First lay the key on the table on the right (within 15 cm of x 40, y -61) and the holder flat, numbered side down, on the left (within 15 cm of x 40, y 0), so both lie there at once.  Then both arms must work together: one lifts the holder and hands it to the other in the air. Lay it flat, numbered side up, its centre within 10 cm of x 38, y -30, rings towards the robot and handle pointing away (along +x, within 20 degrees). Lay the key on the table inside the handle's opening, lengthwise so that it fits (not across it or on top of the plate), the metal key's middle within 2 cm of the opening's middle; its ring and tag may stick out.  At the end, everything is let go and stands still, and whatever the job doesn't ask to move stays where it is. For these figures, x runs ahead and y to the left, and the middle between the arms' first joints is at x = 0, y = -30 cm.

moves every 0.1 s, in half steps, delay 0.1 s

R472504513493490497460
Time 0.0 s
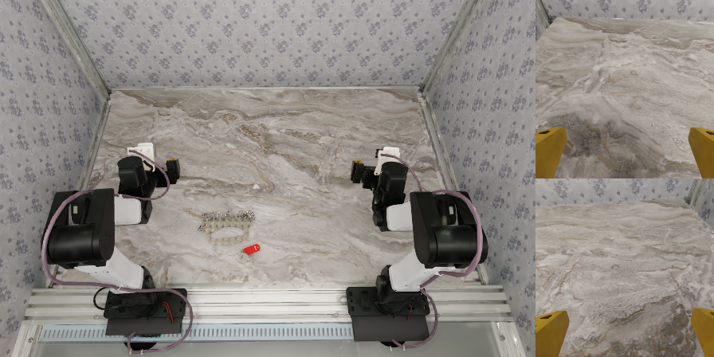C560 R579718387509543590600499490093 L417718389497547588600497505093

R445506525489480494460
R429506536486476490463
R420500540486472488483
R417504534484470487491
R421506527482472487500
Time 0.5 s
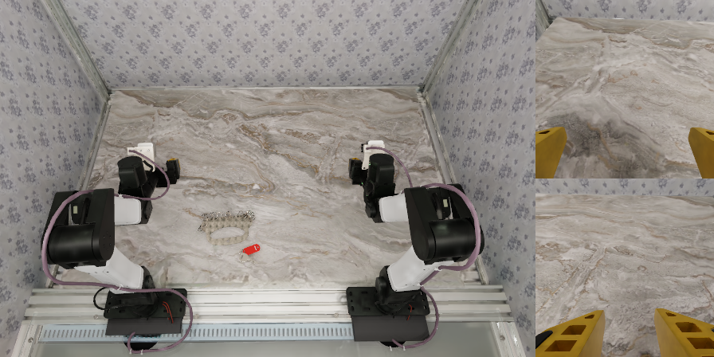C560 R568719392500548588600496502037 L417718389497547588600497505093

R419510522481470485500
R414510517479468485500
R415510512481468485500
R412508507481468485500
R411508501481468485500
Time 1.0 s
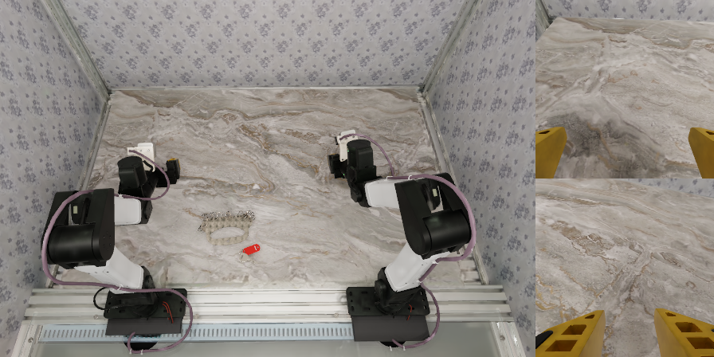C560 R552719396488557581597489521037 L417718389497547588600497505093

R413508499481468485500
R412506495483468485500
R411506489483466485500
R414504486483468485500
R413502480483466485500
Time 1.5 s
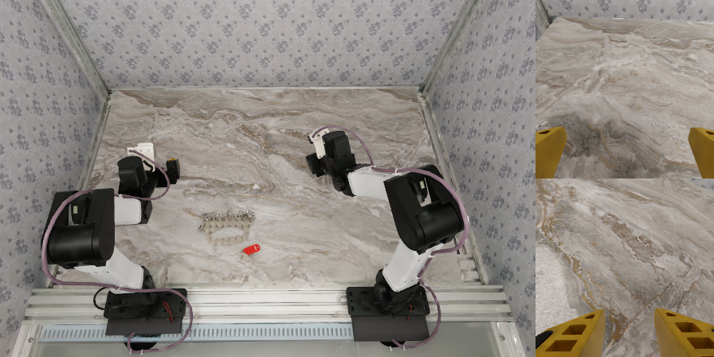C560 R535720396479566572590484541037 L417718389497547588600497505093

R413502476483466483500
R416502474483466485500
R415502468483466483500
R419502463483466483500
R422502460485468482500
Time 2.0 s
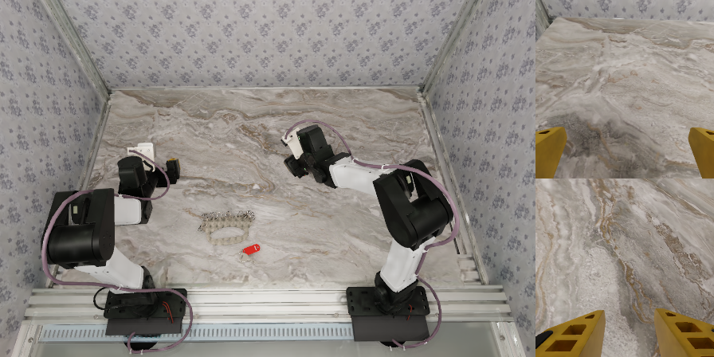C560 R518719392471573561578481559037 L417718389497547588600497505093

R423502454485466482500
R425502450485466482500
R429500451485466482500
R430498445485466482500
R431498441484466480500
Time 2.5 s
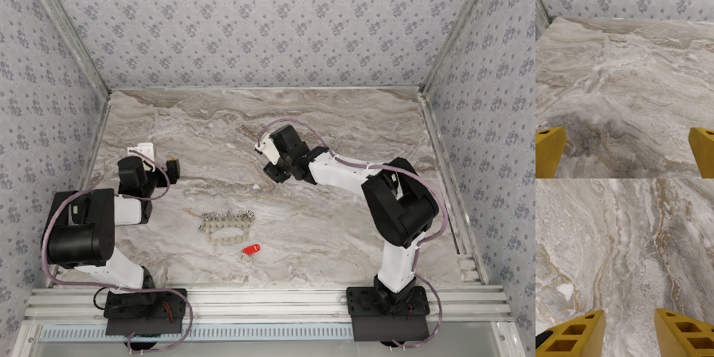C560 R503718385467580550563479575037 L417718389497547588600497505093

R437498440485468482500
R440500433484466480500
R443500428484466478500
R448500430484466480500
R449498425484466480500
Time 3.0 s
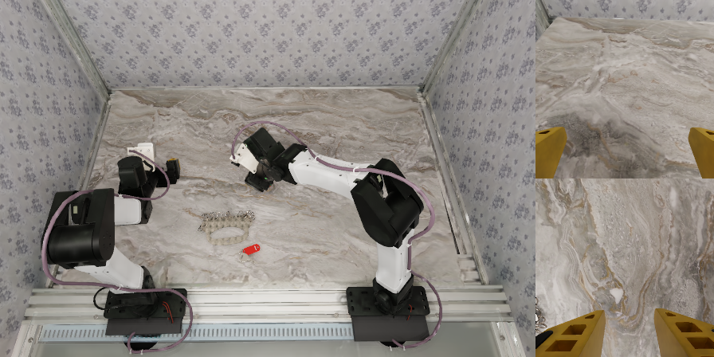C560 R489716374466586539544478587037 L417718389497547588600497505093

R454500419484464478500
R458500422484466478500
R462500417486466478500
R465500413486466476500
R472500418486468478500
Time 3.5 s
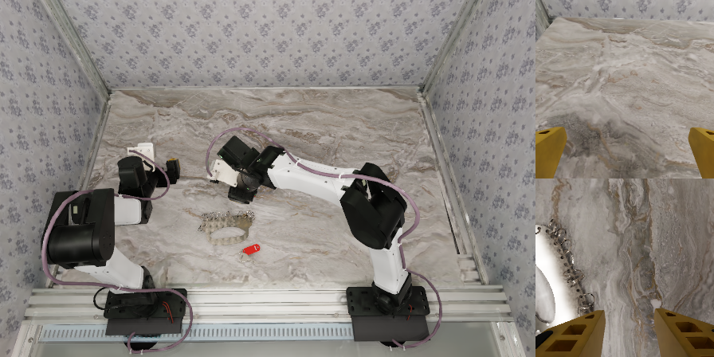C560 R478714361468591527523480595037 L417718389497547588600497505093

R475500413486466476500
R481502410485466474500
R484502416486468476500
R487506409485466474500
R495508410485466472500
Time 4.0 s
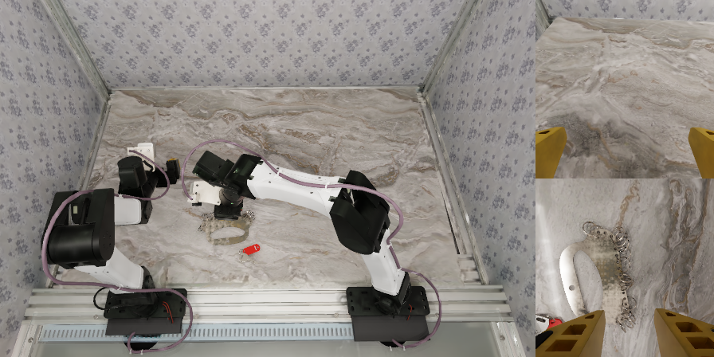C560 R470712347473595517502483598037 L417718389497547588600497505093

R497510413485468472500
R505524432485476474500
R512536453486484476500
R519542470488490478500
R516538477489494482500
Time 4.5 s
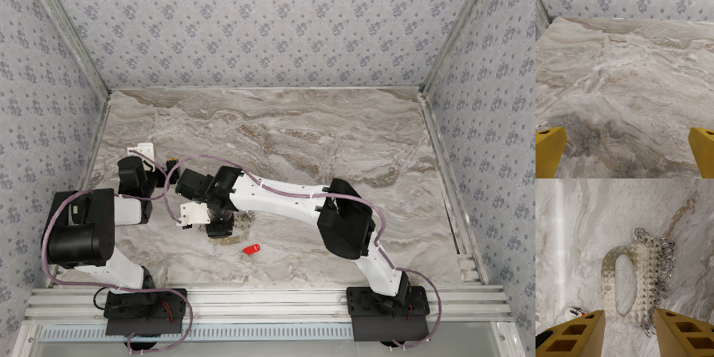C560 R467715336482598509486488598037 L417718389497547588600497505093

R512526478491494485500
R508520478492494487500
R507518479492494487500
R507520479492494487500
R508522478492494487500
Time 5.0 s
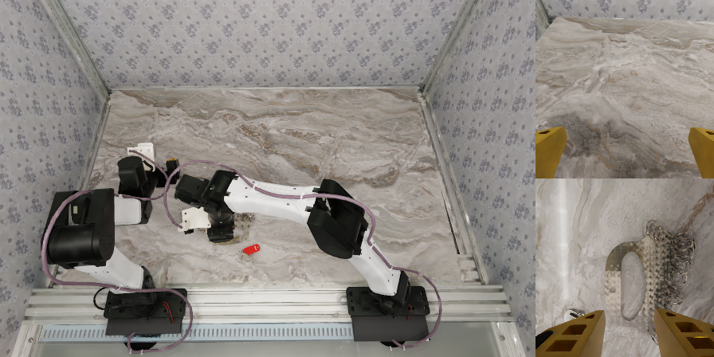C560 R468720335487599507484491598037 L417718389497547588600497505093

R510518478492494487500
R511510480492494489500
R509506482492494491500
R509502482492494491500
R509502482492494491500
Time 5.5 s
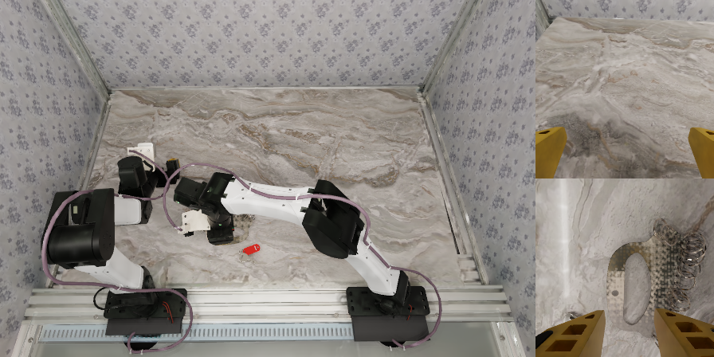C560 R468723334489599506483492598037 L417718389497547588600497505093

R509502482492496491500
R511506484495496493500
R510504486495498495500
R507502493
R504502497
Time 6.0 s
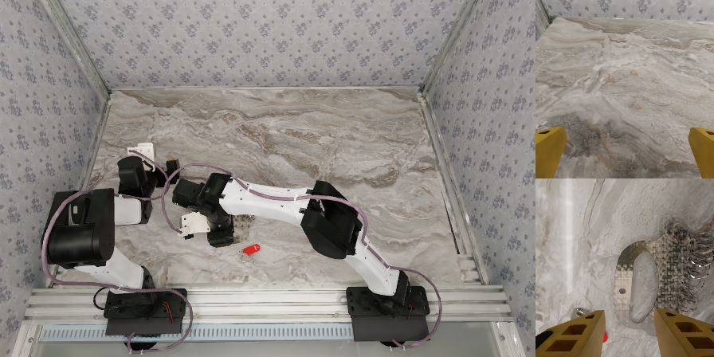C560 R469723332492600503481495598037 L417718389497547588600497505093

hold
hold
hold
R496518501499504496500
R492530501499508494500
R492530501499508494500
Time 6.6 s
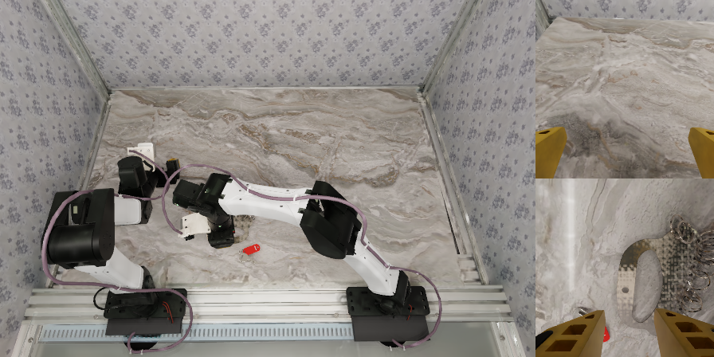C560 R469724332494600502481497598037 L417718389497547588600497505093

R492526499499510494500
R492516499499512496500
R490512502500512498500
R494514501499512496500
R496512501499512496500
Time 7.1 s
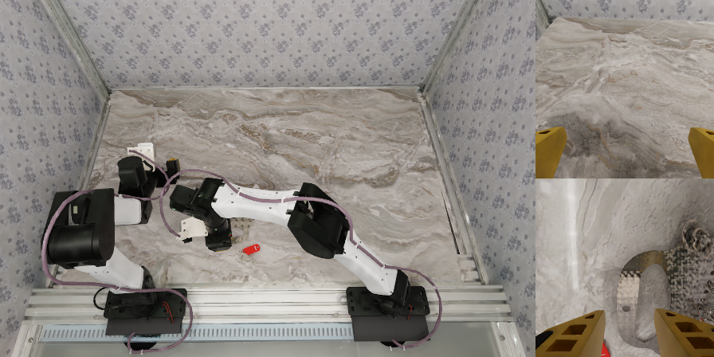C560 R468730332498600501484499599037 L417718389497547588600497505093

R498512500499510496500
R500512500499508496500
R500510500502506498500
R498504500502506498500
hold
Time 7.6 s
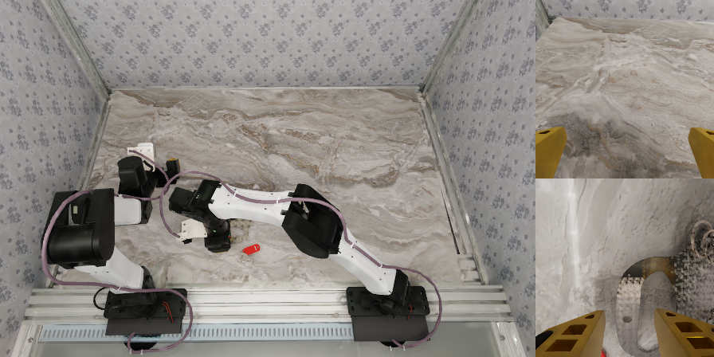C560 R467733332500600500486500599037 L417718389497547588600497505093

hold
hold
hold
hold
hold
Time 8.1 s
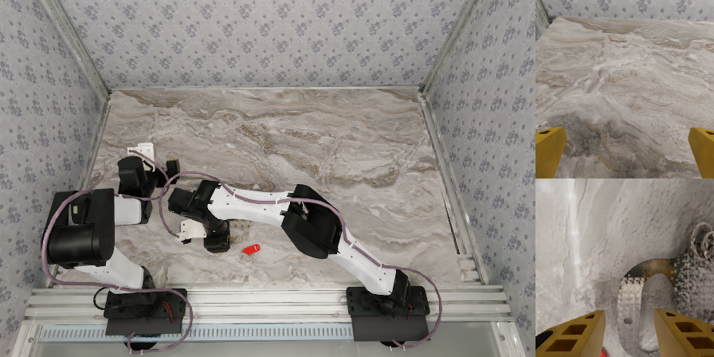C560 R467733332500600500487500599037 L417718389497547588600497505093

hold
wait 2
R502506502
R504512499500500498500
R504516499
R506520499499500496500
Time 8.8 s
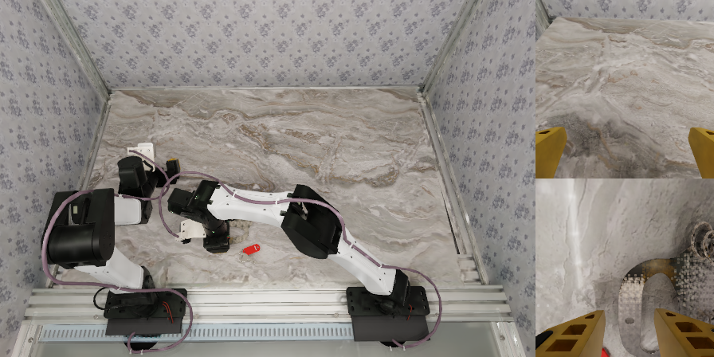C560 R467733331501600500489500599037 L417718389497547588600497505093

R506524499
R506524499499500494500
R506518499
R504512499
R504512499500498498478
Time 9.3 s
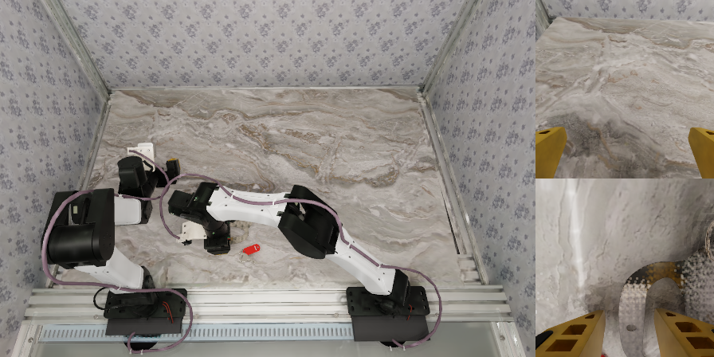C560 R468735331503600499489501599037 L417718389497547588600497505093

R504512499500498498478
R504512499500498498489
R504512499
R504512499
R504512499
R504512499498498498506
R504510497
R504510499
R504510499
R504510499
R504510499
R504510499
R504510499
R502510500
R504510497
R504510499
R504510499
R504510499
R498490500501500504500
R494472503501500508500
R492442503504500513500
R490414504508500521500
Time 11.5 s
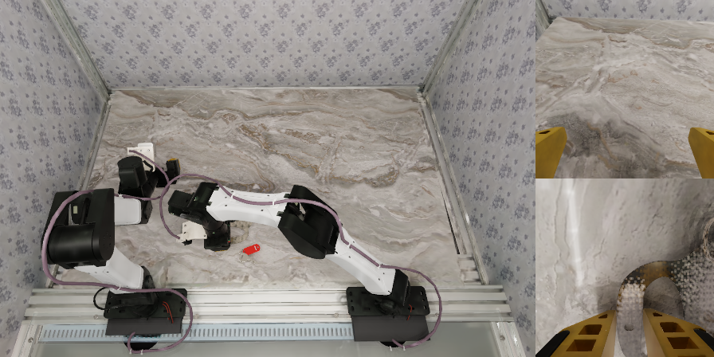C560 R468735332503600500489500599020 L417718389497547588600497505093

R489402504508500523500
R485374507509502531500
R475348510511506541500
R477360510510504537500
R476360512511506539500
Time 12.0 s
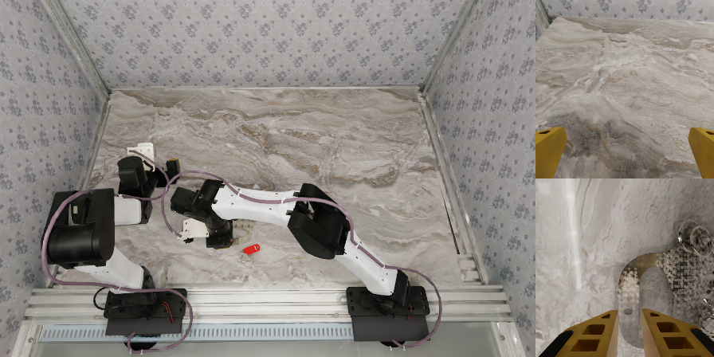C560 R469728331498600502489498599016 L417718389497547588600497505093

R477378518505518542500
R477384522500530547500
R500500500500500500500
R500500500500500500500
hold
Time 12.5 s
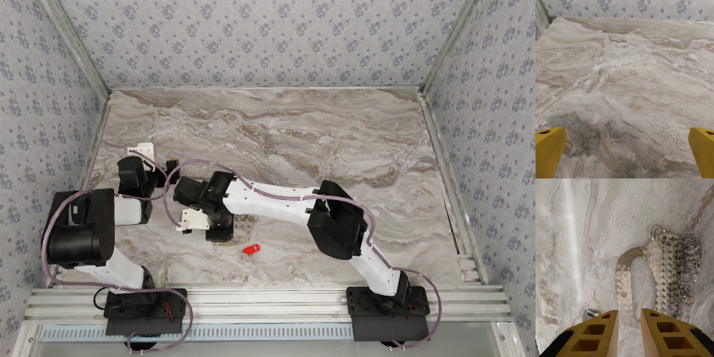C560 R468721332489599503494496600016 L417718389497547588600497505093

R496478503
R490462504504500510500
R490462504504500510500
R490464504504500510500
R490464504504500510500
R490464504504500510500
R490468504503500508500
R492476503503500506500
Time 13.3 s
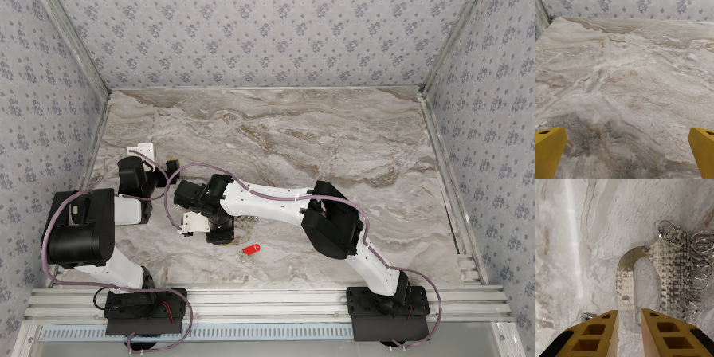C560 R469723332491600503493497600016 L417718389497547588600497505093

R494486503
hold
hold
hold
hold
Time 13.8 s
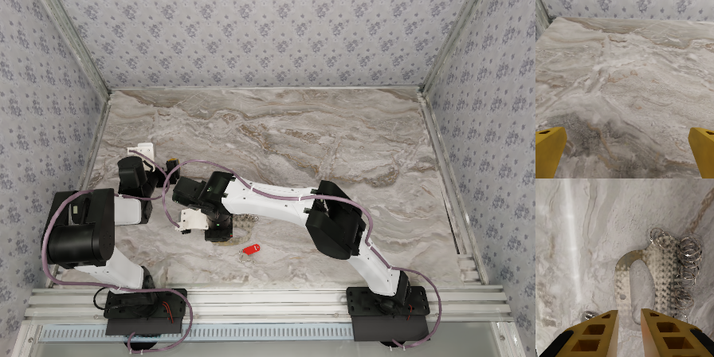C560 R468720332488599504493495600016 L417718389497547588600497505093

hold
hold
R504524499499498494521
R506542497498494490521
R506548497496494489511
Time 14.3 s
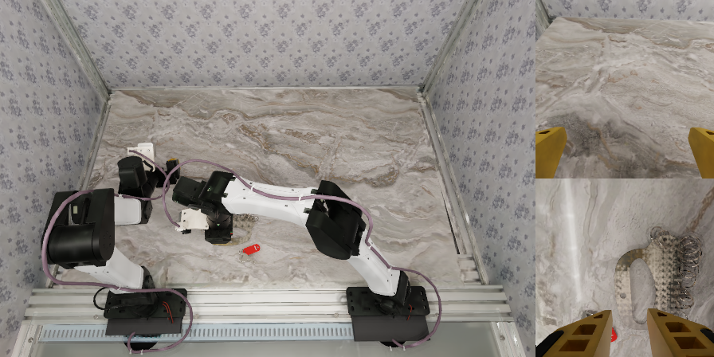C560 R468720332489599504493496600031 L417718389497547588600497505093

R506560497495494485500
R508568497495494483500
R510574496495494481500
R513570494495494483500
R511562496495494485500
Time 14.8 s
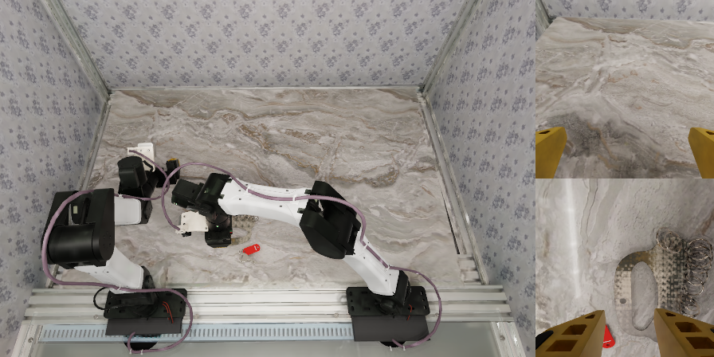C560 R468724332492600502490497599037 L417718389497547588600497505093

R510556496496496487500
R510560496495496485500
R510562496495498485500
R510558496496498487500
R511552496496498487500
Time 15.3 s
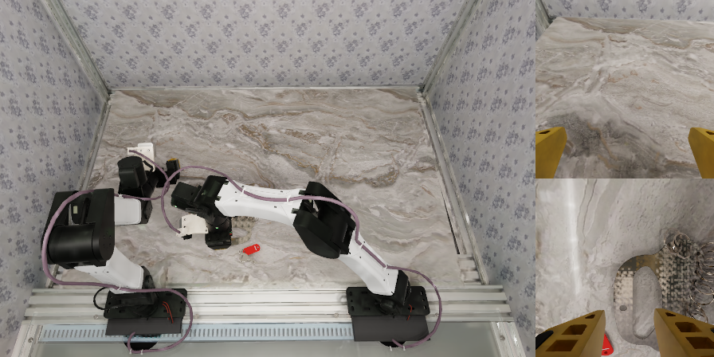C560 R468727332494600501488498599037 L417718389497547588600497505093

R511544496496498489500
R511544496496500489500
R511544496496500489500
R511544496496500489500
R511538496498500490500
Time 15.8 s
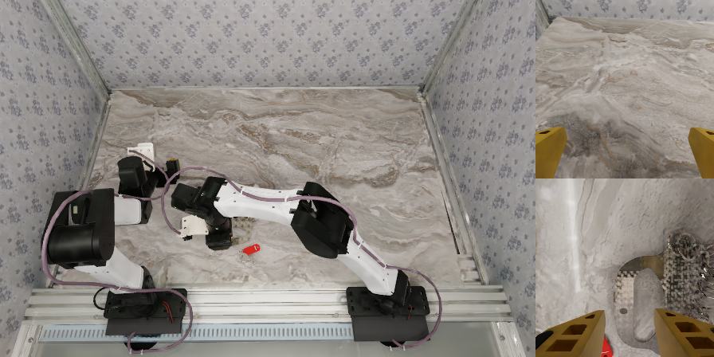C560 R468729332496600501488499599037 L417718389497547588600497505093

R508522497499500494500
R504508499
R504504499
R504504499
R504504499
R502504500
R502504498
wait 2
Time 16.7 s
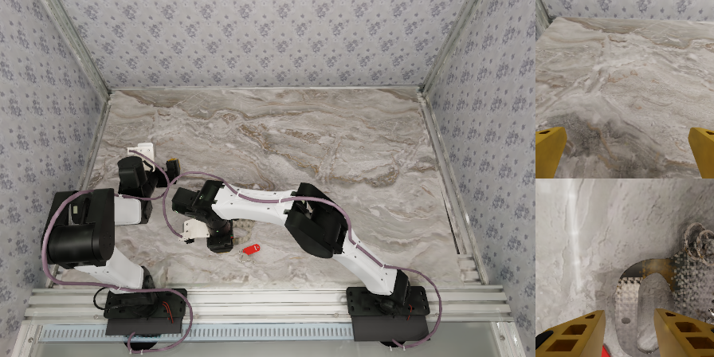C560 R469733332500600500487500599037 L417718389497547588600497505093

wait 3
R500506500500500498500
R502512500
R502514500
R504516499497500496500
R502518500
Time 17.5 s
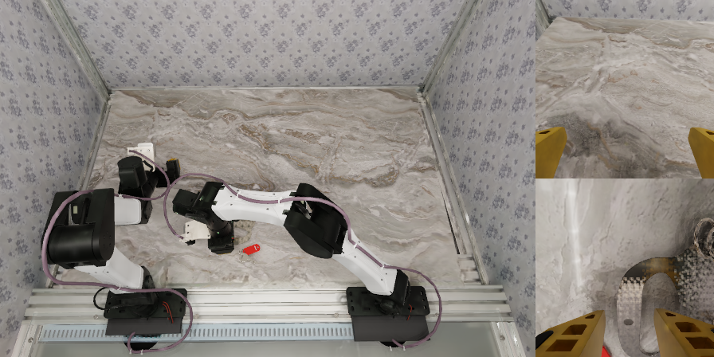C560 R470734331501600500487501599037 L417718389497547588600497505093

R502520500497500496500
R502518500
R500516500
R500516500
R500516500497500496477
R500516500497500496477
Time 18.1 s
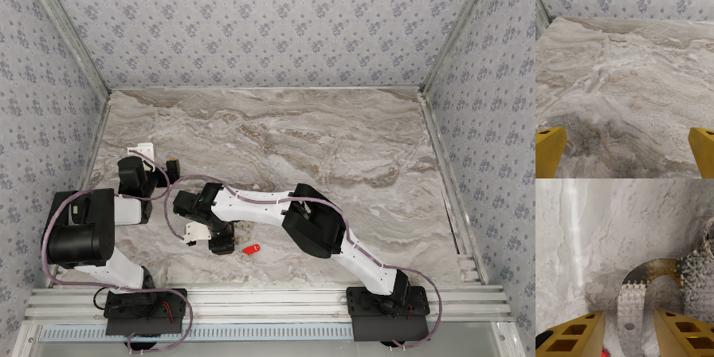C560 R470735331502600500487501599031 L417718389497547588600497505093

R502516498497500496488
R502516498497500496494
R502516498497500496494
R502514500497500496494
R502514498497500496504
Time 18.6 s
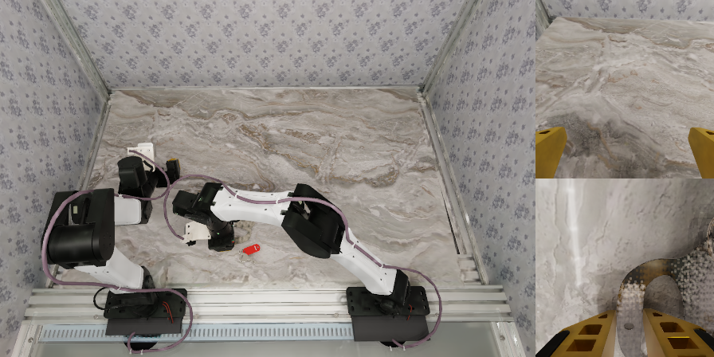C560 R470735331502600500487500599020 L417718389497547588600497505093

R502514498
R502514500
R502514498
R504514497
R504514497
R504514497
R504514497
R504514497
R504514497
R504514497
R504514497
R504514497
R500504500498500500500 L500500500500500500460
R496492501501500504500 L500500500500500500460
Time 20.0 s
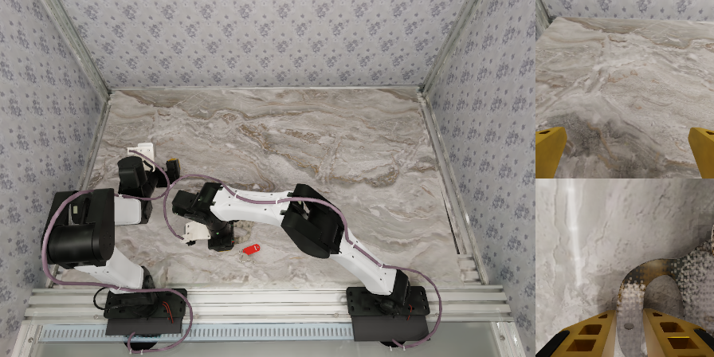C560 R470735332503600500487500599020 L417718389497547588600497505083

R494480501501500506500 L500500500500500500467
R492470501502500510500 L500500500500500500486
R490440504505500515500 L500500500500500500493
R489410504508500521500
R489402504508500523500
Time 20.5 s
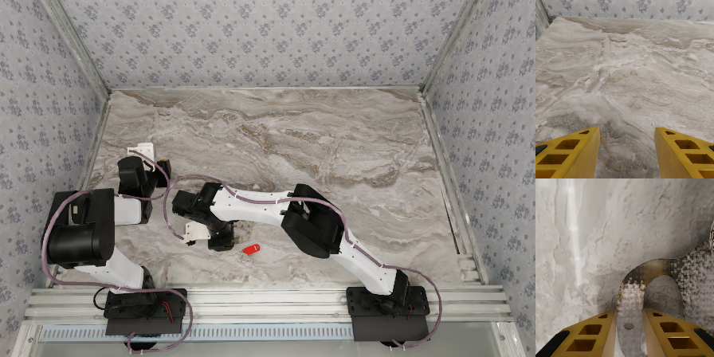C560 R470735332503600500487500599020 L417718389497547588600497505040

R487374506510504533500
R483348509511506541500
R481340509512508545500
R473348519506520550500
R473368523501530553500
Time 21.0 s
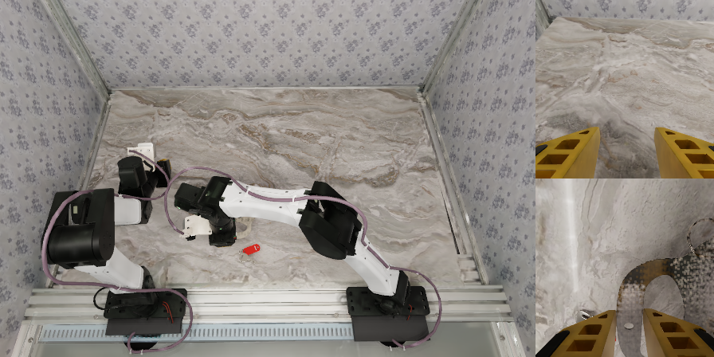C560 R470723331493600503488496599020 L417718389497547588600497505040

R474388527495540552500
R475396533491544552500
R468394536489546557500
R465390534488546559500
R463386535488544561500
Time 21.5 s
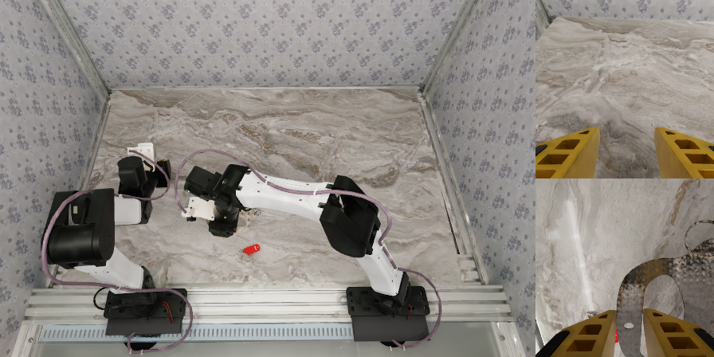C560 R469716335477597502511501599020 L417718389497547588600497505040

R461384535488544561500
R464382537486544561500 L525490504504506485500
R464380537484542562500 L550480508507512472500
R466378538484542563500 L570470508509516460500
R468376540484540563500 L587460510510522454500
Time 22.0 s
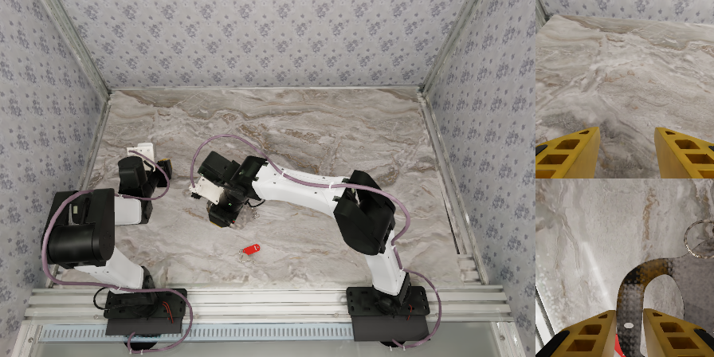C560 R467712341459591500536516592020 L419718389500547588600492504040

R470372540482538564500 L592450507512524449500
R470366540483538566500 L590440507513524447500
R474364541483536566500 L592430505513526445500
R480362538483534568500 L594424502513526445500
R482360538483532568500 L593418498513528445500
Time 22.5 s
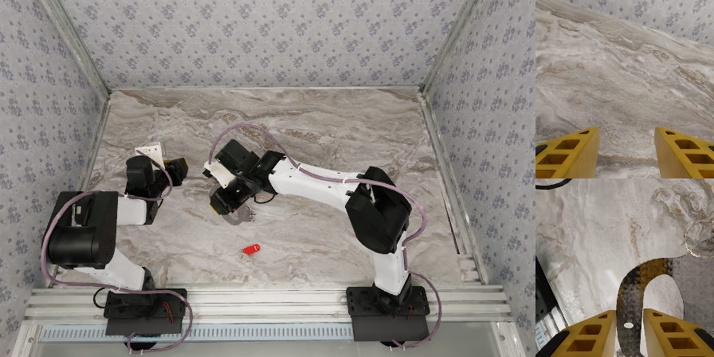C560 R467708347442581500553538575020 L434716388523544587593465493040

R486356537483530570500 L593414496511528445500
R488354537483528570500 L592414493509530446500
R494352534483526570500 L591412489507530448500
R499350531484524572500 L591410485505532448500
R505348528484522572500 L588408481505534448500
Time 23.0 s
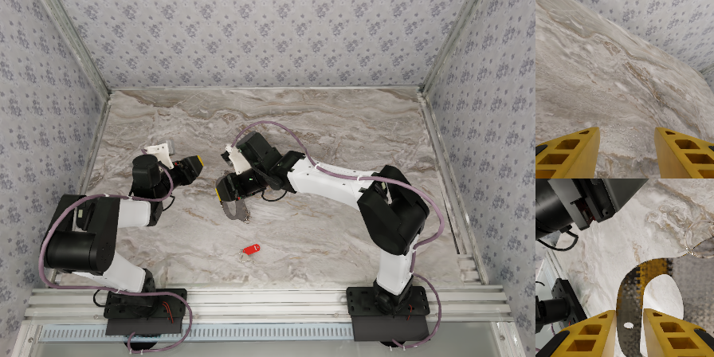C560 R469704353425567502558563552020 L450711385547536580577439483040

R497356521494514562500 L565418489508526462500
R503354518494510562500 L564418485506526463500
R511354514493510564500 L567414478504528461500
R530356509489510567500 L576408469501534457500
R540354507487510569500 L579408462499536458500
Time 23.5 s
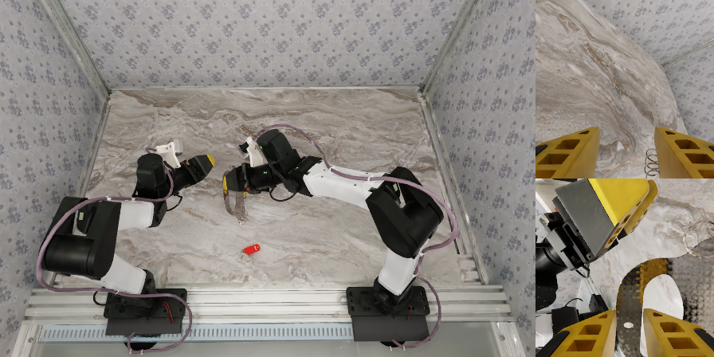C560 R473700357414550504549582530020 L461705380565529570558421479040

R523356504498504559500 L558420474505528467500
R530356495498500561500 L556422470501530469500
R540358487497498563500 L557420464499532468500
R566368471493496564500 L563416453494536466500
R575368463491494564500 L564416447492538465500
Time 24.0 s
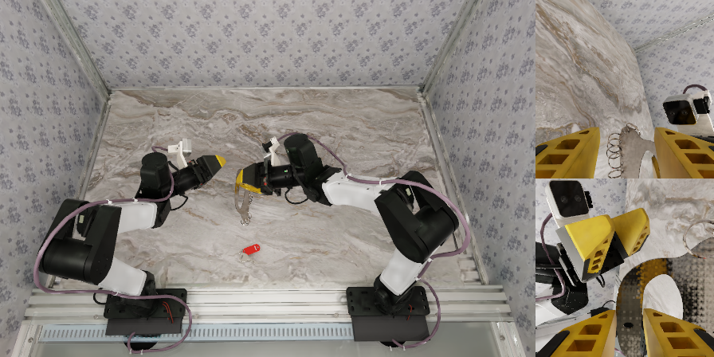C560 R482696358405532505532594508020 L471699374580521557539410479040

R549368467503492554500 L546426462500530474500
R528368473514490546500 L532438476503522479500
R534374464516488544500 L530438473503522481500
R556388448509486543500 L536434463499528480500
R568400444507488541500 L540434459498530478500
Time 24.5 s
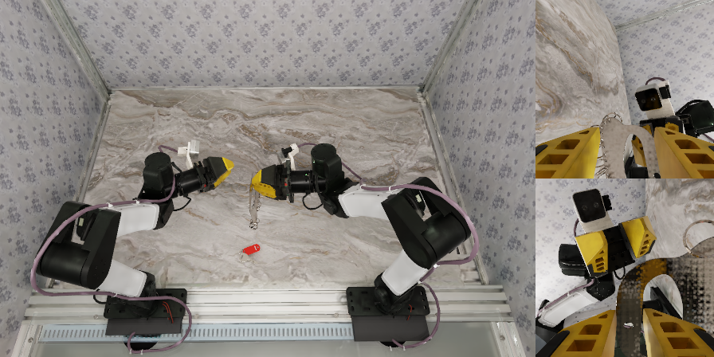C560 R491692354401515503514599492020 L478694367588515544524404484040

R545400456514488534500 L542428448494534477500
R523400468523490529500 L545428440490538475500
R510402478528492524500 L534434452495530481500
R511414482528494522500 L530436450495530483500
R509422484525496518500 L527438453495530485500
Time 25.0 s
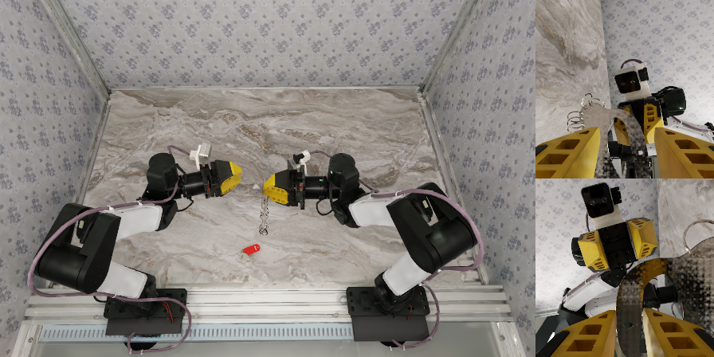C560 R497689349400506500505599486020 L485689359596509528512401492040

R510426486525496518500 L526440451495530485500
R510434488523498514500 L520446462500524488500
R509450492520498511500 L517450467502522488500
R503472495511500506500 L515452469502520489500
R500490500 L515452469502520489500
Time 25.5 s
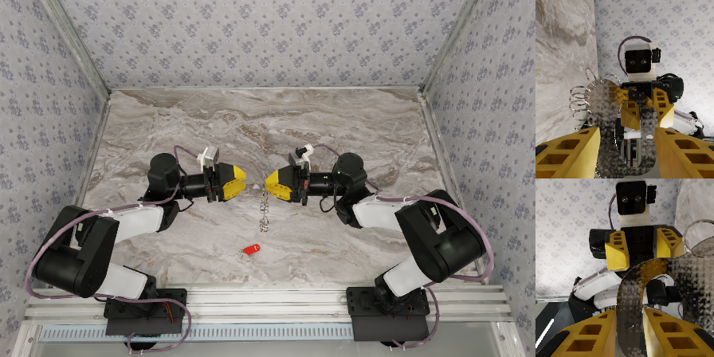C560 R498680347400498498498600496020 L488686353599506516506400500040

L513456471503518491500
L512454474505518491500
L512454474507518491500
L512454474507516491500
L510456476507514493500
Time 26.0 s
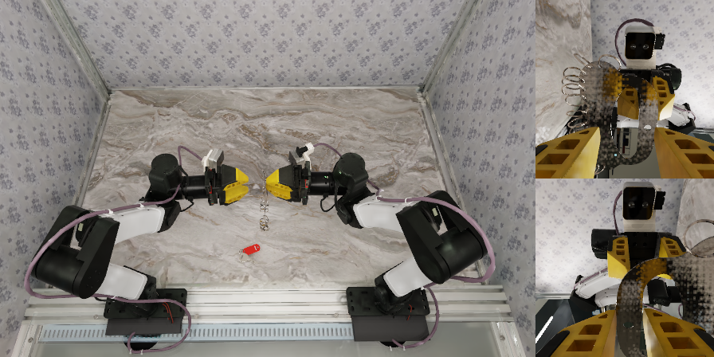C560 R499679347400497498497600497020 L490684349600504508504400505040

L507460483509512492500
L504462489511508494500
L505466491511508494500
L505466493511506494500
L505466493511506494500
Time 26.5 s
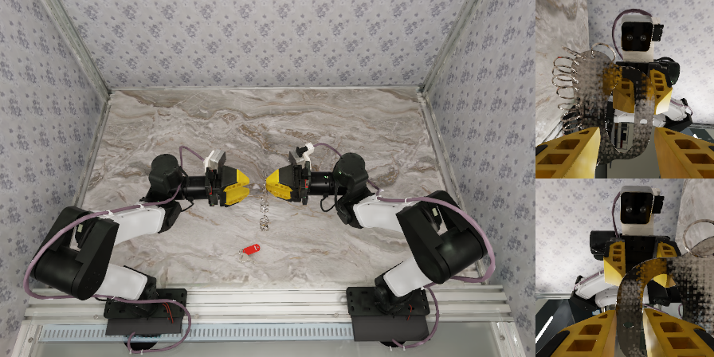C560 R499679347400497498497600497020 L490683347600503505503400506040

L503470493510504496500
L501480494508504497500
L500492498
hold
L500506502
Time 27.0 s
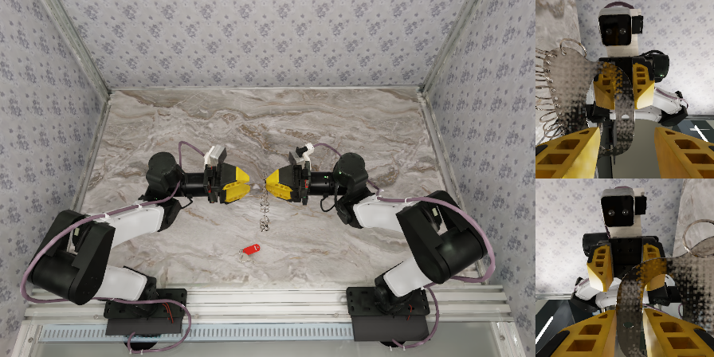C560 R499679347400498498498600497020 L491678346600500502500400501040

L501506504
L501506504
L501506504
L501506504
L501506504
L500504502
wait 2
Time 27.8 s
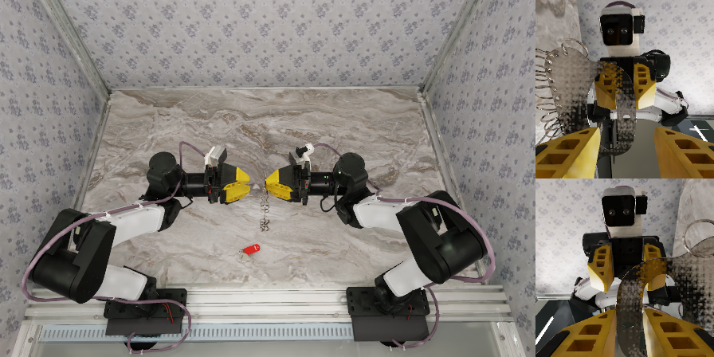C560 R499679347400498498498600496020 L491679346600500502500400501040

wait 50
L514500487
L527498479498502500500
L527498479
L522500486
L519502493498496500500
L517504493
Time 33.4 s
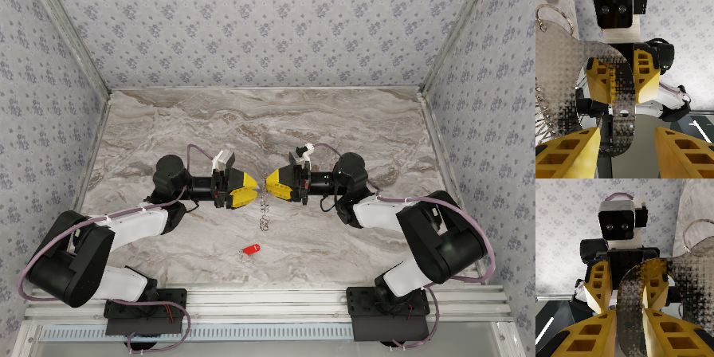C560 R499679347400498498498600496020 L495678342600500498501400502040

L515504495
L514504498
L512504498
L510504498500496500500
L508504499
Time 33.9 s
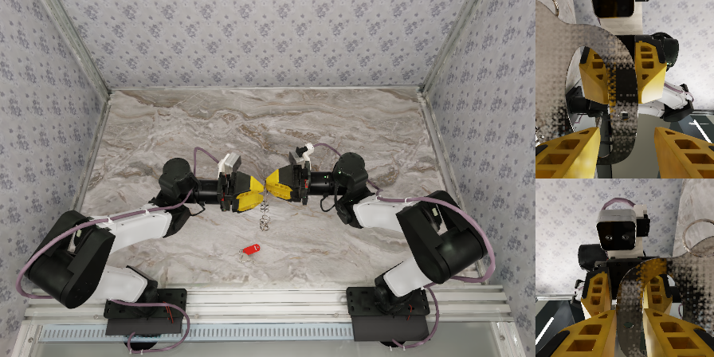C560 R499679347400498498498600496020 L499678340600501497501400502040

L508504499
L506504499
L504504501
L501504504
L499504504
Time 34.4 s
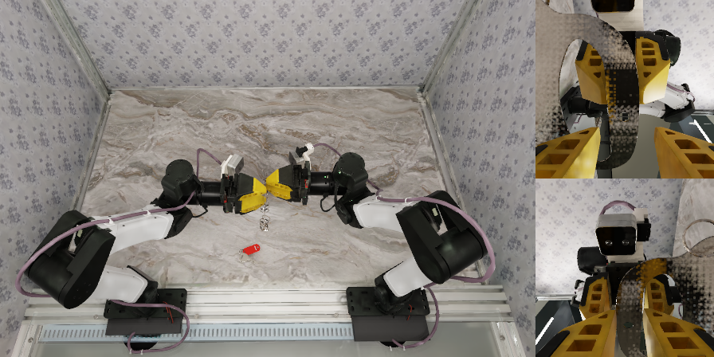C560 R499679347400498498498600496020 L500678339600501497501400502040

L498504502
L498504502
L498504502
hold
L500504498
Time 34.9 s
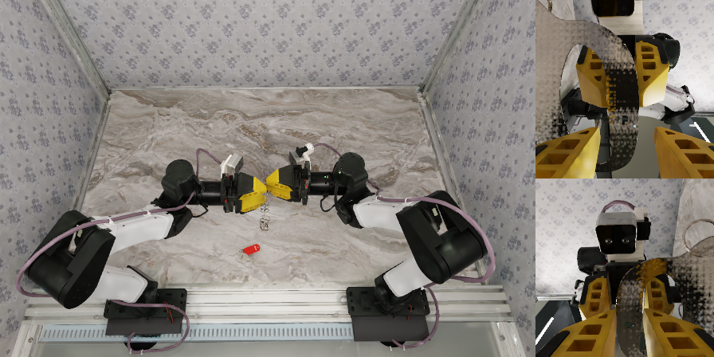C560 R499679347400498498498600496020 L500678339600501498501400502040

hold
hold
hold
hold
hold
L500498500502502500460
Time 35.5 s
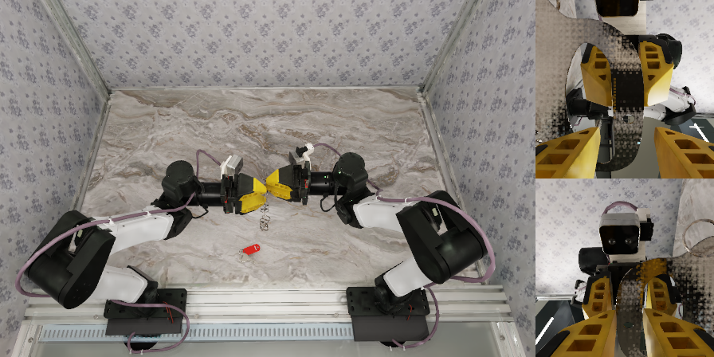C560 R499679347400498498498600496020 L500679339600501499501400503040

L500498500502502500460
L500498500500502500481
L500498500500502500481
L500498500500502500481
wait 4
R500500500502500500521
R500500500502500500521
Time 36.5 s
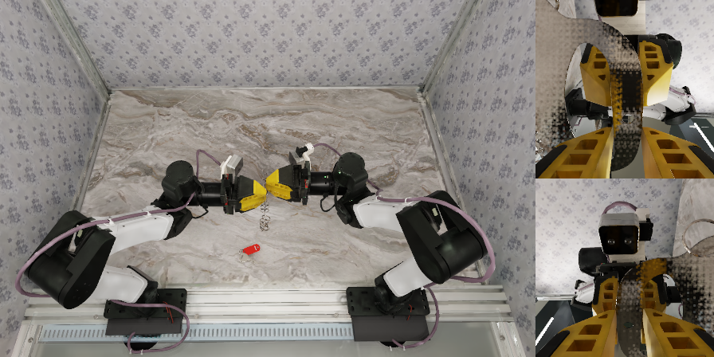C560 R499679348400498498498600496024 L500679339600501499501400503020

R500500500500500500513
hold
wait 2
R530506507502502498500
R559510514503504495500
R554510509
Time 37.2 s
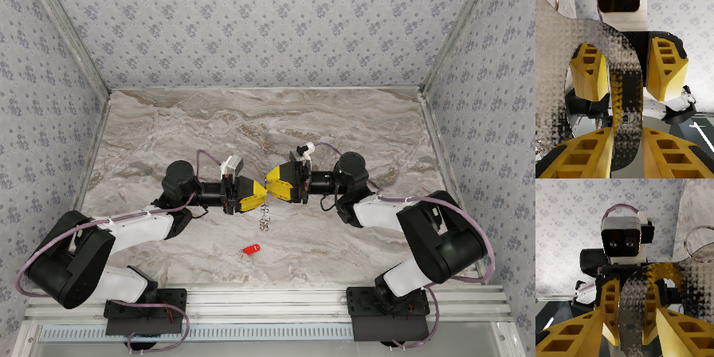C560 R500678350400498501498600497040 L500679339600501498501400503020

R512520498504498489486 L482504525503490504490
R468536489503496483486 L464510549505482507490
R460538493501496482492 L462510551505482507490
R460532503505500481500 L468512562510476510490
R463536510507504479500 L477514567511476514490
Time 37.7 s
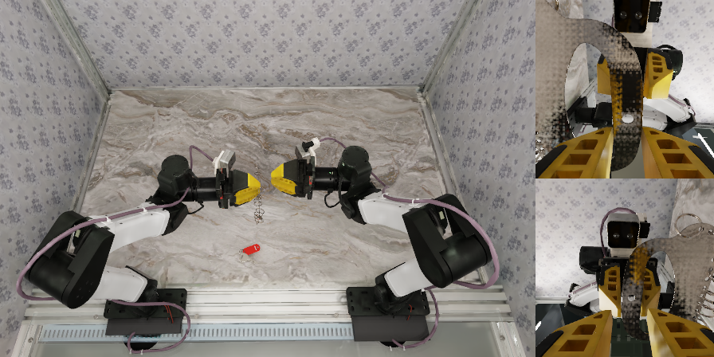C560 R501679352400502502502600503026 L496680346600504506504400503020

R467538508505504479500 L479516568511474516490
R466542504504504477500 L475526579512468520490
R466546502504504477500 L470542586508466525490
R472544501502504477500 L471544580506468525490
R471546499502502477500 L465548581505468530490
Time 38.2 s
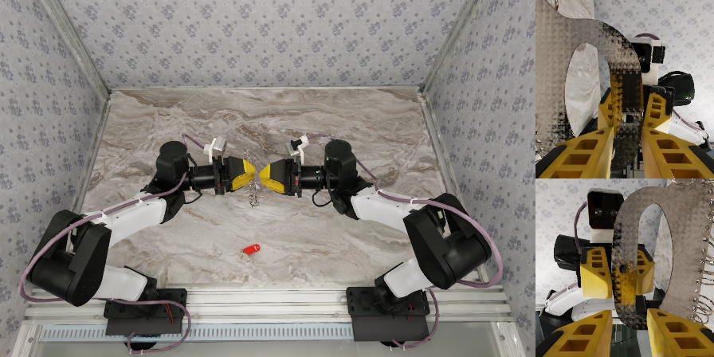C560 R494682353401511505512599510026 L493682358597512520513401497020

R471550499504502475500 L459550582508466533490
R475546496502500477500 L463546569507472529490
R477548494504498477500 L455552570506472534490
R476550492504498475500 L449558569504472538490
R480546491502498477500 L455548558503476532490
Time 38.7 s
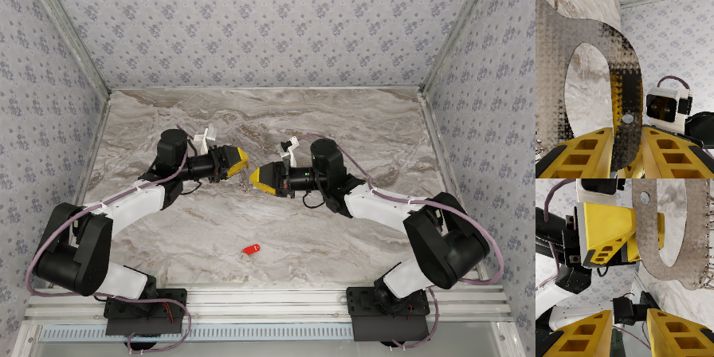C560 R489685352402521507522597515026 L487687370590527535529404497020

R480546489504496477500 L447552558504476538490
R482550487506496475500 L441558557503478542490
R484544489504496477500 L449548547502482536490
R483546485504496477500 L439552545501482540490
R483548483506494475500 L432558542499482545490
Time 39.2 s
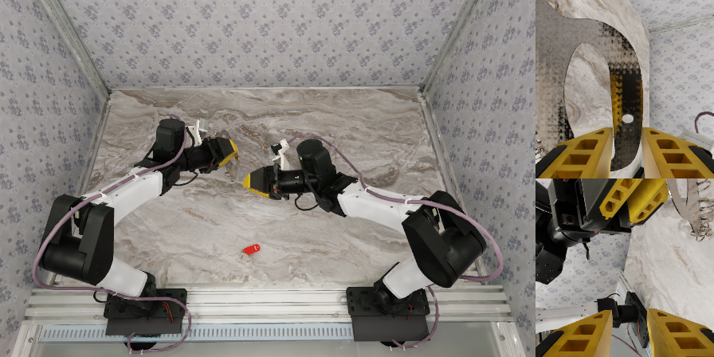C560 R485688351405530508531593521026 L479694380578542546548412500020

R487544484502494477500 L443550534498486537490
R489544484504494477500 L434554531497488541490
R489546482506494475500 L427558526496488547490
R486548476507490472500 L414560529493490554490
R485548474509490470500 L405562524492490558490
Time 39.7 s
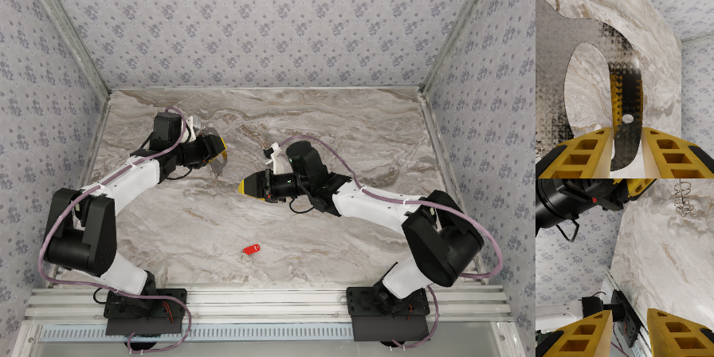C560 R482692349409540508540587527026 L469700387563558551566425504020

R492550475509490470500 L401564513486494559490
R494552475509490470500 L399566501482498560490
R496552474509488468500 L399564491478502561490
R497552472509488468500 L398562485476504561490
R499548472509486470500 L398560475472508560490
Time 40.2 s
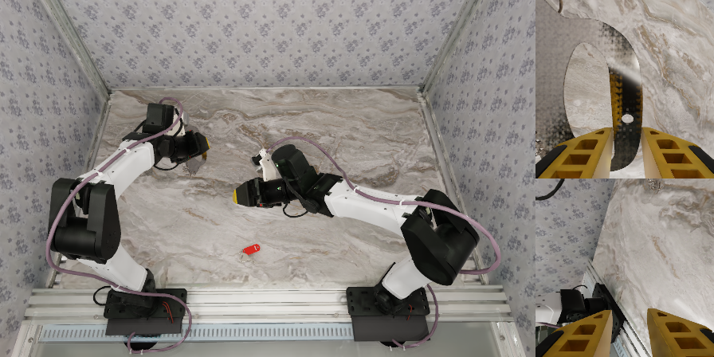C560 R480696345414551507550578537026 L453706391540577549586449509020

R501550469509486470500 L397558469469510558490
R503550471509486468500 L400556462465512555490
R505548469509486468500 L401554456462514553490
R507546470509484470500 L406554449458516550490
R509546470507484470500 L407554445455518548490
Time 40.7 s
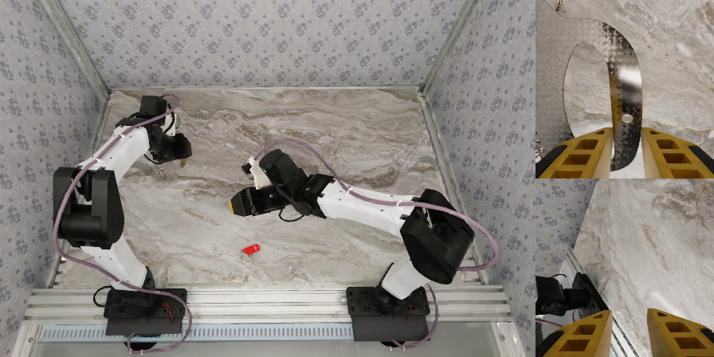C560 R479699341422562506557567547026 L438712389518592535597477508020

R509546470507484468500 L426574446452516539490
R509544468507484468500 L445592449448514531490
R511544468509484470500 L474600452451510521490
R515544469509482470500 L490596455456506516490
R517544469507482468500 L510570462466504512490
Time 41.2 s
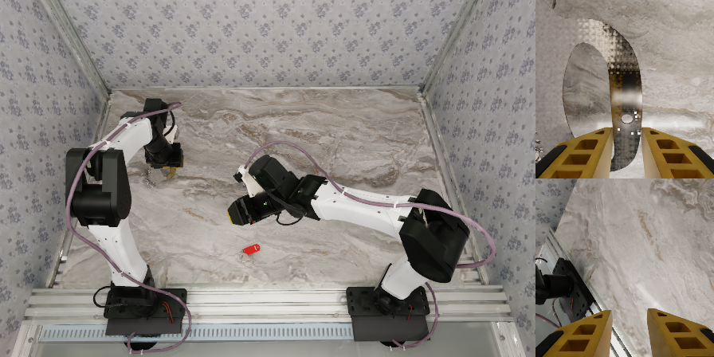C560 R478702336429570505560556557026 L429725386505599513600494503020

R517542471507482468500 L521548468473502511490
R517540471507482468500 L530532471479500510490
R521542468507482468500 L527526469481498509490
R521542468507482468500 L517526467481496509490
R523540468507482468500 L511526468481494509490
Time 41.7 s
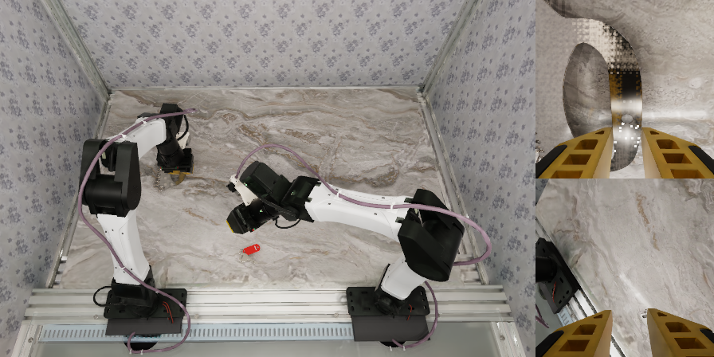C560 R479704333438578504560544567026 L435731386505600506600495499020

R523538470507482468500 L503524467483494509490
R526538471507480468500 L496522464483494509490
R528538471507480468500 L490520465483494509490
R530538471507480468500 L488520466483494509490
R530538471507480468500 L488520466483496509490
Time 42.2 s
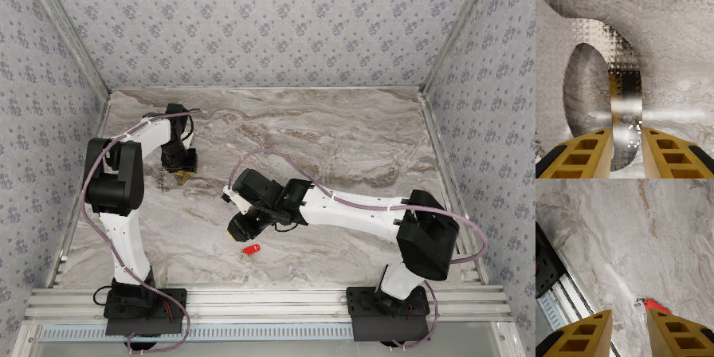C560 R481706329447585505557531576026 L438732386505600506600495500020

R530536471507480468500 L488522466483496509490
R530536473506480466500 L488520467483496509490
R532536472506480466500 L491516473487498506490
R532536472506480466500 L494510479491498506490
R536536474505480467500 L498504488
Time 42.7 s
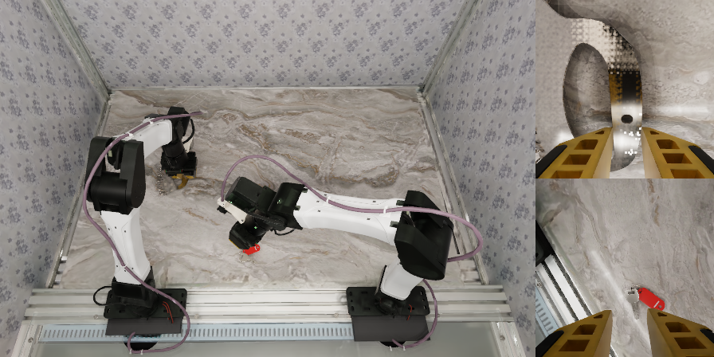C560 R482708326456590506552519584026 L436734383501600500600499502020

R534534474505480467500 L499502492
R536534476504480465500 L499502494
R536536476504480465500 L499502496
R538538475504480465500 L499502496
R539550477502482463500
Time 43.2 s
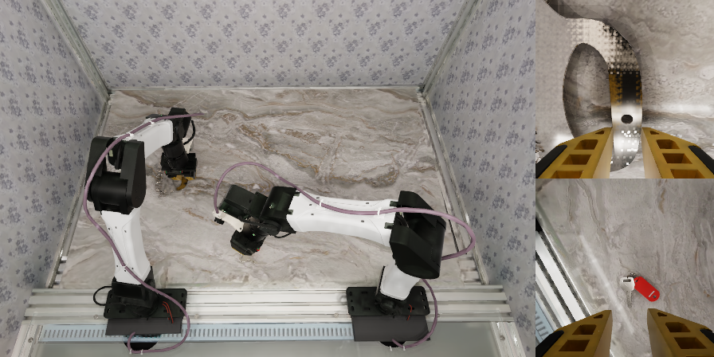C560 R484709323466594507544509589026 L436734382500600499600500503020

R537556480500484462500
R532552484496488466500
R532548484495492470500
R530542485494496475500
R528540485494496477500
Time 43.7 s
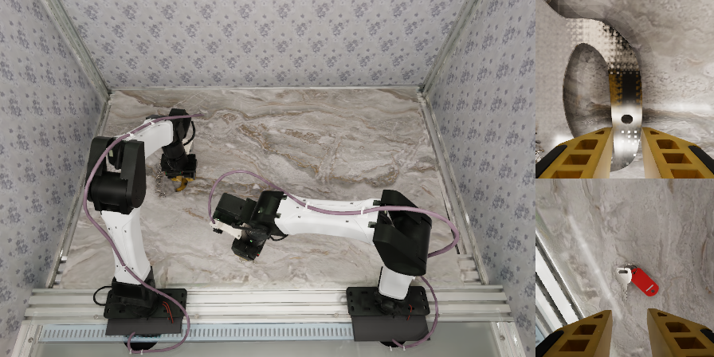C560 R486715322477597507539503592026 L436735381500600498600500503020

R526540485494496477500
R526542485494496477500
R526540485494496479500
R526540485492496479500
R526534485493496481500
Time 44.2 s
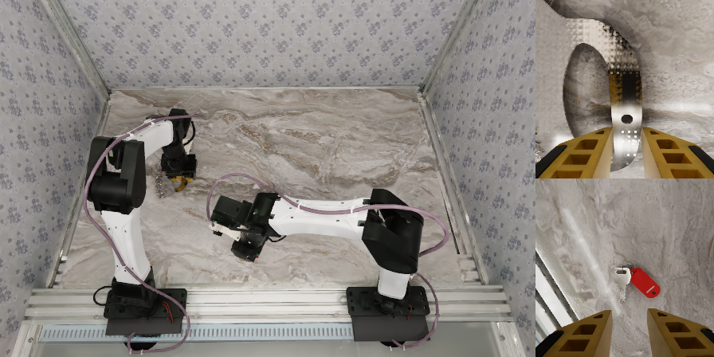C560 R486719322481598506538502592026 L436735381500600498600500503020

R526528485495498481500
R524524486495498483500
R524522486495498483500
R524522486495498483500
R526522483495498483500
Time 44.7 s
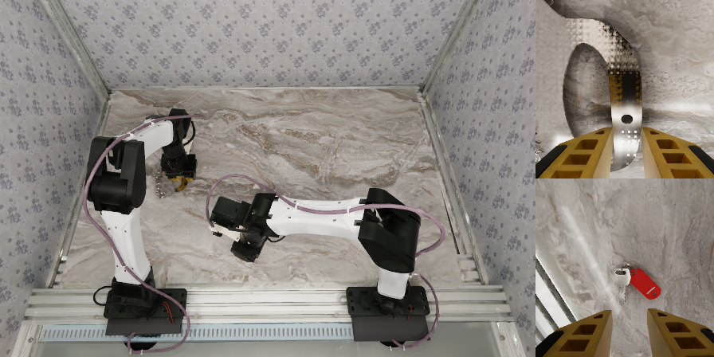C560 R486720322482598506538501592026 L436735381500600498600500503020

R524520486495498485500
R519512491496498490500
R513506496497500494500
R508504499
R504502499
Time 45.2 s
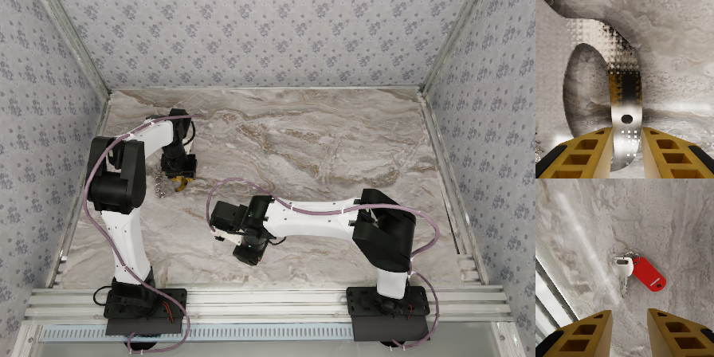C560 R489722320488599504537501593026 L436735381500600498600500503020

R502502500
hold
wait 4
R498520498497500494500 L500500502502502498521
R493536495496500490500 L500500502502500498521
R489550494496500487500 L501498504502500498517
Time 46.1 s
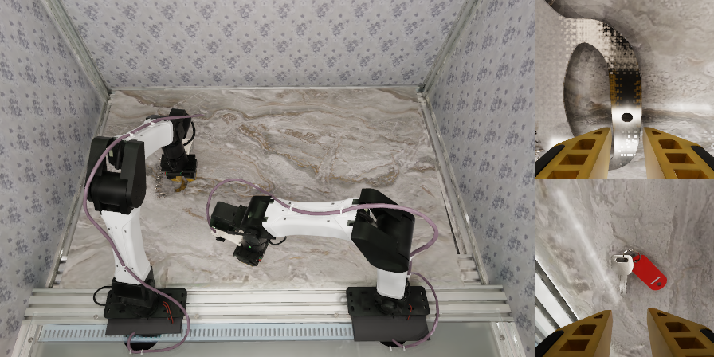C560 R490724320491600503537501593026 L436735381500600498600500503030

R483546495496500489500 L501498506
R481530495497500492500 L501488506504500499500
R483518497 L501480506506502499500
R487506496 L501466506510502498500
R489498496 L501456506514500498500
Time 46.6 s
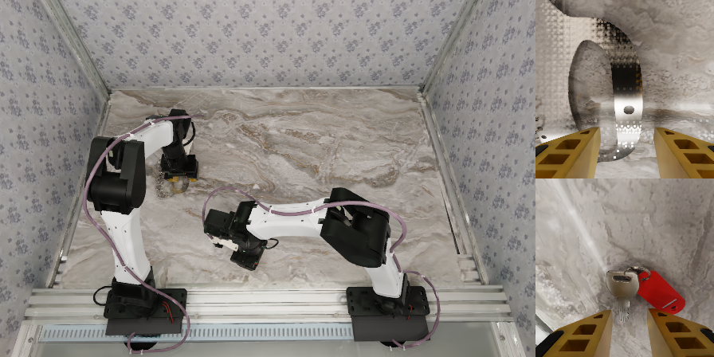C560 R489734319500600500537500593026 L436734381500600498600500503039

R489496496 L501458504514500498500
R489496496 L501466504510500498500
R489496496 L501474504508500499500
R489496496 L500478502508500499500
R489496498 L500476502508500499500
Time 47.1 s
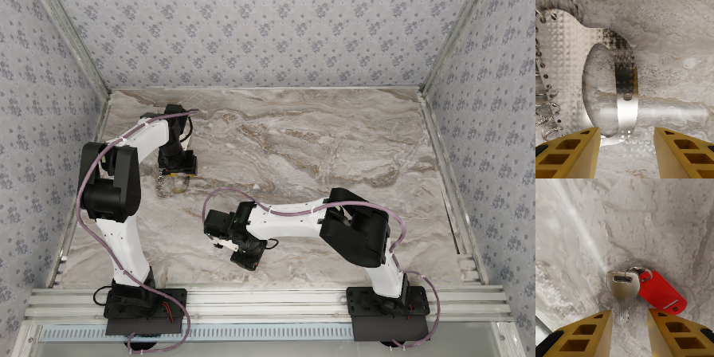C560 R489734319500600500536500593026 L436728381501600505600499503039

R490496500 L500474502508500499500
R492496501 L501474504508500499500
R496498501 L500478502508500499500
L500486502
L500490502
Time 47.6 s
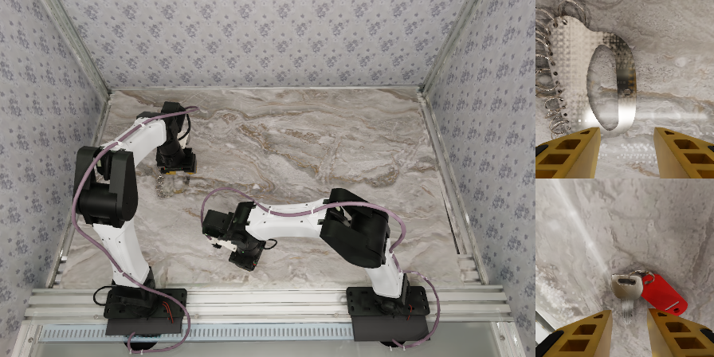C560 R488733319499600500537500593026 L436724381501600508600499503039

L500494502
L500496500
L500494500
L500494502
L501494504
hold
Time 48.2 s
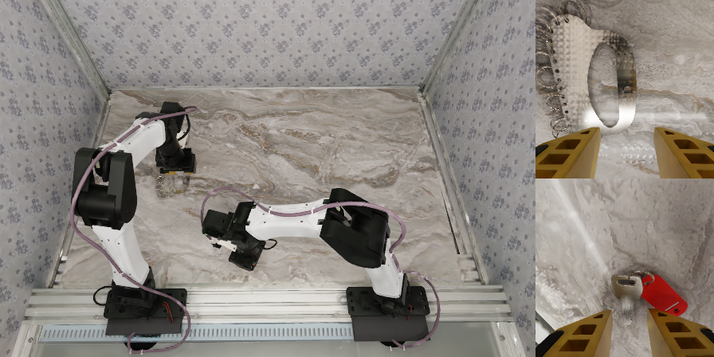C560 R488733319499600500537500593026 L436724381501600509600498503039

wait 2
R502506500499498496500
R504512497
R506516497499500494500
R508518497497500492500
R508518499497500492500
R508518499497500492500
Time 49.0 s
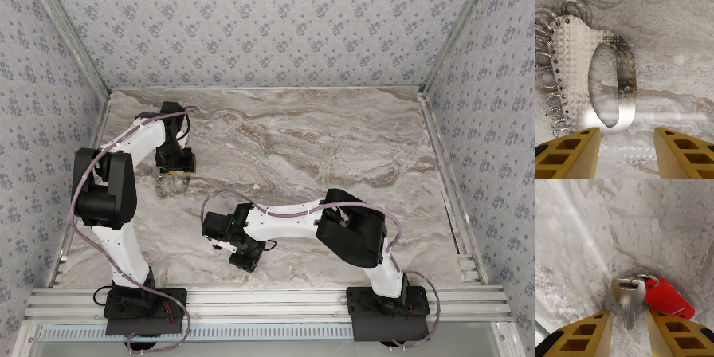C560 R488735319501600500537500593026 L436724381501600509600498503039

R508516499499500494500
R510514498499500494500
R510514498499500494482
R510514498499500494482
R510514498499500494492
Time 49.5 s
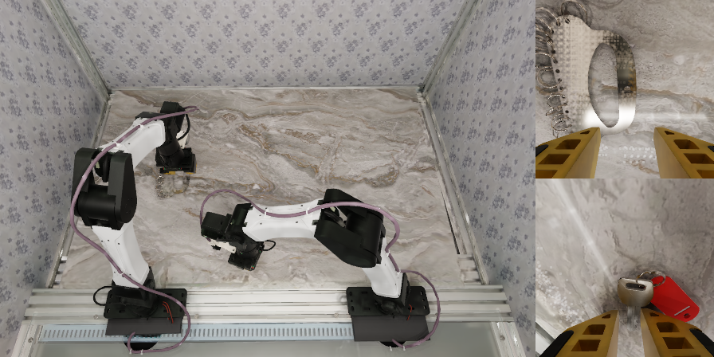C560 R488735319501600499537500593012 L436724381501600509600498503039

R512514498499500494500
R512514498499500494500
R512514498499500494500
R512512498499500494500
R512512498499500494500
R510512498499500494500
R512512498499500494500
R510512498499500494500
R510512498499500494500
R512512498499500494500
R510512498499500494500
R510512498499500494500
R510512498499500494500
R510512498499500494500
R512512498499500494500
R510512498
R504494501500500500500
R498476502501500506500
R496438503505500517500
R494402503509500527500
R503372528514496536500
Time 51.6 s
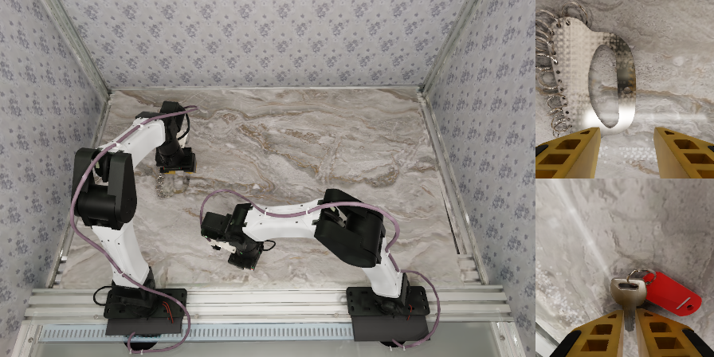C560 R488735318501600500537500593008 L436723381501600509600498503039

R505348554517494542500
R519380576518490532500
R533420590515488518500
R541452586513484508500
R532462557511484504500
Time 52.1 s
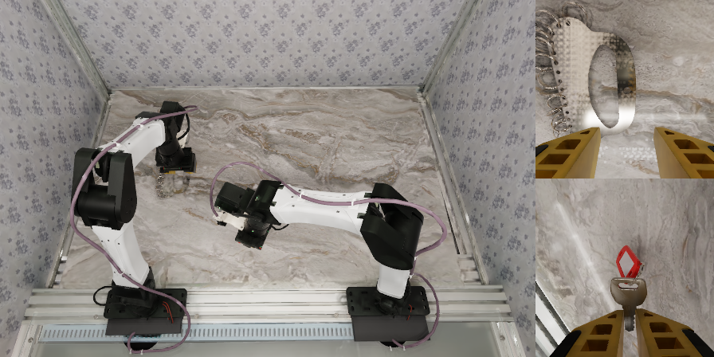C560 R490718330484598507536499593008 L436723381501600509600498503039

R534462555511482504500
R537460563513480504500
R543458574513480504500
R537458561513484504500
R536460559513484504500
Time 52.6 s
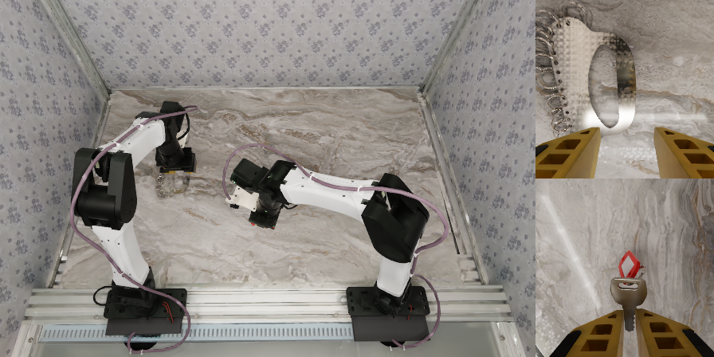C560 R498718343486598510531495595008 L436723381501600509600498503039

R539460562513482504500
R547460573512480502500
R539460562512484502500
R538460558512482502500
R541464560512482500500
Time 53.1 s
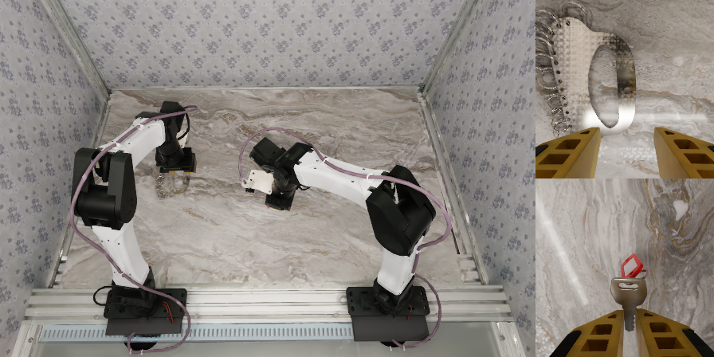C560 R506717355487598512526492596008 L436723381501600509600498503039

R552468568512480498500
R543468560510486500500
R546474553510484498500
R551478552510482496500
R561478561509480494500
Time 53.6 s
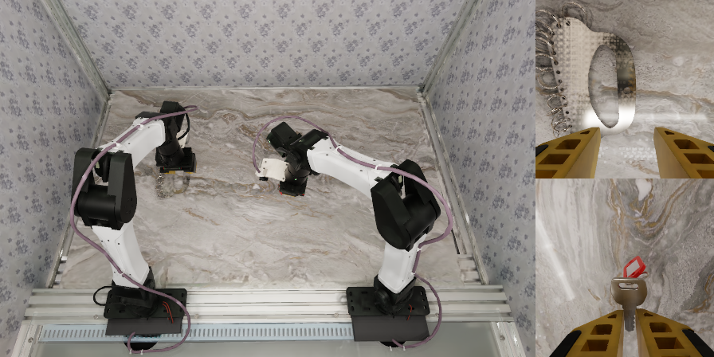C560 R515717365489598514520488597008 L436723381501600509600498503039

R551476552510484496500
R553476550508484497500
R557476547508482497500
R566478552507482495500
R556478543508486497500
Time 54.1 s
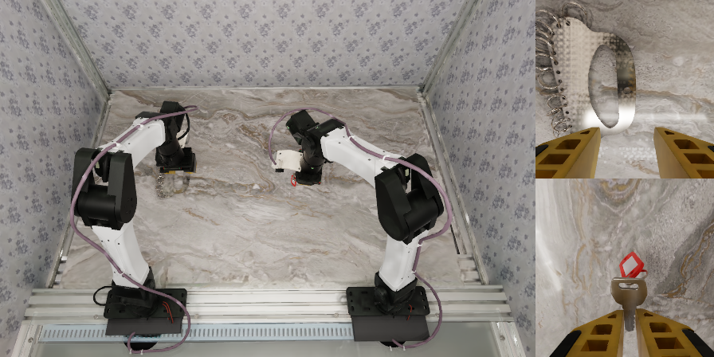C560 R527717374492599515514486598008 L436723381501600509600498503039

R557480539505484495500
R561482538505482495500
R574486542505482493500
R586490542503484493500
R584492539503482493500
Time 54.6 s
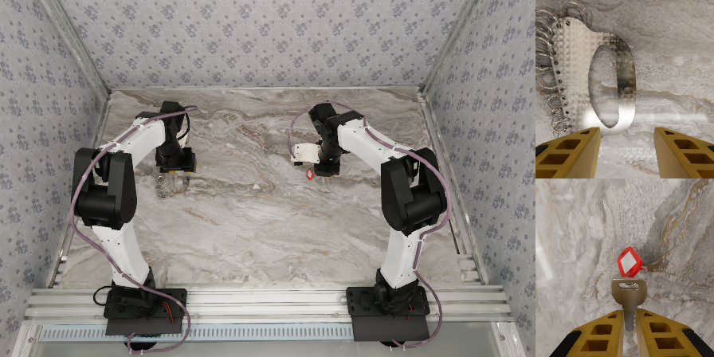C560 R541719381495599514508486599008 L436723381501600510600498503039

R578502531499482494500
R575510524495482495500
R565522515491486495500
R554524509489488496500
R539518504491490497500
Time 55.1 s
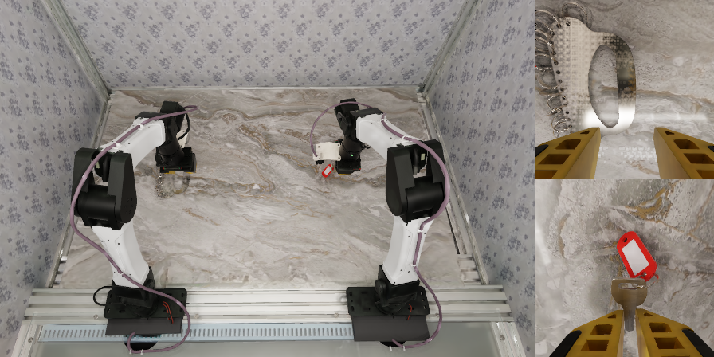C560 R556726386499600508503492600008 L436723381501600510600498503039

R533508505494490499500
R529502505496492499500
R527498506498494500500
R519492505
R519488505500496500500
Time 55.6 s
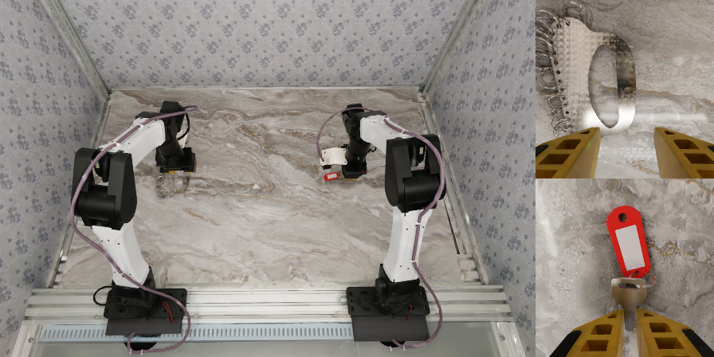C560 R561733385501600501501499600008 L436723381501600510600498503039

R517490505
R519492505500496500500
R521492507
R521492507500496500500
R519492507500496500500
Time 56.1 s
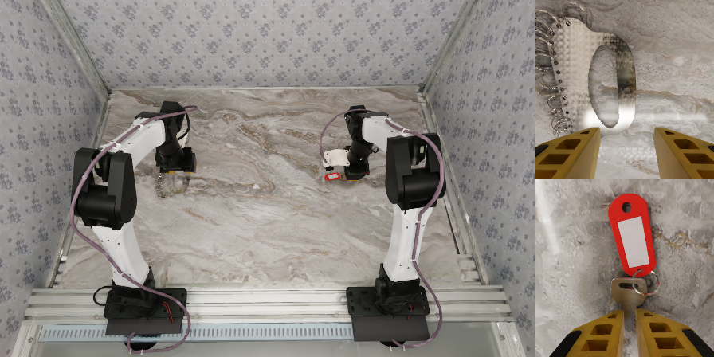C560 R564735385501600499500501600008 L436723381501600510600498503039

R515490508
R512484508
R510484509
R510484509
R510484509
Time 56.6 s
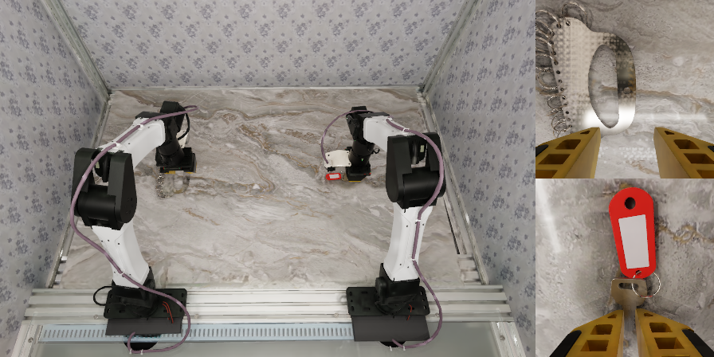C560 R565736385501600498500502600008 L436723381501600510600498503039

R510484509
R509484507
R504486501
R502488498
R499490496
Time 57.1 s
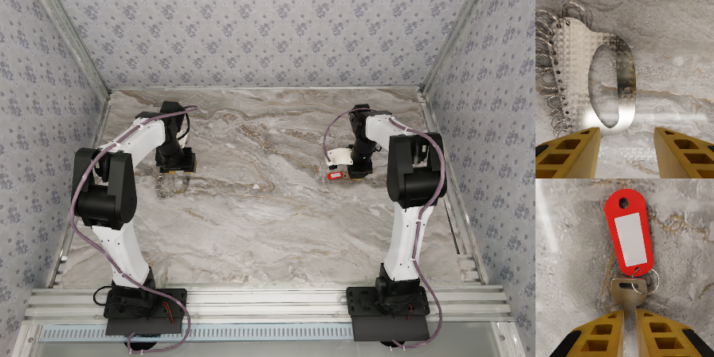C560 R566735386501600499499501600008 L436723381501600510600498503039

R500492498
R500492500
R500492500
R500492502
R498492502
R498492502
R498492502
R498492502
R498494502
R500494502
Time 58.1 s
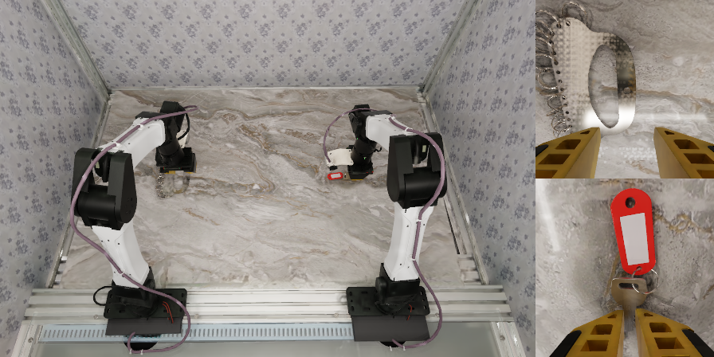C560 R566734385501600498499502600008 L436723381501600510600498503039

hold
hold
hold
hold
hold
R500502500500502500518 L500516500494500501500
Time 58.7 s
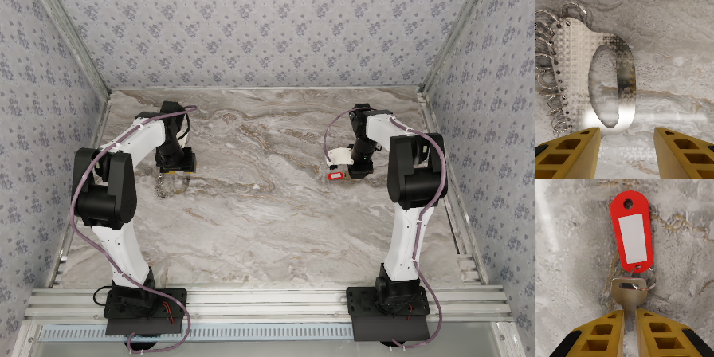C560 R566734386501600499499501600008 L436723381501600510600498503039

R500502500500502500518 L502532502490498500500
R500502500500500500510 L502550502486496500500
L504568497480494501500
R500492500502500502500 L501570492478494504500
R500482500504500501500 L501558494482494503500
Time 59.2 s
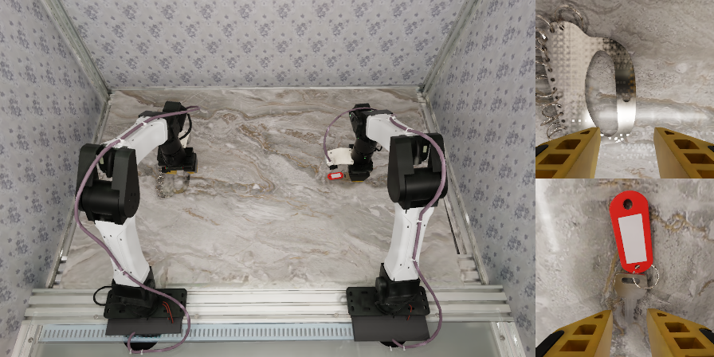C560 R566734386501600499499501600026 L436727383501600506600499503039

R500464502511500502500 L501538494488496502500
R500456500512500502500 L501528494492496501500
R499462496511500502500 L501524494492496501500
R500474490506500501500 L501524492492496501500
R502490486 L501524492492496501500
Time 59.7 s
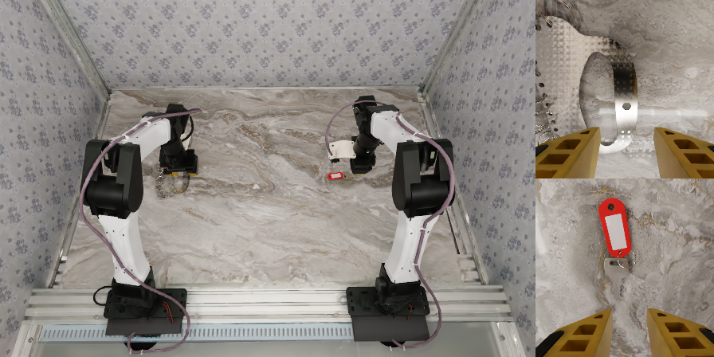C560 R566725388500600509499491600026 L437730383501600504600499504039

R501496484498500500500 L503526491492498501500
R501498484500500500500 L503522493492498501500
R502494486 L503516495
R502492488502500502500 L502506498
R501492492
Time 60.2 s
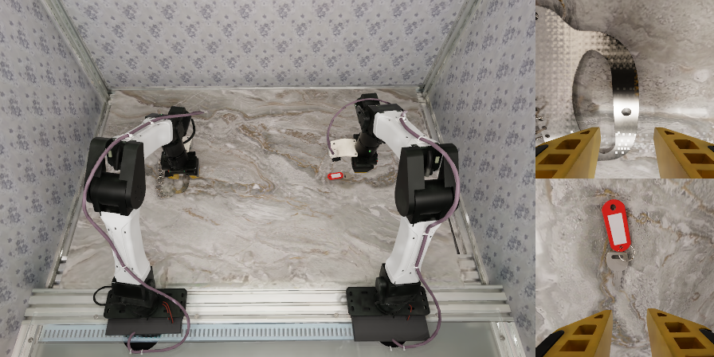C560 R566721387500599512499488599026 L437733382500600500600500505039

R500498490500500500500
R500506490
R500510490
R500512490
R500512490
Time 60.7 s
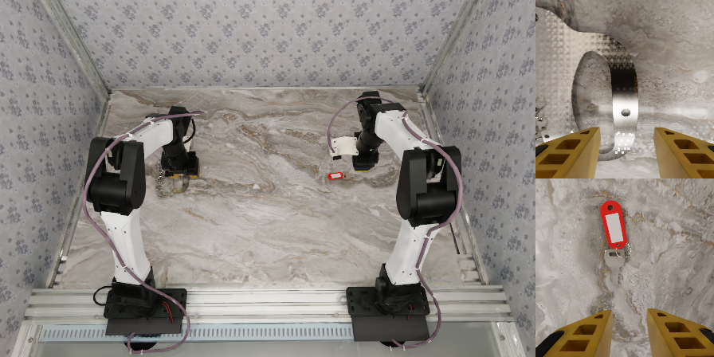C560 R566719387499599514499486599026 L437733383500600501600500505039

R500512490
R501510492
R500506498
hold
hold
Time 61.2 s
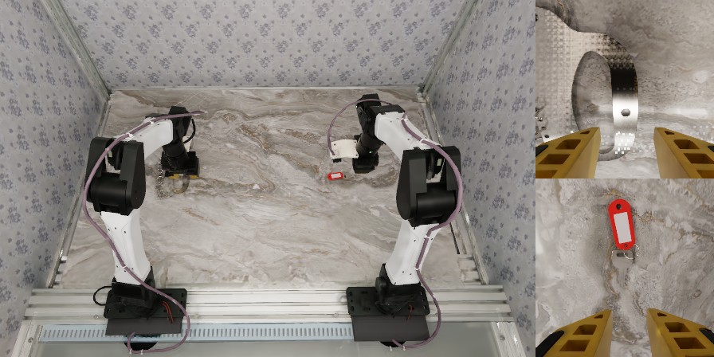C560 R566720386500599512499488599026 L437733383500600501600500505039

hold
L499508494
L499514492496500501500
L499518492494500501500
L498522490492500501500
L498526488492500501500
L498524490492500501500
L498522490492500501500
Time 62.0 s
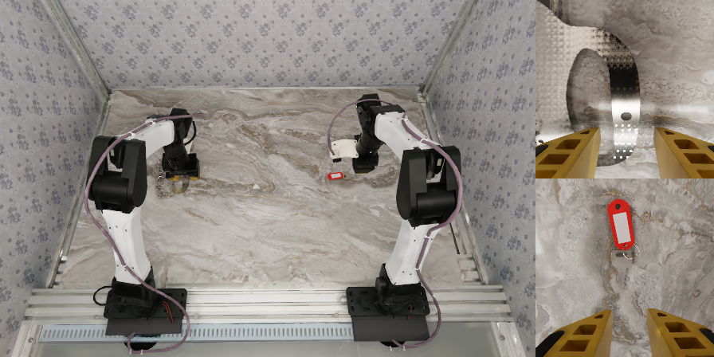C560 R566720386500599512499488599026 L437735382500600498600500505039

L499518492
L499516492
L499516492496500501473
L499516492496500501473
L496516490496500501487
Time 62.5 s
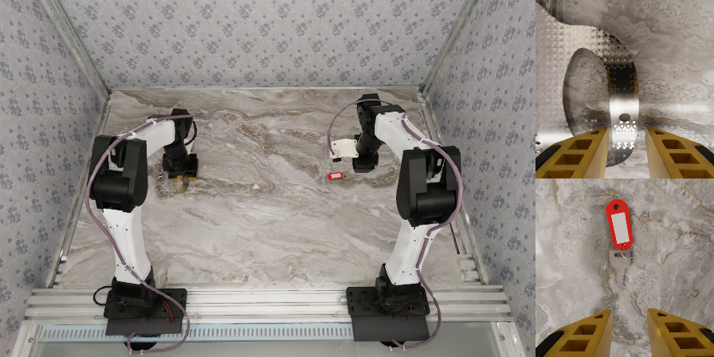C560 R566720386499599512499488599026 L437736382500600497600500505023

L496516490496500501493
L496516490496500501493
L496516490496500501493
L496516490
L497516492
L497516492
L497514492
L497516492
L497516492
L499516492
L499516492
L496516490
L496516490
L496516490
L498514490
L498516490
L499504494500500500490
L498492498504500499490
L498482502506500499504
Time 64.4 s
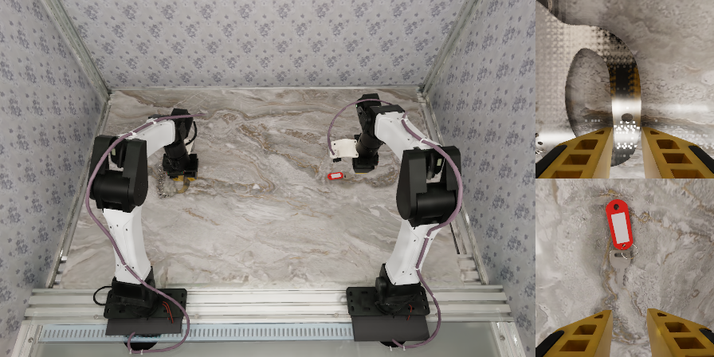C560 R566720386499599512499488599026 L437736382500600497600500505020

L499470504510500498500
R491468506513498506500 L499438508520500497490
R480438514526498512500 L500406510530500495490
R465434520534494519500 L504376513537498494504
R452438526537490524500 L510352525547498490500
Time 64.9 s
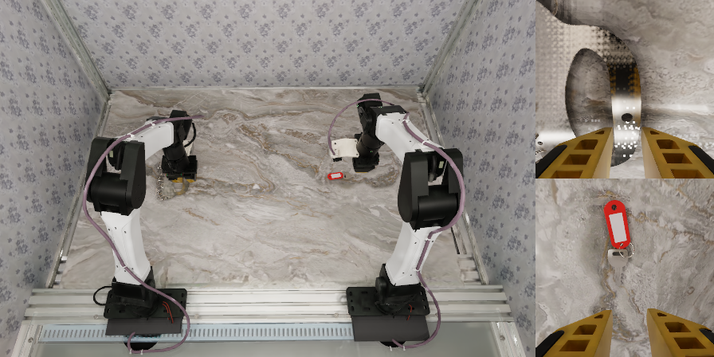C560 R565717387498599517499483599026 L437734380500600499600500505020

R444458530531488527500 L513350528549498490500
R428470532530482533500 L529366528549492479490
R415468535535478537500 L545382527548488472490
R404458534539474540500 L566394529546486462504
R401444537544470543500 L582394539549486455500
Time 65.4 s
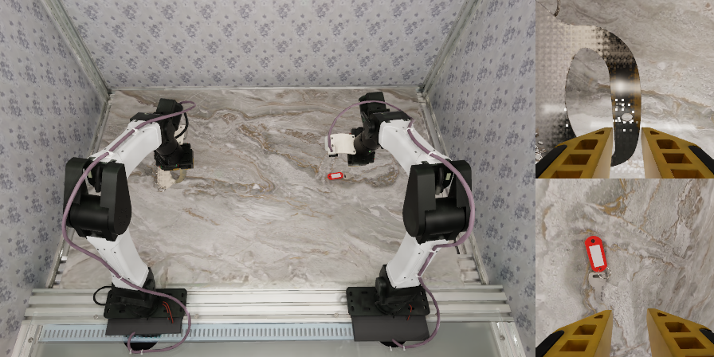C560 R557712390483593532497467594026 L439717382506598520599492508020

R399436537546468543500 L591392544548486449500
R400434533546466543500 L595390545547486443490
R400432523545464541500 L598386542547488439490
R401426517545462541500 L602382538544490436504
R404422510547460541500 L605376533542494434500
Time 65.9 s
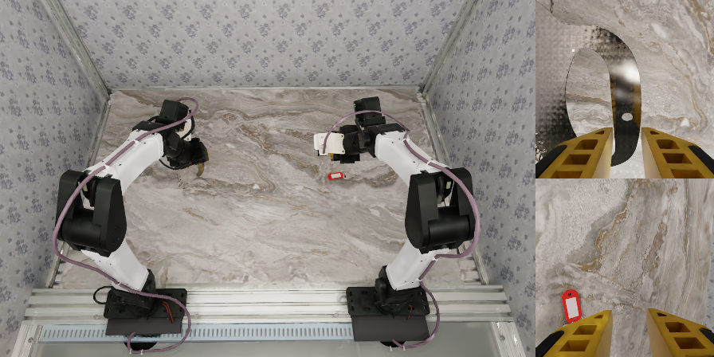C560 R543708393459579545494448585026 L453711384526590535593467515020

R406418506549458540500 L605368531541496432500
R428428504540466530515 L580380527538498447490
R431426498540466530515 L578376519535500445490
R429422490541462529508 L584372514535502441504
R425422474546458533500 L594366502536508435500
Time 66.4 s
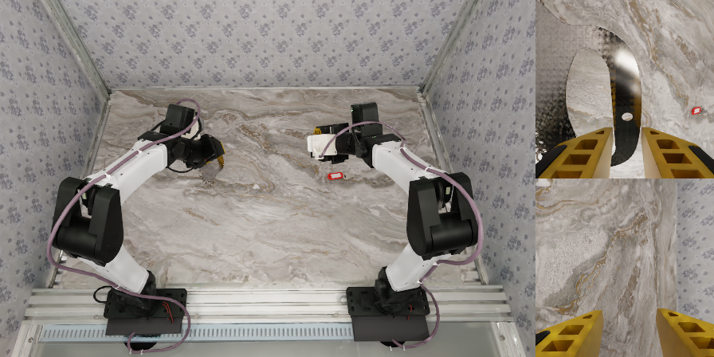C560 R532702393439562549492433574040 L467705385547577543580442517020

R438430480539464526500 L576374503534508448500
R439426476541464526500 L575368499535510443490
R438422470543462527500 L576364493534512439490
R433422454548456530500 L585360477531516434504
R447432462540464524500 L568364484531516446500
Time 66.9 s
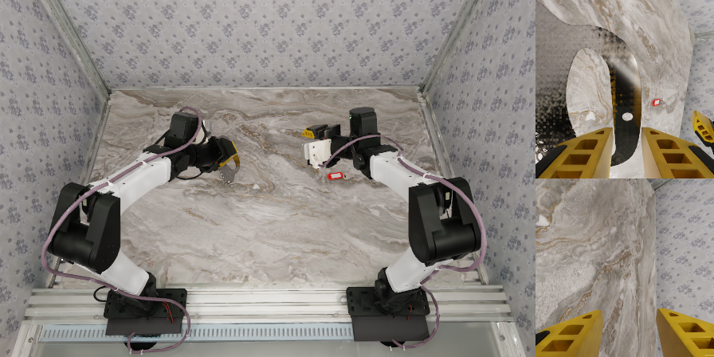C560 R523696389424546546490422562040 L478702382565562544563424516020

R452428457542462523500 L567360476533520444500
R453426449545460525500 L565360467533522442490
R450428431549454526500 L569366442528528436490
R460436444540464522500 L557370454530524448504
R462436442542462521500 L554366448529526446500
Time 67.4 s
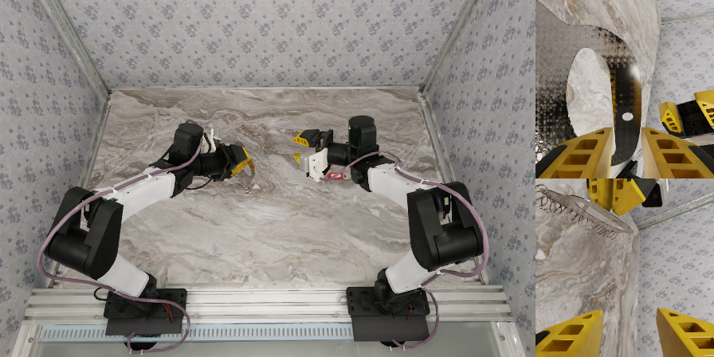C560 R516691381411529536491412547040 L489698375581545538543411514020

R467434435544460521500 L549364439531528444500
R466438419548456520500 L547368419528534440490
R475448433539466518500 L536374435528530453490
R479452451535474514500 L525374457532522460504
R483454446535472514500 L522372448534524460500
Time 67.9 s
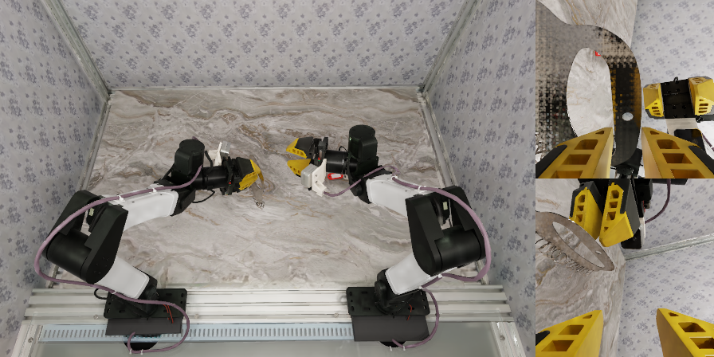C560 R511686371404515524493405531040 L495695364592528528525404514020

R483458436535468514500 L520384426529530459500
R484462428535466512500 L520392415528534459490
R487462433533470513500 L515394422528532461490
R490464441532474511500 L509392434530528464504
R493470448528476509500 L506396440529524469500
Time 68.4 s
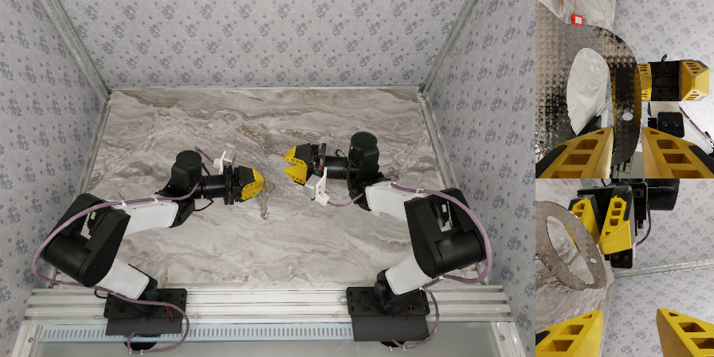C560 R509683363401507513495402519040 L498692354597515517513402514020

R494472454526480508500 L503402447530522471500
R495476458524482508500 L502406451530518473490
R496478462521484507500 L501410457530516475490
R496480466519486507500 L501414459529516477504
R495480468517486505500 L502414461531516477500
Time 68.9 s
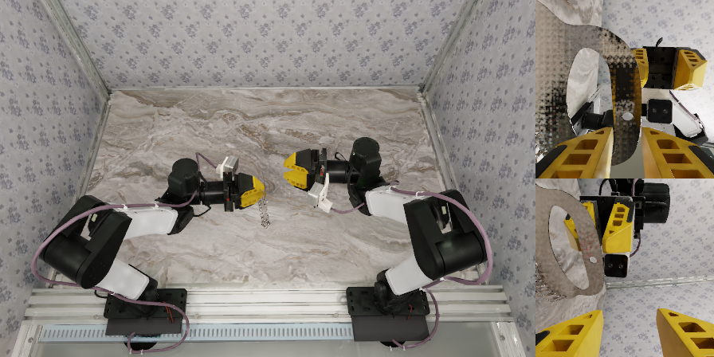C560 R509682358400503506497401511040 L499690348599509509507401514020

R494482466517486505500 L499416460529514477500
R495484470515486504500 L500418464529514479490
R498484474513490504500 L499420470529512479490
R498484478513492504500 L500420476529510481504
R497486480513492504500 L498424478529508481500
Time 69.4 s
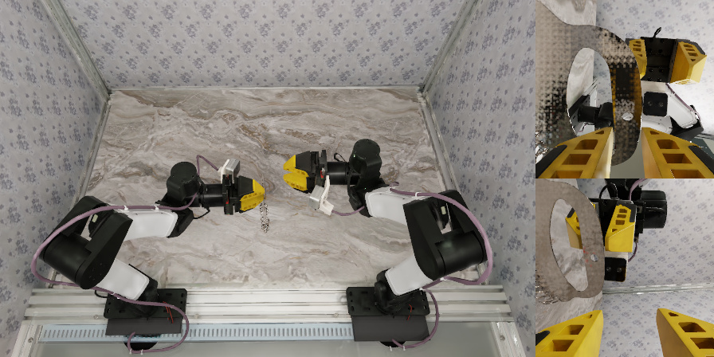C560 R509681356400502502498400508040 L499688345600506506505401514020

R497486482511492502500 L499428480530508483500
R497488482511492502500 L499428480530508483490
R498490486509494503500 L499434482526506485490
R498492490506496501500 L500448488520504488504
R499498496 L499470496513502492500
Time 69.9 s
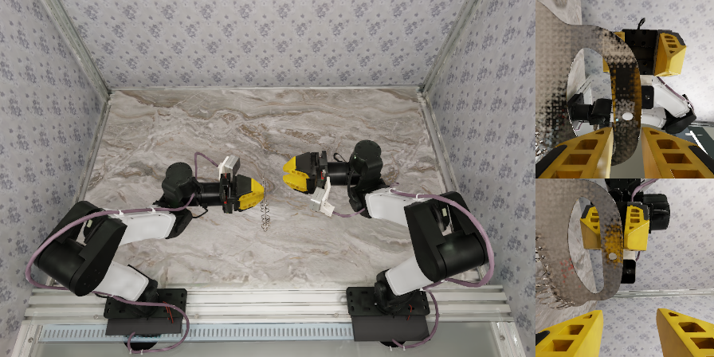C560 R509679354400501499499400504040 L499682342600500503500400505020

L501486504506500497500
L501496506502498500490
L501500508
L501500508498498500504
L501500508
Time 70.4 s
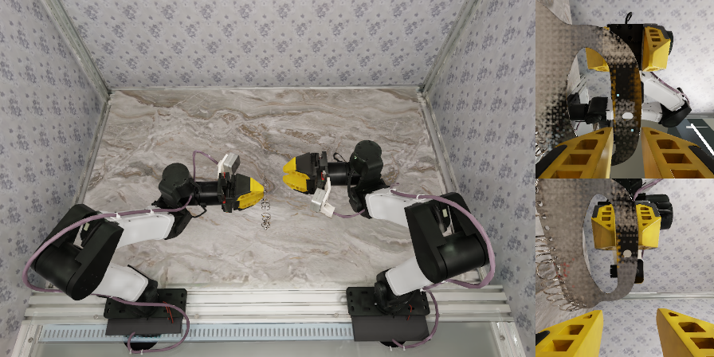C560 R509679354400500498500400501040 L499679341600497501497400501020

L501500508
L501502506498498500490
L501504504
L501506504498498502504
L501506504
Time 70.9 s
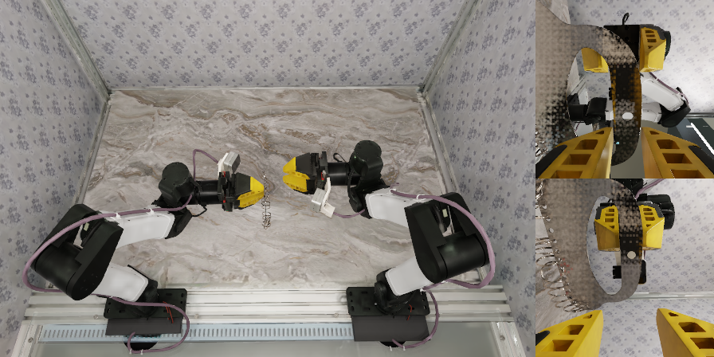C560 R509679354400501499499400502040 L499678342600497501497400500020

L500506502
L500506502498500502490
L500506502
L500506502498500502504
L500504502
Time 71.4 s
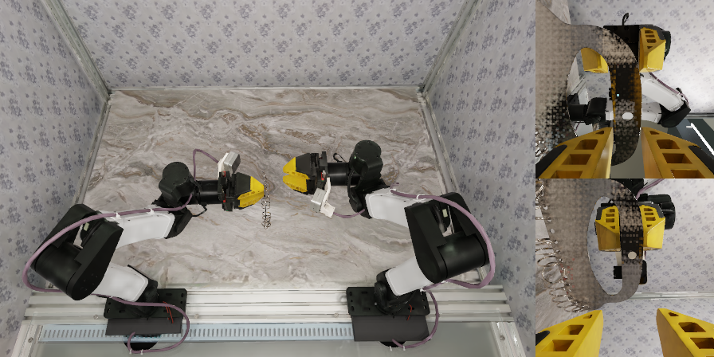C560 R509679354400501499499400503040 L499678342600497501497400501020

hold
L500502500500500500490
hold
L500502500500500500504
R483496493500498500500
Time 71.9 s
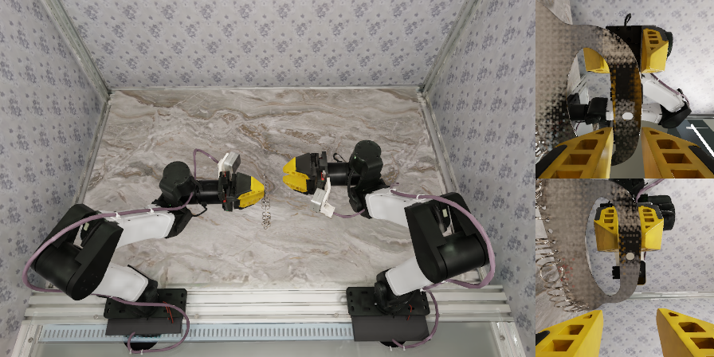C560 R509679354400501499499400503040 L499679342600497501497400502020

R467496487
R467496487500496502500 L500500500500500500490
R470494493
R476492500502502502500 L500500498502500500504
R476492500
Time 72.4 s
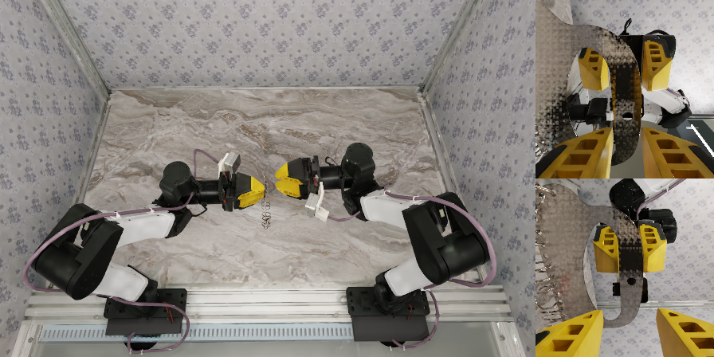C560 R504680349400501493499400503040 L499679342600498501498400502020

R480492501
R482492503 L500500500500500500490
R484492503502504502500
R484492503 L500500500500500500504
R484492503
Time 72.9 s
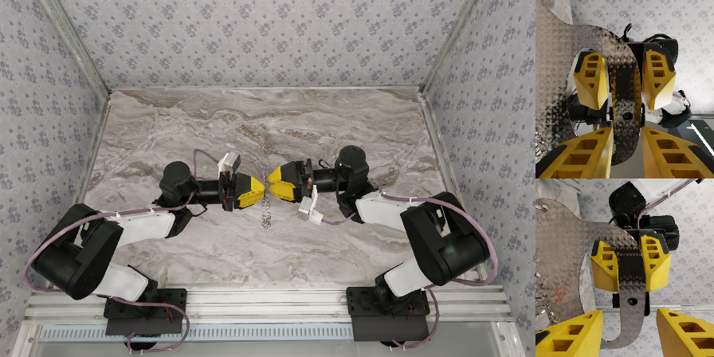C560 R500680347400501492499400503040 L499679342600498501498400501020

R487492504502502502500
R491492506 L500500500500500500490
R493492507
R493492509 L500500500500500500504
R495492509
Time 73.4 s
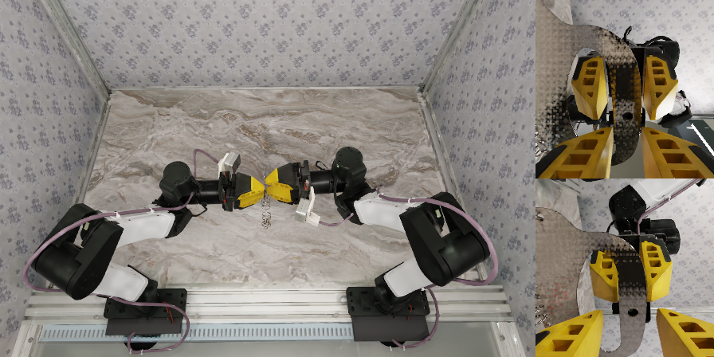C560 R499680346400501491499400503040 L499679342600498501498400501020

R496492511
R496492511 L500500500500500500490
R495494509
R497498507 L500500500500500500504
hold
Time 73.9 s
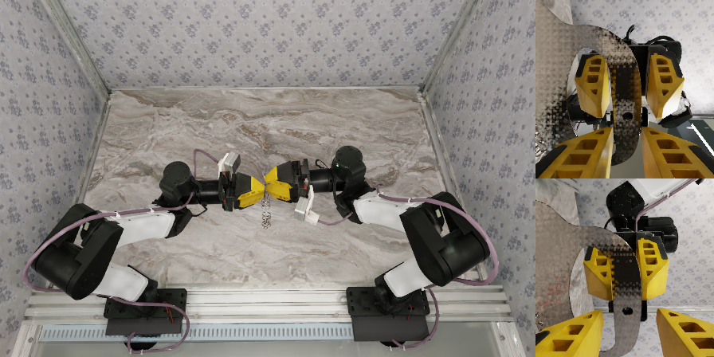C560 R498679347400500492499400502040 L499679342600498501498400501020

hold
L500500500500500500490
hold
L500500500500500500504
hold
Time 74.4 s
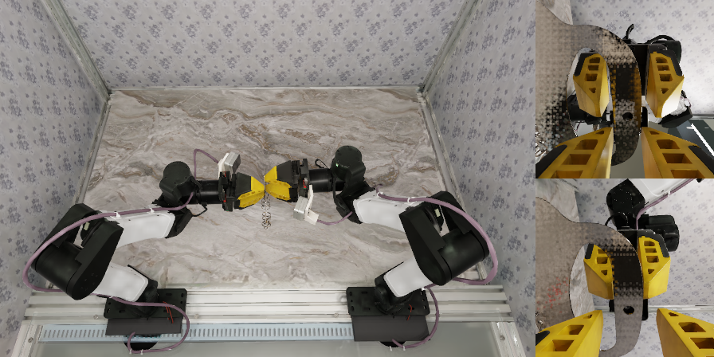C560 R498679347400501493499400503040 L499679342600498501498400501020

hold
L500500500500500500490
R500498500500500500460
R500498500500500500460 L500500500500500500504
R500498500500500500481
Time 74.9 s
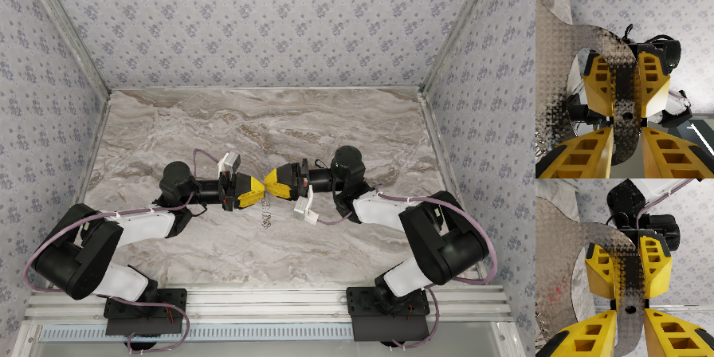C560 R498679347400501493499400503020 L499679342600498501498400501020

R500498498500500500481
R500498500500500500481 L500500500500500500490
hold
L500500500500500500504
hold
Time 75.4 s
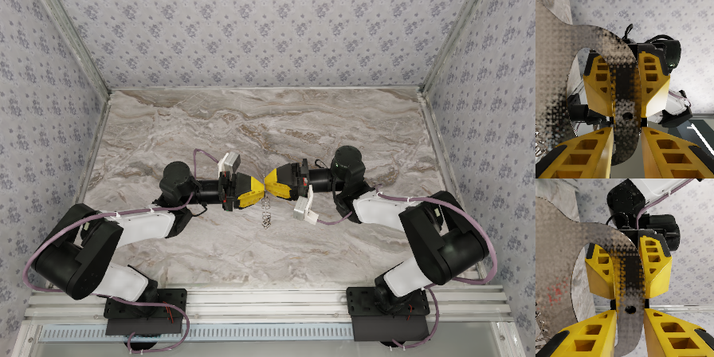C560 R498679347400501493499400503020 L499679342600498501498400501020

hold
L500500500500500500520
L500500500500500500520
L500500500500500500513
hold
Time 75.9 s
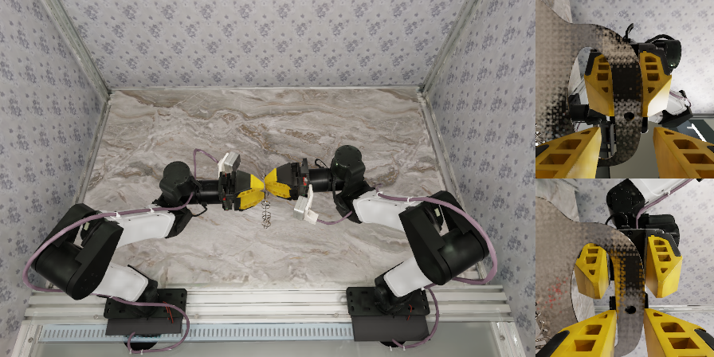C560 R498679347400501493499400503020 L499679342600498501498400501039

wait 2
L470502503500498500500
L441502508
L418502508500496500500
R508502509494504499490 L415502512500492500500
R516504522487506496490 L424498517500490498500
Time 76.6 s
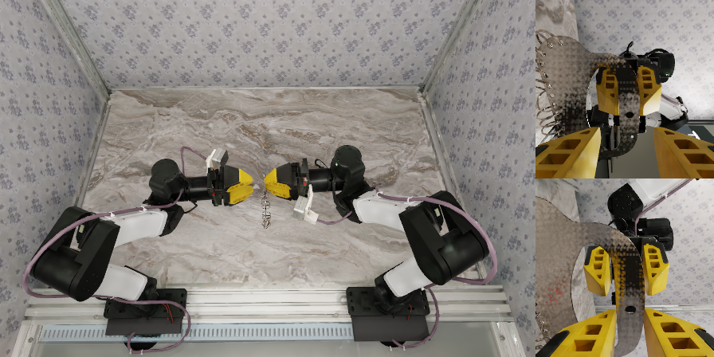C560 R498679347400501493499400503020 L491679347600498508498400501039

R523506531481510493490 L432500528498486500500
R515508540474512492490 L433502534496482501500
R503510542470514491490 L433504538496478501500
R493512542468514489490 L436504541496478501500
R492520546463516488490 L434504542494476501500
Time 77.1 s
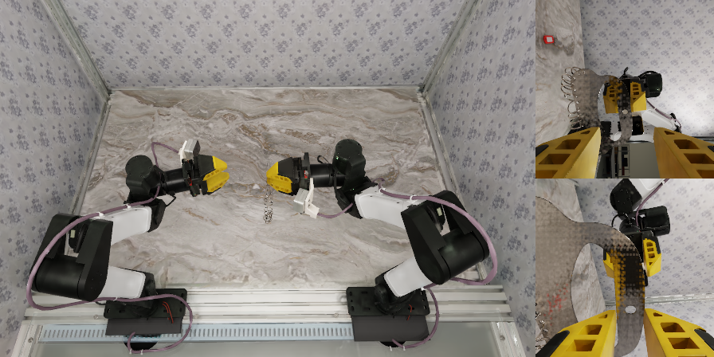C560 R499679352400504498496401513020 L476679357597498524498400499039

R490530546461518484490 L432504544494476501500
R490538546459518483490 L431504546494474501500
R489540542459518483490 L428504545494474501500
R488542538461518482490 L424506545494474503500
R488544537461518482490 L422508544492474501500
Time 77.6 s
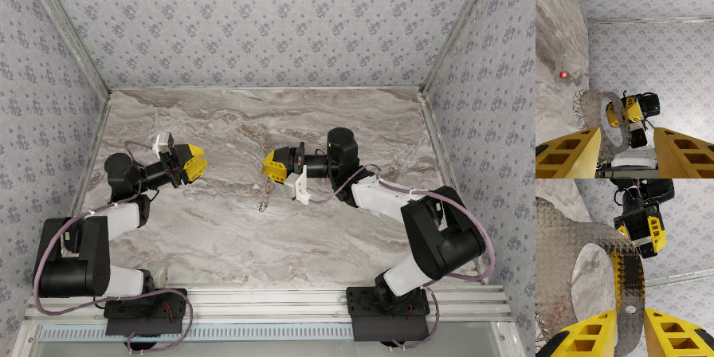C560 R497681361401513508491406531020 L461678367590498543498400498039

R488544535461518482490 L420510542492474501500
R487542533461518482490 L419512538490472502500
R489542530463518484490 L419514534490472500500
R489548530460520480490 L447512521492482499500
R489554532456522477490 L473510511492492499500
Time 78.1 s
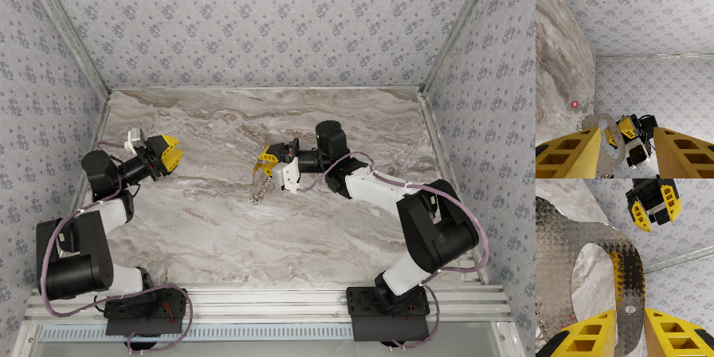C560 R494686367404525516486415550020 L445678374580499560500400498039

R491558532453524473490 L493510505494498499500
R495562529453526472490 L495508505494500499500
R498566525452526470490 L494508503494500499500
R501568518452528468490 L494508503494500499500
R506568513454528467490 L496508503494500499500
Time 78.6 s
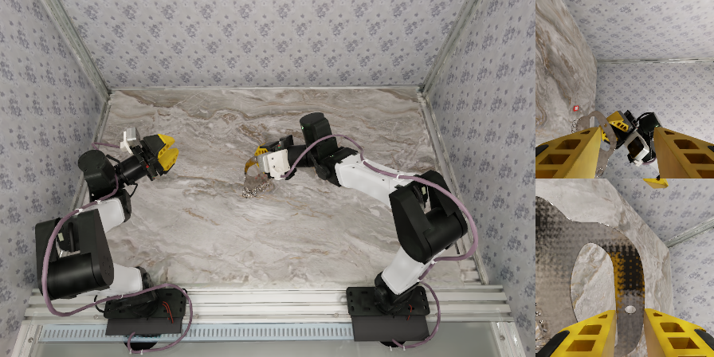C560 R492694374413544522483431571020 L443679375579500561500400499039

R510568509456528465490 L496506501
R515568504458528465490 L498504500
R518566501457528463490
R524566496459528460490
R525564492461528460490
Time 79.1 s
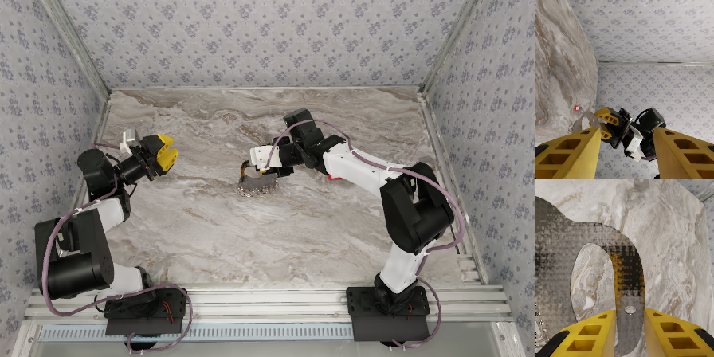C560 R492702376429566523483452586020 L443680376579501562500400502039

R532562486462528458490
R535562482462528456490
R541560479464528455490
R545558476466526453490
R550556471467526451490
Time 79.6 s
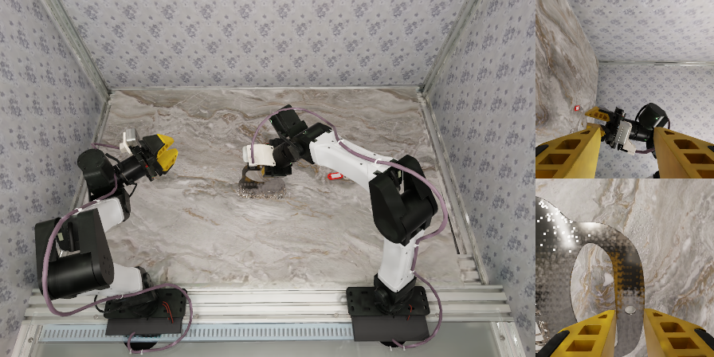C560 R496709376452585520488471595020 L443680376579501562500400502039

R554552469469524448490
R557550466471524446490
R561550465471522446490
R558568470469518448490
R554586473469516448490
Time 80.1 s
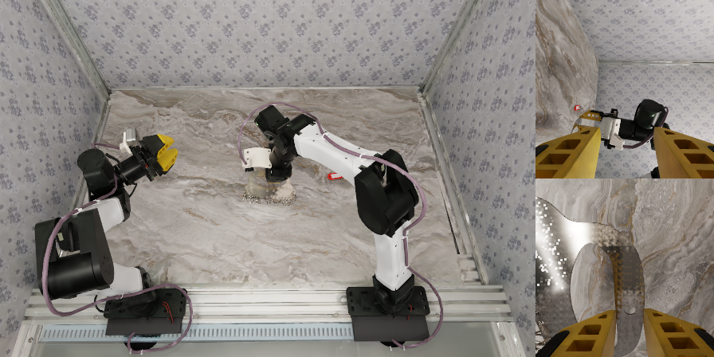C560 R502714374479597514495485599020 L443680376579501561500400502039

R545600480469510459490
R536596486472506468490
R527574489478504479490
R521550505486504486490
R518536513488504492490
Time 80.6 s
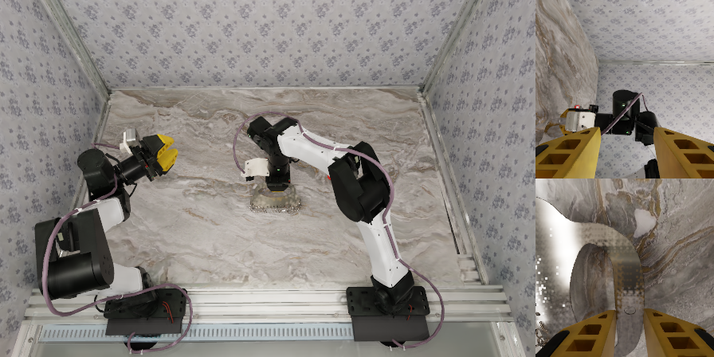C560 R506728374498600502497498600020 L443680375579501561500400502039

R516532513488502492490
R522534512488502492490
R525534506488502492490
R527532502487500492490
R524528498487500492490
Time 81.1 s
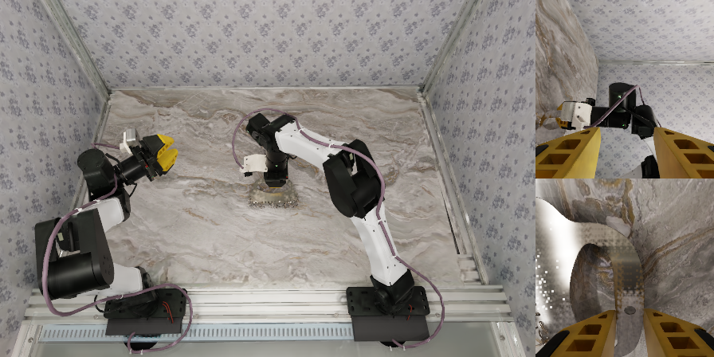C560 R505731379498600503499497600020 L443680375579501561500400502039

R522528500489498494490
R524530500489498494490
R523530502489498494490
R522530500489498494490
R521528494488498492490
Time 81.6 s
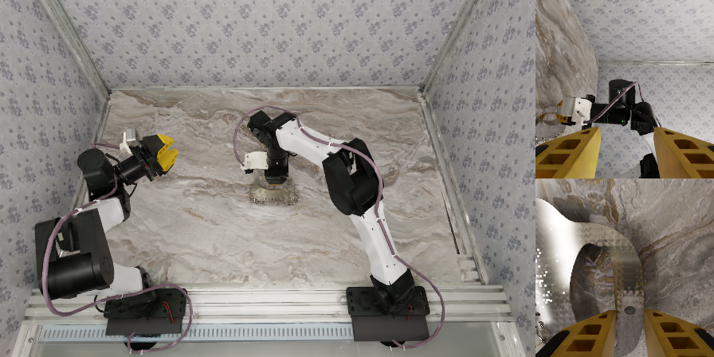C560 R505731381498600504499496600020 L443680375579501561500400502039

R521526490487498492490
R520524488487498494490
R522526486487498492490
R524526484487500492490
R522524486488500492490
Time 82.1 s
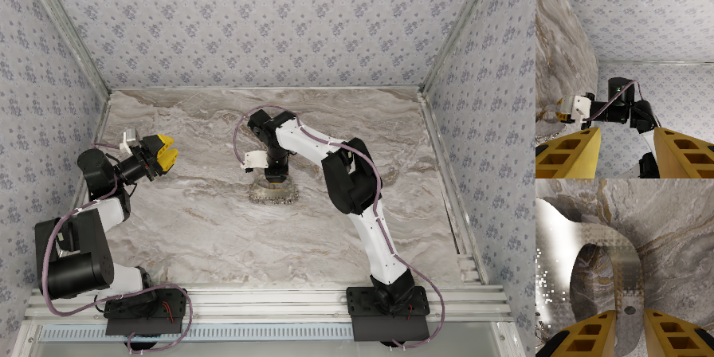C560 R506732382498600503499497600020 L443680375579501561500400502039

R516518487491500495490
R509508490
R503504493
R501502494
R501502496
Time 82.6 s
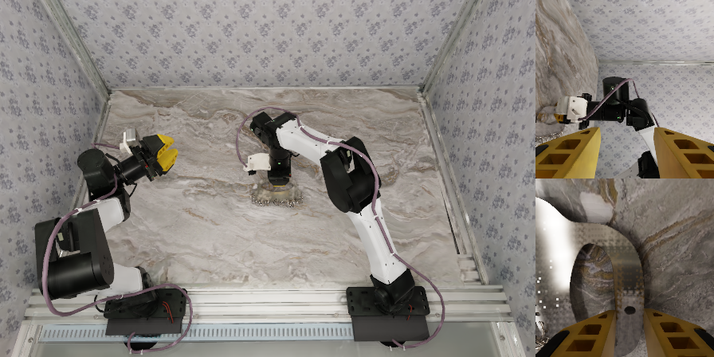C560 R508734381501600500499500600020 L443680375579501561500400502039

R501502496
R501502496
R501502496
R499502496
hold
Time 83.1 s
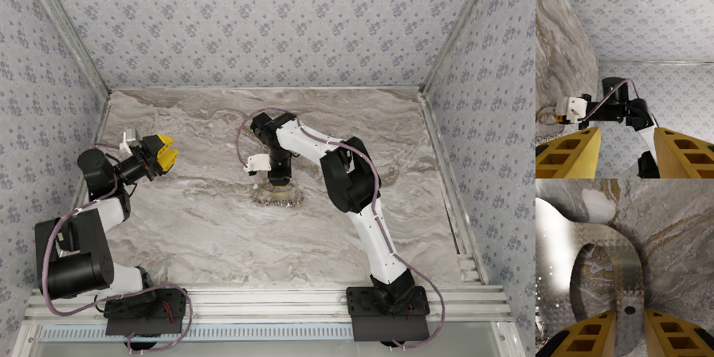C560 R508735381501600499499501600020 L443680375579501561500400502039

hold
hold
R498500500500500500521
R498500500500500500521
R498498500500500500518
hold
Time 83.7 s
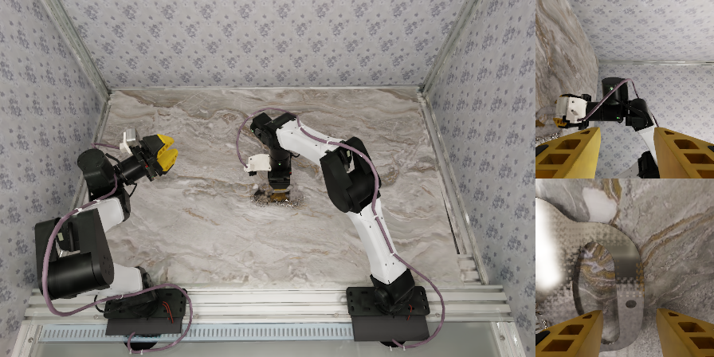C560 R508735381502600499499501600040 L443680375579501561500400502039

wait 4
R496488503503500504500
R496476503505500505500
R495438505512500510500
R495400505521500515500
R527378518525500518486
R558366533530500519486
R580398541527500514492
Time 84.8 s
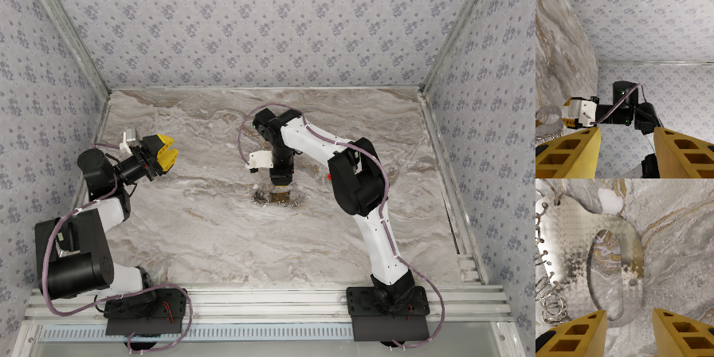C560 R510726380498600503499497600030 L443680375579501561500400502039

R589438544520500509500
R581468537517498503500
R549478528515494504500
R549474526517494505500
R558464531519494505500
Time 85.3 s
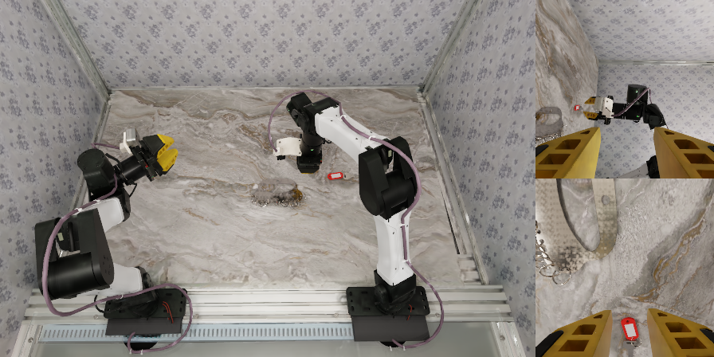C560 R528720385497600507502493600026 L443680375579501561500400502039

R574464532521496505500
R558464531521496505500
R557468527519496503500
R559472523519494503500
R572474520518494501500
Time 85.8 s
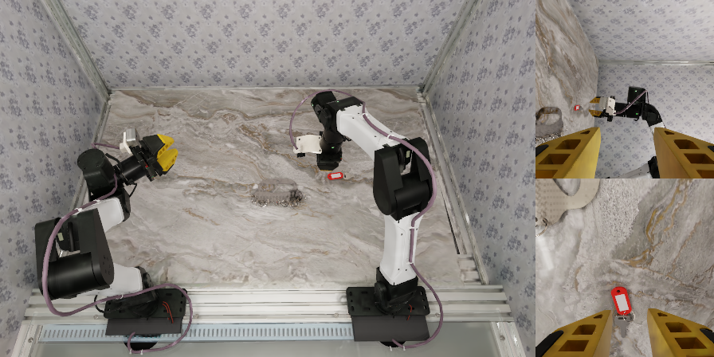C560 R542719387497600508502492600026 L443680375579501561500400502039

R560472520518496501500
R560474520518496501500
R562480516518494501500
R571486510516494499500
R569496511512496498500
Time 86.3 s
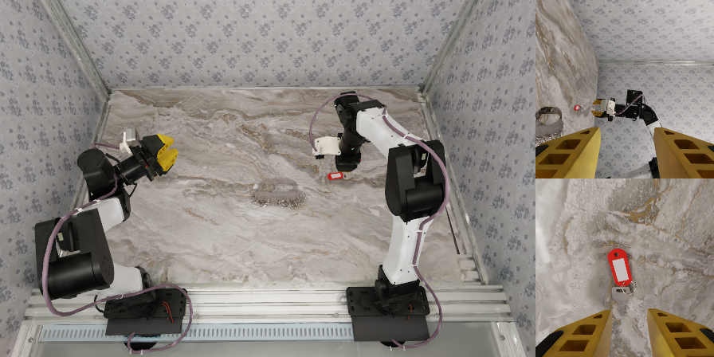C560 R556721387499600508502492600026 L443680375579501561500400502039

R553502513510496498500
R535504512510494498500
R518512513506494499500
R510518512504496499500
R504522513502496500500
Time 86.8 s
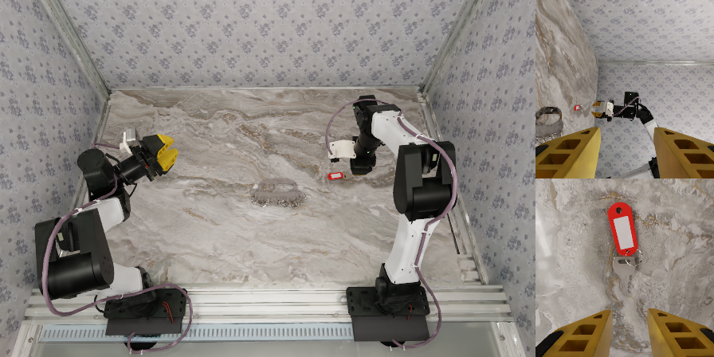C560 R565723386499600507502493600026 L443680375579501561500400502039

R502528512
R502526512500498500500
R502520512
R502520512500500500500
R502520512
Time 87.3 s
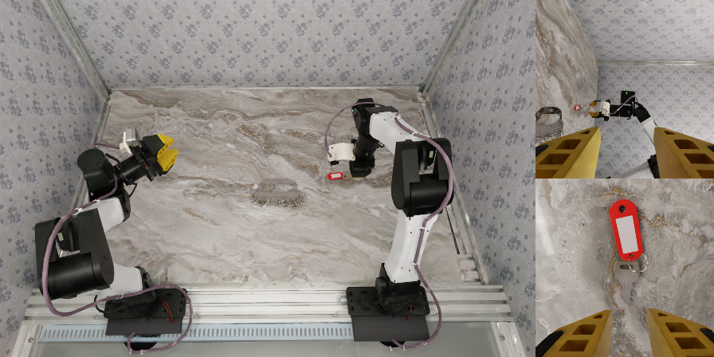C560 R565727386500600504501496600026 L443680375579501561500400502039

R502518514502500500500
R503510516
R503504516
R501502518506500501500
R501500518506500501500
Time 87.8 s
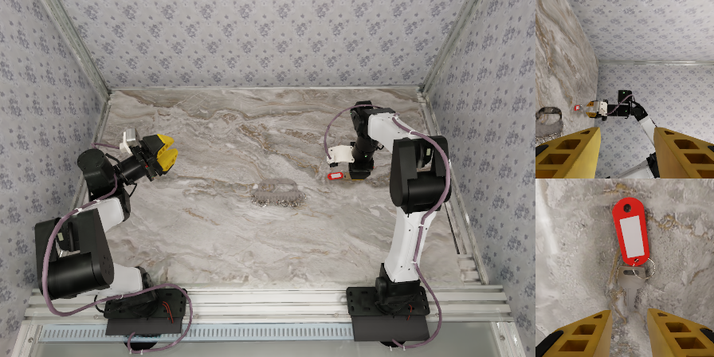C560 R565730385500600501501499600026 L443680375579501561500400502039

R503500516506500501500
R502498512
R499498508
R499498504
hold
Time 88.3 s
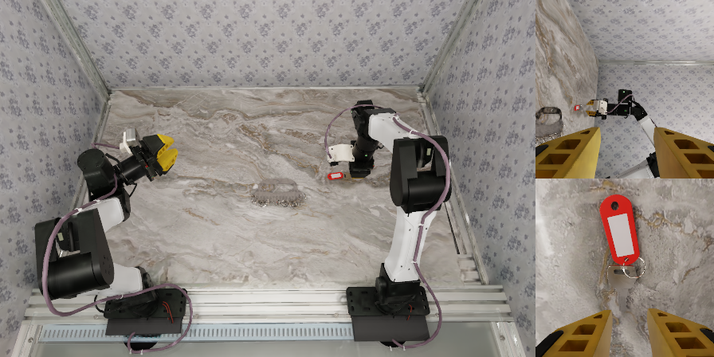C560 R566730387500600504501496600026 L443680375579501561500400502039

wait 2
R499508496496500499500
R499518494494500499500
R499520494492500499500
R499522492492500499500
R499518494494500499500
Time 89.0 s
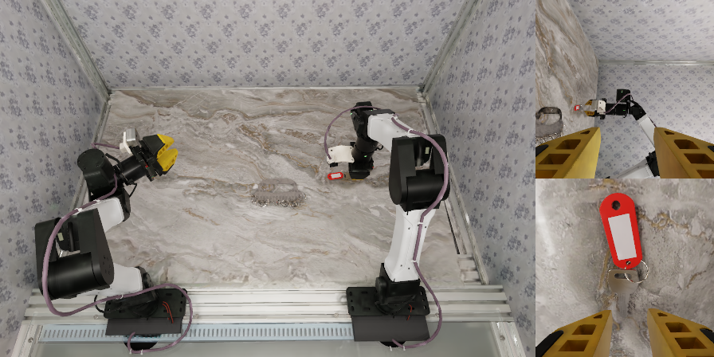C560 R566733387500600502501498600026 L443680375579501561500400502039

R499512494
R499512494496500499500
R499514494494500499500
R501518492494500499500
R500520490492500499500
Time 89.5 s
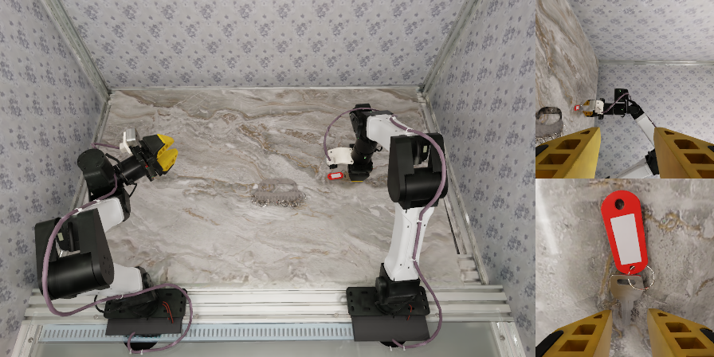C560 R566735386500600500501500600026 L443680375579501561500400502039

R499512492
R499508494
R499508494496500499481
R499508494496500499481
R499508492496500499492
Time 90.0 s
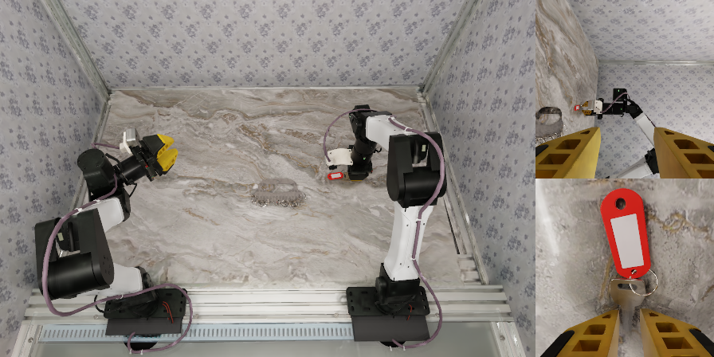C560 R566736386500600499501501600012 L443680375579501561500400502039

R499508492
R501508492
R501508492
R501508492
R501508492
R503508493
R503506493
R503506493
R501506494
R501506494
R501506494
R503506493
R503506493
R503506493
R501506494
R501506494
R502488498502500500500
R501470504508500501500
R499434506518500501500
R499400508529500503500
R480364512539500504500
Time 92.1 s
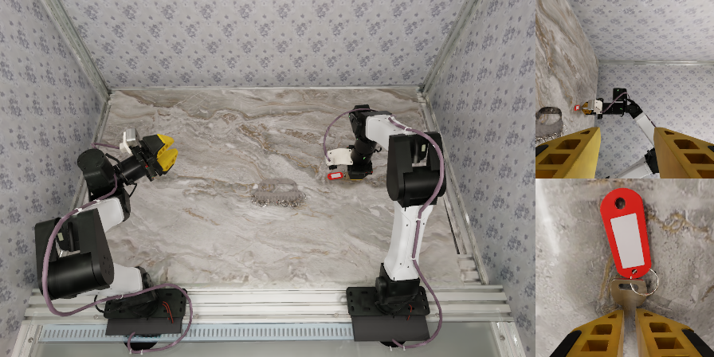C560 R566735386500600499501501600008 L443680375579501561500400502039

R459338519548500506500
R435364521540500507500
R415404514526500508500
R409432515518502509500
R438442515515504508500
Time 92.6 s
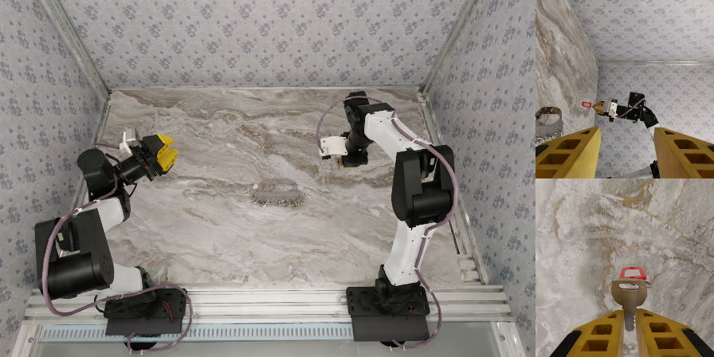C560 R556718388497599516498484599008 L443680375579501561500400502039

R438450515513506508500
R431458512510506509500
R411460513510506509500
R429464510510504509500
R432468505508506509500
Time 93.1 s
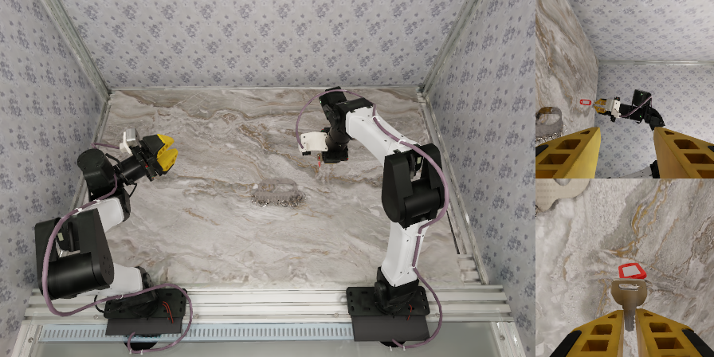C560 R541715389494598518497482598008 L443680375579501561500400502039

R429468502508506509500
R414468504508506509500
R428468504510504509500
R429468500508506509500
R428468496508508509500
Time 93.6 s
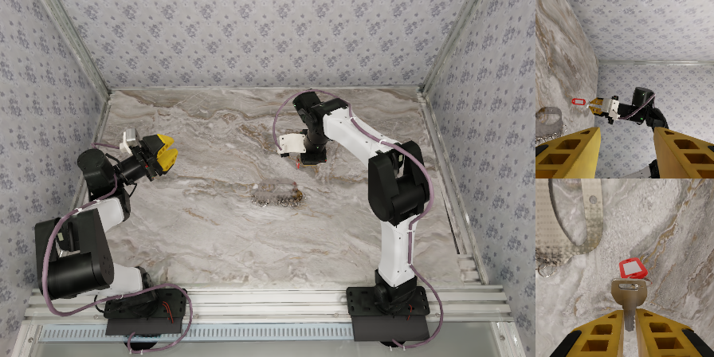C560 R528715387492598517496483598008 L443680375579501561500400502039

R414468496508506511500
R430468496508504509500
R432470491508504509500
R429470490506506509500
R414470486506506511500
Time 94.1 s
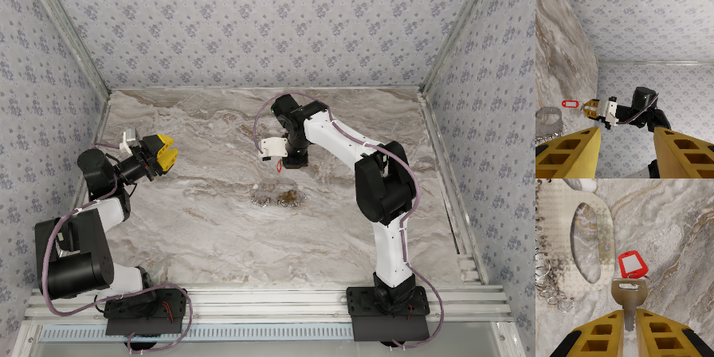C560 R515716384490598515497484599008 L443680375579501561500400502039

R429470490506506509500
R432472483506506509500
R432472479506506509500
R419474475504506510500
R434472481506504509500
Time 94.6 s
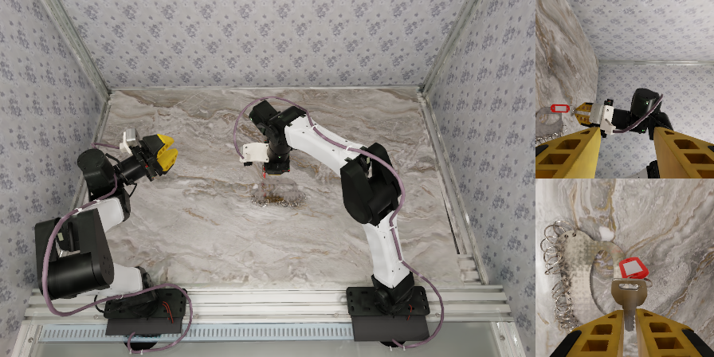C560 R502717380488598514497486599008 L443680375579501561500400502039

R446494483501506506500
R459514483498506500500
R489530494495506495500
R518536499492506491500
R523514504497504494500
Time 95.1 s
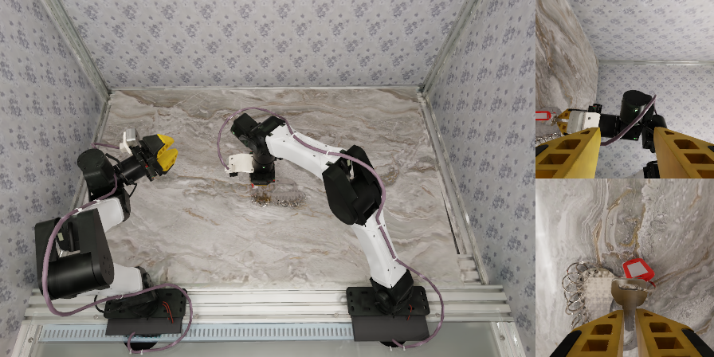C560 R494724375491599508497491600008 L443680375579501561500400502039

R539508505497504494500
R555518503495502493500
R561522500492502491500
R550516498495498493500
R531500505499496496500
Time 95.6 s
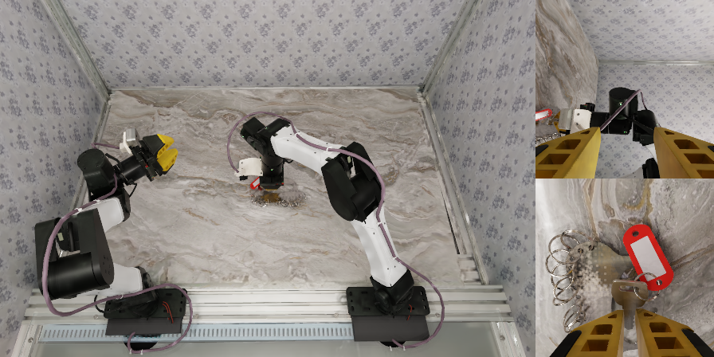C560 R502730374498600502500498600008 L443680375579501561500400502039

R527498504
R521494505502498500500
R519496505502498500500
R514490510504498501500
R513494508502498500500
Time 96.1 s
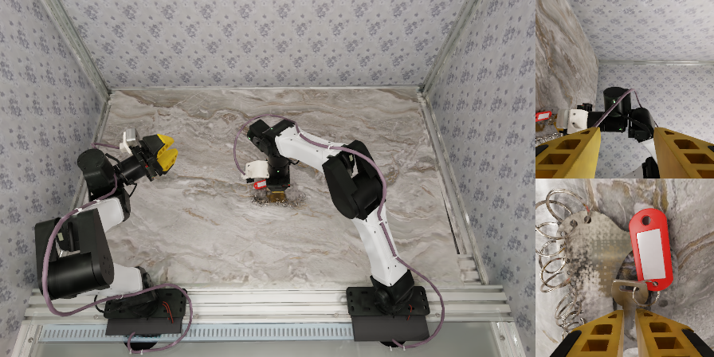C560 R507733374500600499499501600008 L443680375579501561500400502039

R515494508
R515496508
R515498506502498500500
R509496507
R504490510
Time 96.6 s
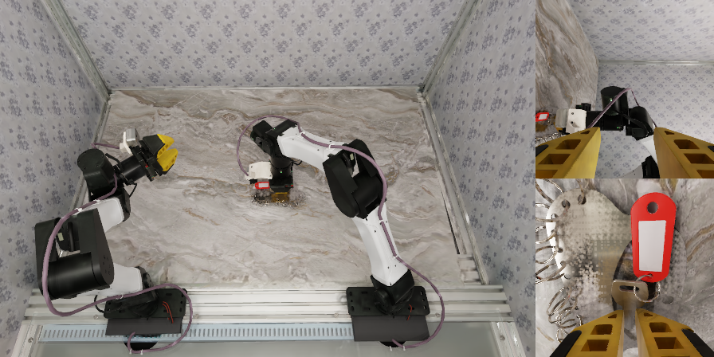C560 R509734374502600497499503600008 L443680375579501561500400502039

R503488508
R502486510
R504486510
R502486510
R501486508
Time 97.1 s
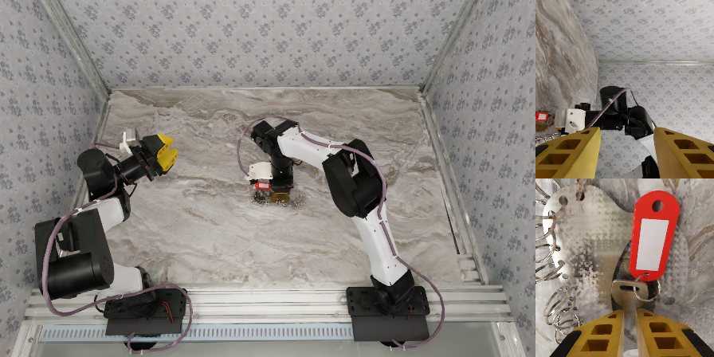C560 R510735374502600497498503600008 L443680375579501561500400502039

R499486508
R499486506
R497486507
R497486507
R497484507
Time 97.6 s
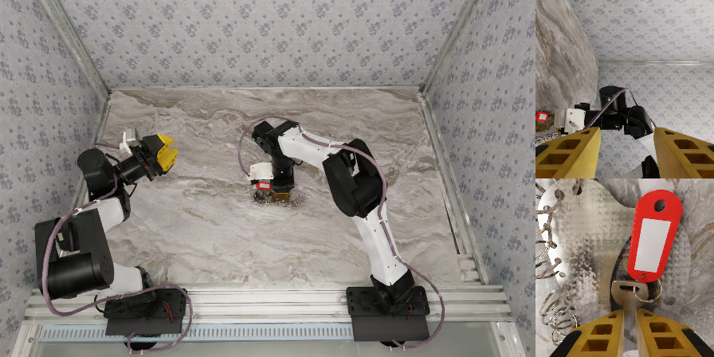C560 R510735374502600497498503600008 L443680375579501561500400502039

R497484507
R499486504
R498490502
R500496502
hold
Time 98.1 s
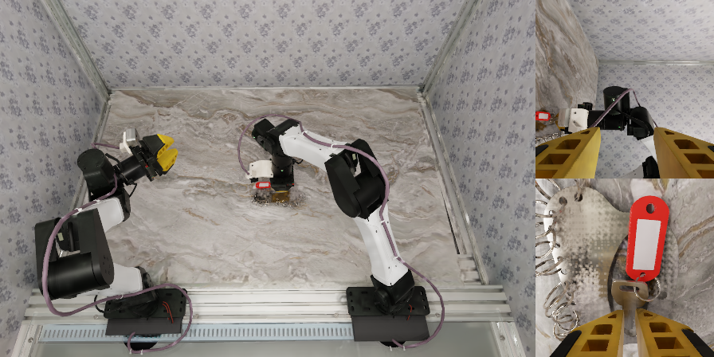C560 R510733375501600499498501600008 L443680375579501561500400502039

hold
hold
hold
hold
hold
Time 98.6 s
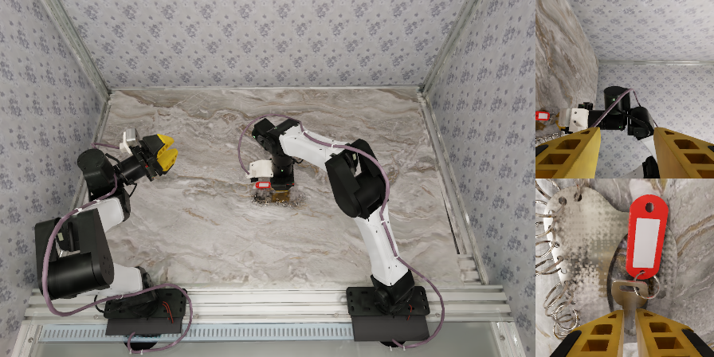C560 R510733375500600499498501600008 L443680376579501561500400502039

hold
hold
hold
hold
hold
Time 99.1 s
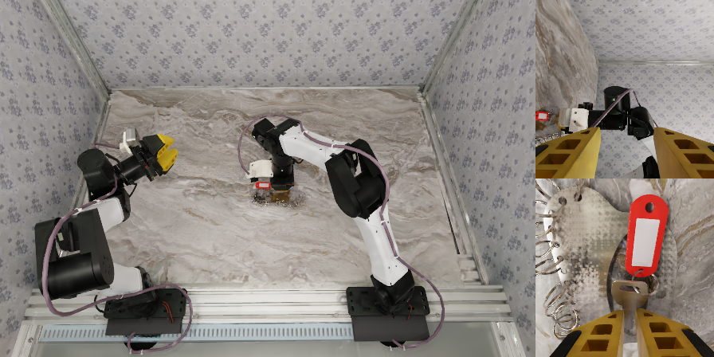C560 R510733375500600499498501600008 L443680376579501561500400502039

hold
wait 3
R499504496
R497504496
R497504496
R496502499
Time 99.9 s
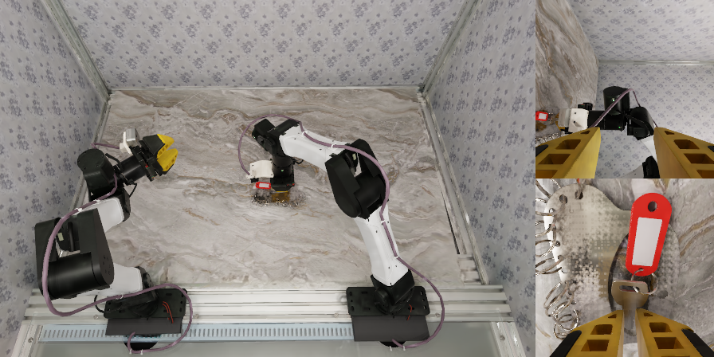C560 R510733374501600499498501600008 L443680376579501561500400502039

R496502499498500498510
R496502499498500498510
R496502499500500500507
R496502499
hold
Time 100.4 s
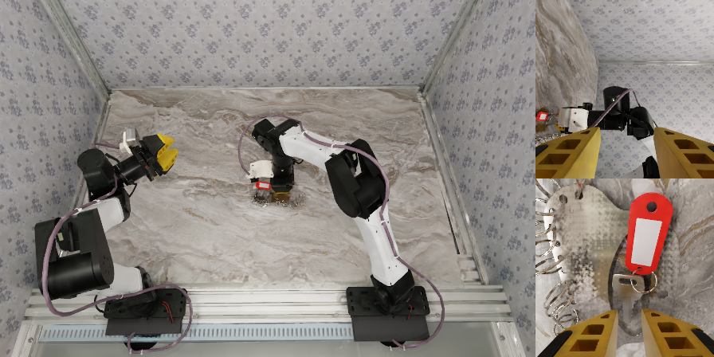C560 R510733374501600499498501600017 L443680376579501561500400502039

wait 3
R500492500
R500482500502500502500
R498466502507500505500
R498450502509500507500
R496424503514500512500
R496400503519500515500
R500390500521500517500
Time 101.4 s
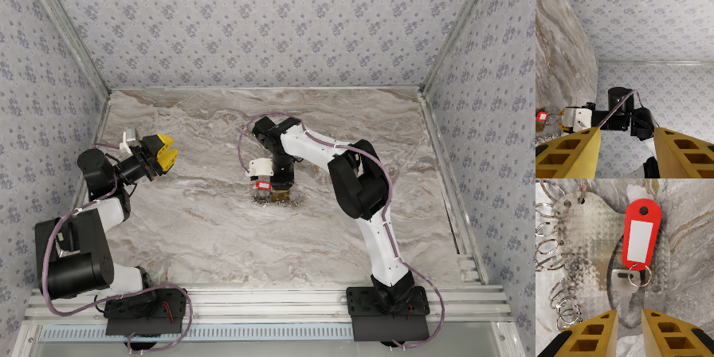C560 R509729375498600502498498600018 L443680376579501561500400502039

R505394493519500515500
R510432488512500510500
R510466486505500503500
R510490486
R508496488
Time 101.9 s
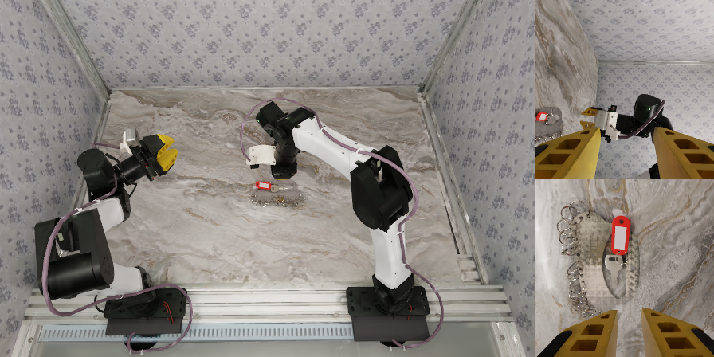C560 R508714376490599513498487599018 L443680376579501561500400502039

R509496490
R509496490
R507492493
R503488495
R500488500
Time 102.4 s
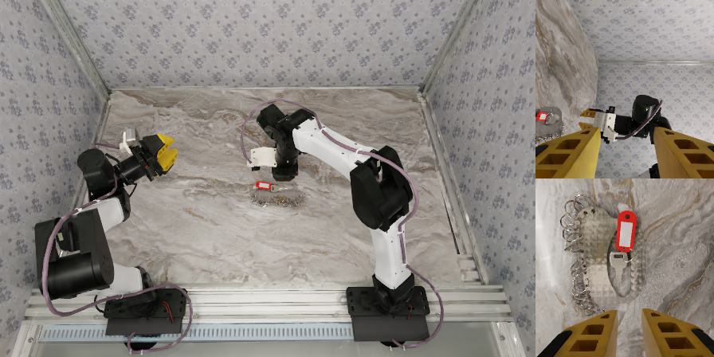C560 R509715375491599511498489599018 L443680376579501561500400502039

R500492500
hold
hold
hold
hold
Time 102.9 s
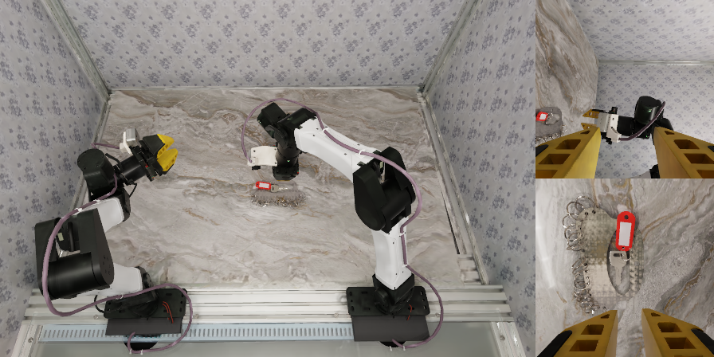C560 R509714375490599512498488599018 L443680376579501561500400502039

hold
hold
hold
hold
hold
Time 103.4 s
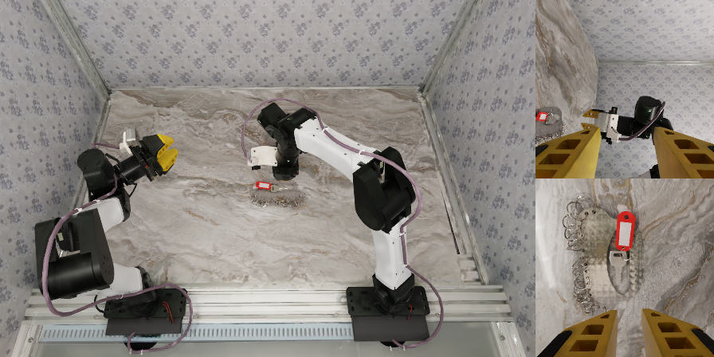C560 R509714375490599512498488599018 L443680376579501561500400502039

hold
hold
hold
hold
hold
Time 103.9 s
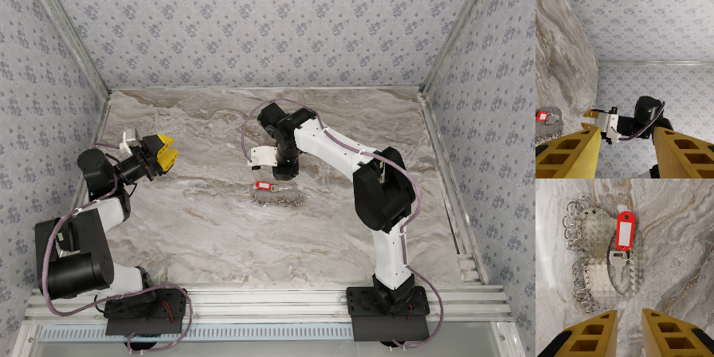C560 R509714375490599512498488599018 L443680376579501561500400502039

done
